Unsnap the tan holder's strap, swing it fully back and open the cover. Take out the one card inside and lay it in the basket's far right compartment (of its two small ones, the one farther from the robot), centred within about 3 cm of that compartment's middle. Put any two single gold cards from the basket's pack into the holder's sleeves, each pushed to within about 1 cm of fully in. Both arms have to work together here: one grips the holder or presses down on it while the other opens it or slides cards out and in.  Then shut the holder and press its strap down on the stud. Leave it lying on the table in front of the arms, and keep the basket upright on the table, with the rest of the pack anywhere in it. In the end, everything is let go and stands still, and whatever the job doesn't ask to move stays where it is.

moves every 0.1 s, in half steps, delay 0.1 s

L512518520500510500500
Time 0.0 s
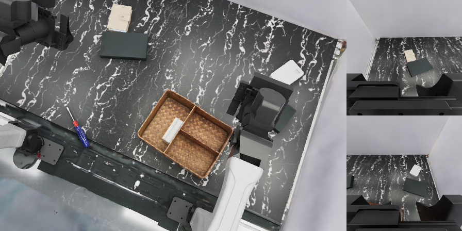C576 R553700309528568568592502460074 L413703365530568568591502458074

L524536543501522498500
L534558555497530501500
L536580550491538504500
L540582547491542504500
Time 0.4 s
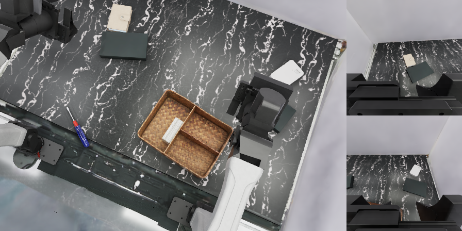C576 R553700309528568568592502460074 L417706375537564567587502450074

L540578547494542503500
L542574548496542503500
L543566551497542501500
L543560554500544500500
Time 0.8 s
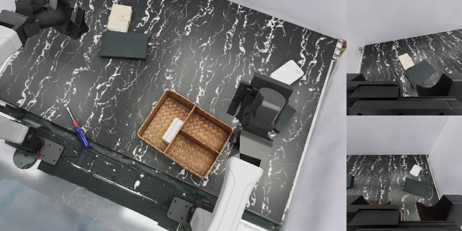C576 R553700309528568568592502460074 L423717384548565558576501435074

L542560555500544500500
L543562554500544500500
L539562549498540499500
L530548533499532497500
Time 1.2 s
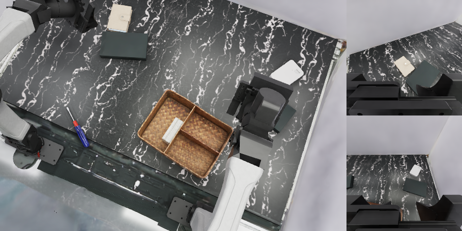C576 R553700309528568568592502460074 L429726394559565548563501422074

L526542528501528498500
L523536524501524498500
L522536526500522500500
L516540520497520501500
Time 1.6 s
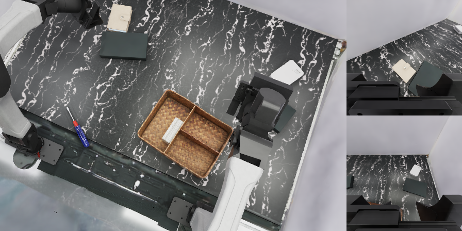C576 R553700309528568568592502460074 L433729400565563543553502416074

L512540516496516500500
L509538509496514500500
L509538505495512502500
L509536505493512501500
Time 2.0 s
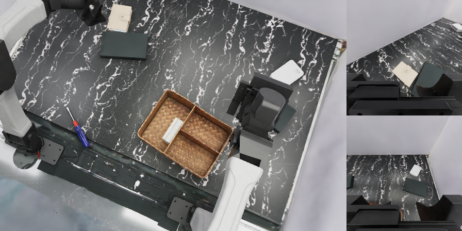C576 R553700309528568568592502460074 L434731403567562539548503412074

L509538505493512501500
L509538505493510501500
L504536500493508501500
L502532496493506501500
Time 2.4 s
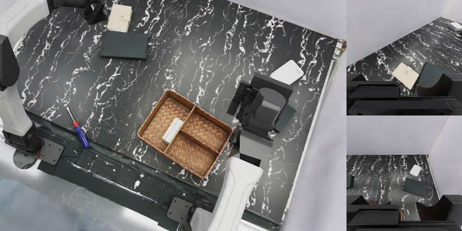C576 R553700309528568568592502460074 L436733405569562537545503411074

L498528495493504501500
L498528495493504501500
L498528495492502502500
L498526495494502503500
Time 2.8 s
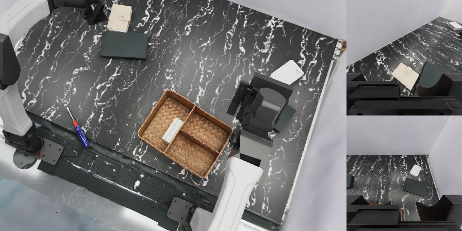C576 R553700309528568568592502460074 L435734404569563535544502410074

L500516496
L501506498
hold
hold
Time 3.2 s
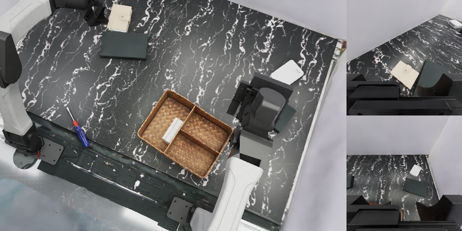C576 R553700309528568568592502460074 L435736404569564534543501410074

L525512512
L551522524499500502500
L558528527498500504500
L571534525495498504500
L571532528497496505500
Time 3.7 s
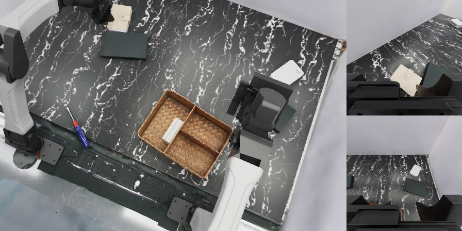C576 R553700309528568568592502460074 L443740409570564532541501409074

L556526526497494505500
L545530522497494505500
L539530521495492504500
L539534521498492504500
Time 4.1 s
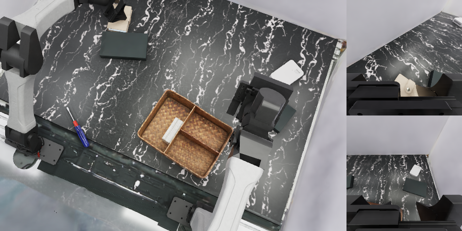C576 R553700309528568568592502460074 L452744413569565532540502409074

L540536518496494503500
L535534510496494503500
L530530508498494504500
L518524505498494504500
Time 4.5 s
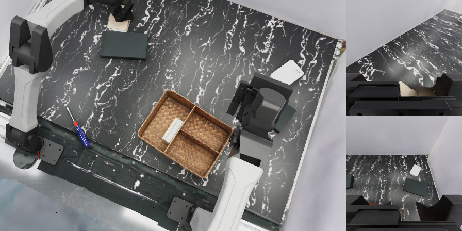C576 R553700309528568568592502460074 L457750416568566531541501409074

L511520506499494502500
L497514505499494502500
L489514503
L472514505499494502500
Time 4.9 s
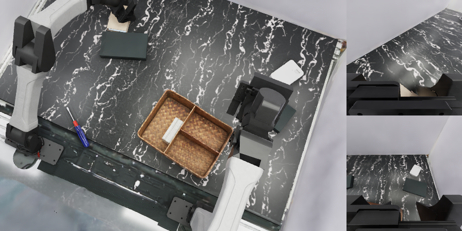C576 R553700309528568568592502460074 L458751416568566531541501409074

L458514506498496504500
L443516505497496505500
L431516505496496507500
L422518505495496509500
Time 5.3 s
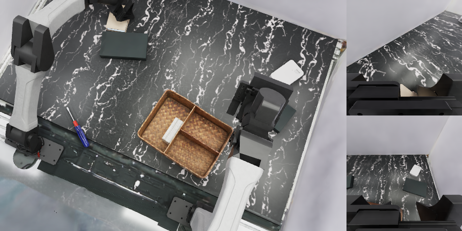C576 R553700309528568568592502460074 L456750418571564531540500408074

L416518504496494511500
L410516505499494513500
L408516506499494513500
L409516504498494515500
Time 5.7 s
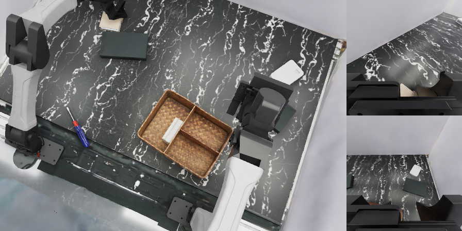C576 R553700309528568568592502460074 L448750419571564529540498408074

L408516502500494516500
L411516499500494516500
L412516495499492518500
L415516488499490518500
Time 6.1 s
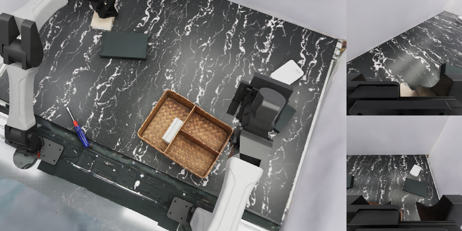C576 R553700309528568568592502460074 L439750420571565529540497408074

L418514482499490518500
L421514477497488519500
L425514475497488519500
L428514469496486520500
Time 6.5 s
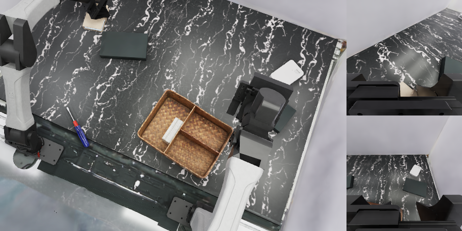C576 R553700309528568568592502460074 L432749418568567531542498409074

L431514464496484520500
L434514459496484520500
L435512457494482519500
L438514452491478520500
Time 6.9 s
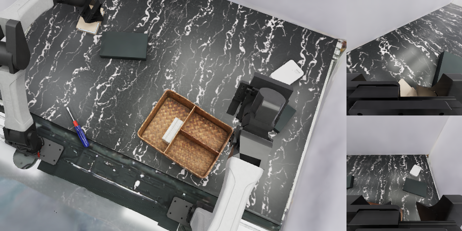C576 R553700309528568568592502460074 L426749413564570532546499411074

L439514446490476522500
L438516438487474523500
L439518432485470524500
L443518430483468523500
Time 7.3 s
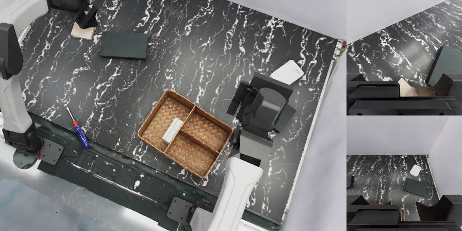C576 R553700309528568568592502460074 L419749405555576535553501415074

L444518423483466523500
L447520418481466522500
L450520413481466522500
L453520412481466522500
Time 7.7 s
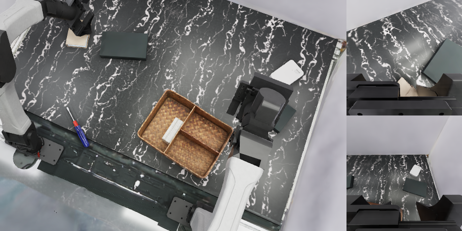C576 R553700309528568568592502460074 L414749398546581537562501421075

L455522409481466522500
L466502424481478522500
L476482444482490520500
L488462468488502518500
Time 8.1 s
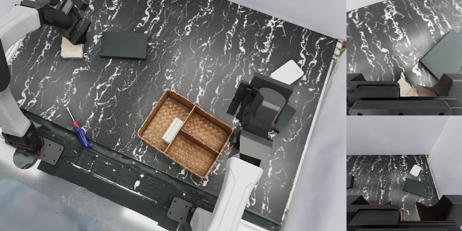C576 R553700309528568568592502460074 L409749386534589530569499427075

L496442491496508516500
L500438504503520520500
L501444507504530523500
L497466496498538529488
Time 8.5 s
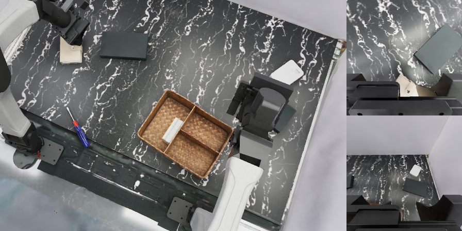C576 R553700309528568568592502460074 L409740384529593524563500422074

L493486492494542531488
L490500490493544533492
L488502489494546531494
L486500492495544529492
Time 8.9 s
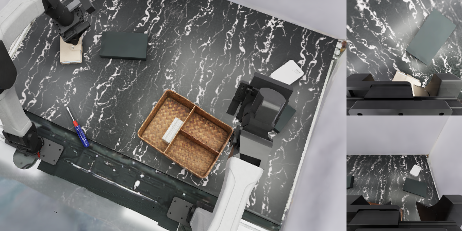C576 R553700309528568568592502460074 L408739381521597510545500411054

L488496493496542528494
L490498497498534524500
L490498497498534524494
L489498494497534526491
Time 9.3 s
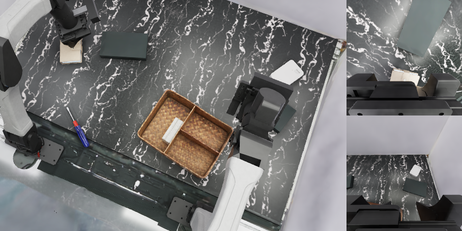C576 R553700309528568568592502460074 L407739379512599503527500404040

L491498495496532523500
L494498499500522516500
L495498504503512511500
L495496504503506506500
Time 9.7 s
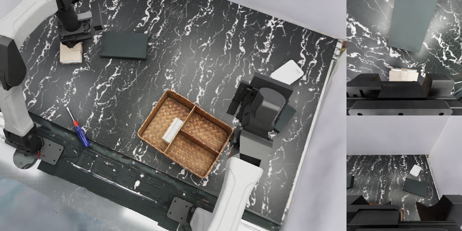C576 R553700309528568568592502460074 L406739378505600500515499401040

L496496503503504506500
L498496504503504506500
L496496503503502506500
hold
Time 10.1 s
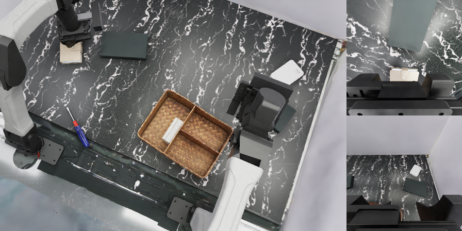C576 R553700309528568568592502460074 L406739378503600500514500401040

hold
hold
hold
hold
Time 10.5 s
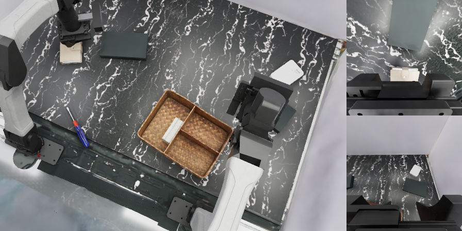C576 R553700309528568568592502460074 L406738378502600501514501401040

hold
L506516497501506498500
L509530496501510498500
L508536490497512501500
L500540479492512502500
L496538482495510502500
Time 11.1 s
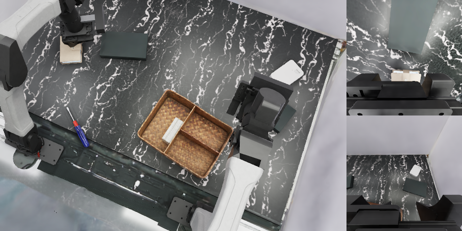C576 R553700309528568568592502460074 L408741379503600503509503400040

L495540481495508502500
L493536480492506502500
L495532481494504503500
L495532484495504502500
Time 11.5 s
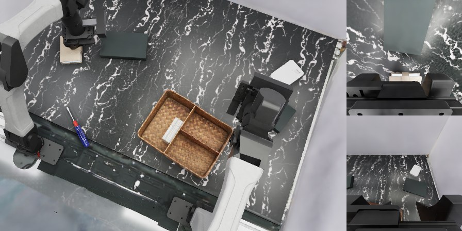C576 R553700309528568568592502460074 L408744379503600503506503400040

L494538483494502503500
L492532482492502502500
L492528482492500502500
L492526482492500502500
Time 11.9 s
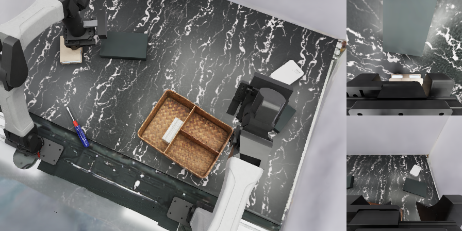C576 R553700309528568568592502460074 L408745379503600504505503400040

L492526482492500502500
L492526482492500502500
L492526482492500502500
L493520484494500503500
L498512492
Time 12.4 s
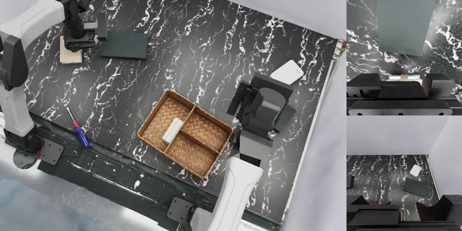C576 R553700309528568568592502460074 L407748377502600501505501400040

L499504497
L499504497
L500504496
L498504495
L498504495
L499504497498500499460
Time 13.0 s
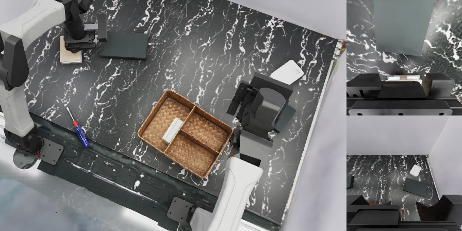C576 R553700309528568568592502460074 L407748377501600501505501400040

L500502496498500499460
L499502493496500498475
L498502495496500498484
L498502495496500498484
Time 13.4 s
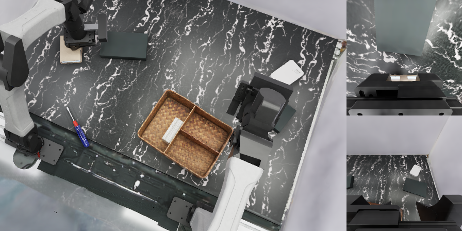C576 R553700309528568568592502460074 L407748377500600502505502400017

L500502496496500498484
L500502496
L501502494
L502502496
L502502496
L504502497
L504502497
L504490497
L504480497
L504468497499498497490
L505458498499494497490
L511456504506478497490
L518454512514462496490
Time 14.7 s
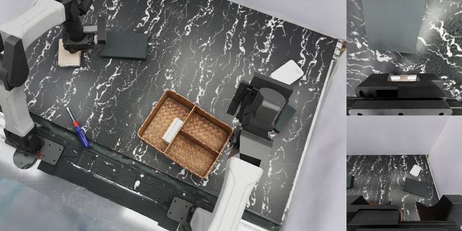C576 R553700309528568568592502460074 L406747373500600494505494400017

L518456517517448498490
L517458514517442498490
L517460514519438499490
L518462512518438501490
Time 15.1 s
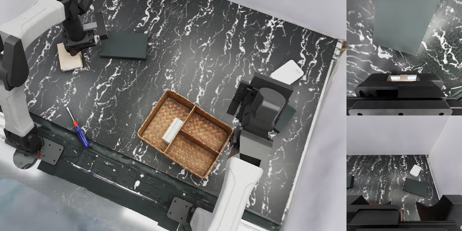C576 R553700309528568568592502460074 L407746370500600494532495405017

L518462512518436501490
L518462512518436501490
R472504510503490499490 L519462515518442501490
R442508518506480497490 L516462516518448501490
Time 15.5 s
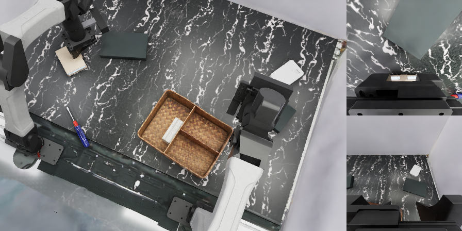C576 R553699310528567569592502460065 L409746368499600495554496416017

R416514524508472498500 L516462516518452501490
R433524509502478501500 L513462521516464500490
R437534506499480502500 L512462520516466500490
R430536511500476500500 L512462520519466499490
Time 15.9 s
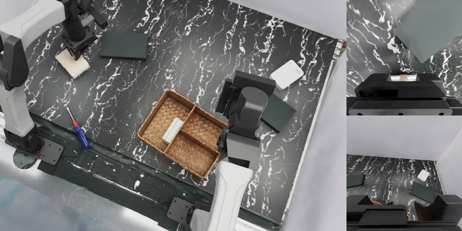C576 R540698315518561577597503475063 L410746366499600494569497427017

R412538515501470498500 L514462519519462499490
R434534507500478500500 L512462520519468499490
R435536505497480501500 L509462516516466500490
R429538509499478502500 L510462515516464500490
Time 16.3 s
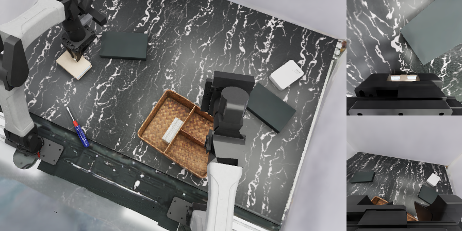C576 R530700318509558581599503486063 L411746365498600494577498436017

R413540513500472500500 L511462513518462501490
R436540504497480501500 L510462515519468499490
R436542504496480500500 L507462513516466500490
R430544507496478500500 L506462510516464500490
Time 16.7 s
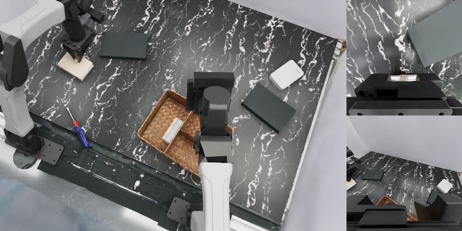C576 R518701321499555584600503500063 L412746364497600494585499447017

R414548512496474500500 L509462509519462499490
R437552506491480500500 L507462513519468499490
R438560505489482499500 L507462516519466499490
R431560510491480500500 L507464516519464499490
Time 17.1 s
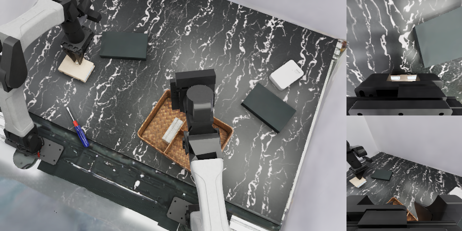C576 R505702324487551585599503514063 L413746361497600494592501461017

R414562512491476500500 L507464513519460499490
R437560502489482499500 L505464516519466499490
R440560501489484499500 L506464517519466499490
R433560506490482497500 L506464517519464499490
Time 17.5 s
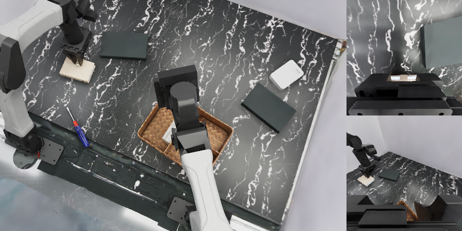C576 R495704327479550584597503523063 L413746360496600494596502473017

R417564509490478497500 L508466514519460499490
R436560504490484497500 L506464517519466499490
R438550505492486498500 L506464517519466499490
R432546508494484499500 L506466517519464499490
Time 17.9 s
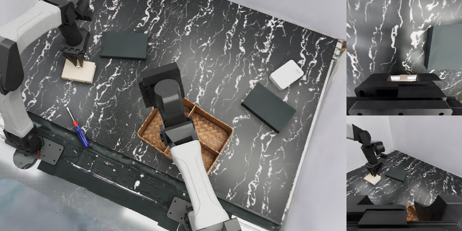C576 R483709329471550581595503532063 L414746358496600494599503486017

R418552512494482499500 L507466516518460501490
R438542509496486498500 L506466517518466501490
R437532511498486499500 L505466519519466499490
R430526516500486500500 L506468517519464499490
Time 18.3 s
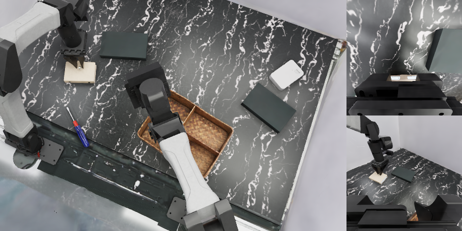C576 R473715331464551578591503540063 L415746357495600493600505500017

R414534519500484500500 L506468517519460499490
R433530513498488499500 L505466519518466501490
R436530513498488499500 L507466520518466501490
R429528518502488501500 L508468518519464499490
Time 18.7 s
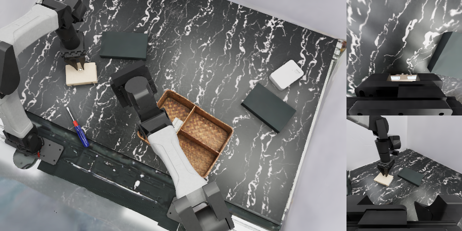C576 R462719333458551575588503548063 L415746356495600493599506514017

R413532521504486502500 L506468515518460501490
R435532510500488500500 L505468519519466499490
R438536509498490499500 L507468520519466499490
R430534516501490503500 L507470520519464499490
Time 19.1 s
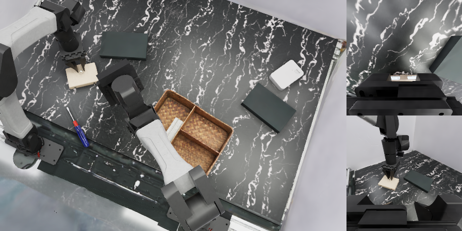C576 R449723336451548573584503554063 L416746354495600493595507530017

R412536518503486504500 L506470517516460500490
R432536508499490502500 L507468520518466501490
R436540508499490502500 L507468520519466499490
R430538514503490504500 L507468520519464499490
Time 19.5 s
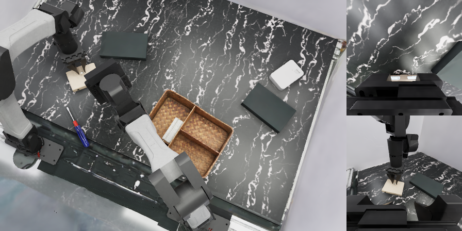C576 R440727338447546571581503558063 L416746352495600492591508542017

R422542517503490504500 L508470518518462501490
R437544506500492500500 L509470521518468501490
R453546511498494499500 L507474524519474499490
R464540515 L506474526519480499490
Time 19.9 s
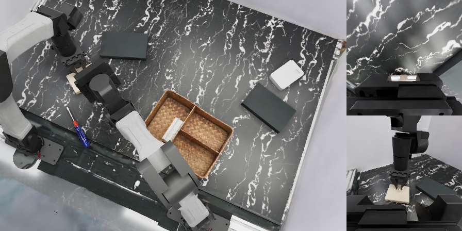C576 R430731340443543570578503562063 L417746351494599492584509553017

R469538519 L504474525517482498490
R473538515 L504476525516486500490
R476536510 L504476525516488500490
R479530505 L504476525516488500490
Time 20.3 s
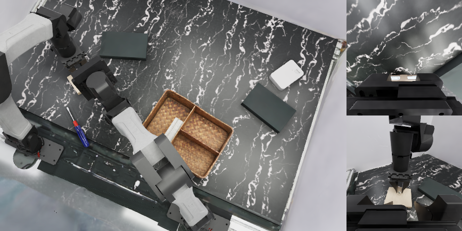C576 R427734344443543570578503562063 L417747351495600492582509557017

R482524499 L503482527518490501490
R483520498 L502486526518492501490
R486518497 L502490526516492500490
R486518497 L501494528515492502490
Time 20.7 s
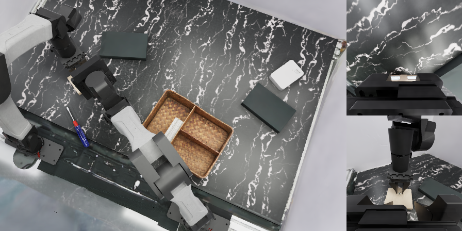C576 R427734344443543570578503562063 L417747351495600493581508558017

R489520496 L501496528515492502490
R489520496 L502496529515492502490
R491520495 L502496529515492502490
R495512497 L501494528515492502490
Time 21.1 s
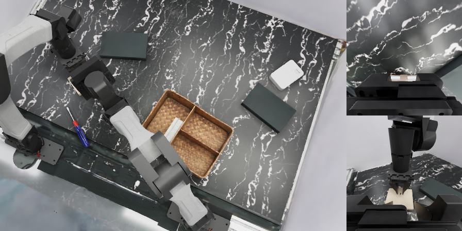C576 R425737344442544569578503563063 L417747350496600493581507558017

R497504501 L502494529513492501490
L502494529512492502490
L502494529512492502490
L502494529512492502490
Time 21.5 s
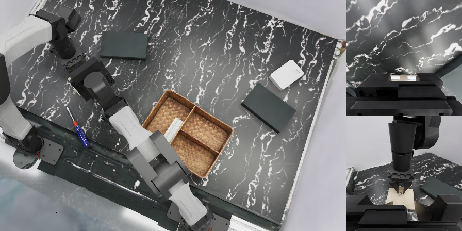C576 R425737344442544569578503563063 L417747350496600493581507558017

L502494529512492502490
L503494527512492502490
R487510507 L501494519509494500490
R474516513 L499496511506496501490
R464524515498504499500 L499496511506496501490
R464528515 L499496511506498501490
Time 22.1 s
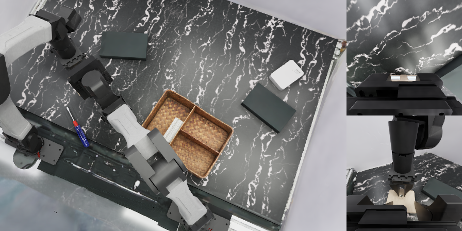C576 R421739346442543569577503563063 L417748350496600493581507558017

R478526511 L498496512506498501490
R493528508 L499496511508498502490
R503528506 L499496511508498502490
R503526506 L498496512506498501490
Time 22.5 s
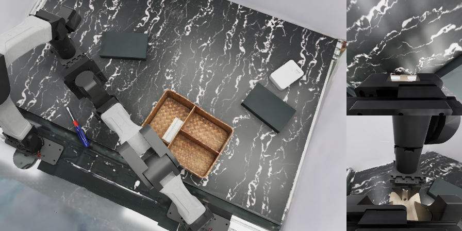C576 R418743347442544569578504563063 L417748350496600494581507558017

R504526505 L498496512506496501490
R506526506497504496500 L499496513506498501490
R511536501494504494500 L499496511506498501490
R514548499491502491500 L499494511506498501490
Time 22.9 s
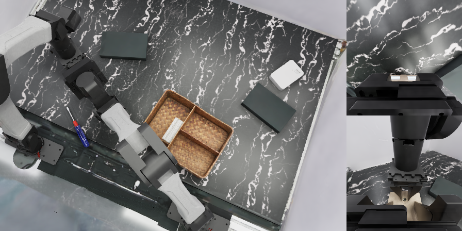C576 R417745348442543570578504562063 L417748350496600494581507558017

R519560495488502489500 L499494511506496501490
R525568491485502485500 L500494512506496501490
R529576489484502484500 L500494512506496501490
R532582488484502484500 L500494512506496501490
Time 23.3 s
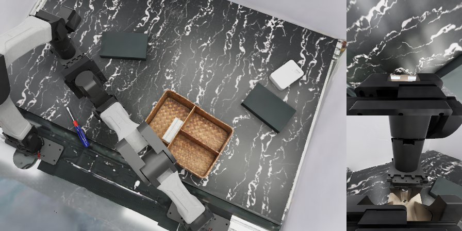C576 R416745349443544569578504562063 L417748350496600494581507558017

R532584488484502484500 L501494510506496501490
R531584485484502484500 L500488512502496496490
R532582483484502484500 L497484514498498492490
R532584483484502484500 L499480513490498485490
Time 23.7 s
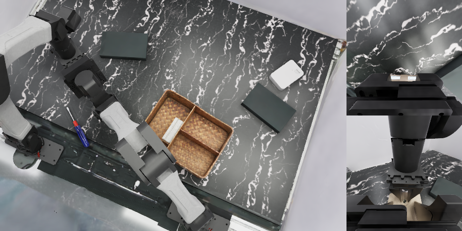C576 R416745349443544569578504562063 L417748351498600493580506559017

R533584482484502484500 L499478511481500480490
R533584482484502484500 L502482513482502479490
R533584482484502484500 L502488513484504480490
R535584483484502484500 L503490511493506484490
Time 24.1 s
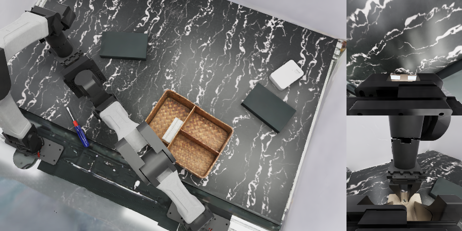C576 R416745349443544569578504562063 L417747351506598484579505561017

R535584483484502484500 L500492512496506491490
R536584481484502484500 L500492512500506496490
R530582478484502484500 L500492512500506496490
R530582478484502484500 L500492512500506496490
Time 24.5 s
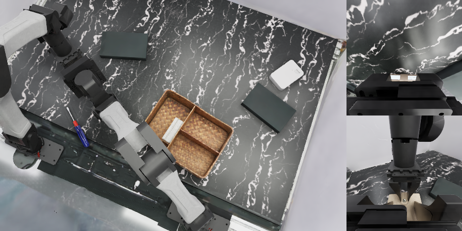C576 R416746349443544569578504562063 L417747351508598482579505561017

R529580480484502484500 L500492512500506496490
R531580481484502484500 L500492512502506496490
R530580478483502486500 L501494510504506497490
R530580478483502486500 L502494508
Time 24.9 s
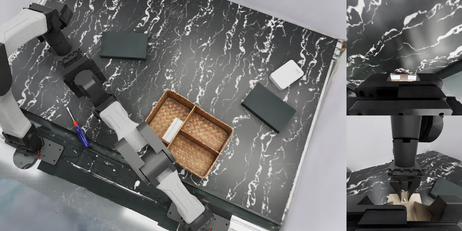C576 R416746349443544569578503562063 L416747351509598480580505560017

R530580478483502486500 L501494507
R530580478483502486500 L502494505
R530580478483502486500 L502494505
R530580478483502486500 L502494505
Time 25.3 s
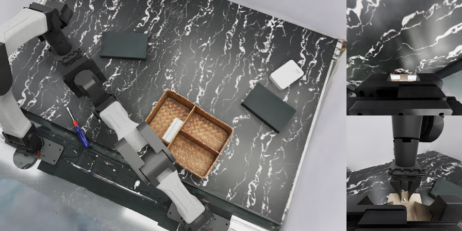C576 R416746349443544569578503562063 L416747351509598481581504559017

R530580478483502486500 L502494505
R530582478483502486500 L502494505
R529582477483502486500 L501496503
R529582477483502486500 L501496503
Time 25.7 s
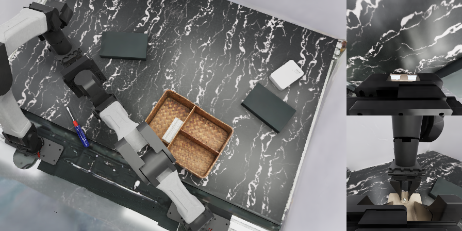C576 R416745349443543570578503562063 L416747352509598481581504558017

R530582475483502486500 L501496503
R531582476483502486500 L499494502500498500508
R530582478483502486500 L499490502498498499500
R531582476481502485500 L496486503
R530584475481500485500 L496484503
R530584475481500485500 L492486507500498500508
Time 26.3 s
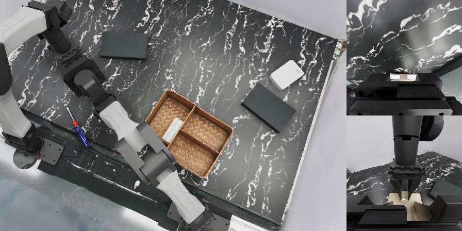C576 R416745350443543570578503562063 L416745352509598481581504558018

R531584474481500485500 L487484511502498501500
R530584475481500485500 L484488516505498503500
R530582475483500486500 L482494515508500507500
R530578475482500488500 L483498514505500507500
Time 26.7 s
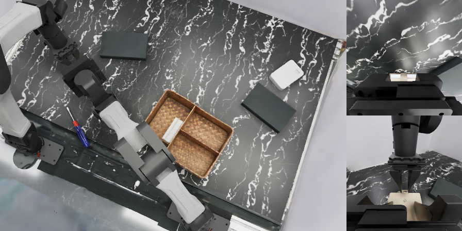C576 R416746350443543570578503562063 L414742356509598484581502559018

R530578475483502486500 L477500517505500507500
R530576475483502486500 L474502522505500507500
R530576475483502486500 L473506524503500506500
R528578474482500488500 L473512524499502506500
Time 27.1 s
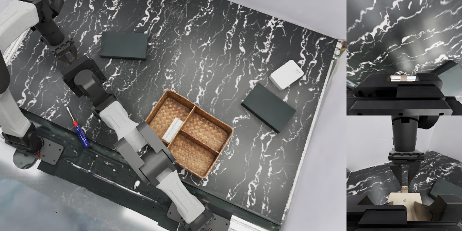C576 R416746350443543570578503562063 L411741360507599488580502560018

R528578474482500488500 L471516523497502505500
R528578474482500488500 L476530514494504503495
R528578474483500486500 L478542502488504505495
R530578475483500486500 L500500500500500500495
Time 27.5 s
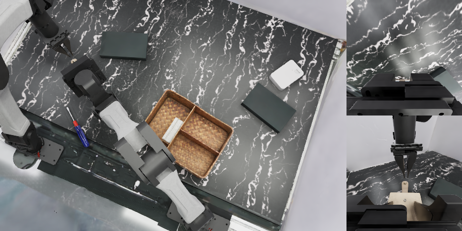C576 R416746350443543570579503562063 L407740366507599492579499561008

R530576475483500486500 L500500500500500500495
R530578475483502486500
R530578475483500486500 L501504489
R530578475483500486500 L500508484
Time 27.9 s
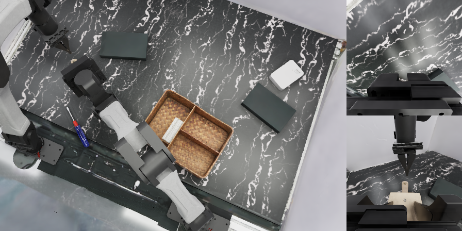C576 R416746350443543570579503562063 L407739368508600494579497561000

R528578474483500486500 L500508484
R530578475483500486500 L500510484
R530578475483500486500 L500510484
R530578475483500486500 L500508484
R530578475483500486500 L500508484
R530578475483500486500 L500508484
R530578475483500486500 L499508486
R530578475483502486500 L499508490
R530578475483500486500 L500504496
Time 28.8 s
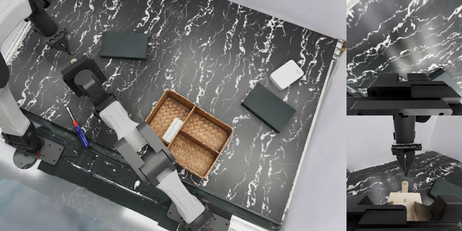C576 R416746350443543570579503562063 L407740367507599493579499561000

R530578475483500486500
R528578474483500486500
R528578474483500486500
R530578475483500486500 L505482491494504503500
R530578475483500486500 L510462482486508504500
R530578475483500486500 L526462473491506504500
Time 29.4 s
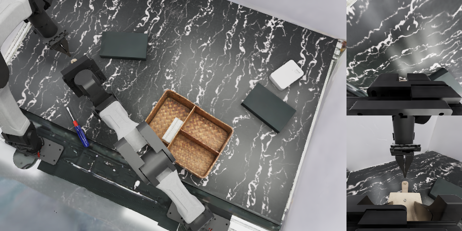C576 R416746350443543570579503562063 L406738363506599485580504561000

R530578475483502486500 L543474480504506502500
R530578475483502486500 L547492464
R528578474483500486500 L544500453
R528578474482500488500 L533518461
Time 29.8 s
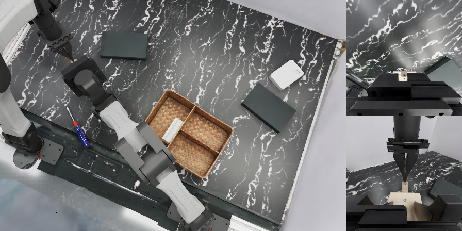C576 R416746350443543570579503562063 L413735357505599486582504556000

R528578474482500488500 L527532472
R528578474483500486500 L516538484
R530578475483500486500 L509540491
R530578475483502486500 L504536500
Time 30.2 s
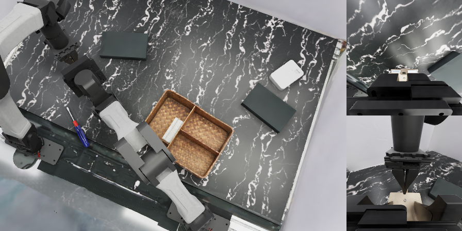C576 R416746350443543570579503562063 L416740354505599487582504557000

R530578475483500486500 L501538503
R528578474483500486500 L493530512
R528578474483500486500 L486526517
R530578475483500486500 L482524524
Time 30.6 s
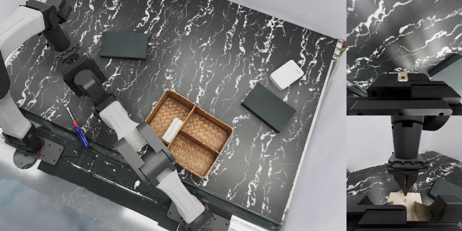C576 R416746350443543570579503562063 L415743354505599488581503558000

R530578475483500486500 L480520532
R528578474483500486500 L481514538
R530578475483500486500 L483510543
R530578475483500486500 L483512543
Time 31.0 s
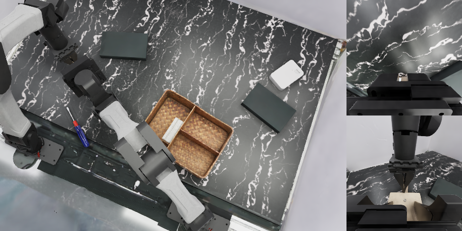C576 R416746350443543570579503562063 L412745358505599486581504559000

R530578475483500486500 L482516540
R530578475483500486500 L488514530
R530578475483500486500 L489514528
R530578475483502486500 L490514531
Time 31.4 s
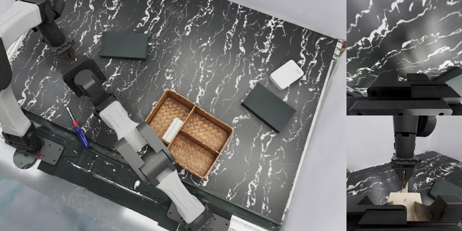C576 R416746350443543570579503562063 L410747360506599486581504559000

R530578475483500486500 L489514533
R530578475483500486500 L487516532
R528578474483500486500 L487516532
R530578475483500486500 L487516532
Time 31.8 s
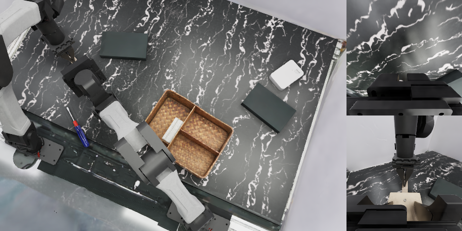C576 R416745350443543570579503562063 L409748362506599486581504559000

R530578475483502486500 L490514526
R530578475484502487500 L494510524
R530578475483500486500 L496508520
R528578474483500486500 L497508521
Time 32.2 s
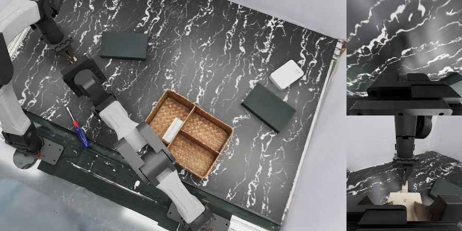C576 R416745350443543570579503562063 L408748363506599486581503559000

R528578474482500488500 L497510519
R528578474483500486500 L497510519
R528578474483500486500 L496508511
R528578474483500486500 L496504507
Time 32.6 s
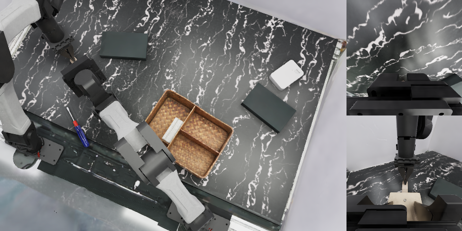C576 R416745350443543570579503562063 L408749365506599486581504558000

R530578475483500486500 L499502506
R528578474483500486500
R530578475484500487500
R530578475484502487500
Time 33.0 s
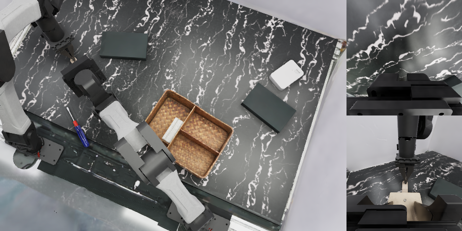C576 R416745350443543570579503562063 L408749366505599486581504558000

R530578475483500486500
R531580474483500486500
R519550483489502491500 L501500498500500500540
R509522491495502497500 L500500500500500500540
R501496498501504503500 L500502500500500500533
R503498499 L500502500500500500511
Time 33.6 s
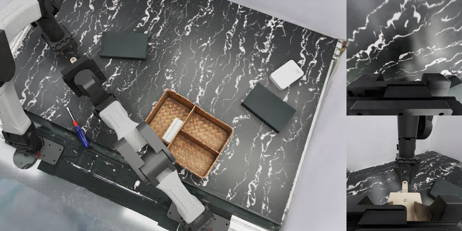C576 R416745350443543570579503562063 L408749366505599486581504558044

R506484501
R506466501
R506450501
R506432501
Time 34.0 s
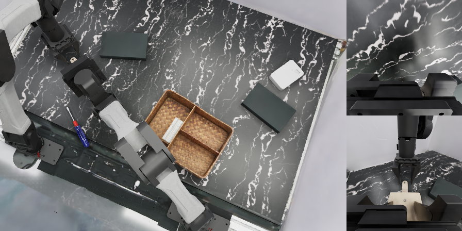C576 R416745350444545569579503562063 L408750366505599486581504558044

R506420501
R502406505506504506500
R513404489510504508500 L505500491494500494500
R524404472512504511500 L509498484489500491500
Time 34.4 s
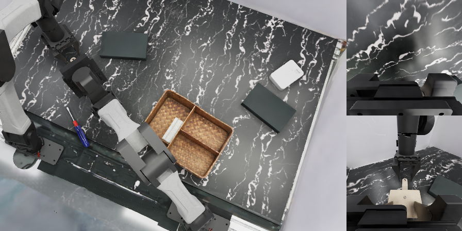C576 R419746347446551567579503561063 L407750366505599485581504558044

R536406456514504512500 L513498480488500489500
R536404451516502513500 L517494477487500486500
R533414452516502513500 L520494481491498488500
R530428455516502513500 L520496481492498489500
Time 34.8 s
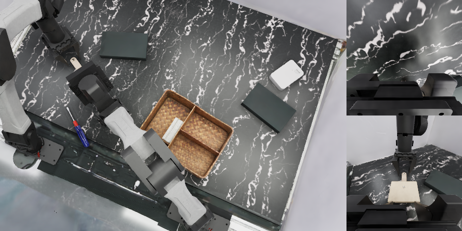C576 R425744339447551567580503561063 L408750364508598481582505558044

R515454472515502510500 L518500480495498493500
R503474486513500509500 L517500477494498494500
R496476495513500509500 L514502475494498494500
R494482499511500509500 L516502475494498494500
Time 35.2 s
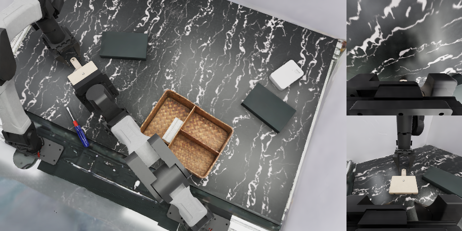C576 R428745336446547569580503560063 L409750363509598480582504558044

R494494499508500507500 L517500473494498494500
R494502499505500503500 L518500476496498495500
R495500497 L520498477
R494492499507500504500 L518496480
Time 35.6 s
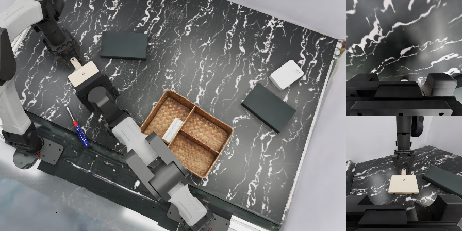C576 R428749336446548569580503560063 L409751361509597479582505557044

R492486502508500507500 L514494483
R492488502508500507500 L514494483
R493490501507500504500 L513494484
R494488499507500504500 L513492484
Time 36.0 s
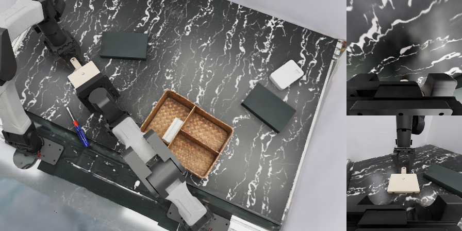C576 R427751337445546570580503560063 L410752361510597478582505558044

R494482499505500503500 L513490489
R495482497 L510488494
R495482497 L505490498
R495482497 L502494501
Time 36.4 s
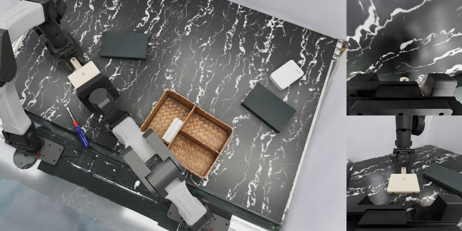C576 R427751337445546570580503560063 L411750359511597478581504558044

R495482497
R495482497
R496482498
R498484499
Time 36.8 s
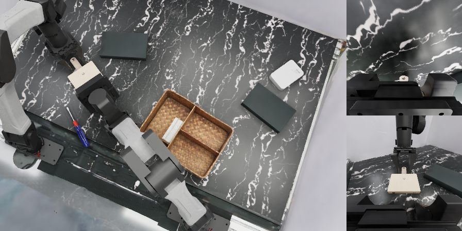C576 R427751337446546570580503560063 L412750359512597478581504559044

R497484501
R497484501
R497484501
R497484501
R497484501
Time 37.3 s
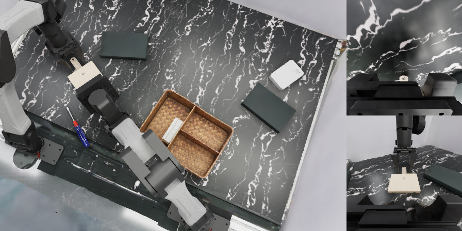C576 R427751336445545570580503560063 L412750359512597478581504559044

R499484502
R498486504
R498490504
R498494504
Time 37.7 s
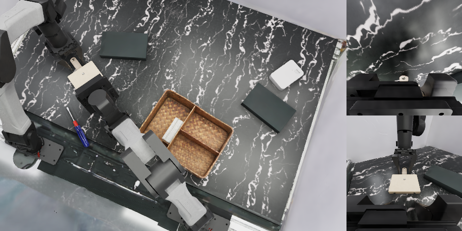C576 R427749336445545571580503560063 L412750359512597478581504559044

R499496502
R499496502
R499496502
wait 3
R497500510
R493500517
R490502522 L501500498
R489502528 L502500496
R490508526 L503500495
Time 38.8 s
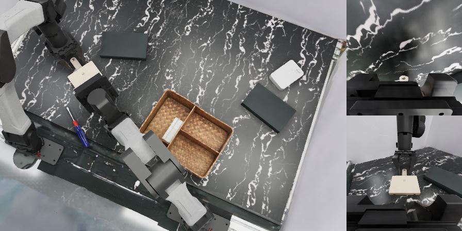C576 R426747337445543571580503560063 L411750359512597478581504559044

R494518524 L506500494
R495528522 L508500493
R492530523 L509498491
R492532523 L509496491
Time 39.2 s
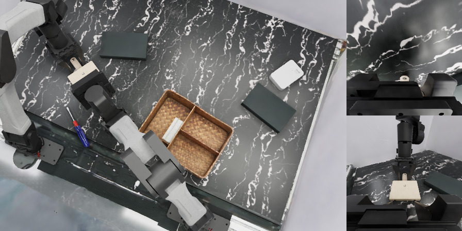C576 R424745340444542572580503560063 L412751357511597476582505558044

R497532519 L508492498
R499534513 L506492501
R500536512 L506492501
R501536510 L506492501
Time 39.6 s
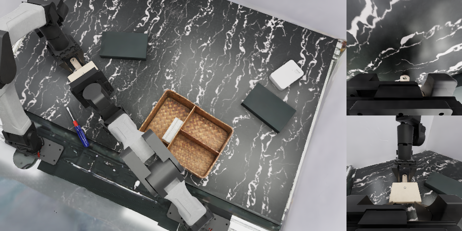C576 R423744340444541572580503561063 L412751357511597476582505558044

R503536511 L506492501
R503536511 L505494503
R503532506 L504496502
R503518506
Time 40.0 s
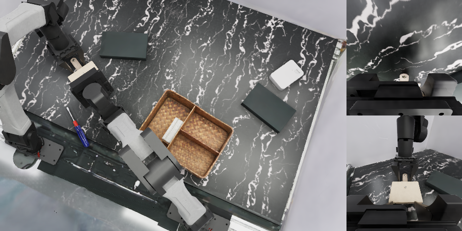C576 R423748341444543571579503561063 L413750357511597478581504558044

R503508506
R504508505
R504508505
R504508505 L506496494
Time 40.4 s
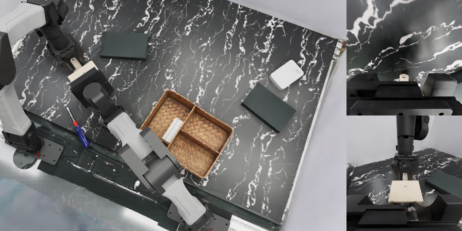C576 R422748341444544570579503561063 L413750358511597479581504558044

R503508504 L509492491
R505508503 L510484490
R504508502 L511480488
R504508502 L512476486
R504508502 L513472484
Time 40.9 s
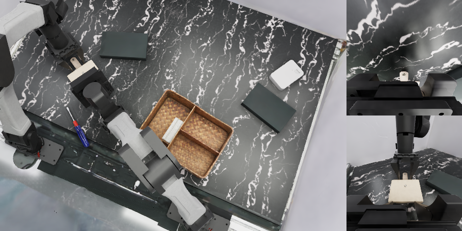C576 R422748341444543570579503561063 L413747358510598481581503559044

R504508502 L516470484
R504508502 L516466484
R504508502 L520464481495502497500
R504508502 L522464480
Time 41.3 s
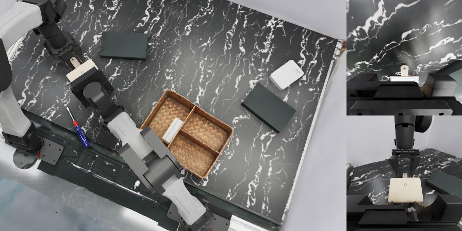C576 R422748341444543570579503561063 L414743355510597479581505559044

R504508500 L519472495
R504506497 L511480506
R504506497 L505488512
R504506497 L503490511
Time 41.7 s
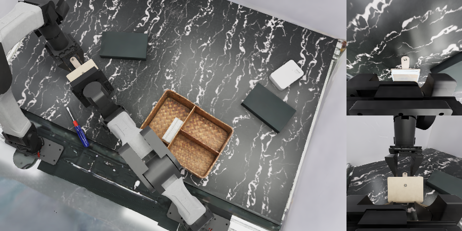C576 R422748342444543570579503561063 L416741352511597478581504558044

R504506497 L503490511
R504506497 L503490511
R504506497 L502492513
R504506497 L503494511
R504506497 L501498507
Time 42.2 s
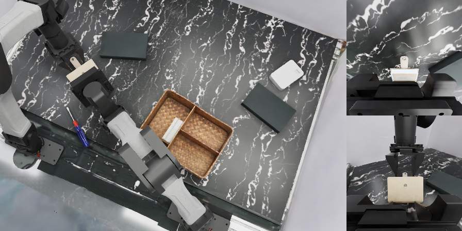C576 R422748342444543570579503561063 L416740354512597479581503558044

R504506497
R504506497
R504506497
R504506497
R504506497
R504506497
R504506497
R504506497
R504504497
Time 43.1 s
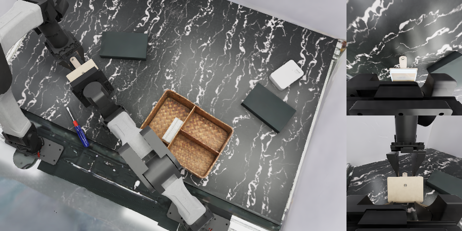C576 R423748342444543571579503561063 L416740354512597480581503558044

hold
hold
hold
hold
R496492500
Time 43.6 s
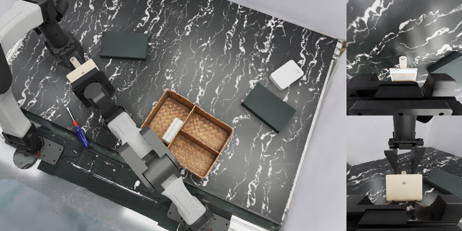C576 R424751341446545571580502560063 L416740354512597480581503558044

R492482502502496505500
R492484502503496506500
R492484502502496505500
R493484501503496504500
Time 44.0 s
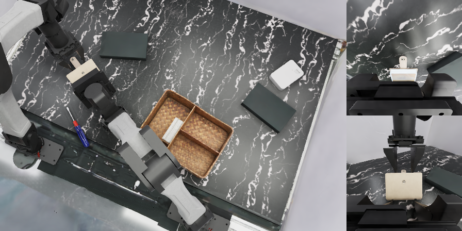C576 R424751341446545571580503560063 L416740354512597479581503558044

R493484501
R491484500
R493484501
R493486501
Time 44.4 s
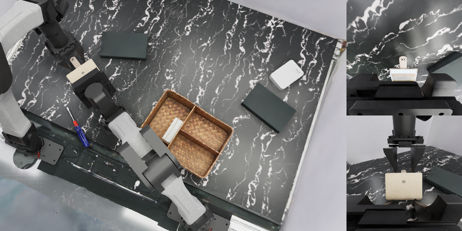C576 R424751341445545570580503560063 L416740354512597479581503558044

R495486502
R496486503
R496488503
R496488503
R503468495
R508448486
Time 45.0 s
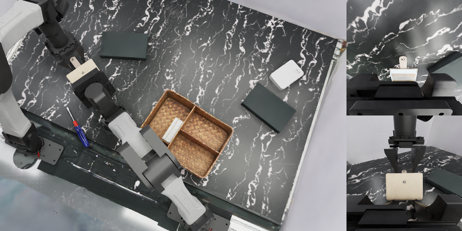C576 R424750341445545570579503561063 L416740354512597479581503558044

R522432469 L506492489
R534428455 L513486480
R543440446 L517480473
R544452442495504504500 L525478463
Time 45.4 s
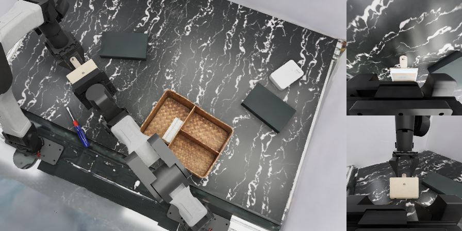C576 R429737335444542571579503561063 L418739353511597478582504557044

R546458438490506506500 L529478456
R543460439488508509500 L530480450
R536456447482514520500 L536492440
R532456451475518529500 L541500434
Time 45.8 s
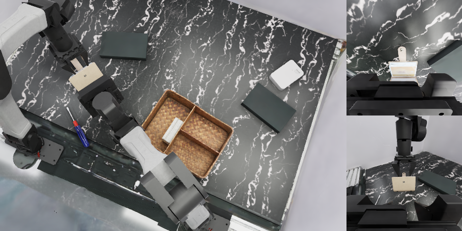C576 R435730327444542571580508559063 L422737347510597479583504556044

R529464456469522535500 L544508428
R524470461467524539500 L545516427498494499500
R521480470466526541500 L535518437495508497473
R518490476464524540500 L527518447494524494473
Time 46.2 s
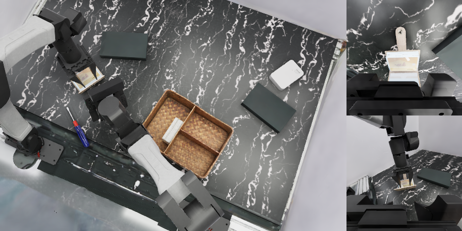C576 R439722322444541572583529548063 L429740338509597478584504553030

R513498480462524540496 L520516459494536490470
R510502482462524540500 L518522460494546490491
R505504487462524540490 L514522462495550488500
R504506489463524541494 L515514469498552483500
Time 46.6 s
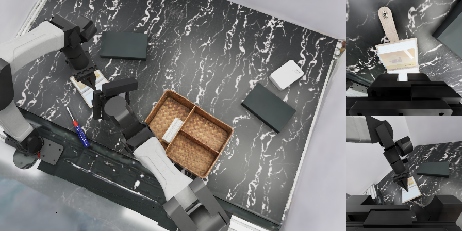C576 R441720321444541572580551533056 L432742333508596474593502536000

R503508490463524541489 L512500479503552479500
R503508490463524541500 L512494486506552476500
R501504494465524542490 L510484494511552472500
R500502496465524542500 L509478500515552469500
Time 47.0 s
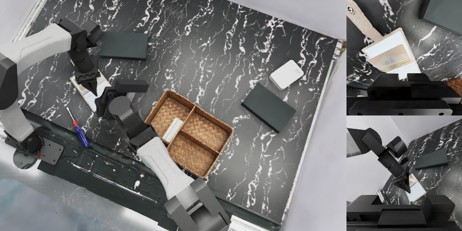C576 R442720321444542572571569515042 L432742330510596472599493512000

R499504497465526542490 L506470506518550467500
R499506497464526544500 L503460511524548465500
R501508498462526543491 L502452517527546464500
R503512499463524541500 L500450521529546464500
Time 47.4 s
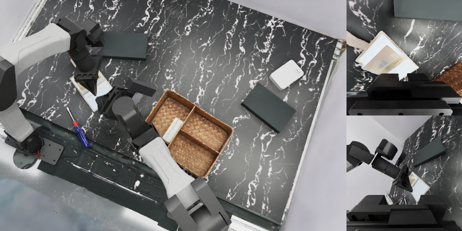C576 R442720321444541572556583497030 L431739330516596475597480488000

R500514500463524541491 L498454524529546464500
R500516500462524540500 L493458526528546465500
R500522500460524540490 L490460531530546466500
R502524501459524541500 L489462533532546467500
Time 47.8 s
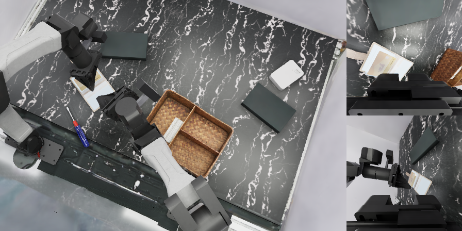C576 R442719321444539573537591480018 L430735333525595481588469464000

R502528501468518528500 L488464534534546468500
R503532499475512516500 L486468538533548470500
R503534499483508506500 L485472540533548470500
R503534499486506504500 L482476540533550473500
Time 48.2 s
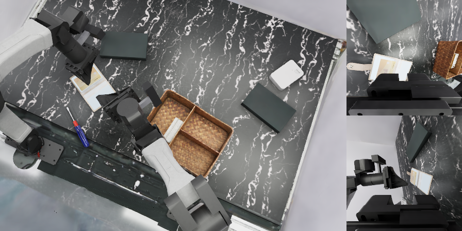C576 R442718322443539573524592470014 L426732339534593486572464440000

R505536498488504500500 L482478540535550474500
R505536498489504499500 L481478542535550474500
R504532497490502497500 L481480542535550474500
R503516499 L481484542537552475500
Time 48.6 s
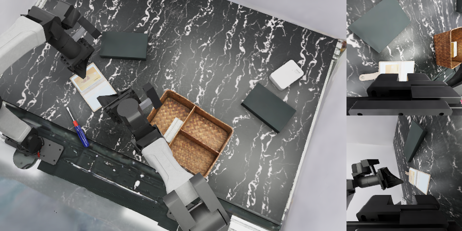C576 R442722321444541572523591466014 L422732343540591488555466424000

R502506501 L484486541536552476500
R502504501 L484490541536552476500
L482494540535552478500
L480498539535552478500
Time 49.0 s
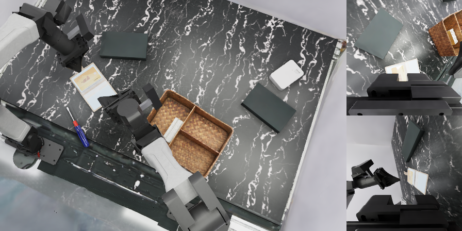C576 R442722321444542572523591465014 L418733349546588489532473409000

L481504538535554478500
L482512536532554479500
L484518530529552481500
L485526524525546484500
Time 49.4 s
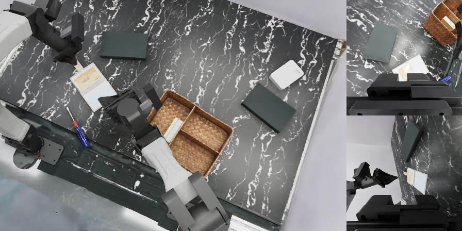C576 R442723321445543572523590464014 L414733355552585491506486401000

L487528516518540487500
L489528508513532489500
L491528500508526490500
L491528495507522492500
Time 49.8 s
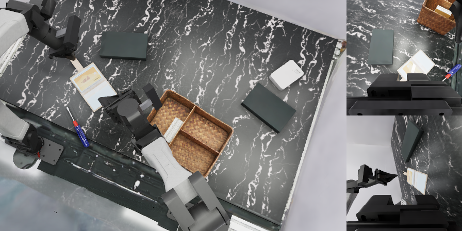C576 R442723321445543572523590464014 L412736360555583490489496401000

L492528493505520491500
L491528495504520493500
L491528495504518493500
L496524491501512494500
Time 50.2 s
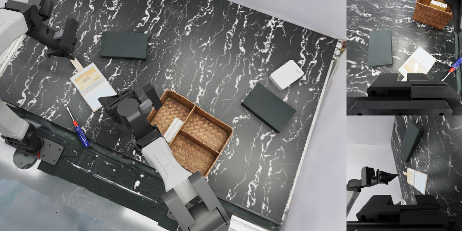C576 R442723321445543572523590464014 L411738361556582488479500402000

L498518487500508496500
L499516486
L499516486
L497516485
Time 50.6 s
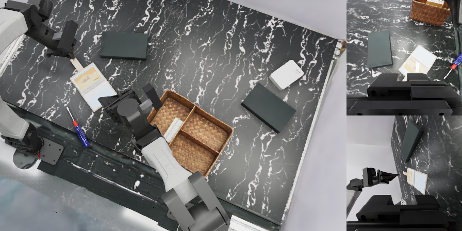C576 R442723321445543572523590464014 L411738362557581488476503403000

L497514485494498499500
L498510487
L501504494
L500502496
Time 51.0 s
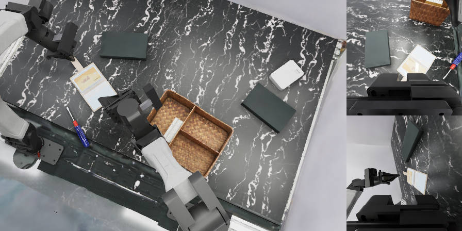C576 R442723321445543572523590464014 L410740360557581486476501403000

hold
hold
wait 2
R489504517 L498516504
R478510531 L498534508
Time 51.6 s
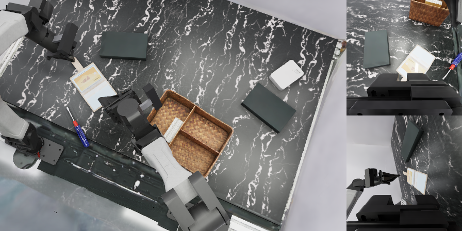C576 R442723322445543571524590464014 L411741360558581487476501403000

R469512544503500504500 L497542505
R464504549506500506500 L496542498
R462498552506500506500 L497532496
R460498551506500506500 L499528497
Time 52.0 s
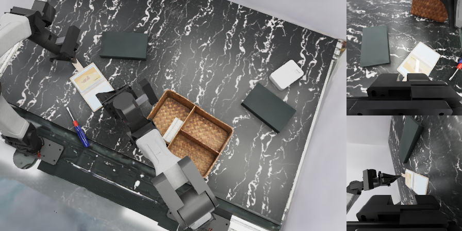C576 R438729328445545571524589463014 L410747361558581487477501403000

R460496551506500506500 L501526498
R460498548506500506500 L499528497
R460498548506500506500 L500528496
R461498545506500506500 L501528494
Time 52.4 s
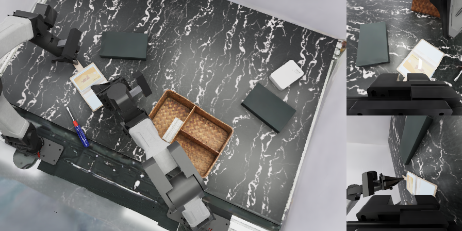C576 R432732337445544571524590463014 L410750362558581488477503403000

R470494534504500505500 L500526491
R475492529504500505500 L500526488
R477490526504500505500 L501528487
R478492524 L500528484495500502500
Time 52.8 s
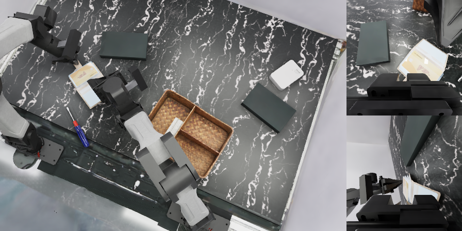C576 R429733341445542572523590464014 L410752362559580490477504403000

R479494521 L500528484492500502500
R480494519 L501528482492500502500
R484492512 L501528482493502505500
R487492507 L500534479493502505500
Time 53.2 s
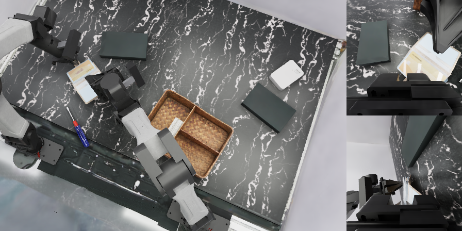C576 R427734344444542572523591465014 L410752362560580490479504402000

R489492503 L500540479493502505500
R491492504 L499544477493502505500
R492492502 L499544477491504504500
R492494502 L500544475490504506500
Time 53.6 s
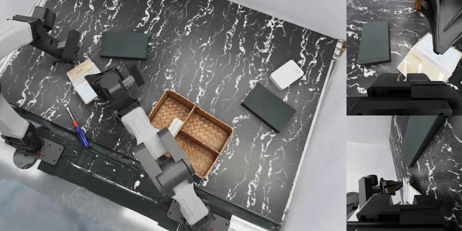C576 R427734344444542572523591465014 L410752362561579492480505402000

R492494502 L499544477490506506500
R493496501 L499544477489506508500
R494496499 L499544477489506508500
R495498497 L499544477489506508500
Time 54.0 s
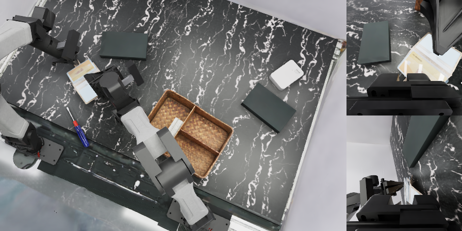C576 R427733345444541572522591465014 L410752362561579492481506402000

R495500497 L499544477489506508500
R496500498 L499544477489506508500
L499544477489506508500
L499544477489506508500
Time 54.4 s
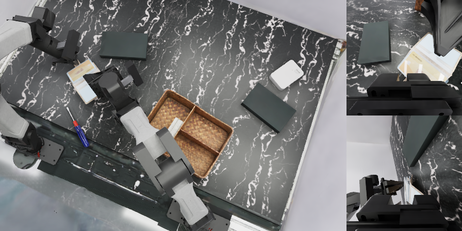C576 R426733344444541572522591465014 L410752362561579492481506402000

L499544477489506508500
R495508504 L499544477489506508500
R490516510 L499544477489506508500
R487520511 L499544477489506508500
R486516513 L499544477489506508500
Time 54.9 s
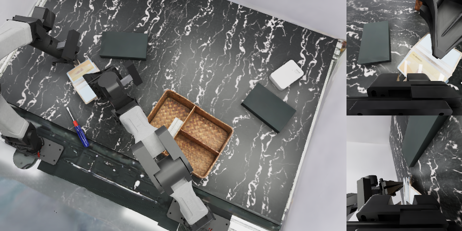C576 R425736346444542572522591464014 L410752362561579492481506402000

R488508514 L499544477489506508500
R489500517 L499544477489506508500
R491502516 L499544477489506508500
R490504515 L499544477489506508500
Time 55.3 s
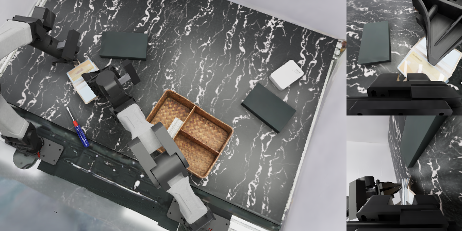C576 R423737348444542572522591465014 L410752362561579492481506402000

R494504511 L499544477489506508500
R497502505 L499544477489506508500
R499500502502500501486 L499544477489506508500
R500500500502500501486 L499544477489506508500
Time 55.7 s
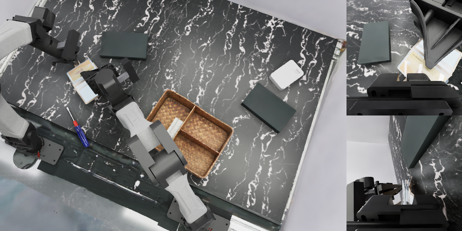C576 R422738349444541572522591465001 L410752362561579492481506402000

L499544477489506508500
L499544477489506508500
L499544477489506508500
L499544477489506508500
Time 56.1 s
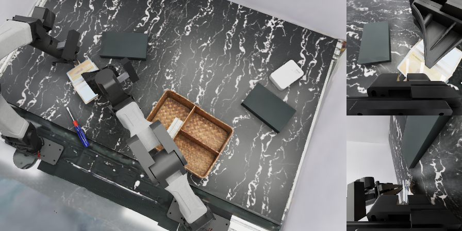C576 R422737349444540572522591466000 L410752362561579492481506402000

L499544477489506508500
R506498494 L499544477489506508500
R509494489 L499544477489506508500
R511490483 L499544477489506508500
R514486478 L499544477489506508500
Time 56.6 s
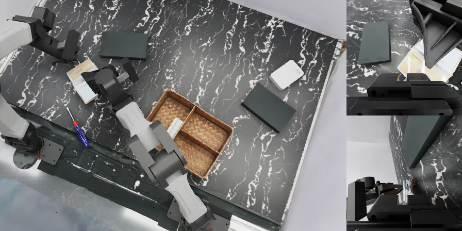C576 R422738349444540572521591466000 L410752362561579492481506402000

R519480474 L499544477489506508500
R522474469 L499544477489506508500
R524472465 L499544477489506508500
R526470462 L499544477489506508500
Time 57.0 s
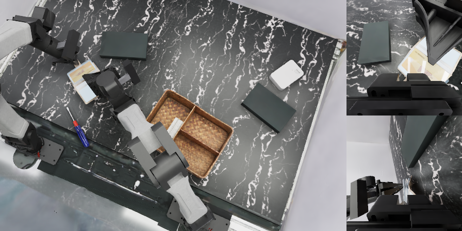C576 R424736347444541572522591465000 L410752362561579492481506402000

R521474470 L499544477489506508500
R520474472 L499544477489506508500
R518474471 L499544477489506508500
R520472472 L499544477489506508500
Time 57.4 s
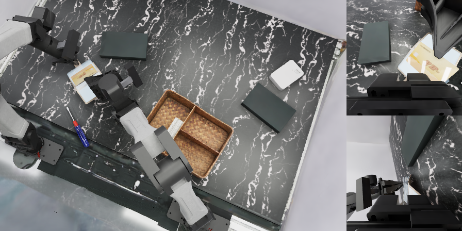C576 R426734343444541572522591465000 L410752362561579492481506402000

R515476476 L499544477489506508500
R515478476 L499544477489506508500
R516476475 L499544477489506508500
R519474474 L499544477489506508500
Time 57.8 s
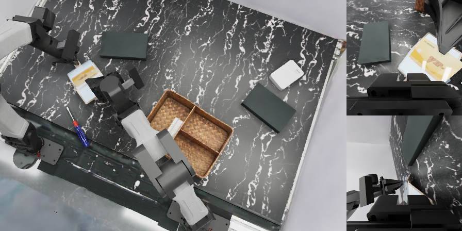C576 R427733341444541572522591465000 L410752362561579492481506402000

R517474473 L499544477489506508500
R514476478 L499544477489506508500
R511480483 L499544477489506508500
R510482485 L499544477489506508500
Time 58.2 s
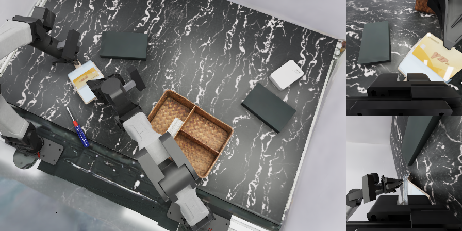C576 R428732340444541572522591465000 L410752362561579492481506402000

R509482487 L499544477489506508500
R510482485 L499544477489506508500
R509482487 L499544477489506508500
R506484489 L499544477489506508500
R503490495 L499544477489506508500
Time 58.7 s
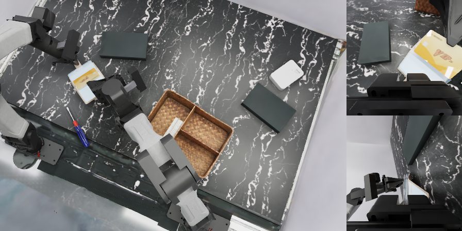C576 R429730339444540573521592466000 L410752362561579492481506402000

R503498495 L499544477489506508500
R502502496 L499544477489506508500
L499544477489506508500
L499544477489506508500
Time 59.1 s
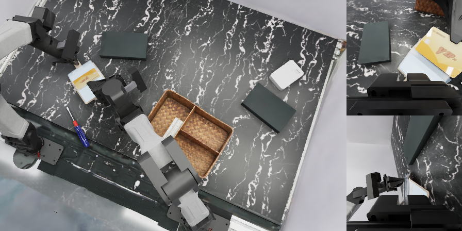C576 R429730338444541572522591465000 L410752362561579492481506402000

L499544477489506508500
L499544477489506508500
R521484491509496487500 L499544477489506508500
R544470483519492474500 L499544477489506508500
R561458481529490464500 L499544477489506508500
R565452486534488459500 L499544477489506508500
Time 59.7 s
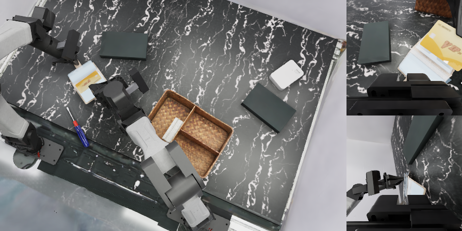C576 R433726334444542572531591471000 L410752362561579492481506402000

R574462491532490454500 L499544477489506508500
R579474489530490450500 L499544477489506508500
R577480488528490449500 L499544477489506508500
R577480488526490448500 L499544477489506508500
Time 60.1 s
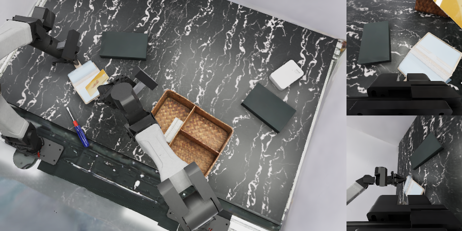C576 R443718330448543574551585487000 L410752362561579492481506402000

R577482490525490447500 L499544477489506508500
R579484489521488445500 L499544477489506508500
R578486491519488444500 L499544477489506508500
R577484492518486443500 L499544477489506508500
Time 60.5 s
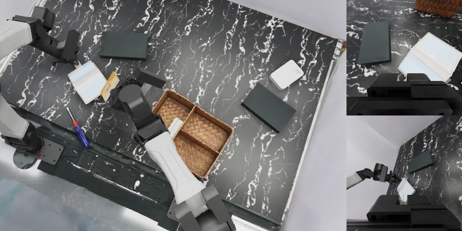C576 R454715325455549574572569498000 L410752362561579492481506402000

R575478496518486446500 L499544477489506508500
R573470499519484449500 L499544477489506508500
R571460505519484449500 L499544477489506508500
R570454506519482449500 L499544477489506508500
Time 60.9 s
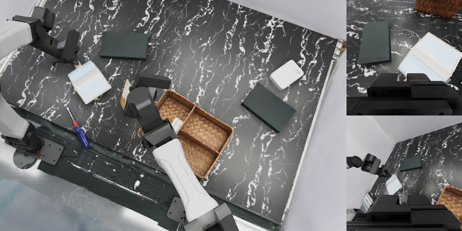C576 R465716319463560571588547506000 L410752362561579492481506402000

R570454509518480451500 L499544477489506508500
R571458507515480451500 L499544477489506508500
R572462506514478450500 L499544477489506508500
R571464505511478451500 L499544477489506508500
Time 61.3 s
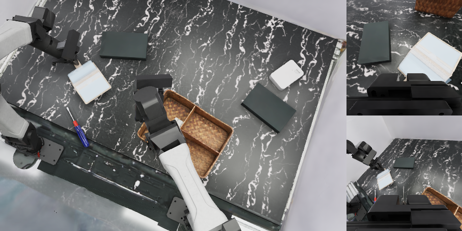C576 R475713315470567568595524518000 L410752362561579492481506402000

R572466506509476450500 L499544477489506508500
R572468506508476452500 L499544477489506508500
R573470504506476453500 L499544477489506508500
R571472503504474452500 L499544477489506508500
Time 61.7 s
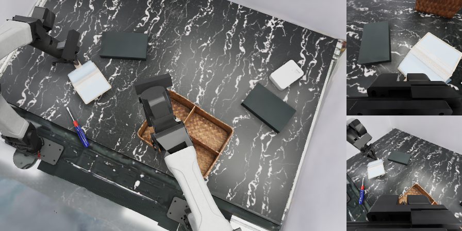C576 R485713310479575563595502530000 L410752362561579492481506402000

R571474503500474454500 L499544477489506508500
R571476503497472455500 L499544477489506508500
R573480504495472456500 L499544477489506508500
R571482505492472457500 L499544477489506508500
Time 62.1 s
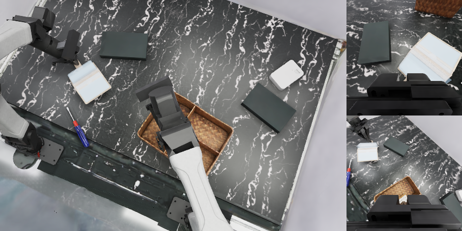C576 R496714306489583554589484543000 L410752362561579492481506402000

R571486505488472459500 L499544477489506508500
R570492506484472459500 L499544477489506508500
R570500506480472462500 L499544477489506508500
R568506505477470462500 L499544477489506508500
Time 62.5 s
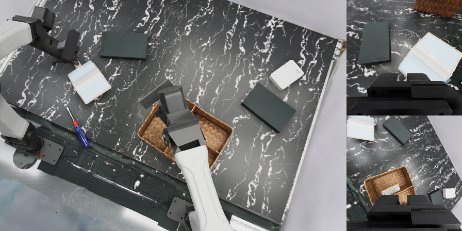C576 R506715301498590543578474557000 L410752362561579492481506402000

R550500514485478473500 L499544477489506508500
R543498517485480478500 L499544477489506508500
R541498516484482480500 L499544477489506508500
R543502513483484481500 L499544477489506508500
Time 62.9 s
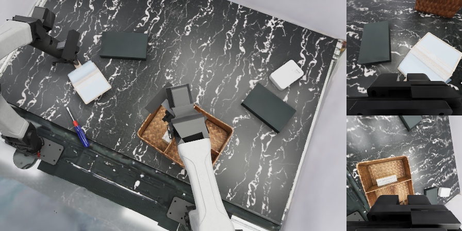C576 R513717298505594533568473568000 L410752362561579492481506402000

R532500517490488485500 L499544477489506508500
R529498518491488488500 L499544477489506508500
R525496516491490488500 L499544477489506508500
R527498517491492488500 L499544477489506508500
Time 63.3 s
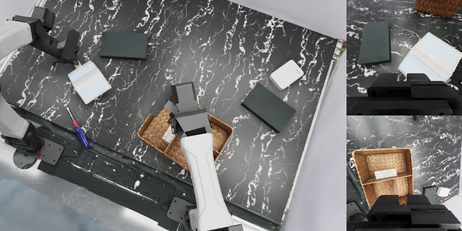C576 R517718296509596525561475575000 L410752362561579492481506402000

R524500518491492488500 L499544477489506508500
R527498517490492490500 L499544477489506508500
R527498517490494490500 L499544477489506508500
R524498518493494492500 L499544477489506508500
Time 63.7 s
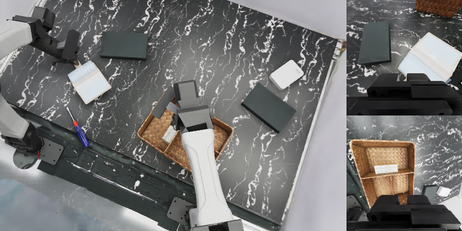C576 R520719295511597520558478579000 L410752362561579492481506402000

R518498521497496494500 L499544477489506508500
R513496521498498495500 L499544477489506508500
R510496519 L499544477489506508500
R509496521 L499544477489506508500
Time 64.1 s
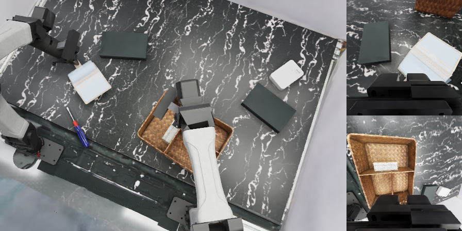C576 R521719295512598518556478580000 L410752362561579492481506402000

R509496521 L499544477489506508500
R509496521 L499544477489506508500
R507498516 L499544477489506508500
R506498510 L499544477489506508500
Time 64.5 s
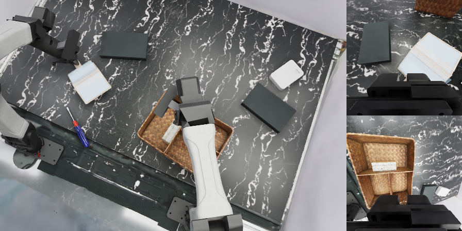C576 R522719297513597518556478580000 L410752362561579492481506402000

R502498505 L499544477489506508500
R500498504 L499544477489506508500
L499544477489506508500
L499544477489506508500
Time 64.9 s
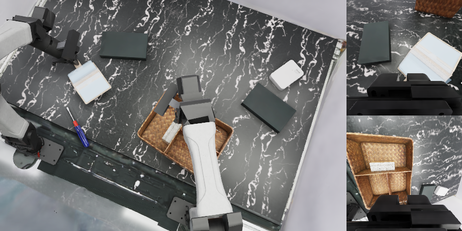C576 R522719298514597518556477580000 L410752362561579492481506402000

L499544477489506508500
L499544477489506508500
R501528503 L499544477489506508500
R504556505 L499544477489506508500
R505584498 L499544477489506508500
R510600482488498498500 L499544477489506508500
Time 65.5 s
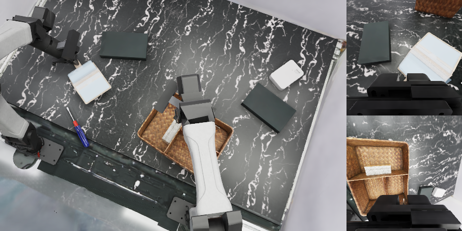C576 R522723301513596523556473578000 L410752362561579492481506402000

R508596482489498499500 L499544477489506508500
R508588482489498499500 L499544477489506508500
R508574482489498499500 L499544477489506508500
R506566481489498499500 L499544477489506508500
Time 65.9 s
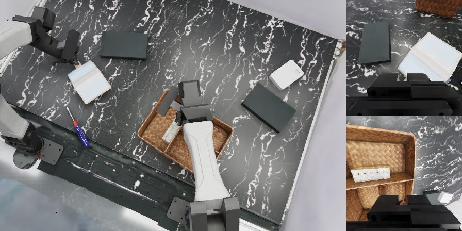C576 R523735302514596522555474579000 L410752362561579492481506402000

R506556481491498500500 L499544477489506508500
R504548480491498500500 L499544477489506508500
R503536479491500500500 L499544477489506508500
R501528478491500500500 L499544477489506508500
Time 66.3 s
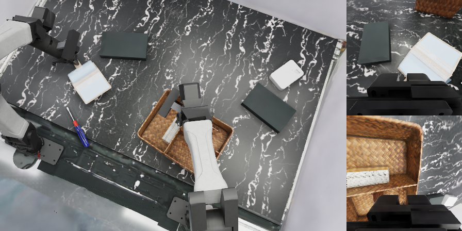C576 R524740303514597522555474580000 L410752362561579492481506402000

R501524478493500501514 L499544477489506508500
R501522478493500501510 L499544477489506508500
R501522478493500501508 L499544477489506508500
R501516482495500502495 L499544477489506508500
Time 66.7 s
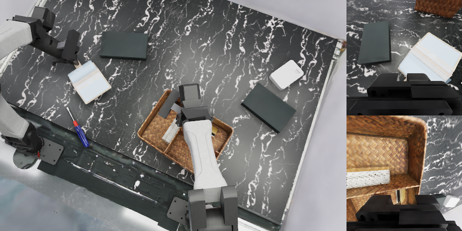C576 R524743301514597519555476580007 L410752362561579492481506402000

R500508491 L499544477489506508500
R499504497 L499544477489506508500
L499544477489506508500
L499544477489506508500
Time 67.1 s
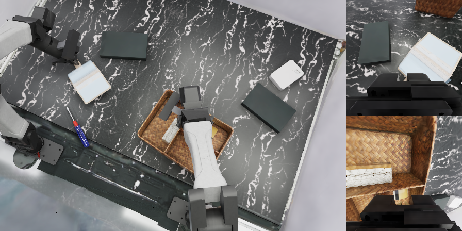C576 R524743300514597519555476580009 L410752362561579492481506402000

L499544477489506508500
L499544477489506508500
R496482495 L499544477489506508500
R495464493 L499544477489506508500
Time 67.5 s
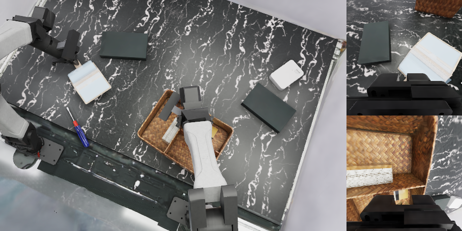C576 R524744300514597518555477580009 L410752362561579492481506402000

R491430491 L499544477489506508500
R488394500507500499500 L499544477489506508500
R484368516517504502500 L499544477489506508500
R478358522519506503500 L499544477489506508500
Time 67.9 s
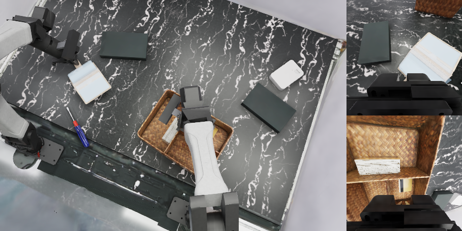C576 R524734295514598512555482582009 L410752362561579492481506402000

R468396521517522507491 L499544477489506508500
R456436521516536509491 L499544477489506508500
R452468517512548511500 L499544477489506508500
R450486511507554513500 L499544477489506508500
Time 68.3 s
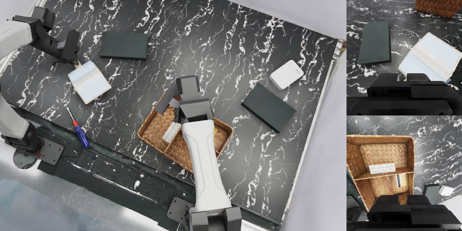C576 R520722297513598515565480574000 L410752362561579492481506402000

R452492512505558512500 L499544477489506508500
R449490513505560512500 L499544477489506508500
R448490515505560512500 L499544477489506508500
R448492515505560512500 L499544477489506508500
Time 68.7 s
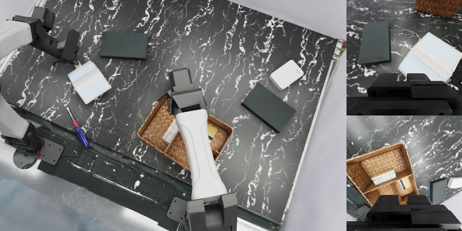C576 R514722299512599511583484553000 L410752362561579492481506402000

R451494514504560509500 L499544477489506508500
R449496513504560509500 L499544477489506508500
R449498513502560508500 L499544477489506508500
R449498513503560506500 L499544477489506508500
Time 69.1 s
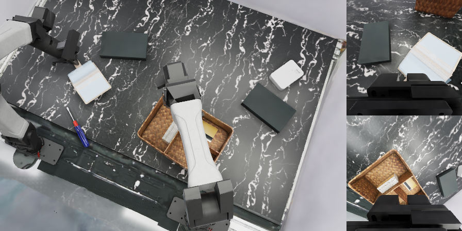C576 R509724300511599507595487528000 L410752362561579492481506402000

R450498516502560505500 L499544477489506508500
R450500516502560505500 L499544477489506508500
R450502516503560504500 L499544477489506508500
R451502514501560503500 L499544477489506508500
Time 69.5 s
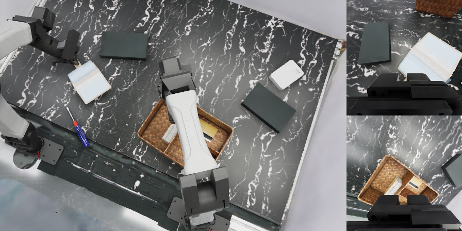C576 R504726302511599501599489501000 L410752362561579492481506402000

R451504514500560500500 L499544477489506508500
R450504516501560498500 L499544477489506508500
R453506515501556498500 L499544477489506508500
R456504517501550498500 L499544477489506508500
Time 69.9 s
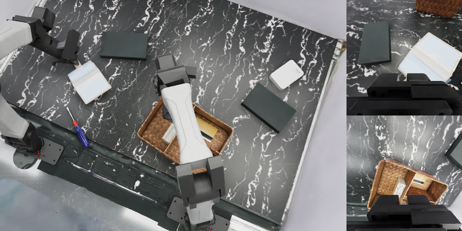C576 R500728302512599495596487474000 L410752362561579492481506402000

R462502515501544498500 L499544477489506508500
R470498513504530497500 L499544477489506508500
R473496512504526497500 L499544477489506508500
R473496512504526497500 L499544477489506508500
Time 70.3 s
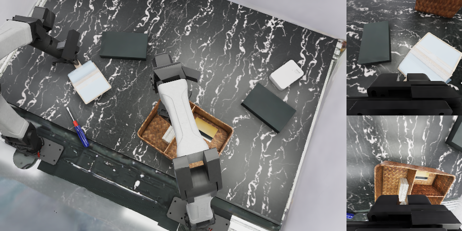C576 R497730303512599492589486456000 L410752362561579493481506402000

R472500514501528498500 L499544477489506508500
R470502513499528497500 L499544477489506508500
R474498513501522498500 L499544477489506508500
R478494511503514499500 L499544477489506508500
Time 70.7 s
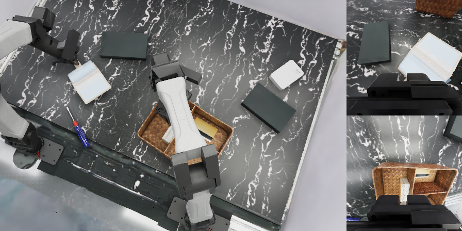C576 R496732303512599488583483447000 L410752362561579493481506402000

R483490511504508500500 L499544477489506508500
R485490510504504500500 L499544477489506508500
R485490510 L499544477489506508500
R486490508 L499544477489506508500
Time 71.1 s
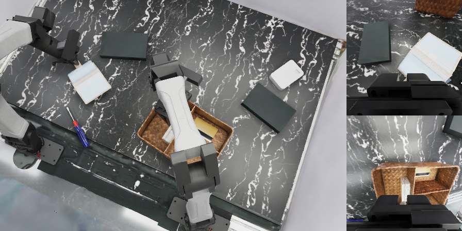C576 R495731304512599489582484445000 L410752362561579493481506402000

R489492508 L499544477489506508500
R494498503 L499544477489506508500
L499544477489506508500
L499544477489506508500
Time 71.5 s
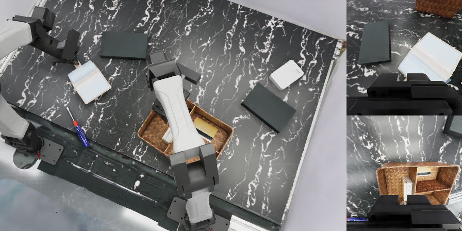C576 R494730304512599490581485444000 L410752362561579493481506402000

L499544477489506508500
L499544477489506508500
L499544477489506508500
R489522487 L499544477489506508500
R478544474 L499544477489506508500
R476562461 L499544477489506508500
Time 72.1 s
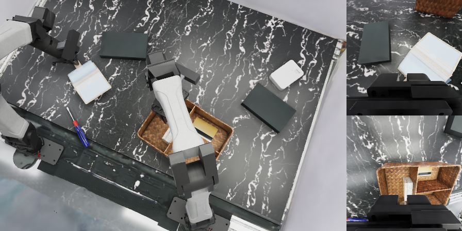C576 R492733304512599491582485445000 L410752362561579493481506402000

R482560454 L499544477489506508500
R496542466 L499544477489506508500
R507530474 L499544477489506508500
R515512481 L499544477489506508500
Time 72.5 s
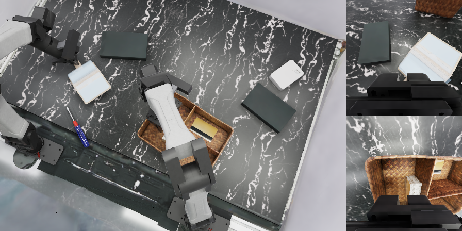C576 R489744299513598488582483445000 L410752362561579493481506402000

R517500482 L499544477489506508500
R520492484 L499544477489506508500
R521492487 L499544477489506508500
R518492487 L499544477489506508500
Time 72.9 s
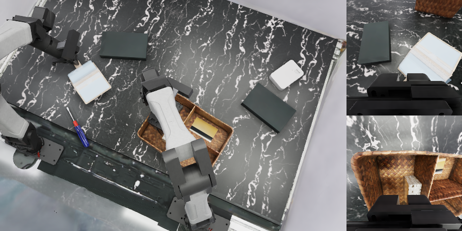C576 R490745298513598488582483445000 L410752362561579493481506402000

R517494489 L499544477489506508500
R522494498 L499544477489506508500
R526494507 L499544477489506508500
R529494514 L499544477489506508500
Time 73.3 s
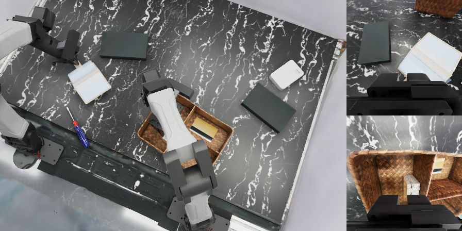C576 R491745297512598488581483444000 L410752362561579493481506402000

R529494518 L499544477489506508500
R530494524 L499544477489506508500
R533494527 L499544477489506508500
R534498526 L499544477489506508500
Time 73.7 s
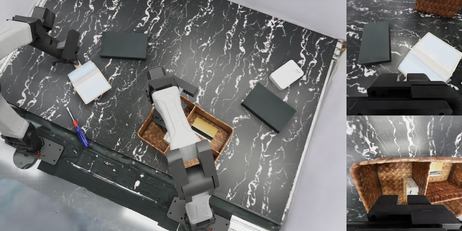C576 R493744300510599489581486443000 L410752362561579493481506402000

R533502523 L499544477489506508500
R533502523 L499544477489506508500
R533500523 L499544477489506508500
R536500522 L499544477489506508500
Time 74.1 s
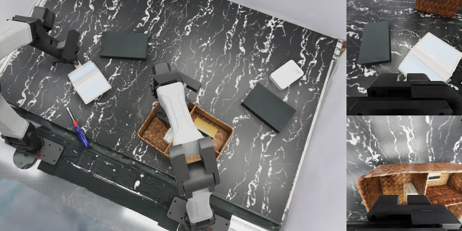C576 R495744305510599490581486443000 L410752362561579493481506402000

R536500522 L499544477489506508500
R536500522 L499544477489506508500
R537500520 L499544477489506508500
R532500513 L499544477489506508500
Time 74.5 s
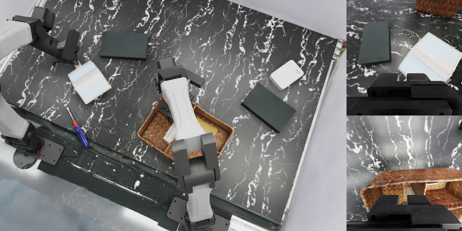C576 R498744308509599490581487443000 L410752362561579493481506402000

R527500506498498495500 L499544477489506508500
R522502501498498495500 L499544477489506508500
R522502501498500495500 L499544477489506508500
R515500506498500495500 L499544477489506508500
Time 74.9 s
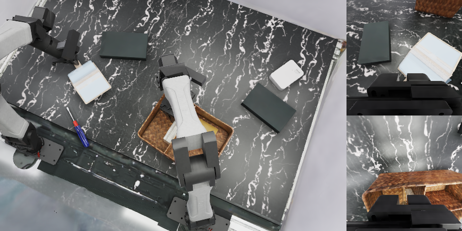C576 R498744308509599490581487444000 L410752362561579493481506402000

R508498511498498495500 L499544477489506508500
R504488514 L499544477489506508500
R500478516 L499544477489506508500
R509468516506500501514 L499544477489506508500
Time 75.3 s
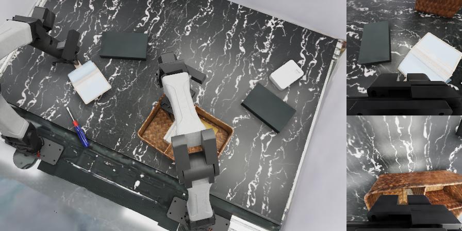C576 R498742310511599488581484444000 L410752362561579493481506402000

R515462518511500509507 L499544477489506508500
R521470512511500513512 L499544477489506508500
R523472508512500516500 L499544477489506508500
R520472509516498516509 L499544477489506508500
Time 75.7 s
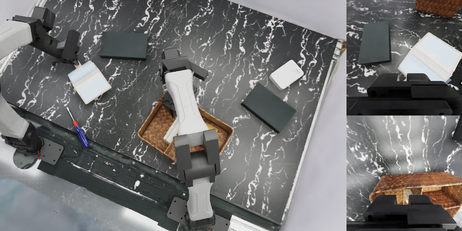C576 R501740312508599490581487443016 L410752362561579493481506402000

R515474506516498516500 L499544477489506508500
R514480496514496517500 L499544477489506508500
R512486491507496516500 L499544477489506508500
R509488489505496512500 L499544477489506508500
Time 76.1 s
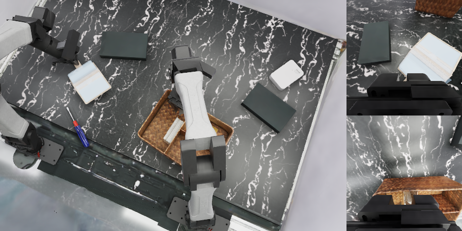C576 R504738314501600497582497442012 L410752362561579493481506402000

R504488489505498507500 L499544477489506508500
R501490489504498505500 L499544477489506508500
R501488489 L499544477489506508500
R501488489 L499544477489506508500
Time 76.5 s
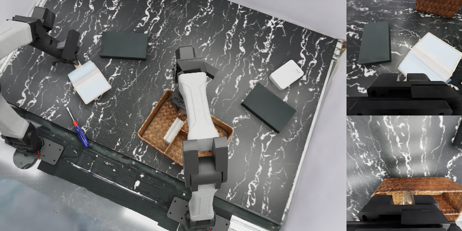C576 R504738314500600497582498443013 L410752362561579493481506402000

R503488490 L499544477489506508500
R501490494 L499544477489506508500
R502496496 L499544477489506508500
L499544477489506508500
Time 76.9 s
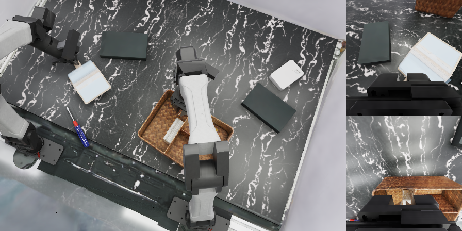C576 R504736313498600499582501443013 L410752362561579493481506402000

L499544477489506508500
L499544477489506508500
L499544477489506508500
L499544477489506508500
R496510500 L499544477489506508500
R494518499 L499544477489506508500
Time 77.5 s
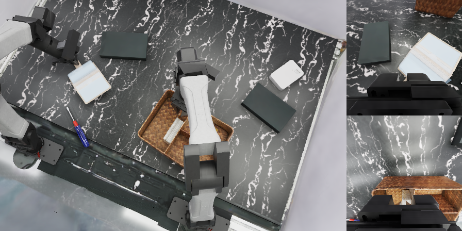C576 R504737313498600499582501443013 L410752362561579493481506402000

R493516496 L499544477489506508500
R493516496 L499544477489506508500
R491516500 L499544477489506508500
R492514498 L499544477489506508500
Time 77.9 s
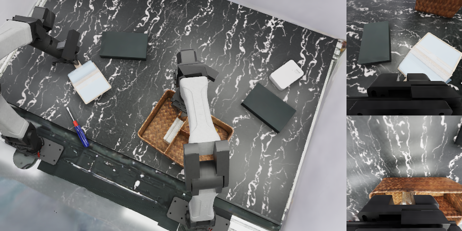C576 R504739313498600499582501443013 L410752362561579493481506402000

R492514498 L499544477489506508500
R492516498 L499544477489506508500
R492518498 L499544477489506508500
R492518498 L499544477489506508500
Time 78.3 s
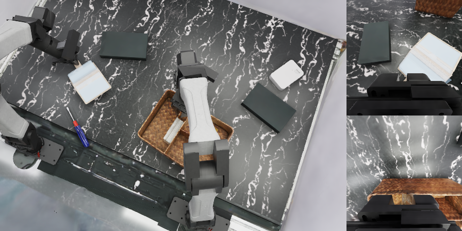C576 R504741313498600500582501443013 L410752362561579493481506402000

R492514498 L499544477489506508500
R492510498 L499544477489506508500
R493510496 L499544477489506508500
R493510496 L499544477489506508500
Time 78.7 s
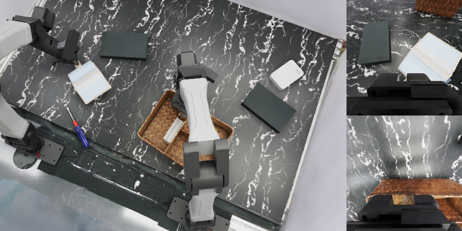C576 R504742313498600500582501443013 L410752362561579493481506402000

R492508498 L499544477489506508500
R492508498 L499544477489506508500
R492508498 L499544477489506508500
R492508498 L499544477489506508500
R494508499 L499544477489506508500
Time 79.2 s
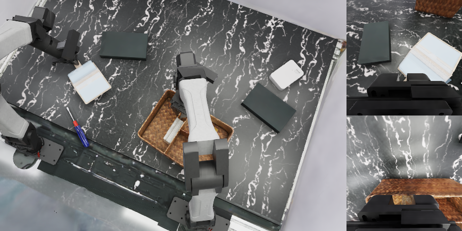C576 R503742313498600500582501443013 L410752362561579493481506402000

R498506499 L499544477489506508500
R501506498 L499544477489506508500
R501506498 L499544477489506508500
R500506500 L499544477489506508500
R501506498 L499544477489506508500
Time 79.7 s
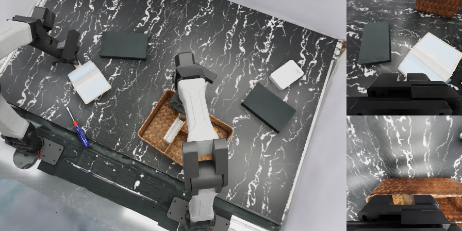C576 R503743313498600499582501443013 L410752362561579493481506402000

R500502500 L499544477489506508500
L499544477489506508500
L499544477489506508500
R502500501500500500487 L499544477489506508500
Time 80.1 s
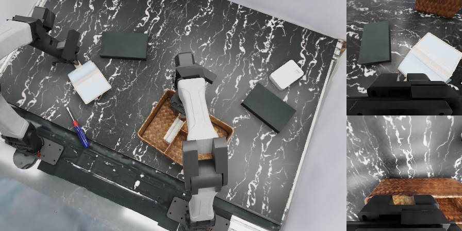C576 R503743313498600499582501443013 L410752362561579493481506402000

R502500501500500500487 L499544477489506508500
L499544477489506508500
L499544477489506508500
L499544477489506508500
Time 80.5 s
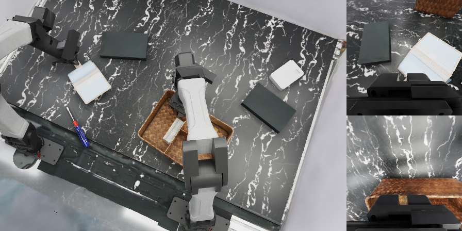C576 R502743312497600498582501443000 L410752362561579493481506402000

L499544477489506508500
L499544477489506508500
R502486501 L499544477489506508500
R502472501 L499544477489506508500
R501458503 L499544477489506508500
R502450508 L499544477489506508500
R500428512507500499500 L499544477489506508500
R502408513507500499500 L499544477489506508500
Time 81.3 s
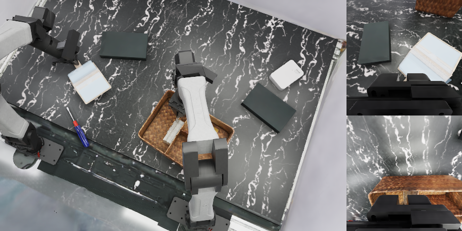C576 R502738311497600495582499442000 L410752362561579493481506402000

R500392516509500500500 L499544477489506508500
R502386517512498500500 L499544477489506508500
R502420517512498500500 L499544477489506508500
R502458517512498500500 L499544477489506508500
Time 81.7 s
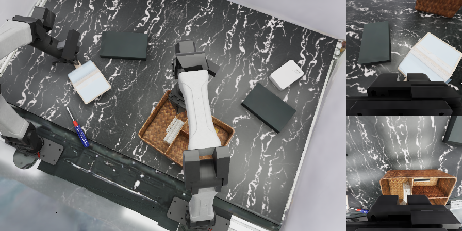C576 R502722312497600497582500442000 L410752362561579493481506402000

R502484508507498499500 L499544477489506508500
R503488504 L499544477489506508500
R503486504 L499544477489506508500
R503486504 L499544477489506508500
R503488504 L499544477489506508500
R503488504 L499544477489506508500
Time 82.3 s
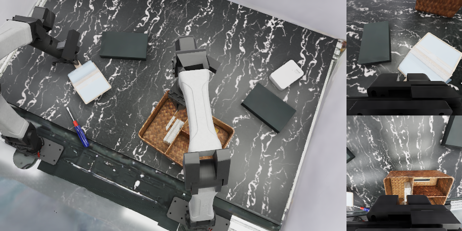C576 R502721313497600498582501443000 L410752362561579493481506402000

R503490504 L499544477489506508500
R501490503 L499544477489506508500
R502494501 L499544477489506508500
R500496500 L499544477489506508500
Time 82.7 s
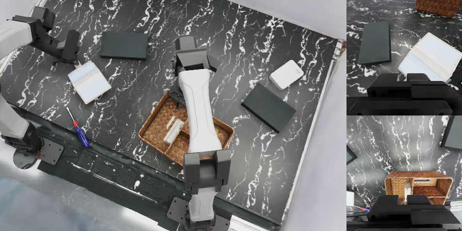C576 R502721313498600499582501443000 L410752362561579493481506402000

R500496500 L499544477489506508500
R500496500 L499544477489506508500
R500496500 L499544477489506508500
L499544477489506508500
L499544477489506508500
L499544477489506508500
L499544477489506508500
L499544477489506508500
L499544477489506508500
R479490509516504504500 L499544477489506508500
R459484516530506508500 L499544477489506508500
R437482518539508512500 L499544477489506508500
R427492508535510515500 L499544477489506508500
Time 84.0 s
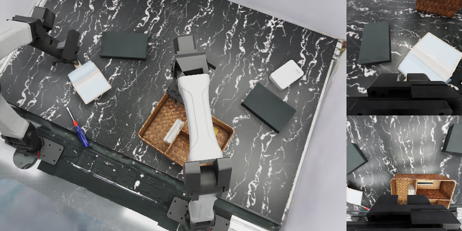C576 R497714318494597522582517445000 L410752362561579493481506402000

R424506509531512519500 L499544477489506508500
R424514506527514522500 L499544477489506508500
R421518507525514525500 L499544477489506508500
R418518507523514529500 L499544477489506508500
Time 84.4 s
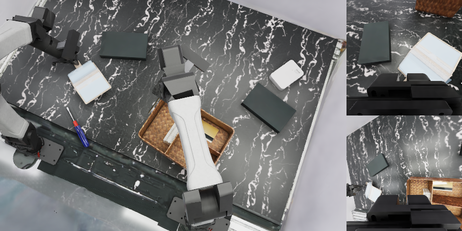C576 R487711323487589544577537448000 L410752362561579493481506402000

R416522508521512532500 L499544477489506508500
R414528507517512535500 L499544477489506508500
R412536506514510537500 L499544477489506508500
R411542504510510540500 L499544477489506508500
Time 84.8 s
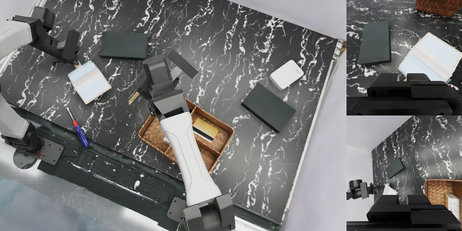C576 R473709328475574563567560456000 L410752362561579493481506402000

R438542493500508530500 L499544477489506508500
R438546493497506530500 L499544477489506508500
R431544505501506535500 L499544477489506508500
R439544498500502530500 L499544477489506508500
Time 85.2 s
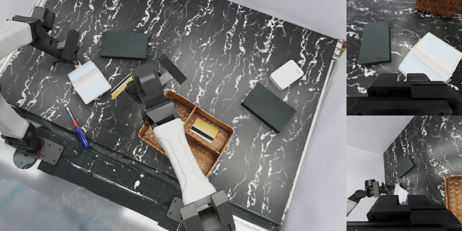C576 R462708332465560572553576463000 L410752362561579493481506402000

R435564494491502529500 L499544477489506508500
R428578502490502531500 L499544477489506508500
R430584502487500527500 L499544477489506508500
R432604499479498525500 L499544477489506508500
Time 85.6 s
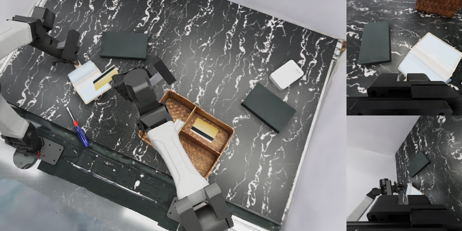C576 R452708335456546577539587470000 L410752362561579493481506402000

R436604499479500525500 L499544477489506508500
R439598498480498523500 L499544477489506508500
R447596493478498520500 L499544477489506508500
R465586490477498512500 L499544477489506508500
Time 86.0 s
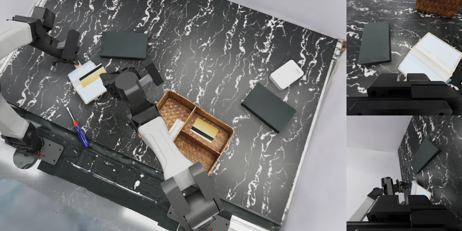C576 R442713339450540577526592470000 L410752362561579493481506402000

R474584490478498506500 L499544477489506508500
R479578493482498504500 L499544477489506508500
R480576496486496501500 L499544477489506508500
R483570493486496501500 L499544477489506508500
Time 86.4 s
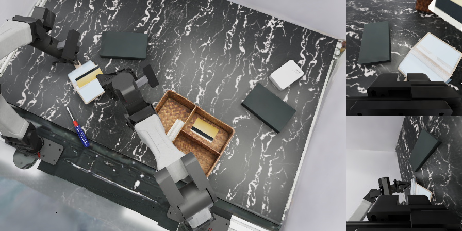C576 R440718340449541576523591466000 L410752362561579493481506402000

R483564493488496500500 L499544477489506508500
R482560495488496500500 L499544477489506508500
R481562497488496500500 L499544477489506508500
R482562499489496499500 L499544477489506508500
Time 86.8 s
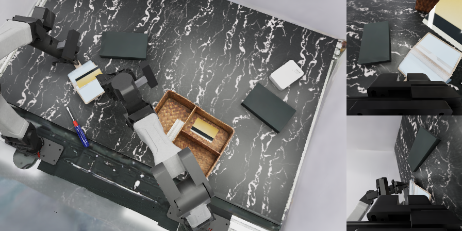C576 R439722341449542575523591465000 L410752362561579493481506402000

R482554499491496500500 L499544477489506508500
R483544498491496500500 L499544477489506508500
R484534496493496501500 L499544477489506508500
R484532496493496501500 L499544477489506508500
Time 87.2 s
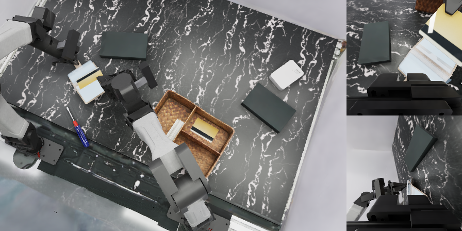C576 R439724341449543575523590464000 L410752362561579493481506402000

R485534494493496501500 L499544477489506508500
R485534494493496501500 L499544477489506508500
R488530493493496501500 L499544477489506508500
R494518494 L499544477489506508500
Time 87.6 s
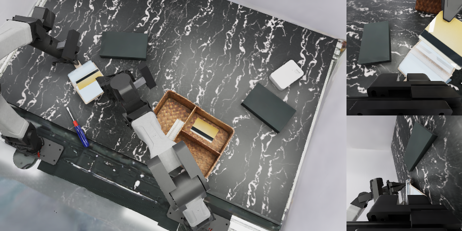C576 R437728341448545573524589462000 L410752362561579493481506402000

R496506498 L499544477489506508500
L499544477489506508500
L499544477489506508500
L499544477489506508500
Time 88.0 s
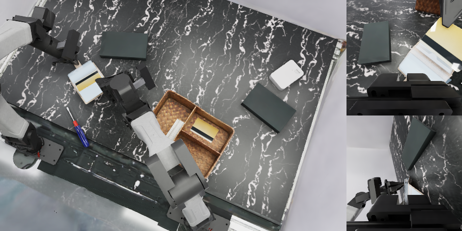C576 R437729340447545572524589462000 L410752362561579493481506402000

L499544477489506508500
L499544477489506508500
L499544477489506508500
R497504505 L499544477489506508500
R493506512500496500500 L499544477489506508500
R490506518500494500500 L499544477489506508500
R490504518502492501500 L499544477489506508500
R497500514502494501500 L499544477489506508500
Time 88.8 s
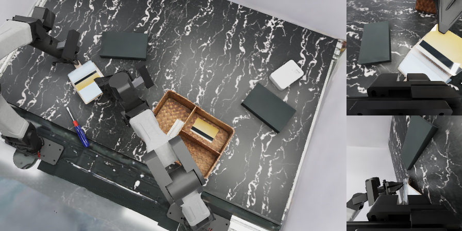C576 R434730342445545571524589462000 L410752362561579493481506402000

R499502513 L499544477489506508500
R501504514501496498500 L499544477489506508500
R504506514 L499544477489506508500
R506508510 L499544477489506508500
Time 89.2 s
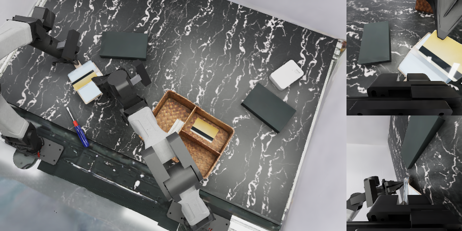C576 R432731343443545569524589462000 L410752362561579493481506402000

R509510509 L499544477489506508500
R510510510 L499544477489506508500
R510510510 L499544477489506508500
R511508509 L499544477489506508500
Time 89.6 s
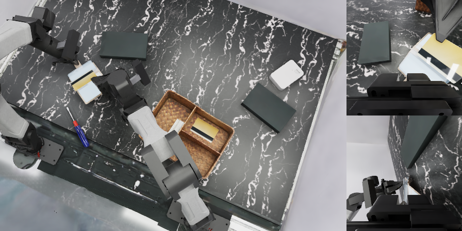C576 R432732343442544569524589462000 L410752362561579493481506402000

R511506509 L499544477489506508500
R513504509 L499544477489506508500
R511504509 L499544477489506508500
R511504509 L499544477489506508500
R512504507 L499544477489506508500
R511506506 L499544477489506508500
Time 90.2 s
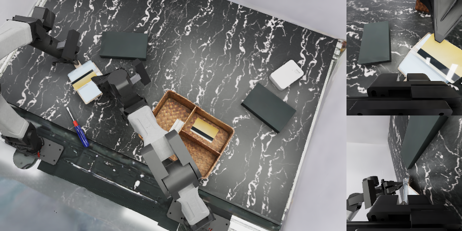C576 R433732344443544569524590463000 L410752362561579493481506402000

R506506501 L499544477489506508500
R503504499 L499544477489506508500
L499544477489506508500
L499544477489506508500
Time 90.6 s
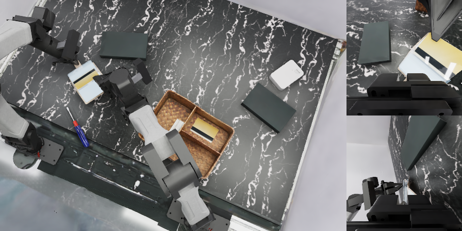C576 R433732344443544569525589463000 L410752362561579493481506402000

R502502501 L499544477489506508500
R505504503 L499544477489506508500
R505504503 L499544477489506508500
R504504502 L499544477489506508500
R502504501 L499544477489506508500
L499544477489506508500
L499544477489506508500
L499544477489506508500
L499544477489506508500
L499544477489506508500
L499544477489506508500
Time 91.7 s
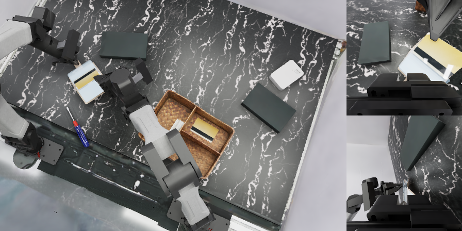C576 R434733345443545569525589463000 L410752362561579493481506402000

R498502504 L499544477489506508500
R496504507 L499544477489506508500
R494506511 L499544477489506508500
R491506511 L499544477489506508500
R491508511 L499544477489506508500
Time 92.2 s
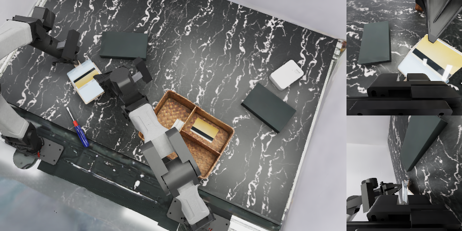C576 R433733346443545569525589463000 L410752362561579493481506402000

R492508510 L499544477489506508500
R494506506 L499544477489506508500
R496502503 L499544477489506508500
L499544477489506508500
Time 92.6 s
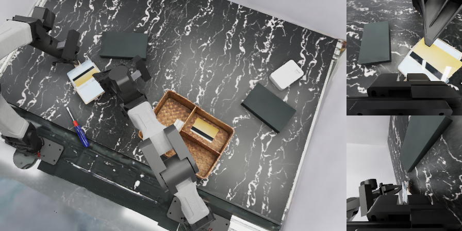C576 R432734347443545569525589463000 L410752362561579493481506402000

L499544477489506508500
L499544477489506508500
L499544477489506508500
L499544477489506508500
L499544477489506508500
R495502504504500502500 L499544477489506508500
R492504510 L499544477489506508500
R492506510505500503500 L499544477489506508500
R491504511507500504500 L499544477489506508500
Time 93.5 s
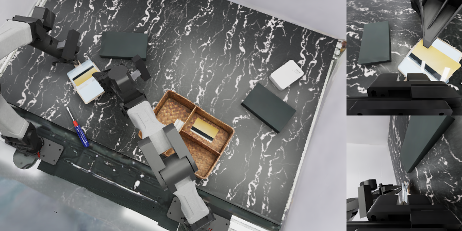C576 R432735349443544570524590464000 L410752362561579493481506402000

R491504511506500506500 L499544477489506508500
R493504512504500505500 L499544477489506508500
R491504511 L499544477489506508500
R491504513 L499544477489506508500
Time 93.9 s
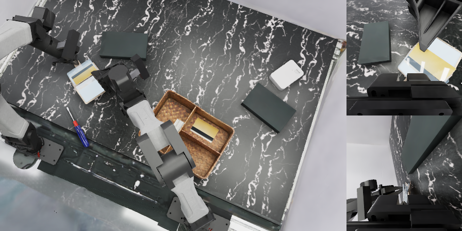C576 R430736351442541571523591466000 L410752362561579493481506402000

R491504511 L499544477489506508500
R492504510 L499544477489506508500
R492504510 L499544477489506508500
R493502508 L499544477489506508500
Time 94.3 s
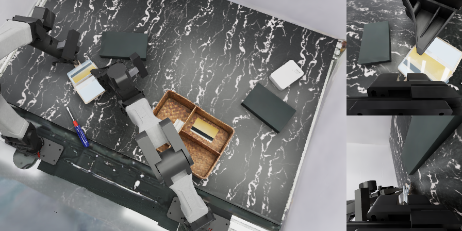C576 R429737353442540571523591467000 L410752362561579493481506402000

R497500505 L499544477489506508500
L499544477489506508500
L499544477489506508500
L499544477489506508500
L499544477489506508500
L499544477489506508500
L499544477489506508500
R500498500500502500514 L499544477489506508500
R503498499500502500510 L499544477489506508500
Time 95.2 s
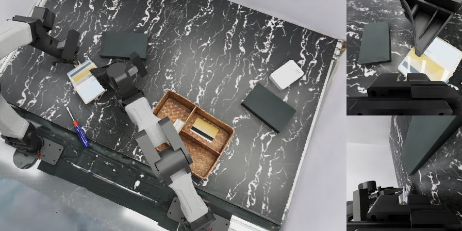C576 R429737353442540571523591467001 L410752362561579493481506402000

R503498499500502500509 L499544477489506508500
R502498496500500500495 L499544477489506508500
R497494489 L499544477489506508500
R492492482 L499544477489506508500
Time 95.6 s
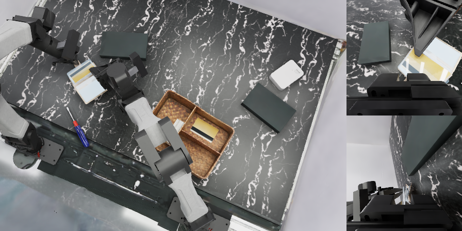C576 R429737353442540571523591467009 L410752362561579493481506402000

R484492475 L499544477489506508500
R476492469 L499544477489506508500
R478492470 L499544477489506508500
R481492469 L499544477489506508500
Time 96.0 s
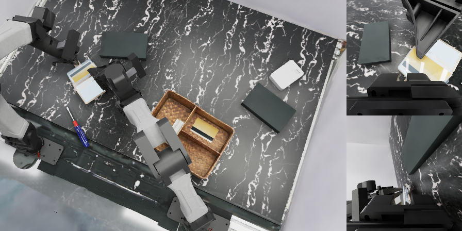C576 R426737351442540571523591467009 L410752362561579493481506402000

R486492472 L499544477489506508500
R486492472 L499544477489506508500
R488492473 L499544477489506508500
R493490476 L499544477489506508500
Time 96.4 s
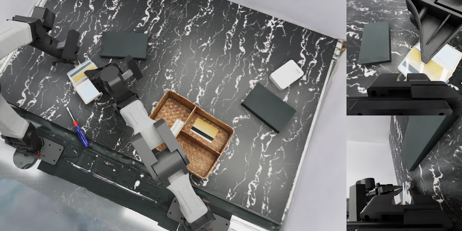C576 R424738350442541571523591466009 L410752362561579493481506402000

R497490480 L499544477489506508500
R499490481501500503491 L499544477489506508500
R499490481501500503491 L499544477489506508500
R500492479 L499544477489506508500
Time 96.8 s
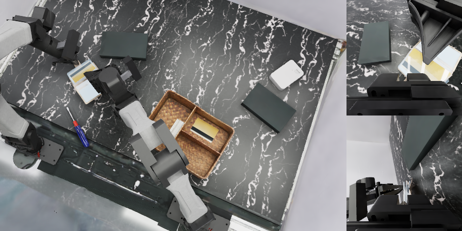C576 R424737350443540572522592467000 L410752362561579493481506402000

R499492481 L499544477489506508500
R497492485 L499544477489506508500
R497494489 L499544477491506509500
R497496494 L499544477491506509500
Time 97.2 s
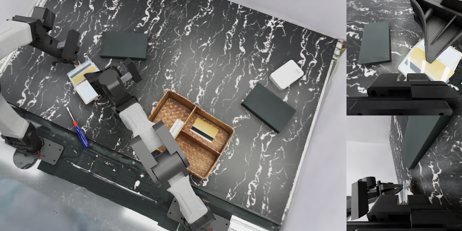C576 R424737348443540572522592467000 L410752362561579493481506402000

R496498498 L500544475489506508500
R492502502 L499544477489506508500
R490502506 L499544477489506508500
R488504509 L499544477489506508500
R488504509 L499544477491506509500
R488504509 L499544477489506508500
R488504509 L500544475489506508500
R488504509 L499544477491506509500
R488502509 L499544477491506509500
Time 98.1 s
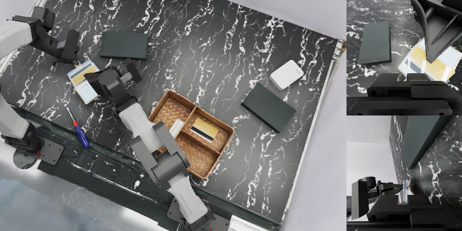C576 R424737348443540572522591466000 L410752362561579493481506402000

R490502506 L499544477489506508500
R494502503 L499544477489506508500
R496500503 L499544477491508509500
L499544477491508509500
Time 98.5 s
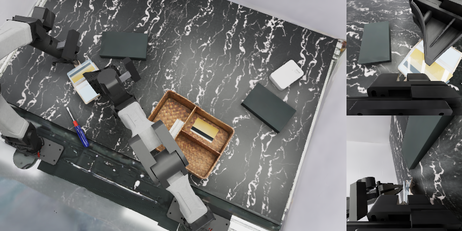C576 R423737349443540572522592466000 L410752362561579493481506402000

L499544477489506508500
L499544477489506508500
L499544477489508508500
R501498498500498500514 L499544477491508509500
R501498498500498500510 L499544477491506509500
R503498499500500500508 L499544477489506508500
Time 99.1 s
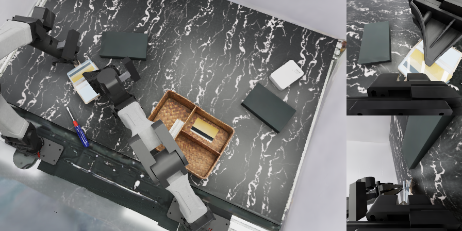C576 R422737349442540571522592466015 L410752362561579493481506402000

R507498504501502498495 L499544477489506508500
R511498501501504498505 L499544477491508509500
R514496499 L499544477489506508500
R516494495 L499544477489506508500
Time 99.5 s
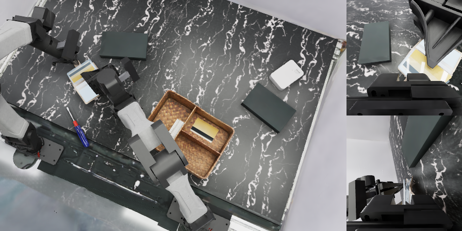C576 R422737348441540570522592466009 L410752362561579493481506402000

R519492490 L499544477489508508500
R519492490 L499544477489508508500
R519492490 L499544477491506509500
R518488492 L499544477491508509500
R517488494 L499544477489508508500
R517488494 L499544477489508508500
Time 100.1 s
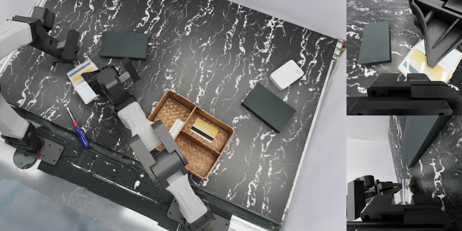C576 R423738348441541570523591466009 L410752362561579493481506402000

R515486497 L499544477491508509500
R511486501 L499544477491508509500
R507490504 L499544477489508508500
R506496506 L499544477489506508500
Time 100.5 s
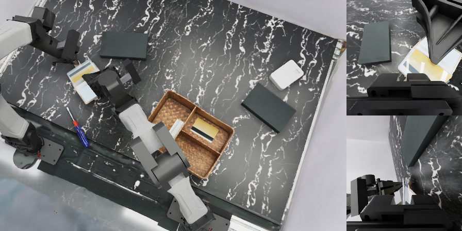C576 R423736347441540570522591466009 L410752362561579493481506402000

R507500504 L499544477491508509500
R505500503 L499544477491508509500
R504500505 L499544477491508509500
R503498504 L499544477489506508500
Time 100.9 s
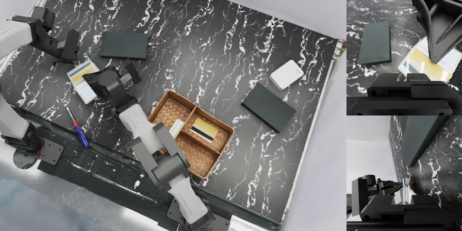C576 R424736347442540571522591466009 L410752362561579493481506402000

R503498504 L499544477489506508500
L499544477491508509500
L499544477491508509500
L499544477489506508500
R499498502500500500491 L499544477489506508500
R497498501500500500491 L499544477491508509500
L499544477491508509500
L499544477491508509500
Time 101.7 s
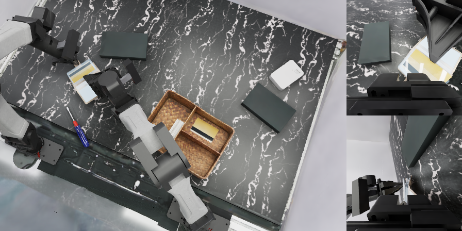C576 R424736347442540571523591466000 L410752362561579493481506402000

L499544477489506508500
L499544477489508508500
L499544477491508509500
R497500505 L499544477491508509500
R496500507 L499544477489506508500
R495502509 L499544477489508508500
R494502511 L499544477491508509500
R493504512 L499544477491508509500
R491504513 L499544477491508509500
R491506513 L499544477489506508500
R491510511 L499544477489506508500
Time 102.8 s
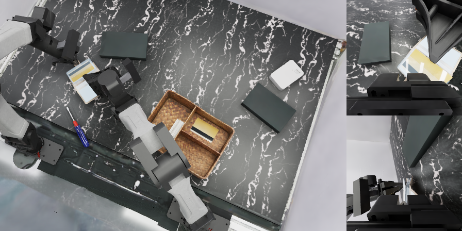C576 R424735347442540571522592467000 L410752362561579493481506402000

R493514508 L499544477491508509500
R496516507 L499544477491508509500
R496516507 L499544477489508508500
R494518506 L499544477489506508500
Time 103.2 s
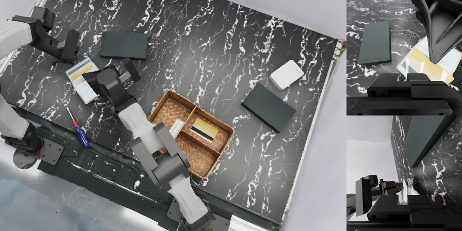C576 R423734348442539572522592468000 L410752362561579493481506402000

R496520503 L499544477491508509500
R500520500 L499544477491508509500
R501514498 L499544477489506508500
R501506498 L499544477489508508500
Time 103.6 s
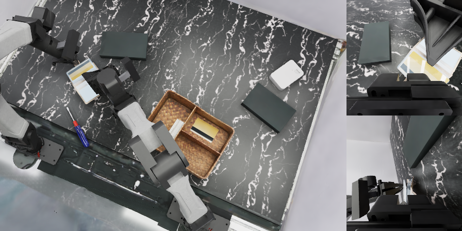C576 R423736349442540571522592467000 L410752362561579493481506402000

L499544477491508509500
L499544477491508509500
L499544477489508508500
R501500498500498500514 L499544477489506508500
R503498499500498500510 L499544477491508509500
R501498498500498500508 L499544477491508509500
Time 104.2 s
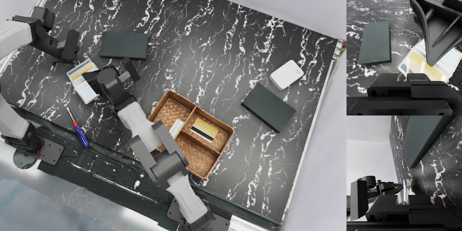C576 R423736349442540571522592467015 L410752362561579493481506402000

R499498497500498500495 L499544477491508509500
R505492491 L499544477489506508500
R508488486 L499544477489506508500
R512482479 L499544477491508509500
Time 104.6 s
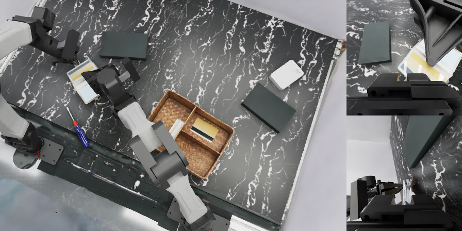C576 R423737348442540571523592467009 L410752362561579493481506402000

R516478475 L499544477491508509500
R524452465 L499526486489508508500
R528424458 L498510495489508508500
R539402455507500499500 L498502499491508509500
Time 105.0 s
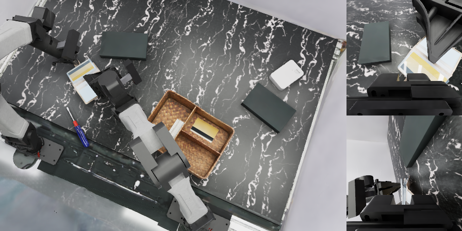C576 R425736345443543570524590464009 L410752362561579491481504402000

R549398456509500496500 L498494504496506507500
R550418459508500493500 L498490504499506506500
R561434460507502488491 L497486505499504506500
R570450456503502481491 L496484507502504505500
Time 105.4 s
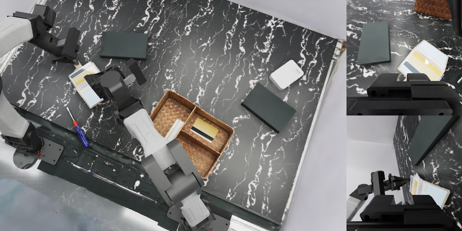C576 R431722339444543571527590467000 L410751362560579488480501402000

R579452452504502477500 L495480509503504506500
R563454464508502482500 L496482511504504505500
R566458463503502479500 L497476514503502506500
R573470456495502472500 L497470514505500507500
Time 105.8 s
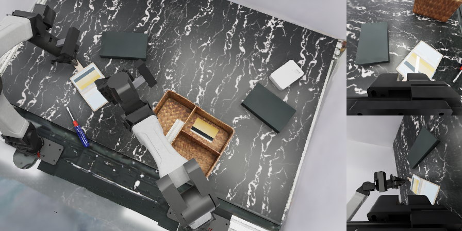C576 R441716333450550571537586465000 L410750360560579486479498402000

R576470457493502471500 L497468519507498508500
R575456464498500471500 L500466516501486514514
R576446466496498470500 L506462515498476520509
R556444481503498479500 L508462514499478518507
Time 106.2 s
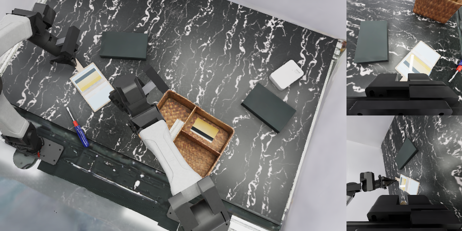C576 R454719324462569561553570453000 L410749360557581485484493401013

R556446481501496478500 L509462509496470520504
R564462471492496473500 L507460508494464524511
R550466480495496479500 L506462510498472520500
R552468485497496480500 L509462509497468521506
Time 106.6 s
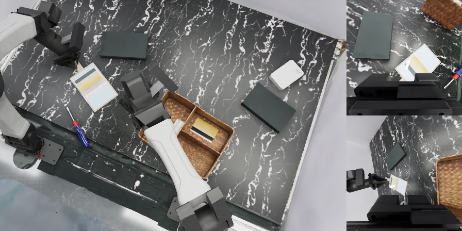C576 R463717320472580553564557448000 L411748358551585486499484401015

R557476475488494475500 L510462508495464525508
R568490469480494471500 L512460507493458528510
R567500473478494470500 L511462504492454527506
R563516478473492471500 L510464503491452529511
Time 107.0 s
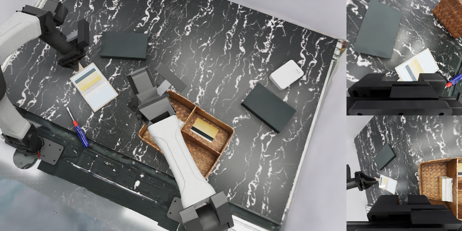C576 R473716313484590541572539443000 L413745356543589488518478404031

R562526475468492471500 L511468501488452530507
R557528479467492473500 L514472499488452530513
R554526482468492475500 L515480497488452530508
R534516492481494485500 L512486500492464523500
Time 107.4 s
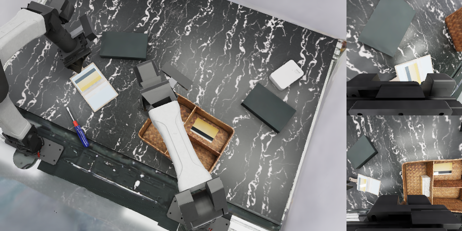C576 R482722308498598518579512439000 L414742354533593488542473413048

R532516492482494488500 L512490502498476517500
R529512489481494489500 L512494502500484512500
R531514490479496488500 L514496499501488510500
R523510495486496492500 L512494500502492508500
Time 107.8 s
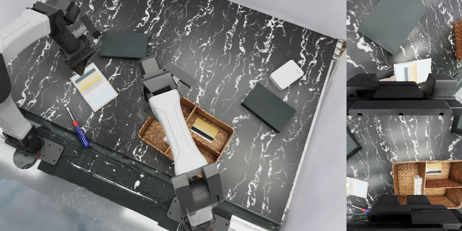C576 R487726305505600505580499440000 L416742352529595487553473420045

R518508496489496494500 L510498499502496508500
R516504495489496494500 L508500498503498506500
R516506495489498494500 L508502498503500506500
R518508496489498494500 L505502496503502506500
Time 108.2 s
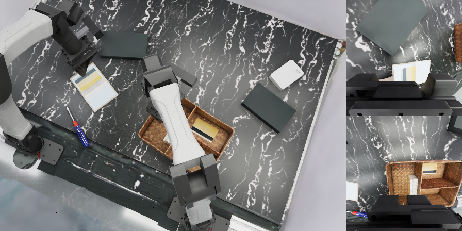C576 R489728304508600497581492442000 L417743351528595488555473421045

R516508495489498494500 L504504493502502505500
R516506495489498494500 L504506493
R514504499491498495500 L504504493
R511502501 L503502495
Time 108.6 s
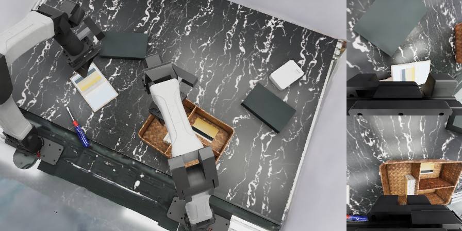C576 R491730303511599490581485444000 L418743350528595487555473421045

R507498504
R504496502 L501498498504500505500
R504496502
R504496500
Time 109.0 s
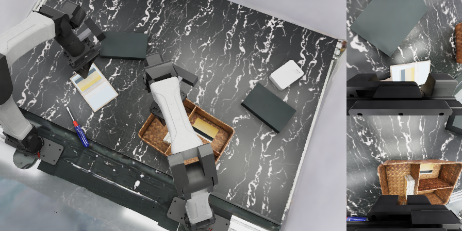C576 R492731303512599489581484444000 L418744350527595487555474421045

R504496500 L499494502
R504496500 L498494504
R502496501 L499494502
L501494503
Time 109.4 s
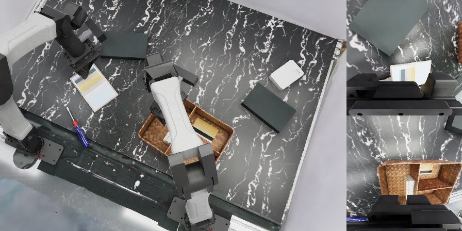C576 R492731303512599489581484444000 L418744350525596488556475421045

L502494501
L502496501
hold
hold
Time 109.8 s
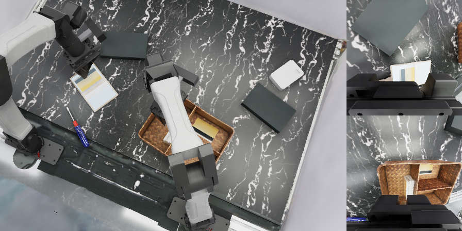C576 R492731303512599489581484444000 L418744350526596489556476421045

hold
R520512518 L503506499500496500500
R541524534 L504512500500490500500
R555536549 L504514497498490499500
R555544549 L501512494497494501500
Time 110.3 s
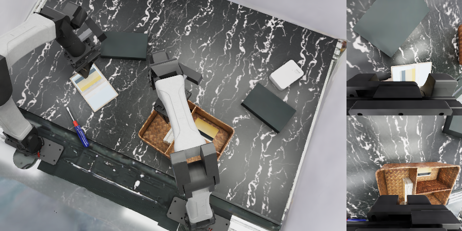C576 R498732307512599490580485442000 L419745350526596491558476422045

R538536535 L499508493
R525534525 L500508496
R520534522 L500510496
R516536520 L499510497
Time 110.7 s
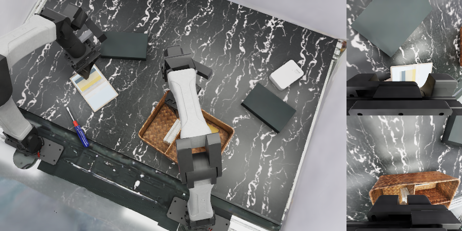C576 R504737312512599490581484443000 L419746350526596491559476423045

R511536509 L500508496
R503534499 L499506497
R499534490 L499504497
R498532483494500499500 L499504497
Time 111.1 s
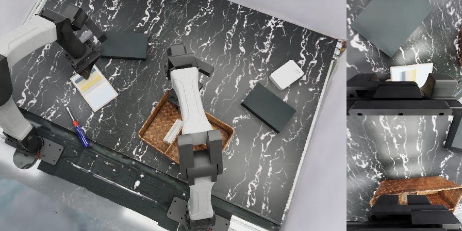C576 R504739315512599492581486443000 L419746350526596491559476423045

R496528477492500498500 L499504497
R493522476494500499500 L499504497
R492520473 L499504497
R490518472 L499504497
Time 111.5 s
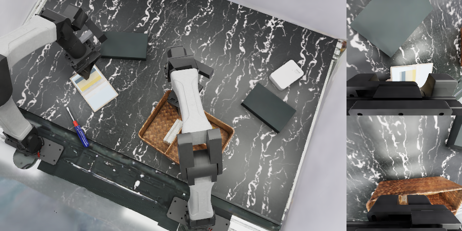C576 R505742313512599490581484444000 L419746350526596491559476423045

R489510478 L499504497
R488504484
R489500487
R491502488
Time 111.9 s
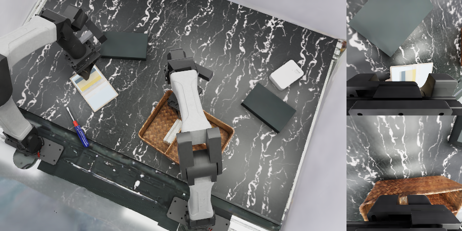C576 R505743311512599488581483444000 L419746349526596490559476423045

R491502488
R491500488
R491498491
R493498496
hold
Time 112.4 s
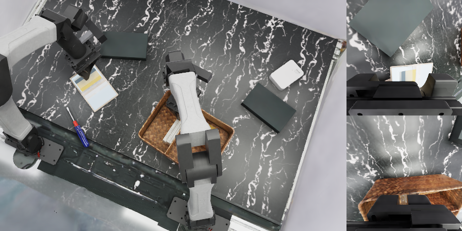C576 R503743310512599489581484444000 L419746349526596490559476423045

hold
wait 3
R496500503
R492500507
R493500508
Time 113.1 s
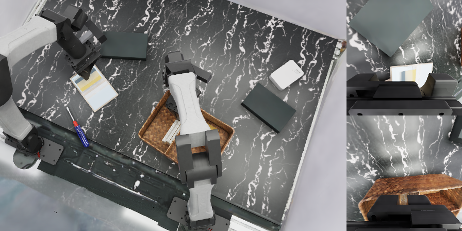C576 R503743310512599489581484444000 L419746349526596490559476423045

R495500509
R497500510
R497500510
R497500510
R497500510
R497500510
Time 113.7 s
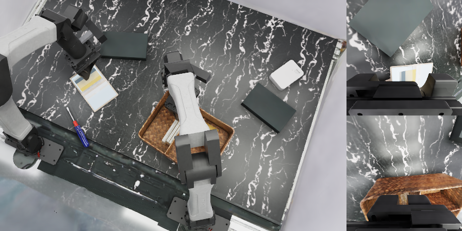C576 R503743311512599490581484444000 L419746349526596490559476423045

R499502506
R499506502
R499508497
R500506496
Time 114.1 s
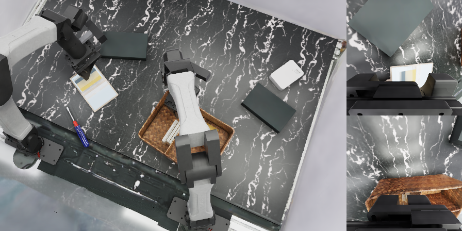C576 R502743312512599491581485443000 L419747349526596490559476423045

hold
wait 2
R497500496 L505500496
R495500493 L509500491
R494502490 L512498486
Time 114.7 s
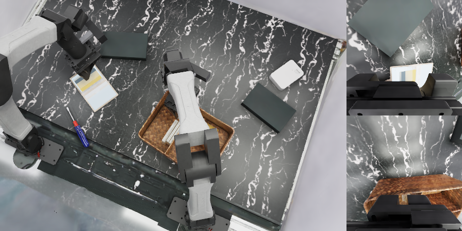C576 R502743311512599490581484444000 L419747349526596490559476423045

R493502487 L513496484
R494502483 L513494484
R492502477 L513492484
R491500475 L514490483
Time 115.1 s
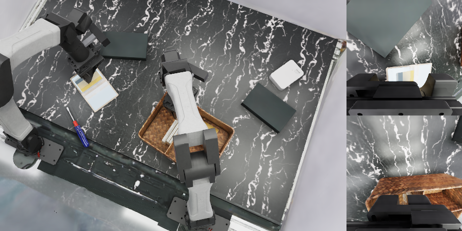C576 R501744310512599489581484444000 L421748347525596489559476423045

R491498475 L517488477
R492494477 L520488477
R492490477 L520488477
R492486482506502501500 L520486477
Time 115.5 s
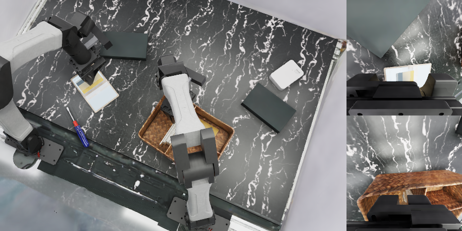C576 R499745307513598486581481445000 L422748345524597490559478422046

R492486482506502501500 L519484474498498495500
R494488485506500501500 L519480474498498495500
R497490489 L520476477499498493500
R502488496 L522470478501498494500
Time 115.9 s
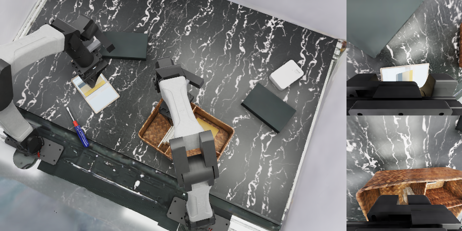C576 R498745306513598487581482445000 L424748342523597489559477423046

R504484500 L522464478501498494500
R504474502 L522462476503498495500
R503464506506502501500 L522462478504498493500
R504450509508502502500 L523466474503498495500
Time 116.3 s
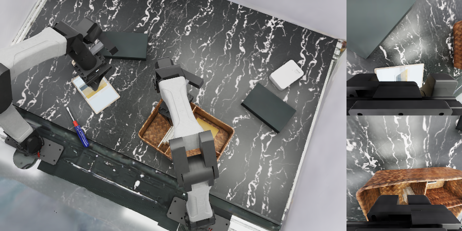C576 R498743305514598486581481445000 L428745338525596490559477422046

R504444514510502503500 L525470468
R505456512510502503500 L527476463
R505468512510502503500 L527478460
R505476507508500502500 L528482458
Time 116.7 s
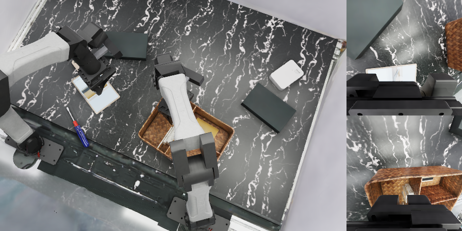C576 R498739306513598486581481445000 L433744332524596488558476422046

R506478506508500502500 L529486459503496495500
R506478506508502502500 L530492462505496496500
R506480506508502502500 L529496464504494497500
R504480505508500502500 L526498469504494497500
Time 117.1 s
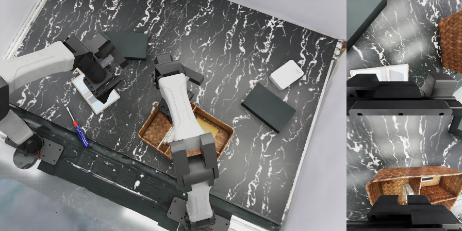C576 R498739306513598487581482445000 L437745326524596488558476422046

R504484505506500501500 L524502472504494497500
R503492504 L515496485505494498500
R504500502 L505490496505496498500
L492472518510508490460
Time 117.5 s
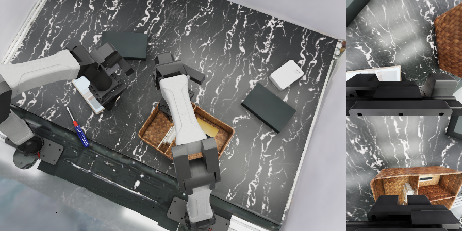C576 R498736307512599490581484444000 L440747321525596487559475423038

L482456533518522480460
L474442547523534474470
L468436553525542471492
L464440558525546471500
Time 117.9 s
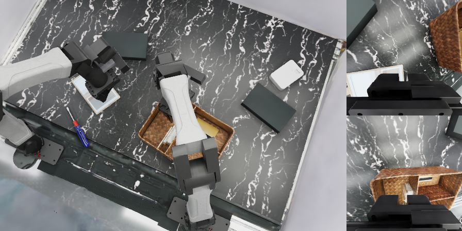C576 R498736307512599490581484444000 L437742326532594491549476416000

L463444562528550470500
L460448569530550471500
L457448574533552473500
L473456558529542477500
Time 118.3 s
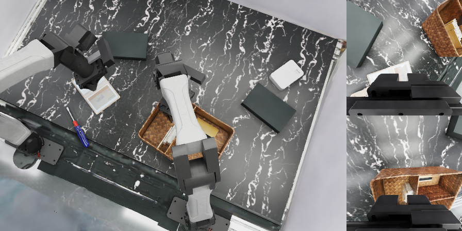C576 R498736307512599490581484444000 L428738335540591492529479407000

L476458564530542478500
L471458573531542476500
L475460571530536478500
L471470578530538478500
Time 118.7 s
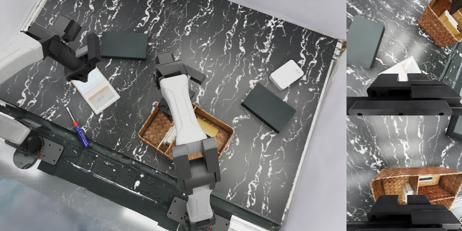C576 R498736307512599490581484444000 L421736343546588493513485402000

L468480574527540481500
L468488574524540481500
L475496566521536482500
L482496557520532484500
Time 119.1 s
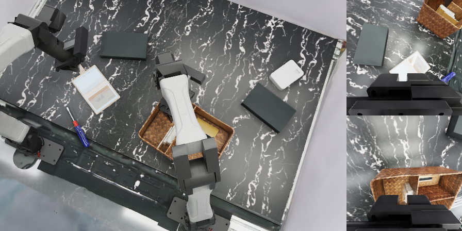C576 R498736307512599490581484444000 L415738351551585490497490401000

L486492550518528485500
L489488544517524486500
L492486544516520488500
L494486540515516490500
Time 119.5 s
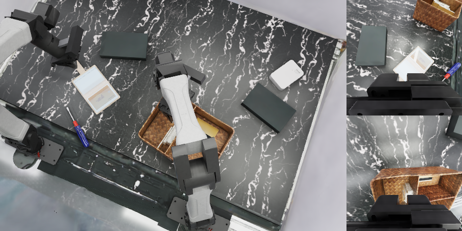C576 R498736307512599490581484444000 L412741355555582487486494401000

L495486538515512490500
L494486536514510492500
L492486535513510493500
L492484535511510492500
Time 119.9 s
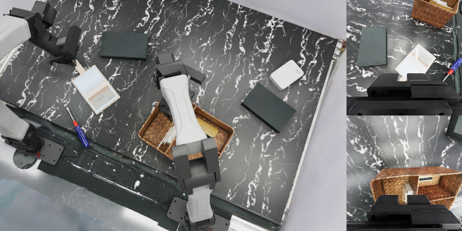C576 R498736307512599490581484444000 L411743357556581486482496402000

L496482532511508492500
L498480529512506495500
L502478526512504495500
L501478523511502497500
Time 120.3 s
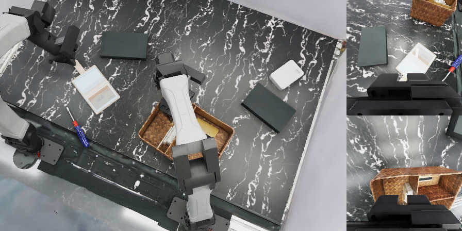C576 R498736306512599490581484444000 L410743358557581485480496402000

L501478523509502496500
L499478522509502496500
L500480521508500498500
L499488511
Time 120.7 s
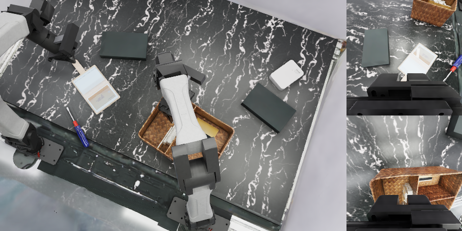C576 R498737306512599489581484444000 L411741360558580488479500402000

L500494504
L499496502
L499496502
L499496502
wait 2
R513504514
R525506530
R523506529
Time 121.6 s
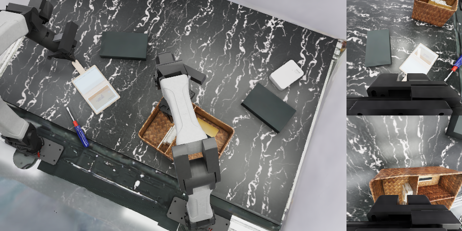C576 R499737307512599489581484444000 L411741361558580488479501402000

R523512538
R520512538
R516510536
R513516530
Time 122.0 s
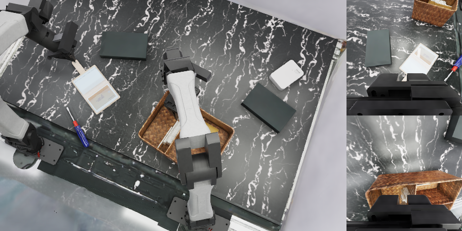C576 R503739310512599487581483443000 L411741361558580488479501402000

R507518524
R504520523
R502518513
R502520505
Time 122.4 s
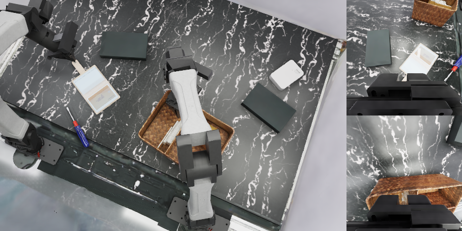C576 R503740312511599490581485444000 L411741361558580488479501402000

R501520498
R500518491
R498514492
R497512494
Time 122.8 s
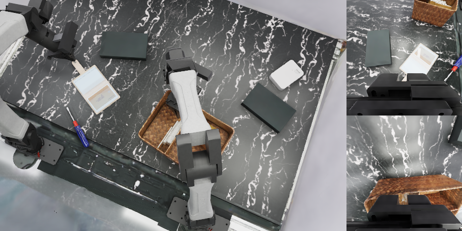C576 R503742311511599489581484444000 L411740361558580488479501402000

R497508496
R496504498
hold
R496500503
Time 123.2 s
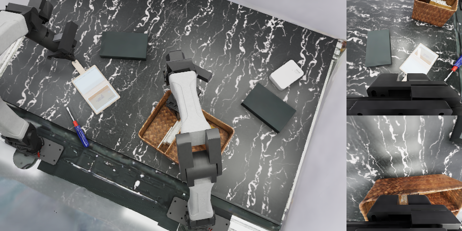C576 R503743311511599488581484444000 L411740361558580488479501402000

R496500503
R496500503
R496500503
hold
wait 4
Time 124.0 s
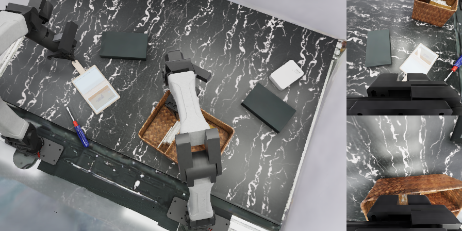C576 R503743311512599489581484444000 L411740361558580488479501402000

R501500498
R498500495
R496500491
R494498490
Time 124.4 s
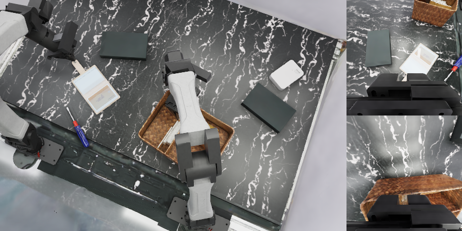C576 R503744310512599488581483444000 L411740361558580488479501402000

R494494490
R494492490
R493490487
R492490486
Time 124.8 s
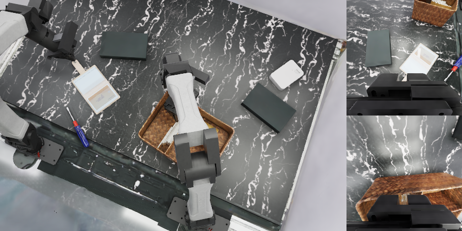C576 R502745309513598488581483444000 L411740361558580488479501402000

R492490486
R492490486
R493490484
R493492484
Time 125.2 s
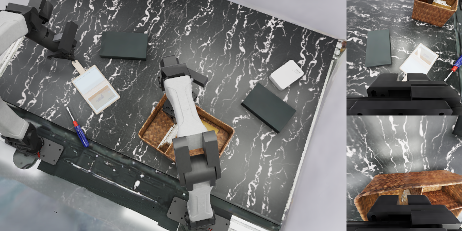C576 R500744307513598488581483444000 L411740361558580488479501402000

R493492484
R491492484
R493492487
R498492492
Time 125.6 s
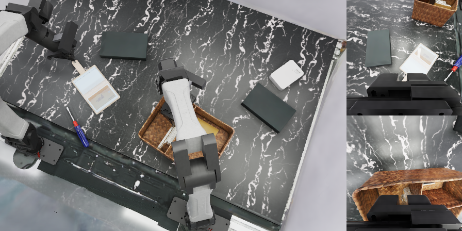C576 R499744305513598488581483444000 L411740361558581488479501402000

R498490499
R498486504
R498476508
R498466512
R498454515
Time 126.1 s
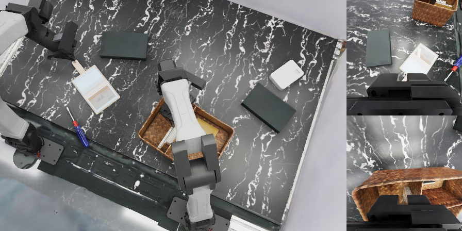C576 R499743304513598488581482444000 L411740361558581488479501402000

R498448517
R498462515
R498474515505500503500
R499482511
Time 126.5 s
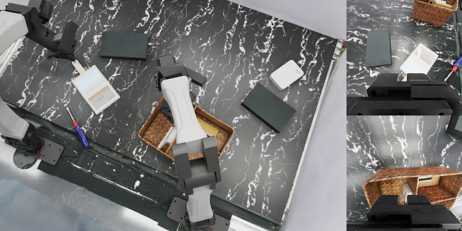C576 R499739305513598488581482444000 L411740361558581488479501402000

R499484511
R499484511
R499484511
R500488509
R500492504
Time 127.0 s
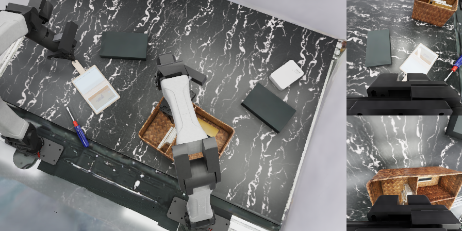C576 R499737306513599489581483444000 L411740361558581488479501402000

R502496501
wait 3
R499510497
R502524496
R505536491
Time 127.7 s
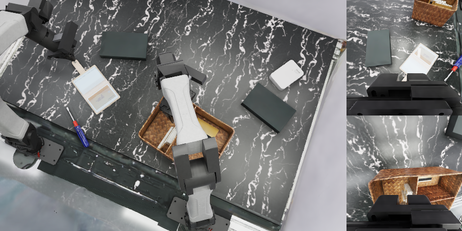C576 R498737307512599491581485444000 L411740361558581488479501402000

R508546482
R510538474
R512526475
R514516478
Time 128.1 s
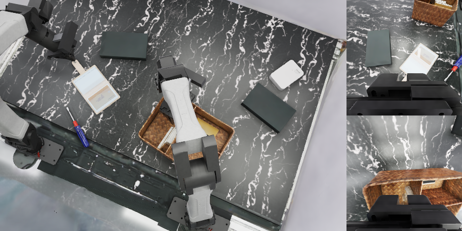C576 R499742306512599490581484444000 L411740361558581488479501402000

R516512479
R512510482
R509510484
R509510484
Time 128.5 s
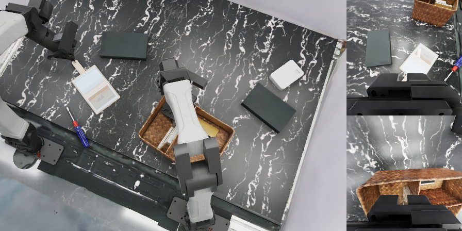C576 R500742305511599491581485444000 L411740361558581488479501402000

R509510484
R511510488
R516510493
R518510496
R521510503
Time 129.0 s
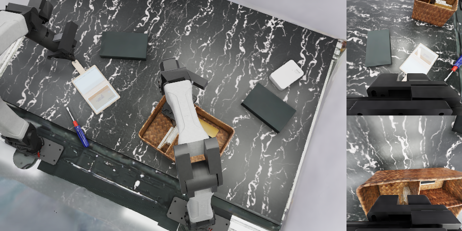C576 R500743305510599491581486443000 L411740361558581488479501402000

R522510505
R522510510
R523510513
R521510516
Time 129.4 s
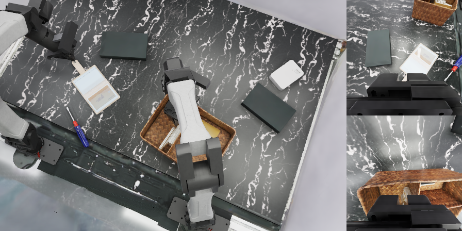C576 R502742306510599491581487443000 L411740361558581488479501402000

R523512517
R523514517497498494500
R518516512496498495500
R514516508494498494500
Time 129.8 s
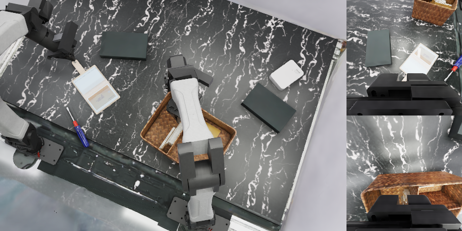C576 R503742308509599492581488443000 L411740361558581488479501402000

R506514510494500494500
R497510514494500494500
R492496510497500494500
R488482500497500494500
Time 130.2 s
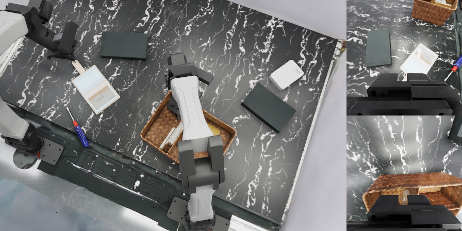C576 R504741309510599491582487444000 L411740361558581488479501402000

R484476487497500494500
R477474480
R482482488
R489484496505502498500
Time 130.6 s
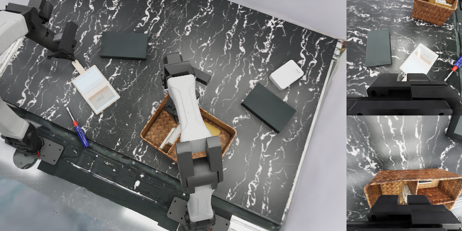C576 R501737306511599488582484445000 L411740361558581488479501402000

R496494500
R496498498
hold
hold
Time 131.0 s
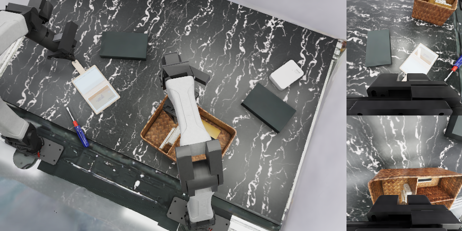C576 R501737306511599489582485444000 L411740361558581488479501402000

hold
hold
hold
hold
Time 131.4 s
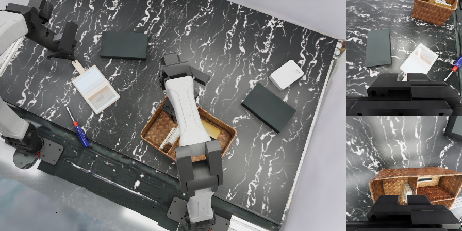C576 R500736306511599490581485444000 L411740361558581488479501402000

hold
hold
R503518495
R504532493
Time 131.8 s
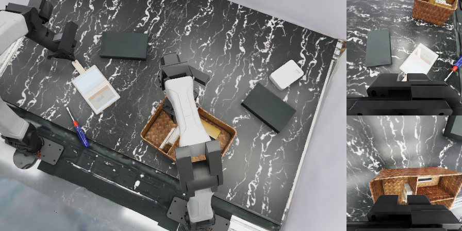C576 R501737305511599490581485444000 L411740361558581488479501402000

R506540489
R506540489
R509528489
R510518490
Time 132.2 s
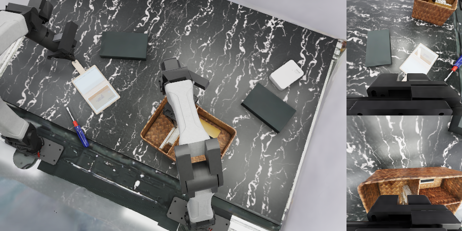C576 R501743304512599489581484444000 L411740361558581488479501402000

R509510491
R510508494
R512508500
R514508503
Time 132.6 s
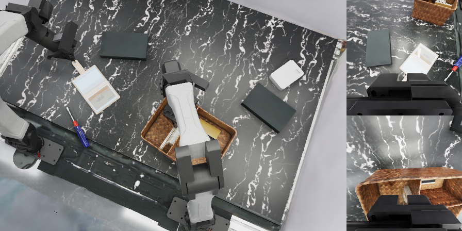C576 R501743304511599491581486443000 L411740361558581488479501402000

R517508507
R519508511
R523508513
R525508516
R526508519
R525508521
R524510522
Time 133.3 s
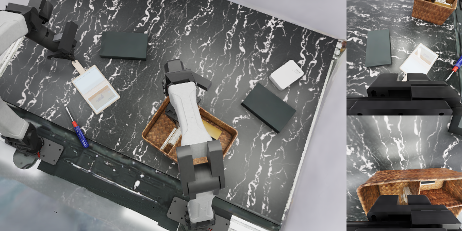C576 R503742305511599492581486443000 L411740361558581488479501402000

R525512521
R525512521495498497500
R526512519495498497500
R524514515495498497500
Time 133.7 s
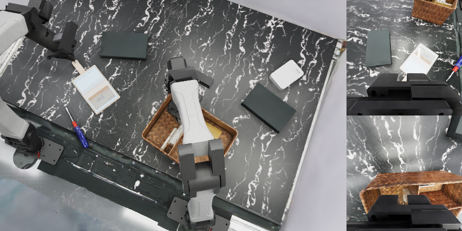C576 R504742307511599492581487443000 L411740361558581488479501402000

R520514513495498497500
R512508516495498497500
R505504521495498497500
R507486524497498501514
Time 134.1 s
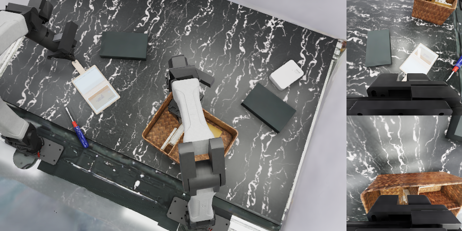C576 R505741307511599491581486443000 L411740361558581488479501402000

R509470525502500505506
R517472523510500519512
R522482522519498531500
R518488512516498529508
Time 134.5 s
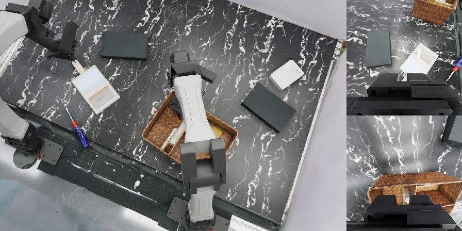C576 R507737311506600495581492442016 L411740361558581488479501402000

R507490499507496520500
R495502497500494512500
R494508499498494508500
R496508500499496506500
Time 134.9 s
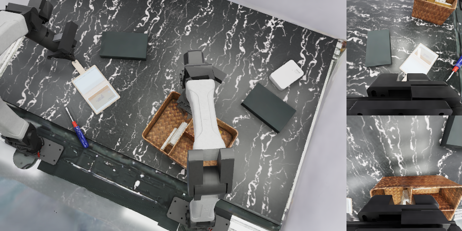C576 R509735310501600499581498441012 L411740361558581488479501402000

R497508501499496506500
R497506501499498506500
R500506500
R500506500
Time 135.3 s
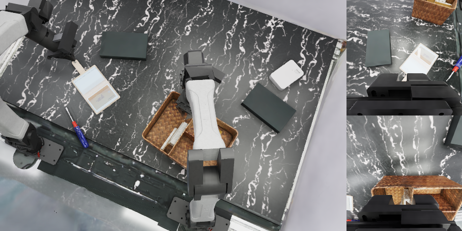C576 R508735311498600499582501443012 L411740361558581488479501402000

R503506499
R503504499
R504504500
R503504499
R502504501
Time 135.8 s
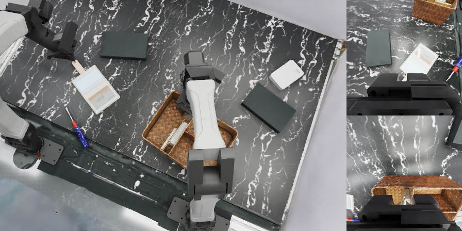C576 R508736310497600499582502443012 L411740361558581488479501402000

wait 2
R501516498 L504516493
R500530496 L508532486501502498500
R500532491 L507542479
R500526491 L506550469493502501500
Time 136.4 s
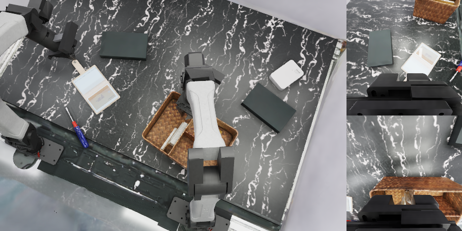C576 R508739310497600499582502443012 L411742362559580491479504402000

R500520496 L507546472493500501500
R499518497 L507544474493500501500
R500514496 L506544473490500501500
R499508497 L504544472490500501500
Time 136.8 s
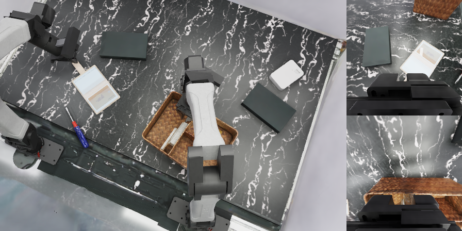C576 R508742310497600499582502443012 L411747361559580492479506402000

R499506497 L504548472490502501500
R499504497 L503552470487502502500
R499504497 L505544471487502502500
R498504499 L504546468487502502500
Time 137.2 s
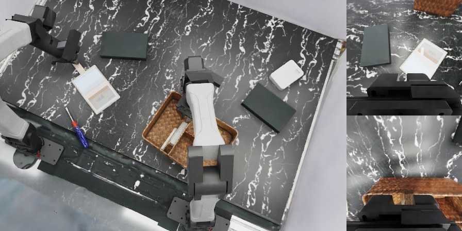C576 R508742309497600499582502443012 L411749361559580493479506402000

L505546466487502502500
L503548465485500503500
L504550463485500503500
L506552460485502503500
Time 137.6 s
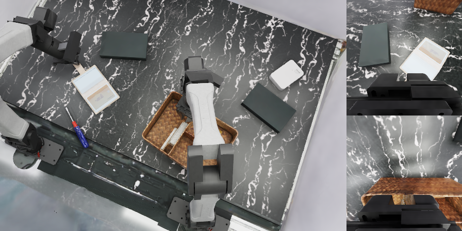C576 R508742309497600499582501443012 L411751361559580494480508402000

L505554457483502502500
L504552456483502502500
L504550456482504504500
L504548456482504504500
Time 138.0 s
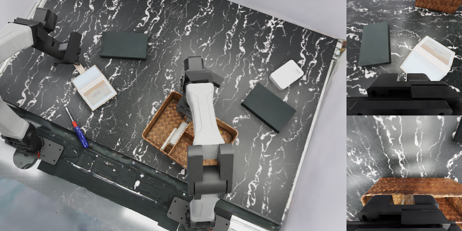C576 R508743309498600498582501443012 L411752362559580495480509402000

L504548456482504504500
L504548456482504504500
L504548456482504504500
L504548456482504504500
L504548456482502504500
R502500501500500500487 L504548456482504504500
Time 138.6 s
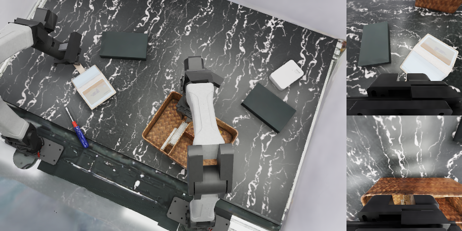C576 R508743309498600498582501443012 L411752362559580495480509402000

R502500501501500498487 L504548456482504504500
L504546456482504504500
L504546456482504504500
R504498505 L504546456482504504500
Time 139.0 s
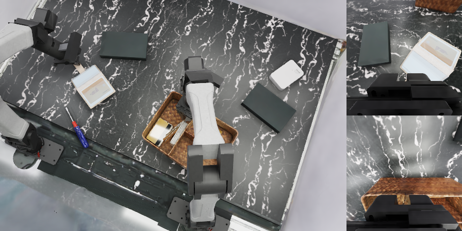C576 R508743309497600498582501443003 L411752362560580495480509402000

R506498510 L504546456482504504500
R508498514 L504546456482504504500
R510498519 L504546456482504504500
R512496523 L504546456482504504500
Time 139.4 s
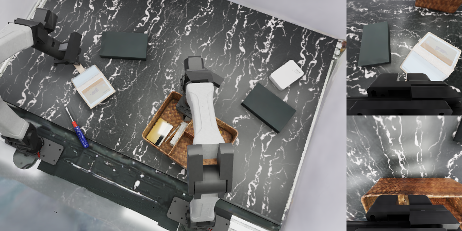C576 R508743310497600498582501443000 L411752362560580495480509402000

R517494523 L504546456482504504500
R514494519 L504546456482504504500
R511494513 L504546456482504504500
R509494509501496498514 L504546456482504504500
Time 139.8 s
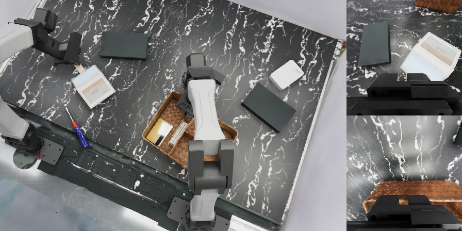C576 R509743312497600498581502442000 L411752362560580495480509402000

R509494509501496498509 L504546456482504504500
R509494509501496498508 L504546456482504504500
R509490509503496499495 L504546456482504504500
R507490508504496497505 L504546456482504504500
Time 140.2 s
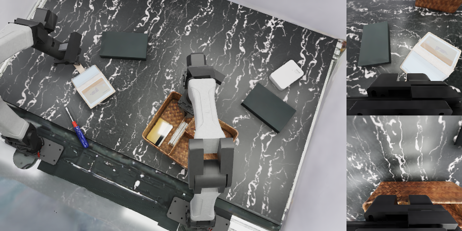C576 R510743313497600498582502443007 L411752362560580495480509402000

R503492506 L504546456482504504500
R501494503 L504546456482504504500
R500496500 L504546456482504504500
L504546456482504504500
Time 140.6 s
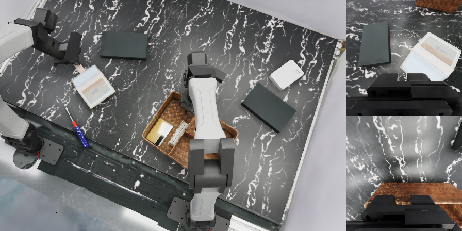C576 R510743313498600499582501443007 L411752362560580495480509402000

L504546456482504504500
R496496495 L504546456482504504500
R491498491 L504546456482504504500
R492498486 L504546456482504504500
R490496481 L504546456482504504500
R486498476 L504546456482504504500
R484496471 L504546456482504504500
R484496475 L504546456482504504500
R487496482 L504546456482504504500
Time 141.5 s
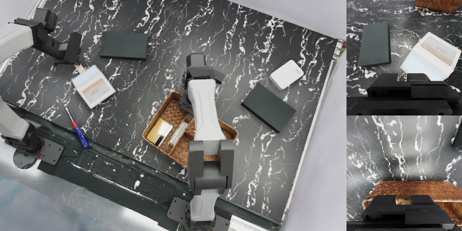C576 R509743311498600498583501444007 L411752362560580495480509402000

R490498485 L504546456482504504500
R492498486 L504546456482504504500
R492498486 L504546456482504504500
R491498491 L504546456482504504500
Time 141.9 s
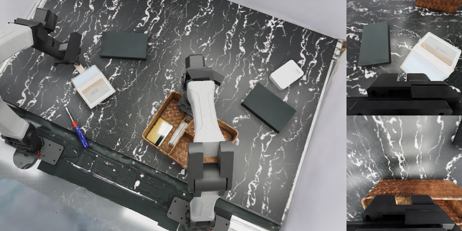C576 R509742310498600498583501444007 L411752362560580495480509402000

R496500495 L504546456482504504500
L504546456482504504500
L504546456482504504500
L504546456482504504500
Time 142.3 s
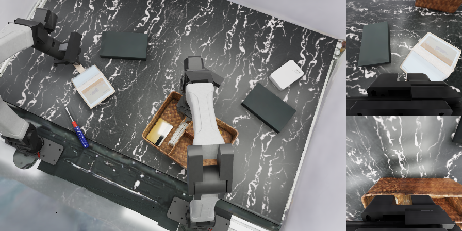C576 R508742309498600498582501443007 L411752362560580495480509402000

L504546456482504504500
L504546456482504504500
R498500499 L504546456482504504500
R494500499 L504546456482504504500
R494500499499500502493 L504546456482504504500
R496500500499500502493 L504546456482504504500
L504546456482504504500
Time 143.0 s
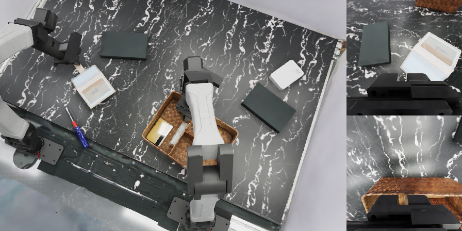C576 R508742309498600499582501443000 L411752362560580495480509402000

L504546456482504504500
L504546456482504504500
L504546456482504504500
L504546456482504504500
R499488502 L504546456482504504500
R499476502 L504546456482504504500
R501464507 L504546456482504504500
R502454513 L504546456482504504500
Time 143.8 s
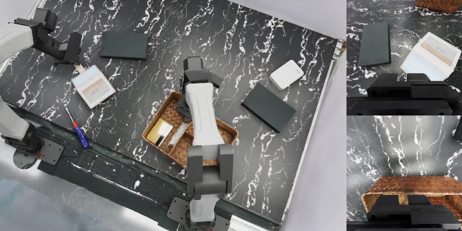C576 R507740308497600496582500443000 L411752362560580495480509402000

R501434514 L504546456482504504500
R501416514505500498500 L504546456482504504500
R500396516508500498500 L504546456482504504500
R500386516510500499500 L504546456482504504500
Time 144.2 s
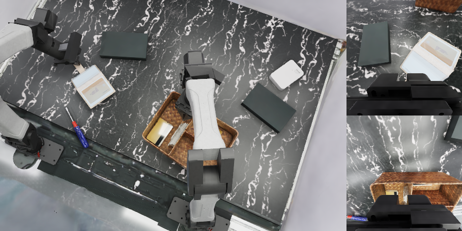C576 R507728308497600494582499443000 L411752362560580495480509402000

R500420516510500499500 L504546456482504504500
R501456519512500500500 L504546456482504504500
R501484510505500498500 L504546456482504504500
R502490505 L504546456482504504500
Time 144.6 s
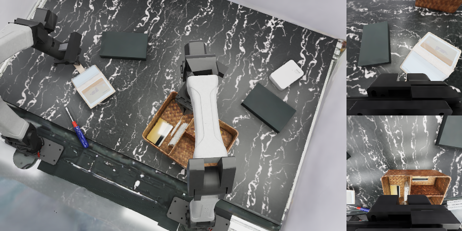C576 R507721309497600498582501443000 L411752362560580495480509402000

R503490506 L504546456482504504500
R502490508 L504546456482504504500
R502492508 L504546456482504504500
R502496505 L504546456482504504500
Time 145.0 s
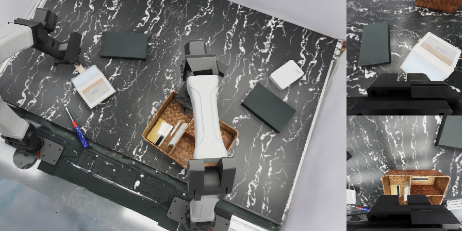C576 R507719310497600499582502443000 L411752362560580495480509402000

L504546456482504504500
L504546456482504504500
L504546456482504504500
L504546456482504504500
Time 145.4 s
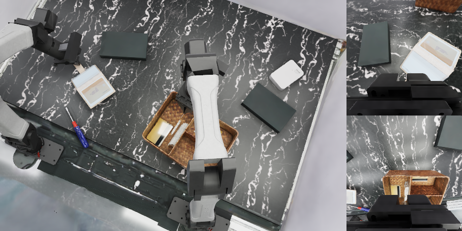C576 R507719310498600499582502443000 L411752362560580495480509402000

L504546456482504504500
R473496512514502503500 L504546456482504504500
R448488524528504507500 L504546456482504504500
R425482527540506511500 L504546456482504504500
R418478516538510514500 L504546456482504504500
R443484503523510513500 L504546456482504504500
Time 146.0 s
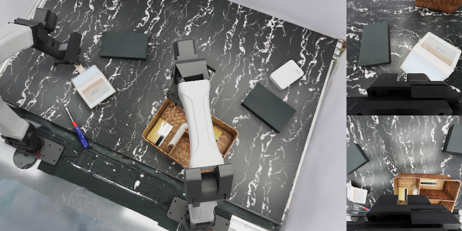C576 R497716317494598520582516445000 L411752362560580495480509402000

R443494503518512517500 L504546456482504504500
R438500514521512521500 L504546456482504504500
R442500507517510519500 L504546456482504504500
R435498503515510522500 L504546456482504504500
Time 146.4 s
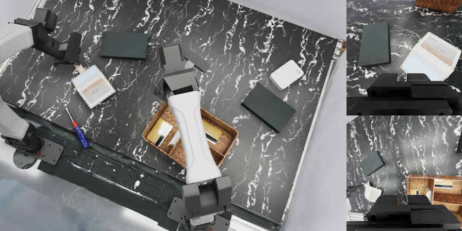C576 R487714321488593536578531445000 L411752362560580495480509402000

R429500509518510526500 L504546456482504504500
R433502509514510524500 L504546456482504504500
R429508504511510526500 L504546456482504504500
R426510509511510529500 L504546456482504504500
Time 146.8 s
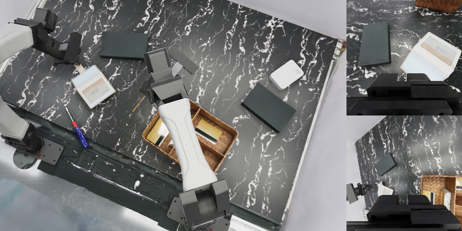C576 R475713327479585548571547448000 L411752362560580495480509402000

R429510509510510528500 L504546456482504504500
R426514505507510529500 L504546456482504504500
R424518509506510531500 L504546456482504504500
R424524509503510531500 L504546456482504504500
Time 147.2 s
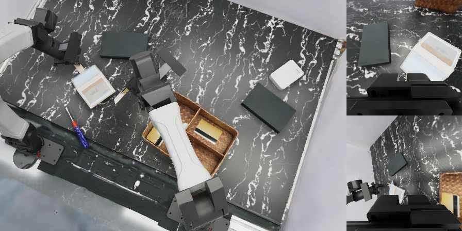C576 R464712331471576557563561451000 L411752362560580495480509402000

R426536509497508530500 L504546456482504504500
R425548511492508530500 L504546456482504504500
R424564513490508531500 L504546456482504504500
R427576508485506528500 L504546456482504504500
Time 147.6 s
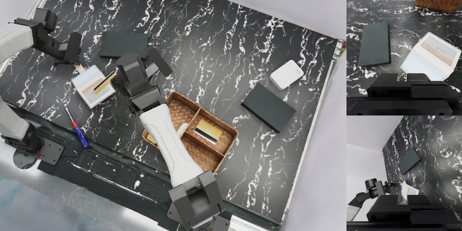C576 R451711336461566564549574455000 L411752362560580495480509402000

R435574505482506524500 L504546456482504504500
R446568502484504521500 L504546456482504504500
R456560501486504517500 L504546456482504504500
R471552495486502513500 L504546456482504504500
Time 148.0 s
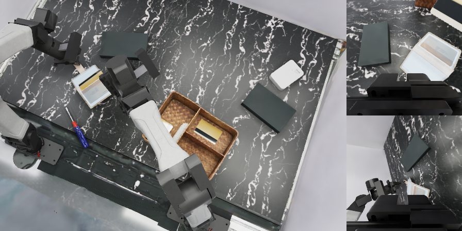C576 R441717340455561565539579452000 L411752362560580495480509402000

R482556495487502507500 L504546456482504504500
R489558496489500503500 L504546456482504504500
R491558495490500501500 L504546456482504504500
R496554491488498500500 L504546456482504504500
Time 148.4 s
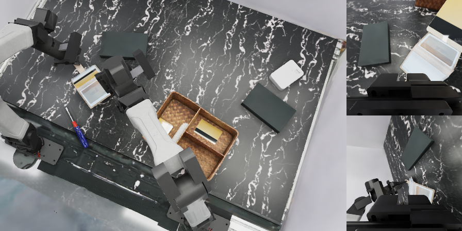C576 R438720341453561564535580451000 L411752362560580495480509402000

R497552489489498499500 L504546456482504504500
R496552491491498500500 L504546456482504504500
R495554493491498500500 L504546456482504504500
R495556493489498499500 L504546456482504504500
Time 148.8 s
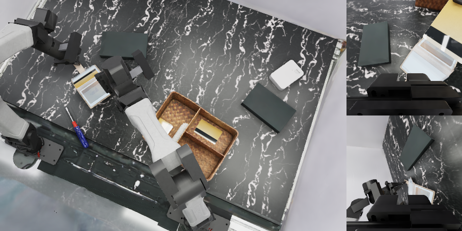C576 R437722342453560564535580450000 L411752362560580495480509402000

R499554490489498499500 L504546456482504504500
R499546490491498500500 L504546456482504504500
R500536488493498501500 L504546456482504504500
R501536487494498499500 L504546456482504504500
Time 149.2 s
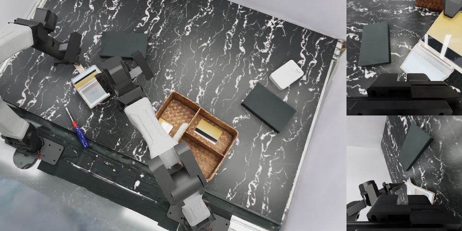C576 R437724343453561564535579450000 L411752362560580495480509402000

R501538487492498498500 L504546456482504504500
R502538485492498498500 L504546456482504504500
R501536487492498498500 L504546456482504504500
R501526489494498499500 L504546456482504504500
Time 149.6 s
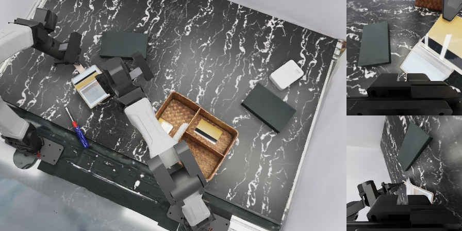C576 R437727342454563563535578448000 L411752362560580495480509402000

R498512495 L504546456482504504500
L504546456482504504500
R499496502 L504546456482504504500
L504546456482504504500
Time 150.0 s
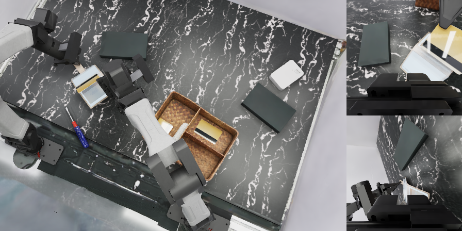C576 R437729341453564561536577447000 L411752362560580495480509402000

L504546456482504504500
R501502507 L504546456482504504500
R499508513500498500500 L504546456482504504500
R498512520 L504546456482504504500
R500512525501496498500 L504546456482504504500
R501494528 L504546456482504504500
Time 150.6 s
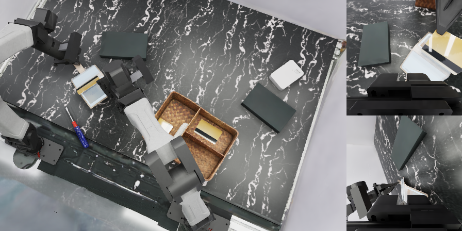C576 R437734340453566558537575445000 L411752362560580495480509402000

R499482531508498502500 L504546456482504504500
R500484532508498502500 L504546456482504504500
R501484530508500502500 L504546456482504504500
R505486528508500502500 L504546456482504504500
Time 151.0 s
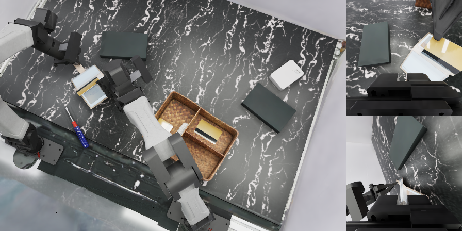C576 R435735341451566558538575446000 L411752362560580495480509402000

R506488526509502500500 L504546456482504504500
R507494524507502499500 L504546456482504504500
R509500521 L504546456482504504500
R510504519 L504544456482504504500
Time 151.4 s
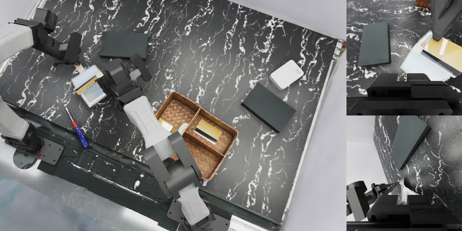C576 R435734342450564559537577448000 L411752362560580495480509402000

R511504517 L504544456482504504500
R513506518 L504544456482502504500
R513506518 L504544456482504504500
R513504518 L504544456482504504500
R513504518 L504544456482502504500
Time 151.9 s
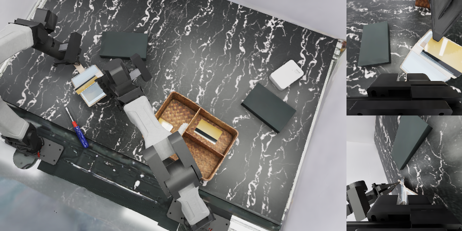C576 R435734342450564558537577448000 L411752362560580495480509402000

R510502515 L504544456482502504500
R509502516 L504544456482504504500
R510500515 L504544456482504504500
R509500512 L503544458482504504500
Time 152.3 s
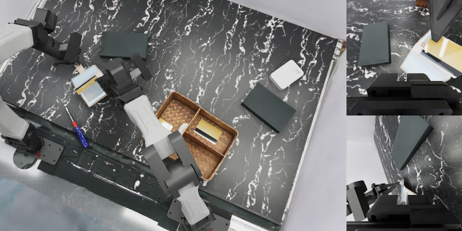C576 R435734343450564559537577448000 L411752362560580495480509402000

R507498508 L503544458482504504500
R505498507 L504544456482504504500
R504498505 L504544456482504504500
L503544458482504504500
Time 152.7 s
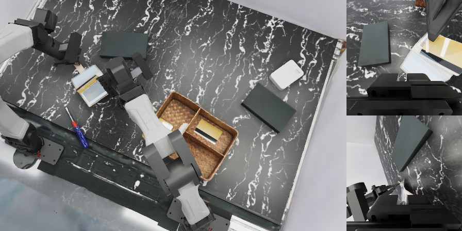C576 R436735344451564560537577448000 L411752362560580495480509402000

L504544456482504504500
L503544458482504504500
L504544456482504504500
L503544458482504504500
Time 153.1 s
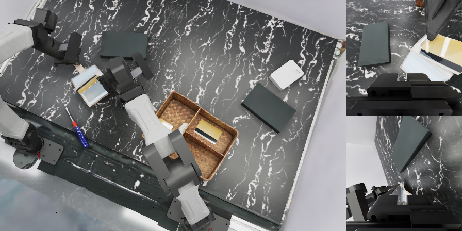C576 R436735345452564560537577448000 L411752362560580495480509402000

R502494496 L503544458482504504500
R506488494 L503544458482504504500
R508484490 L504544456482504504500
R509480487 L504544456482504504500
R510476482 L503544458482504504500
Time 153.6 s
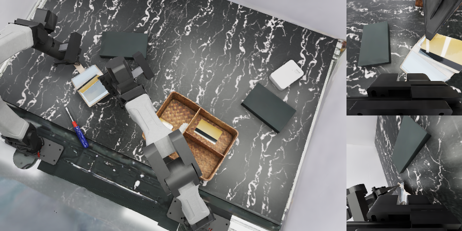C576 R437735345452564560537577448000 L411752362560580496480509402000

R513470480 L503544458482504504500
R513460480504506497500 L503544458482504504500
R511450481508512493500 L503544458482504504500
R504448484513520489500 L503544458482504504500
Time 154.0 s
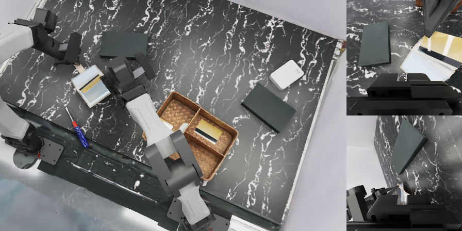C576 R440734346457565562538576447000 L411752362560580496480509402000

R496448486516524488500 L503544458482504504500
R488460484513518493500 L503544458482504504500
R486468488509510500500 L503544458482504504500
R490470490504504505500 L503544458482504504500
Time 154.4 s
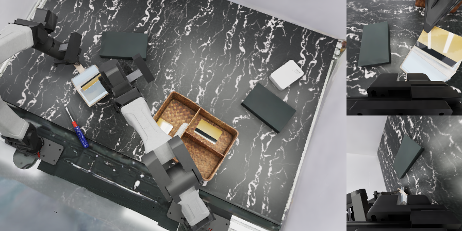C576 R441732346469565570539575447000 L411752362560580495480509402000

R489470487503502506500 L503544458482504504500
R484470484502498508500 L503544458482504504500
R483470481501496510500 L503544458482504504500
R481470480501496510500 L503544458482504504500
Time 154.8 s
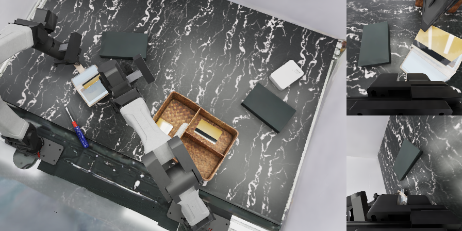C576 R442732347472565571539575447000 L411752362560580495480509402000

R481470480501496510500 L503544458482504504500
R481472480501494510500 L503544458482504504500
R485476482501494507500 L503544458482504504500
R490486485500496504500 L503544458482504504500
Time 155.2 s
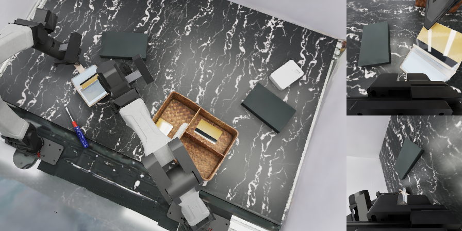C576 R440728345469563572536577448000 L411752362560580495480509402000

R496500491 L503544458482504504500
R499510493 L503544458482504504500
R500510496 L503544458482504504500
R500504500 L503544458482504504500
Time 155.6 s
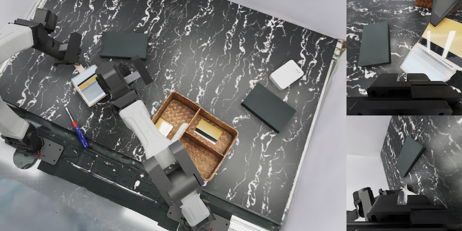C576 R440729344468563571536577448000 L411752362560580495480509402000

L503544458482504504500
L503544458482504504500
R494498506501504494500 L503544458482504504500
R488494509501508489500 L503544458482504504500
R485494515501508489500 L503544458482504504500
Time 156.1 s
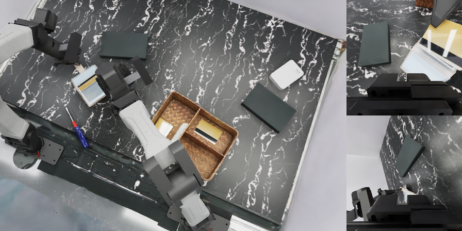C576 R439730342470566569539575446000 L411752362560580495480509402000

R481488531507508492500 L503544458482504504500
R489502537504508493500 L503544458482504504500
R495522534500508491500 L503544458482504504500
R497530526498506492500 L503544458482504504500
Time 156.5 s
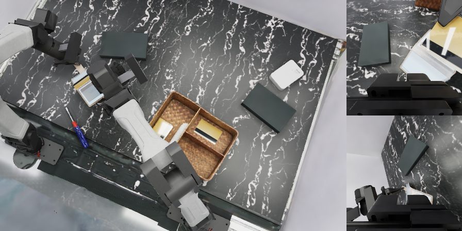C576 R436726345472564572539576448000 L411752362560580495480509402000

R495526525497506494500 L503544458482504504500
R493520526498504495500 L503544458482504504500
R493516526500504496500 L503544458482504504500
R496516520 L503544458482504504500
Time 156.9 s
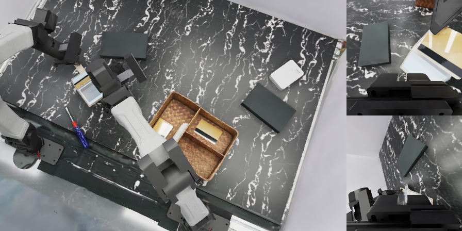C576 R436728346473565571540575446000 L411752362560580495480509402000

R497516519500504496500 L503544458482504504500
R498514517 L503544458482504504500
R498514517 L503544458482504504500
R496512516 L503544458482504504500
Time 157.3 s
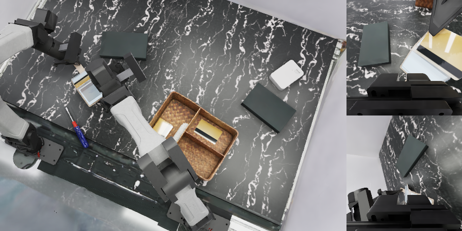C576 R436729347474565571540574446000 L411752362560580495480509402000

R498512512 L503544458482504504500
R501508507 L503544458482504504500
R500502504 L503544458482504504500
L503544458482504504500
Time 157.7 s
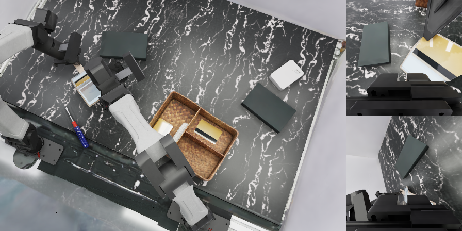C576 R435731348476566571540574446000 L411752362560580495480509402000

L503544458482504504500
L503544458482504504500
L503544458482504504500
L503544458482504504500
R502506496 L503544458482504504500
R506510494 L503544458482504504500
R507514492 L503544458482504504500
R508518490 L503544458482504504500
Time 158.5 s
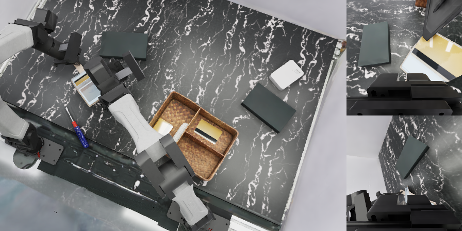C576 R435730349475565572539575447000 L411752362560580495480509402000

R511522488 L503544458482504504500
R513528484 L503544458482504504500
R513524484 L503544458482504504500
R512520486 L503544458482504504500
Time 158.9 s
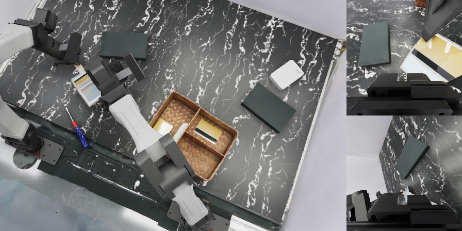C576 R435731348475565572540575446000 L411752362560580495480509402000

R511516488 L503544458482504504500
R511514488 L503544458482504504500
R510514490 L503544458482504504500
R509514489 L503544458482504504500
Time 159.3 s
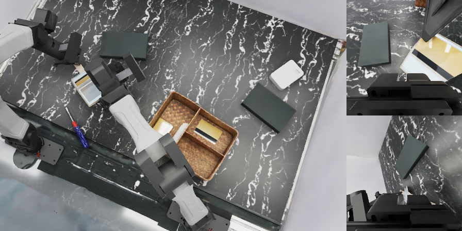C576 R436732348476565572540574446000 L411752362560580495480509402000

R508508490 L503544458482504504500
R506498494 L503544458482504504500
R506498494 L503544458482504504500
R505494496 L503544458482504504500
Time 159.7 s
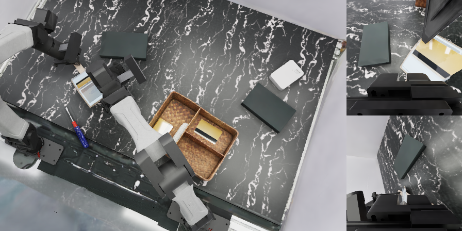C576 R436734347476566571540574445000 L411752362560580496480509402000

R504492497 L503544458482504504500
R503492499 L503544458482504504500
R503494499 L503546458482504504500
R500494500 L503546458482504504500
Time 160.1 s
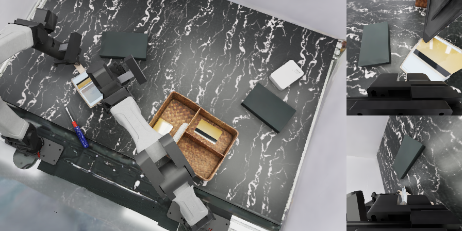C576 R436734347476566571540574445000 L411752362560580496480509402000

R500494500 L503546458482504504500
L503546458482504504500
R502496501 L503544458482504504500
L503544458482504504500
L503544458482504504500
L503544458482504504500
R496500503 L503544458482504504500
R495504504 L503546458482504504500
R495506509 L503544458482504504500
R494508511 L503546458482504504500
R492510514 L503544458482504504500
R491514516 L503544458482504504500
R489516517 L503546458482504504500
R487518520 L503544458482504504500
R486520522 L503544458482504504500
R485524524 L503546458482504504500
R486522522 L503544458482504504500
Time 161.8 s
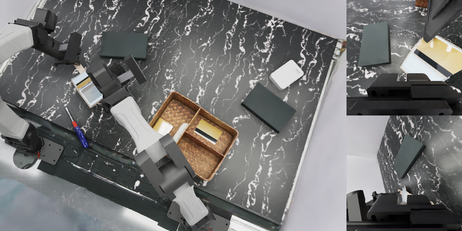C576 R436733347475566571540574446000 L411752362560580496480509402000

R488522521 L503544458482504504500
R489520519 L503544458482504504500
R488520518 L503544458482504504500
R488520518 L503544458482504504500
R489520519 L503544458482504504500
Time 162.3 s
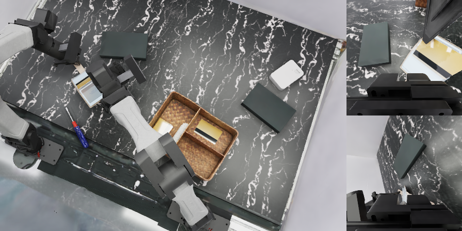C576 R435734348475566571540574446000 L411752362560580496480509402000

R492516514 L503544458482504504500
R496510507 L503544458482504504500
R498508504 L503544458482504504500
R499506502 L503544458482504504500
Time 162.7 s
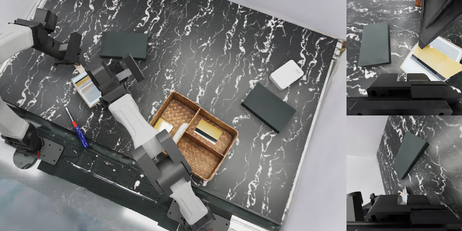C576 R434736349475566571540574446000 L411752362560580496480509402000

R500504500 L503544458482504504500
L503544458482504504500
L503544458482504504500
L503544458482504504500
R501504503 L503544458482504504500
R500506504504502502500 L503544458482504504500
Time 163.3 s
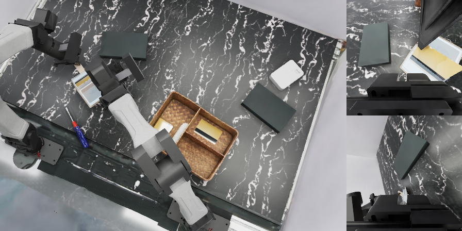C576 R434736350475565571540574446000 L411752362560580496480509402000

R497508505 L503544458482504504500
R498510504505502503500 L503544458482504504500
R502514501505502503500 L503544458482504504500
R503516499505504503500 L503544458482504504500
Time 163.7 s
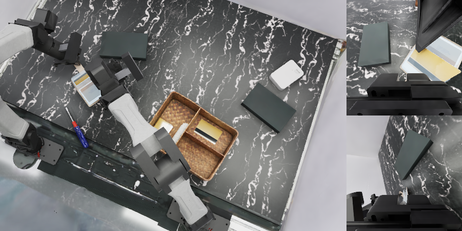C576 R432735352473561575537578450000 L411752362560580495480509402000

R508520493 L503544458482504504500
R511522492 L503544458482504504500
R511518492497504496514 L503544458482504504500
R509516491496504498510 L503544458482504504500
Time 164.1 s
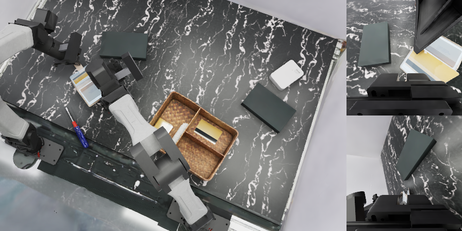C576 R432736352473560575537579451001 L411752362560580495480509402000

R509514491496504498508 L503544458482504504500
R509514491496504498495 L503544458482504504500
R508510486496500500505 L503544458482504504500
R505500482496498503500 L503544458482504504500
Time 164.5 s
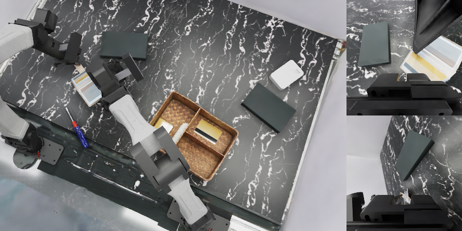C576 R433738352474561575538577449009 L412752362560580495480509402000

R499488481494494506500 L503544458482504504500
R494478478494490511500 L503544458482504504500
R485474473492486514500 L501544457482504504500
R476474469490480518500 L501544457482504504500
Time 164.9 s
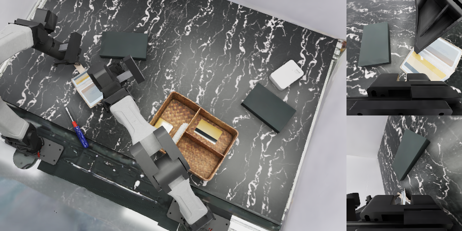C576 R434740351473563573538576448009 L412752362560580496480509402000

R472472468489480519500 L503546458482504504500
R470470467489480519500 L503546458482504504500
R474472469490482518500 L501546457481504505500
R476472473491482516500 L501546457482504504500
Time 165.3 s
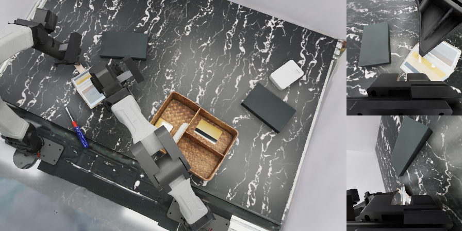C576 R430740348464564567538576448009 L412752362560580496480509402000

R477472476491484516500 L501546457482504504500
R477472476491484516500 L501546457482504504500
R479472479495486513500 L501546457482504504500
R485472485496490511500 L501546457481504505500
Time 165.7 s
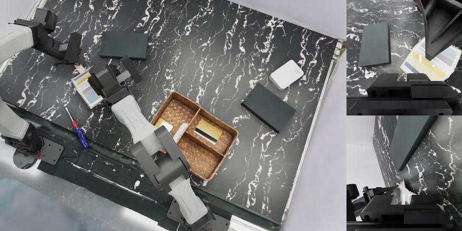C576 R427740345457565563538576447009 L412752362560580496480509402000

R490474490498494508500 L501546457482504504500
R492474493499496506500 L501546457482504504500
R494474494499496506500 L501546457481504505500
R496474495499498506500 L501546457481504505500
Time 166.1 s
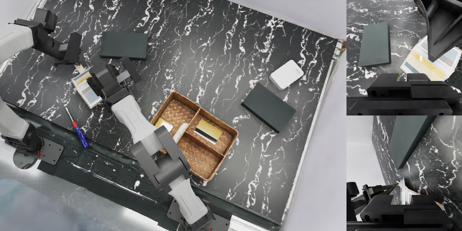C576 R427740344455565561538576447009 L412752362560580496480509402000

R495474497501498507500 L501546457482504504500
R496474498502498505500 L501546457482504504500
R496476498 L501546457481504505500
R499478502 L501546457481504505500
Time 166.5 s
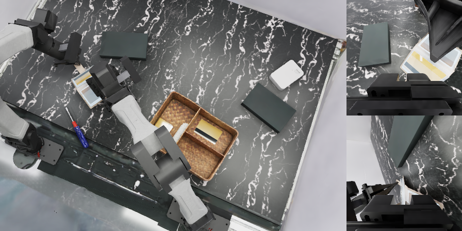C576 R426739343453565559537576446009 L412752362560580496480509402000

R500482504 L501546457482504504500
R502488505 L501544457482502504500
R502494505 L501544457482504504500
R502496505 L501544457481504505500
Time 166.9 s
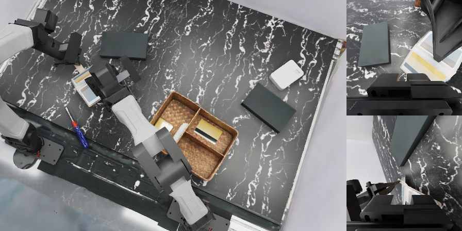C576 R426737343452564560537576447009 L412752362560580496480509402000

R502496505 L501544457482504504500
R502496505 L501544457482502504500
R500496504 L501544457482504504500
R501496503 L501544457481504505500
R501496503 L501544457482504504500
R499496502 L501544457482504504500
R499496502 L501544457482504504500
R499496502 L501544457482502504500
R499496502 L501544457482504504500
L501544457482504504500
L501544457482504504500
R500484500 L501544457482504504500
R502472496 L501544457482504504500
R510462485510492494500 L501544457482502504500
R517460477520484488500 L501544457482504504500
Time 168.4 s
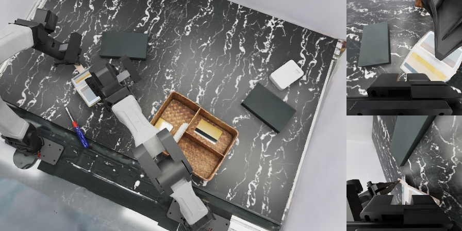C576 R427734343452564560537577447009 L412752362560580496480509402000

R527472463528474479500 L501544457481504505500
R539500451528470470500 L501544457481502505500
R543526444527466463500 L501544457482504504500
R545536443528466458500 L501544457482504504500
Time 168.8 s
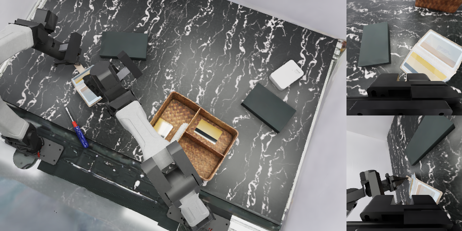C576 R430723337449556565549581469009 L412752362560580496480509402000

R550542434526468462500 L501544457482504504500
R557546426523472467500 L501544457482504504500
R546548438512480475500 L501544457482504504500
R536570451504486480491 L501544457482504504500
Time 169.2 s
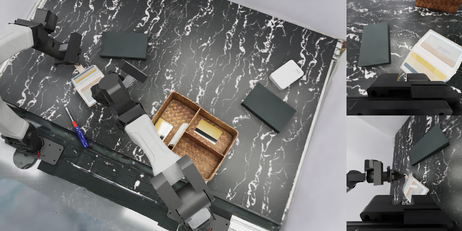C576 R437723329448554566561578485009 L412752362560580496480509402000

R528588461501490487491 L501544457482504504500
R525610463495494488500 L501544457482504504500
R522618469491496488500 L501544457482504504500
R513608480491496488500 L501544457482504504500
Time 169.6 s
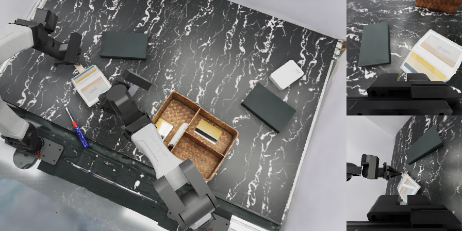C576 R439729326446550568561578490000 L412752362560580496480509402000

R509614484489496487500 L501544457481504505500
R507614488486496488500 L501544457482504504500
R504610489484496487500 L501544457482502504500
R500592496486496488500 L501544457482504504500
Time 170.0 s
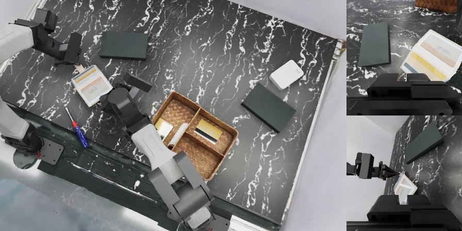C576 R438738327447552567562578489000 L412752362560580496480509402000

R493572505488496489500 L501544457481504505500
R486546513493496492500 L501544457482504504500
R481526522495498493500 L501544457482504504500
R483510518498498495500 L501544457481502505500
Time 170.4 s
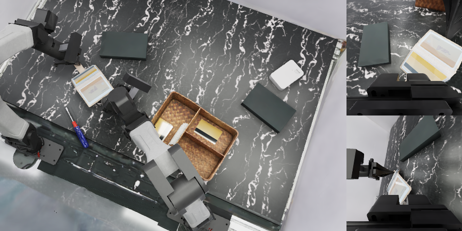C576 R438741328448556564565575486000 L412752362560580496480509402000

R483498518 L501544457482504504500
R484486521 L501544457482504504500
R483472523 L501544457482504504500
R481462526 L501544457482504504500
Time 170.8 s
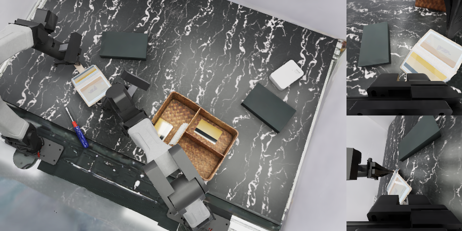C576 R437740328449559562566573484000 L412752362560580496480509402000

R480452528508500502500 L501544457482504504500
R477444533510500503500 L501544457482502504500
R475442537510500503500 L501544457481504505500
R474448538510500503500 L501544457481504505500
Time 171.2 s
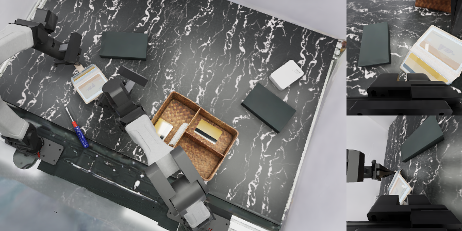C576 R436733330449559563566574485000 L412752362560580496480509402000

R473464536506500501500 L501544457482504504500
R480488528 L501544457482502504500
R483508523494500494500 L501546457481504505500
R480520523494500494500 L501544457481504505500
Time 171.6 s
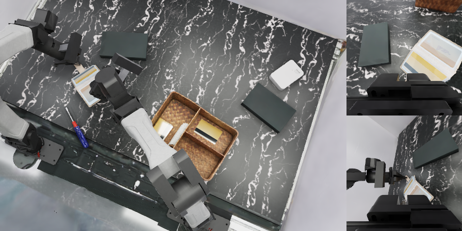C576 R432720336447553566563577489000 L412752362560580496480510402000

R477530526492500493500 L500544459481502505500
R483542518491500491500 L500544459481502505500
R483544518491500491500 L501544457481504505500
R481546517492500493500 L501544457481502505500
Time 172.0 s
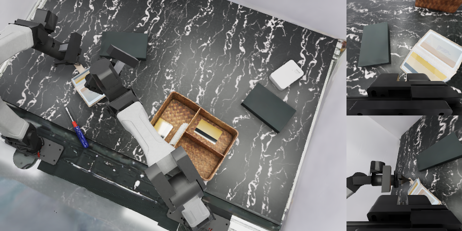C576 R430718340447553566563577489000 L412752362560580496480510402000

R479546518492498493500 L500544459481502505500
R484550512492498493500 L500544459481502505500
R485552510490498492500 L501544457481504505500
R484552509490498492500 L501544457481504505500
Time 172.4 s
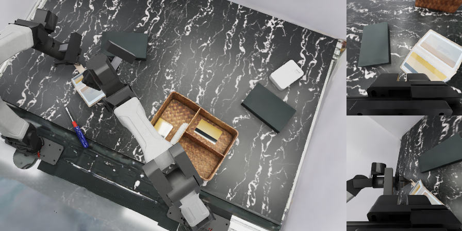C576 R428717342447553567563577489000 L412752361560580496480510402000

R482550513492498493500 L500544459481502505500
R482552513492498493500 L500544459481502505500
R484554509492498493500 L501544457481502505500
R486556504490498492500 L501544457481502505500
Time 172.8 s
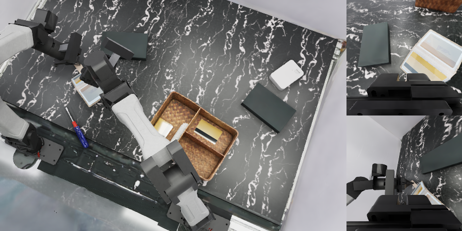C576 R426716345447552567563577490000 L412752361560580496480510402000

R488556500490498492500 L501544457481502505500
R491554500490498492500 L500544459481502505500
R489554499492498493500 L500544459481502505500
R491554500492498493500 L501544457481504505500
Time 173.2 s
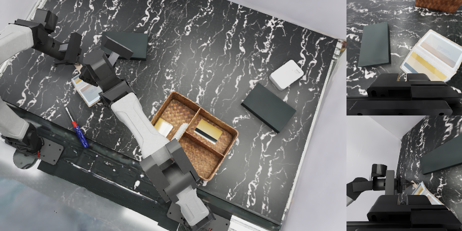C576 R426716345447553567563577489000 L412752361560580496480510402000

R492556498492498493500 L501544457481502505500
R492548498492498493500 L500544459481502505500
R493530496496498495500 L500544459481504505500
R493510496 L501544457481502505500
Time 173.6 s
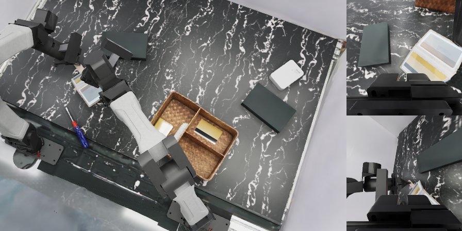C576 R426724345449557564565574486000 L412752361560580496480510402000

R495498497 L500544459481502505500
R496496498 L501544457481502505500
R500496500 L501544457481504505500
L500544459481502505500
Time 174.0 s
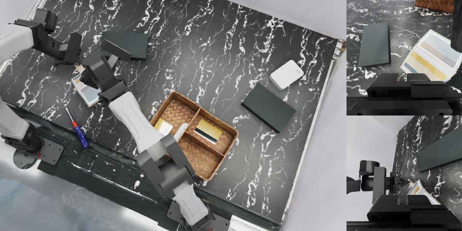C576 R425724345448557564565574487000 L412752361560580496480510402000

L500544459481502505500
L500544459481502505500
L501544457481502505500
L500544459481504505500
R518500476 L501544457481502505500
R536504451 L500544459481502505500
R546508438 L500544459481502505500
R552504431 L500544459481502505500
R553500429 L500544459481502505500
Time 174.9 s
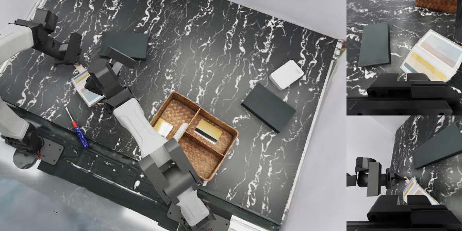C576 R430726338449558564566574486000 L412752361560580496480510402000

R551502432 L501544457481504505500
R549520436 L501544457481502505500
R548538438 L500544459481502505500
R540538452 L500544459481502505500
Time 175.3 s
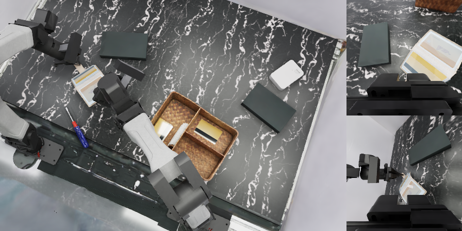C576 R436728329448555565565575488000 L412752361560580496480510402000

R531548465 L500544459481502505500
R522550478 L500544459481502505500
R520562481 L500544459481502505500
R519578483 L501544457481502505500
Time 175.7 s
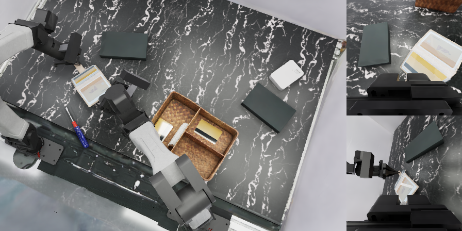C576 R438733326447553566564576490000 L412752361560580496480510402000

R516584488491502495500 L500544459481502505500
R516586488489502494500 L500544459481502505500
R509568496491502495500 L500544459481502505500
R504552502493502496500 L500544459481502505500
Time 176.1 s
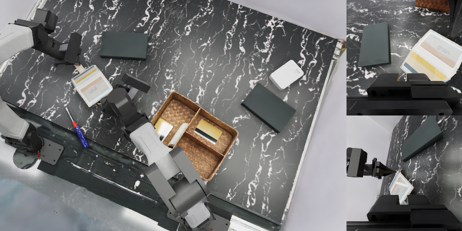C576 R437741327447554566564576489000 L412752361560580496480510402000

R499536511493502496500 L500544459481502505500
R490524522 L500544459481504505500
R482510533 L501546457481504505500
R472488546506502506500 L501546457481504505500
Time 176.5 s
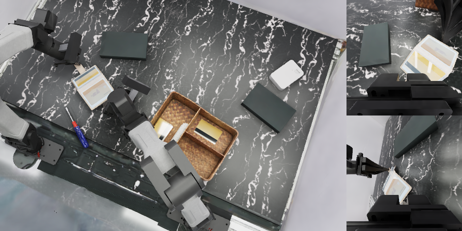C576 R438750326450562561569571484000 L412751362560580496480510402000

R472468546510502510500 L501548457479504505500
R473454545514504512500 L501548457479504505500
R483452534510504510500 L501550457479504505500
R483442534510504510500 L501550457479504505500
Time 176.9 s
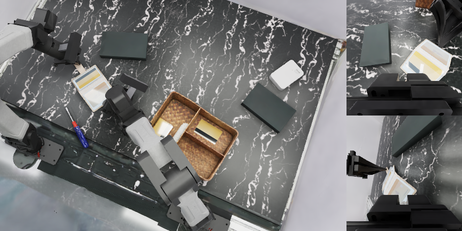C576 R436750328450562560569570485000 L412751362560580496480510402000

R482432536510504510500 L501550457479504505500
R483424534512504511500 L501550457479504505500
R489432524509504509500 L501548457479504505500
R500446509502504505500 L501548457479504505500
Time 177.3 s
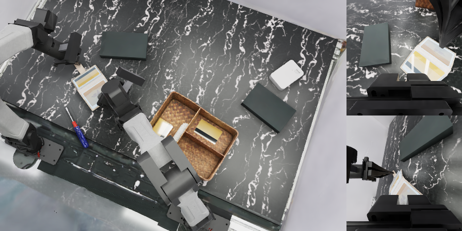C576 R433743332449559563568573487000 L412752362560580496480510402000

R500444509502504505500 L501548457479504505500
R496434511505504507500 L501548457479504505500
R493428517507504508500 L501546457479504505500
R492428518505504507500 L501546457479504505500
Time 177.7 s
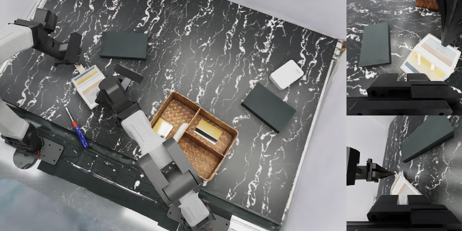C576 R433739333449560562568572486000 L412752362560580496480510402000

R492434518505504507500 L501546457481502505500
R489436519505504507500 L501544457481502505500
R488442521505504507500 L501544457481502505500
R486444522503502506500 L501544457481502505500
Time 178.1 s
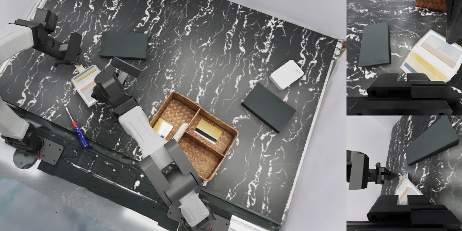C576 R431732336449559563568573487000 L412752362560580496480510402000

R485454524503502506500 L501544457481502505500
R484468525 L501544457481502505500
R483486523 L499544456481502505500
R487504520 L501544457481502505500
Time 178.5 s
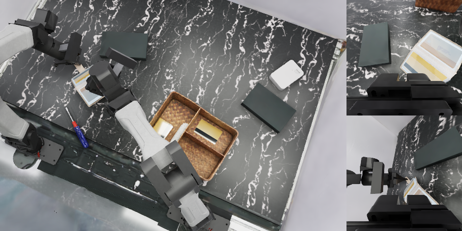C576 R428724341448555565566575490000 L412752362560580496480510402000

R490512515494502499500 L501544457479502505500
R493512508494502499500 L499544456481502505500
R492508510 L501544457481502505500
R491506511 L501544457481502505500
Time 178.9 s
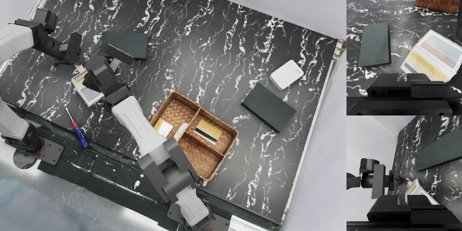C576 R427724343448556565566574489000 L412752362560580496480510402000

R489508512 L499544456481502505500
R489510512 L499544456481502505500
R493512508 L501544457481502505500
R495512504 L501544457479502505500
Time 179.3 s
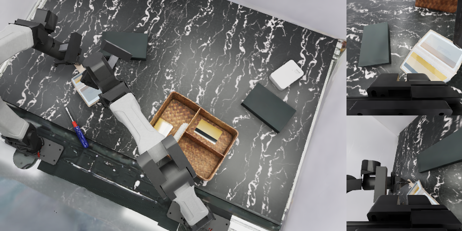C576 R425723345448556565566574489000 L412752362560580496480510402000

R498512499 L501544457481502505500
R498512499 L501544457481502505500
R498512499 L501544457481502505500
R498512499 L501544457481502505500
R498512499 L501544457481502505500
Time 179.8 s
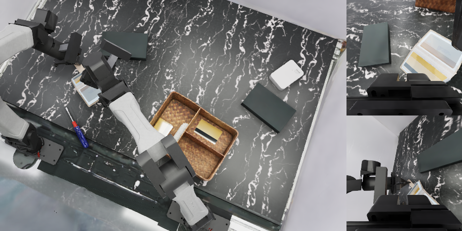C576 R425724345449556565566574488000 L412752362560580496480510402000

R500508500 L501544457481502505500
L499544456481502505500
L501544457481502505500
L501544457481502505500
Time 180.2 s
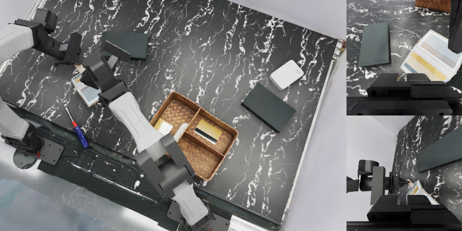C576 R425725345449557564566574487000 L412752362560580496480510402000

R518502476 L501544457481502505500
R536504451 L501544457481502505500
R539506446 L501544457481502505500
R546490438 L501544457481502505500
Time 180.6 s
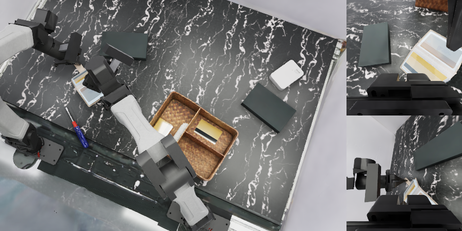C576 R428730340450560562567572485000 L412752362560580496480510402000

R548474438506500506500 L499544456481502505500
R543474444506500506500 L499544456481502505500
R543490444504500505500 L501544457481502505500
R547508439 L501544457481502505500
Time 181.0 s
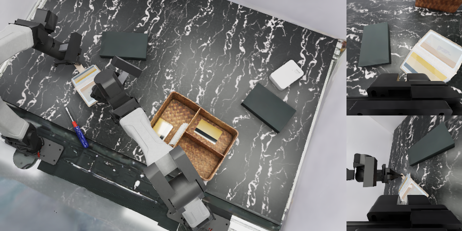C576 R433728333449557564566574487000 L412752362560580496480510402000

R545516443 L501544457481502505500
R535528458 L499544456479502505500
R524536472 L501544457481502505500
R522550478 L501544457481502505500
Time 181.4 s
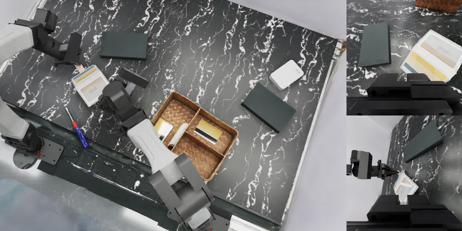C576 R438733326449556565566574487000 L412752362560580496480510402000

R521560479 L501544457481502505500
R514562487 L501544457481502505500
R514570487493500496500 L499544456481502505500
R511562492493500496500 L501544457481502505500
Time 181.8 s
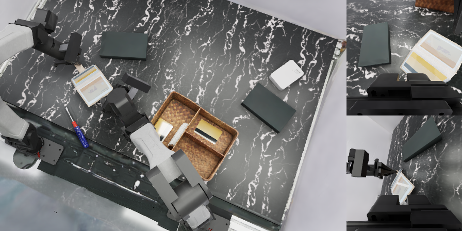C576 R438740326448554566564576489000 L412752362560580496480510402000

R505550498495500497500 L501544457481502505500
R501532507 L499544456481502505500
R494518515 L501544457481502505500
R486500525 L499528465481502505500
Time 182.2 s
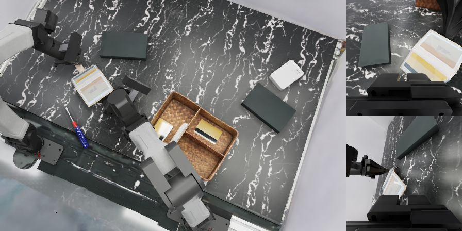C576 R438747327449558564566574486000 L412752362560580496480510402000

R482486533 L499512472481502505500
R487484523 L499502481482502504500
R495488513 L500492488486502504500
R499486506 L502482501495502502500
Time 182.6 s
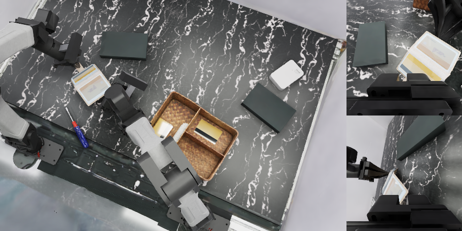C576 R435746330449558564566574486000 L411752358558580489480501402000

R499484506 L505474512
R501480507 L504470518
R499474506 L503468520
R498466508 L498464524507504504500
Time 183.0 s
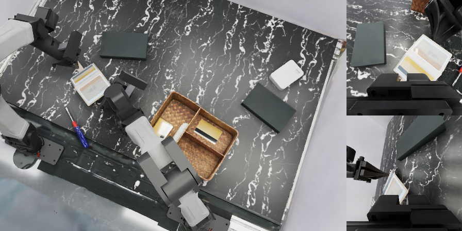C576 R435746330449559563567573485000 L411749358558580486480498402000

R498460508 L494462531509506505500
R494452515507500504500 L488462542512510511500
R489446519507500504500 L483466548514512517500
R479446534508500507500 L476472551513514521500
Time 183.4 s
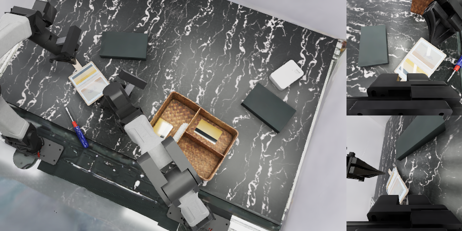C576 R435745331450560562567572484000 L410743361554583486477499403000

R474450543508500507500 L473478549512514523500
R468464549507500504500 L473478549512516525500
R470488545 L473478549512516525500
R472500542 L482484540511512517500
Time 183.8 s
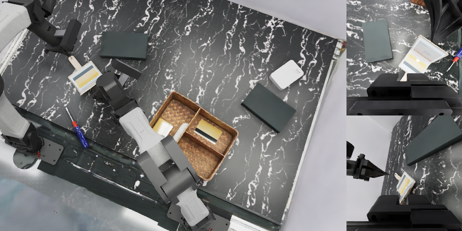C576 R429738339449557564565574487000 L406739367543589486471499404000

R473500540 L490494526509510512500
R473498540 L497498514505506507500
R472500539 L501500510503506504500
R476508535 L501500510
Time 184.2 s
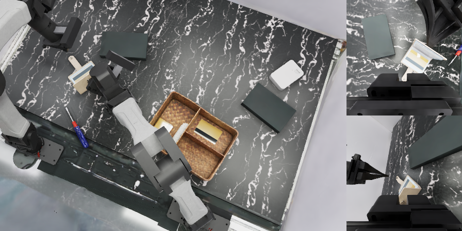C576 R425738345449557564566574487000 L404738369539591488469501405000

R480516528 L503498511
R489526517 L502498508
R493532508 L502498505
R496526503
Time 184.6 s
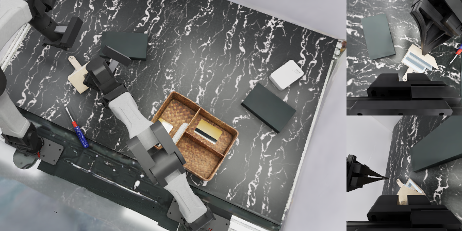C576 R422743349449557564566574486000 L404738370538592488467501406000

R499522502
R499518502
R501522498
R503522495
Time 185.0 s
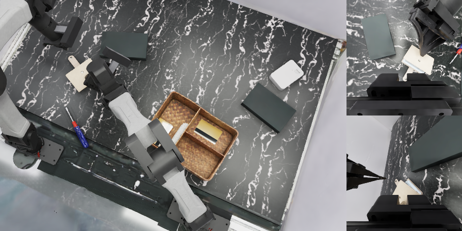C576 R422744350448556565565575487000 L404738370538592488467501406000

R505528491
R509532489
R509538487
R512544482495500497500
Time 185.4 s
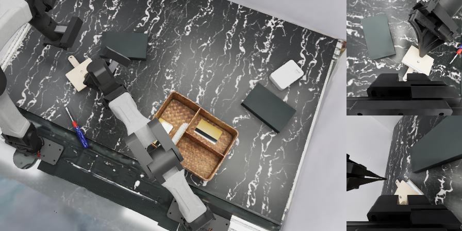C576 R421744351448554566564576489000 L404738370538592488467501406000

R513544480493500496500
R512540482494500494500
R511534483496498495500
R510534485496498495500
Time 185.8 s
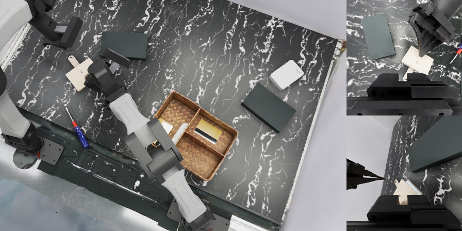C576 R421745350448554566564576488000 L404738370538592488467501406000

R511534483496498495500
R511532483496498495500
R510530485494498494500
R509526487494498494500
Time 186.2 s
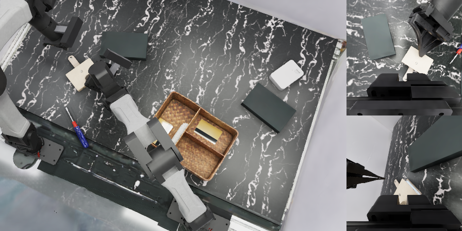C576 R421746350448554566564576489000 L404738370538592488467501406000

R509524487494498494500
R509524489494498494500
R509522489494500494500
R509522489494500494500
R509522489496500495500 L487518511500496500500
R509522489496498495500 L473536524
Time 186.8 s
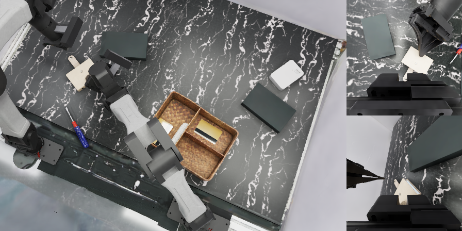C576 R422746350448553566564576489000 L404739370538592487467501406000

R509522489494498494500 L466548525498494499500
R509522489494498494500 L463552525500494500500
R508520490494500494500 L475542512
R508520490496500495500 L488538498
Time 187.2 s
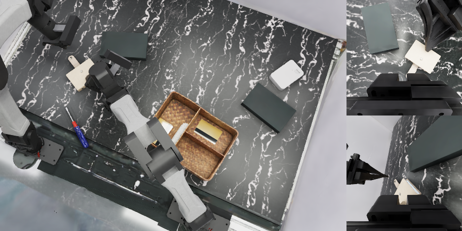C576 R422746350447553566563576489000 L400745375539592490470502405000

R508520490496500495500 L492540486
R509520489494498494500 L493544480495500502500
R509522489494498494500 L495542472493500501500
R509520489494498494500 L500534468493500501500
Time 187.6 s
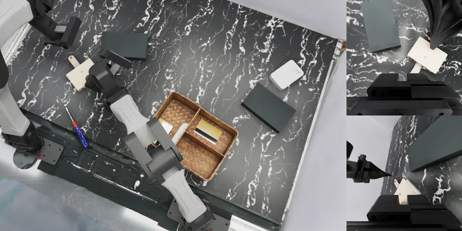C576 R422746350447553566563576489000 L400748376539592491470503405000

R508520490496500495500 L504526463493498501500
R508520490496500495500 L510520462
R509522489494500494500 L517510457
R509522489494498494500 L520498456
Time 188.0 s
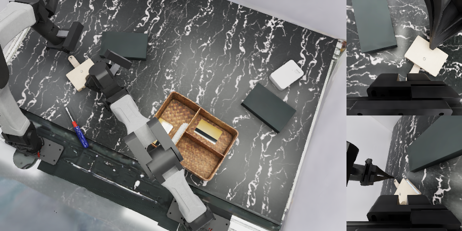C576 R422746350447553566563576489000 L402752372538592488469500405000

R509522489494498494500 L518482460
R509520489494498494500 L520476456
R508520490494500494500 L524472452
R508520490496500495500 L528470449494498494500
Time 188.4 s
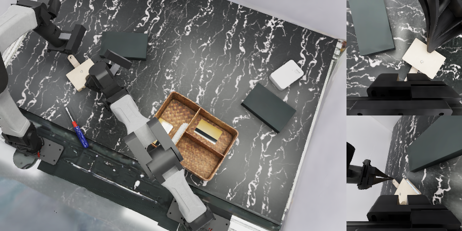C576 R422746350447553566563576489000 L402749371536593492469504405000

R508520490496500495500 L533470445492498493500
R509520489494498494500 L537470441490498492500
R509522489494498494500 L540476435490498492500
R508520490494498494500 L542484432490498492500
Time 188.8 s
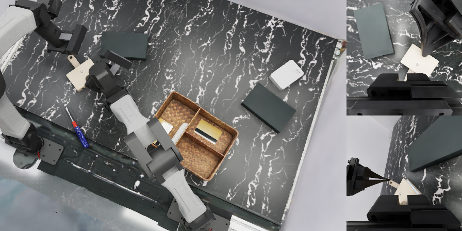C576 R422746350448553566563576489000 L406743368535593493469505405000

R508520490496500495500 L541496429490496492500
R507518492496500495500 L536502431489494494500
R508520490494500494500 L527504435491494495500
R508520490494498494500 L526504446496494495500
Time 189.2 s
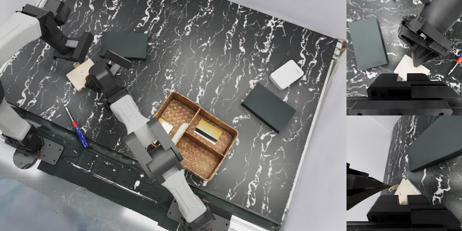C576 R422746350448553566563576489000 L412743359536593489467501405000

R508520490496498495500 L519508453496494495500
R506518489496498495500 L518512455494494494500
R508520490494500494500 L515518460494494494500
R508520490494500494500 L510522465494496494500
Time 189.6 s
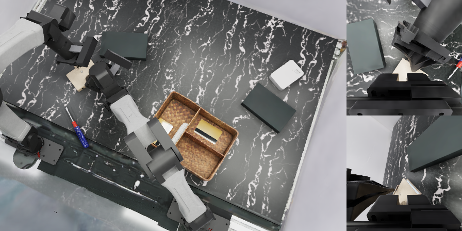C576 R422746350448553566563576489000 L414744357535593491469503405000

R508520490496500495500 L508526465492496493500
R508518490496498495500 L506530469494498494500
R509520489494498494500 L503532470495498497500
R508520490494498494500 L501530469495498497500
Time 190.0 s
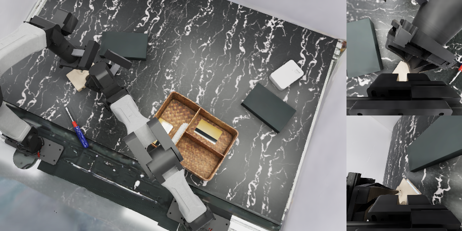C576 R422746350448553566563576489000 L415747356537592491469503405000

R508520490496500495500 L502536467492498498500
R507518492496500495500 L501536466491500500500
R508520490494500494500 L501542464489500499500
R506520489494498494500 L501548464489500499500
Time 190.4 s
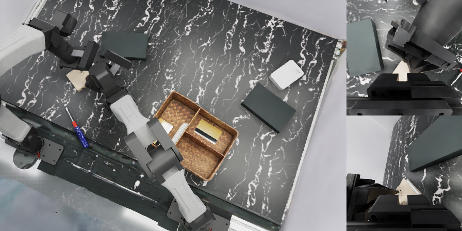C576 R422746350448553566563576489000 L415747356538592493471505405000

R508518490496498495500 L501552462488502500500
R506518489496498495500 L502558460486502501500
R508520490496500495500 L502558460486504501500
R508522490494500494500 L502558460486504501500
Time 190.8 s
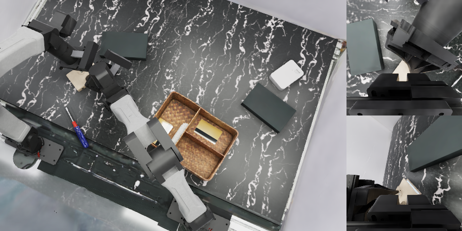C576 R422746350448553566563576489000 L415747356538592495472507404000

R508522490494498494500 L502558460484504500500
R508520490494498494500 L502558460484504500500
R506518489496498495500 L502558460483504502500
R507518492496500495500 L500558459483504502500
R508520490496500495500 L502558460484504500500
R508520490494500494500 L502558460484504500500
R508514490494498494500 L501542469483504502500
R508506490496498495500 L501528478483504502500
R509492487496498495500 L502528480484504500500
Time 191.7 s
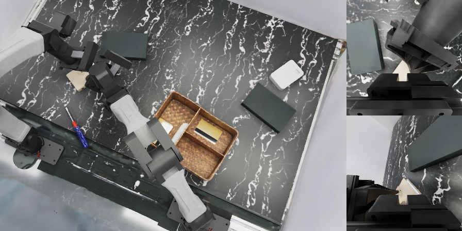C576 R422746350448553566563576489000 L415747356538592495472506404000

R514478483496500495500 L502530480487504499500
R516462479 L502530480489504499500
R514446483 L502530480489504499500
R513434484 L501518489489504499500
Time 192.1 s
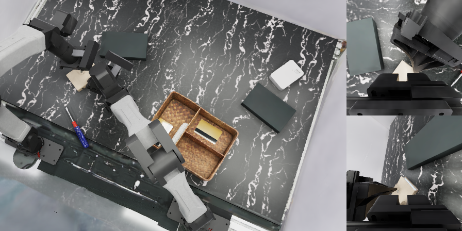C576 R426750344451563561569570482000 L415747356537593493472504404000

R505400496512498507500 L503508499489504499500
R505356498518500512500 L502498501490504497500
R499358506522500514500 L502500501496504495500
R504356500521500516500 L502490501498502495500
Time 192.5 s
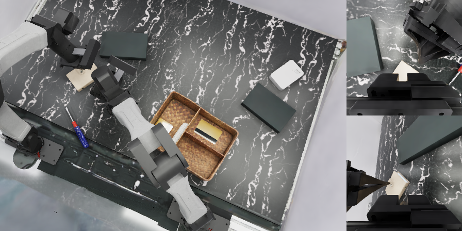C576 R428744341452564560569570481000 L415747356536593489470500404000

R521368491517500511500 L499478506
R539370483512500507500 L496468511
R536370493517502507500 L496468516501500494500
R543370496517502507500 L493468517503498499514
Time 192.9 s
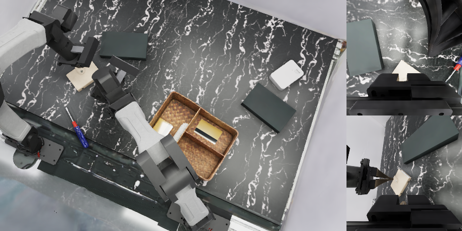C576 R432736335453565559571568481000 L414743357536593489470500405000

R558380493512502502500 L489466519504496502510
R569388490509502500500 L484464521503492506508
R570392489507502499500 L475464525504488514515
R570396484505502498500 L468464528505484519522
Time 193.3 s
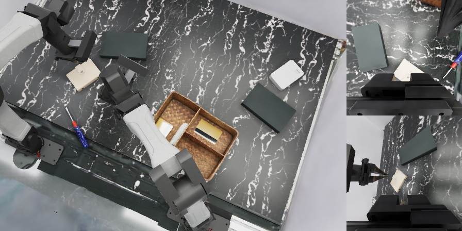C576 R444728330458571556574563477000 L413737359534593490471500404022

R569402483505502496500 L463464530508480523507
R570410484500502496500 L460462531509476525517
R571416487500502496500 L458460530508476527519
R566412496502502496500 L461462529506476526508
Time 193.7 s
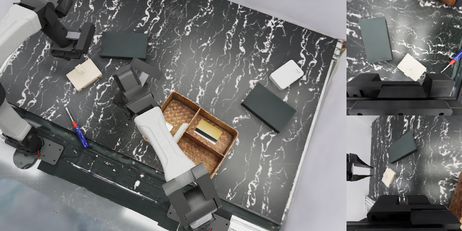C576 R458728321467583545580550467000 L410730363524597494478500402050

R563408503503502499500 L471476520505482519500
R562410504503504499500 L479490513505486512500
R552414510508504502500 L485498503503490506500
R552426508504504502500 L488500500501492503500
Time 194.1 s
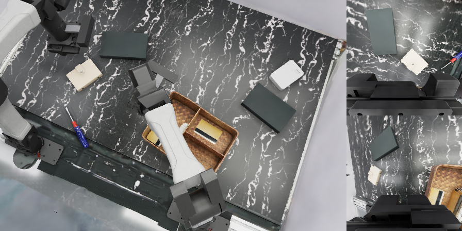C576 R470728315476591533583537459000 L407727366518598498483501401049

R554436505497506501500 L489500499501494503500
R542438514503504504500 L492500498
R537450520503504504500 L492500498
R532460517501504503500 L493500496
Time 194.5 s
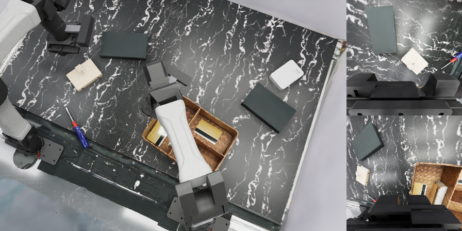C576 R480727310481596521583528452000 L407727366517599498485501401049

R532470517497506501500 L495500497
R520470525503504504500 L495500497
R516468529505504503500 L497500496
R516466529507504504500 L497500496
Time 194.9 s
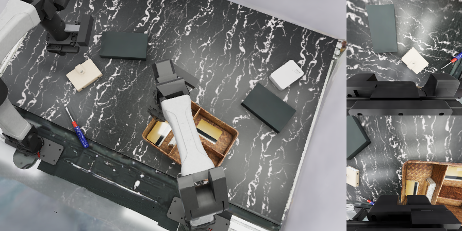C576 R485729307484598511583520448000 L406727366516599498486501401049

R515468531507506504500
R513468530509506505500
R510468531509504505500 L500500496
R509468533511504506500
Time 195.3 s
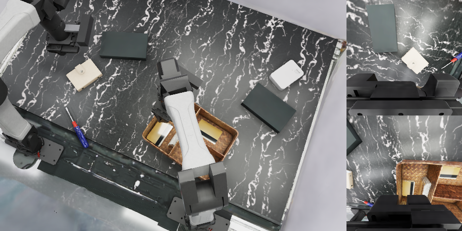C576 R488731306485599505582515445000 L406727366516599498486501401049

R511470534511504506500
R509470533511504506500
R504466534513504505500
R499464538516502504500
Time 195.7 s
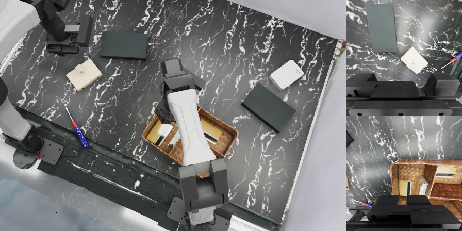C576 R490732305486599501582512444000 L406727365516599498486500401049

R497462539518502505500
R497462539518502505500
R498464537518502505500
R498464537518502505500
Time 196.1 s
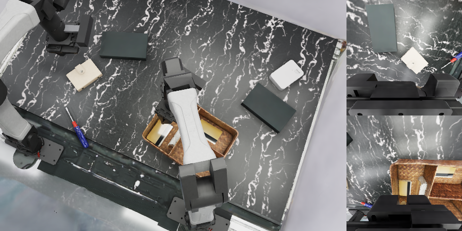C576 R490731306486599502582513444000 L406727365516599498486501401049

R499468531516502504500
R499478518510502503500
R499486511508502502500
R499490506
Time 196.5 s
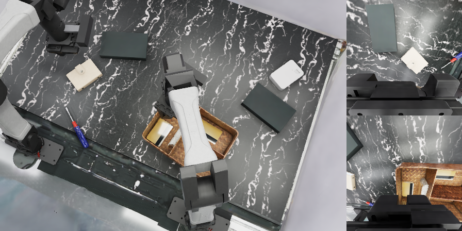C576 R490728309484599506581516444000 L406727365516599498486501401049

R500490504
R500490504
R501490503
R499492502
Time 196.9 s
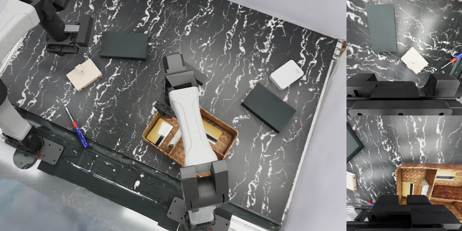C576 R490728309484598507581517444000 L406727365516599498486501401049

R499496502
hold
hold
hold
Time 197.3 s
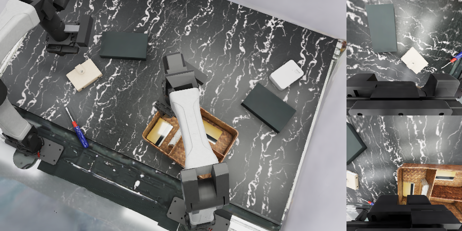C576 R490727310484598510581519444000 L406727365516599498486501401049

R495528504
R492556510497502501500
R493572501494502499500
R494586483483502498500
R493582480481502497500
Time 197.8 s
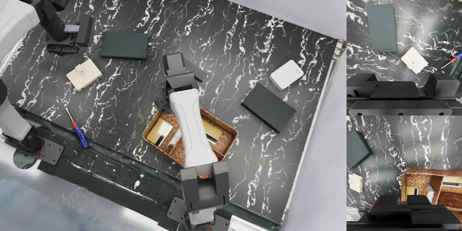C576 R489731314482597516580524445000 L406727365516599498486501401049

R490578481481500497500
R486562481483500498500
R482550483484498496500
R479542484484498496500
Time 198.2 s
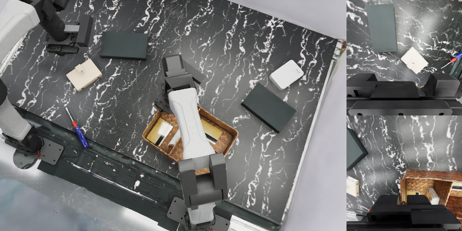C576 R488736315483597515580523444000 L406727365516599498486501401049

R477540487486498497500
R474534493488500498500
R473526499489500499500
R470524504491500500500
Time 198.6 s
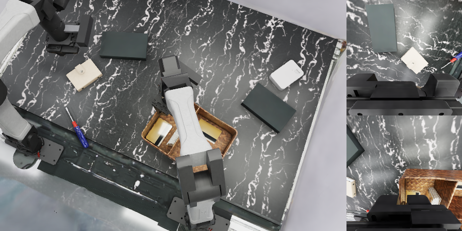C576 R486738315483598512580521443000 L406727365516599498486501401049

R470522504492498498500
R477520501492498498500
R481520497492500498500
R498516487491500500500
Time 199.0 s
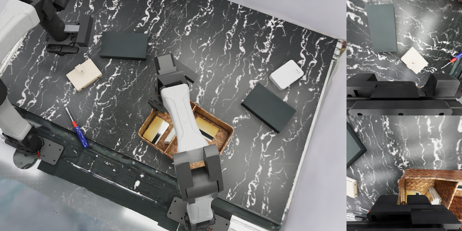C576 R484738316483598512580521444000 L406727365516599498486501401049

R510512478491500500500
R514488475492498498500
R515466472492498498500
R512436479496498500514
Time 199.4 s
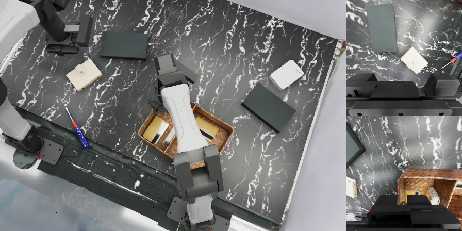C576 R485736313484599507580517442001 L406727365516599498486501401049

R504410500505498503508
R487398516517496507540
R475398520525496509535
R480434512517496507531
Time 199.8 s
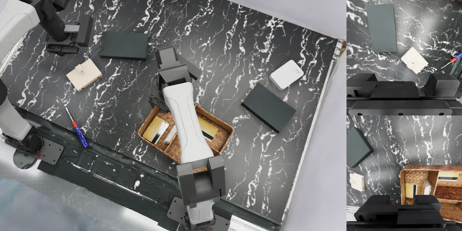C576 R484720316481597517579526444045 L406727365516599498486501401049

R488470498505498503509
R490498490
R492506486494498499500
R492506489
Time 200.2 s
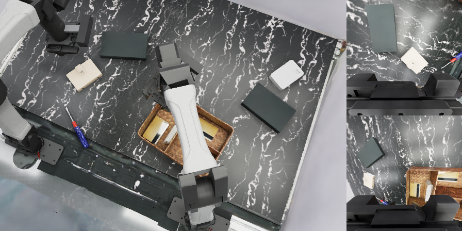C576 R484717317480596520579528445048 L406727365516599498486501401049

R492506489
R493506492
R496506495
R497506496
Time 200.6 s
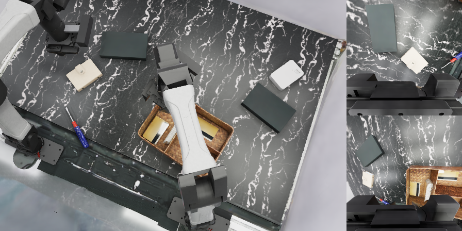C576 R483717316480596518579527445048 L406727365516599498486501401049

R499506497
R500506500
R500506500
R500506500
R500504500
R500506500
R500504500
R500504500
R500504500
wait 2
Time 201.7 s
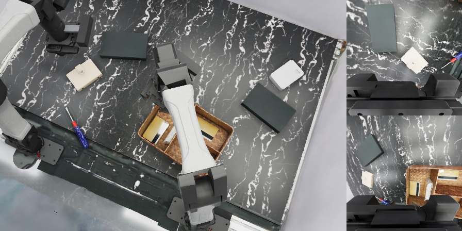C576 R483718316480596518579526445048 L406727365516599498486501401049

hold
hold
hold
hold
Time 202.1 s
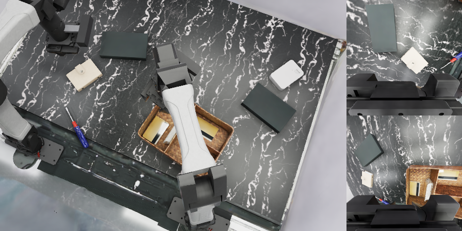C576 R483718316480596518579526445048 L406727365516599498486501401049

hold
hold
hold
hold
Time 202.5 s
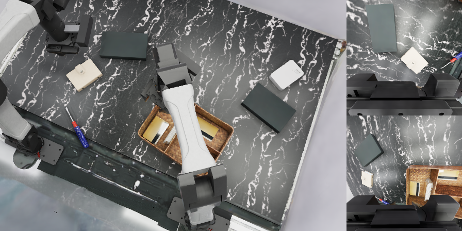C576 R483718316480596518579526445048 L406727365516599498486501401049

hold
hold
hold
hold
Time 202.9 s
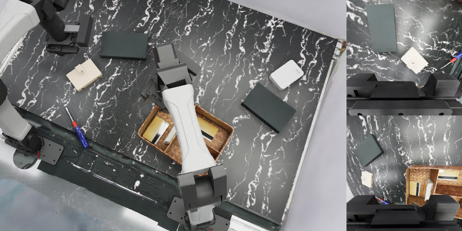C576 R483718316480596518579526445048 L406727365516599498486501401049

done
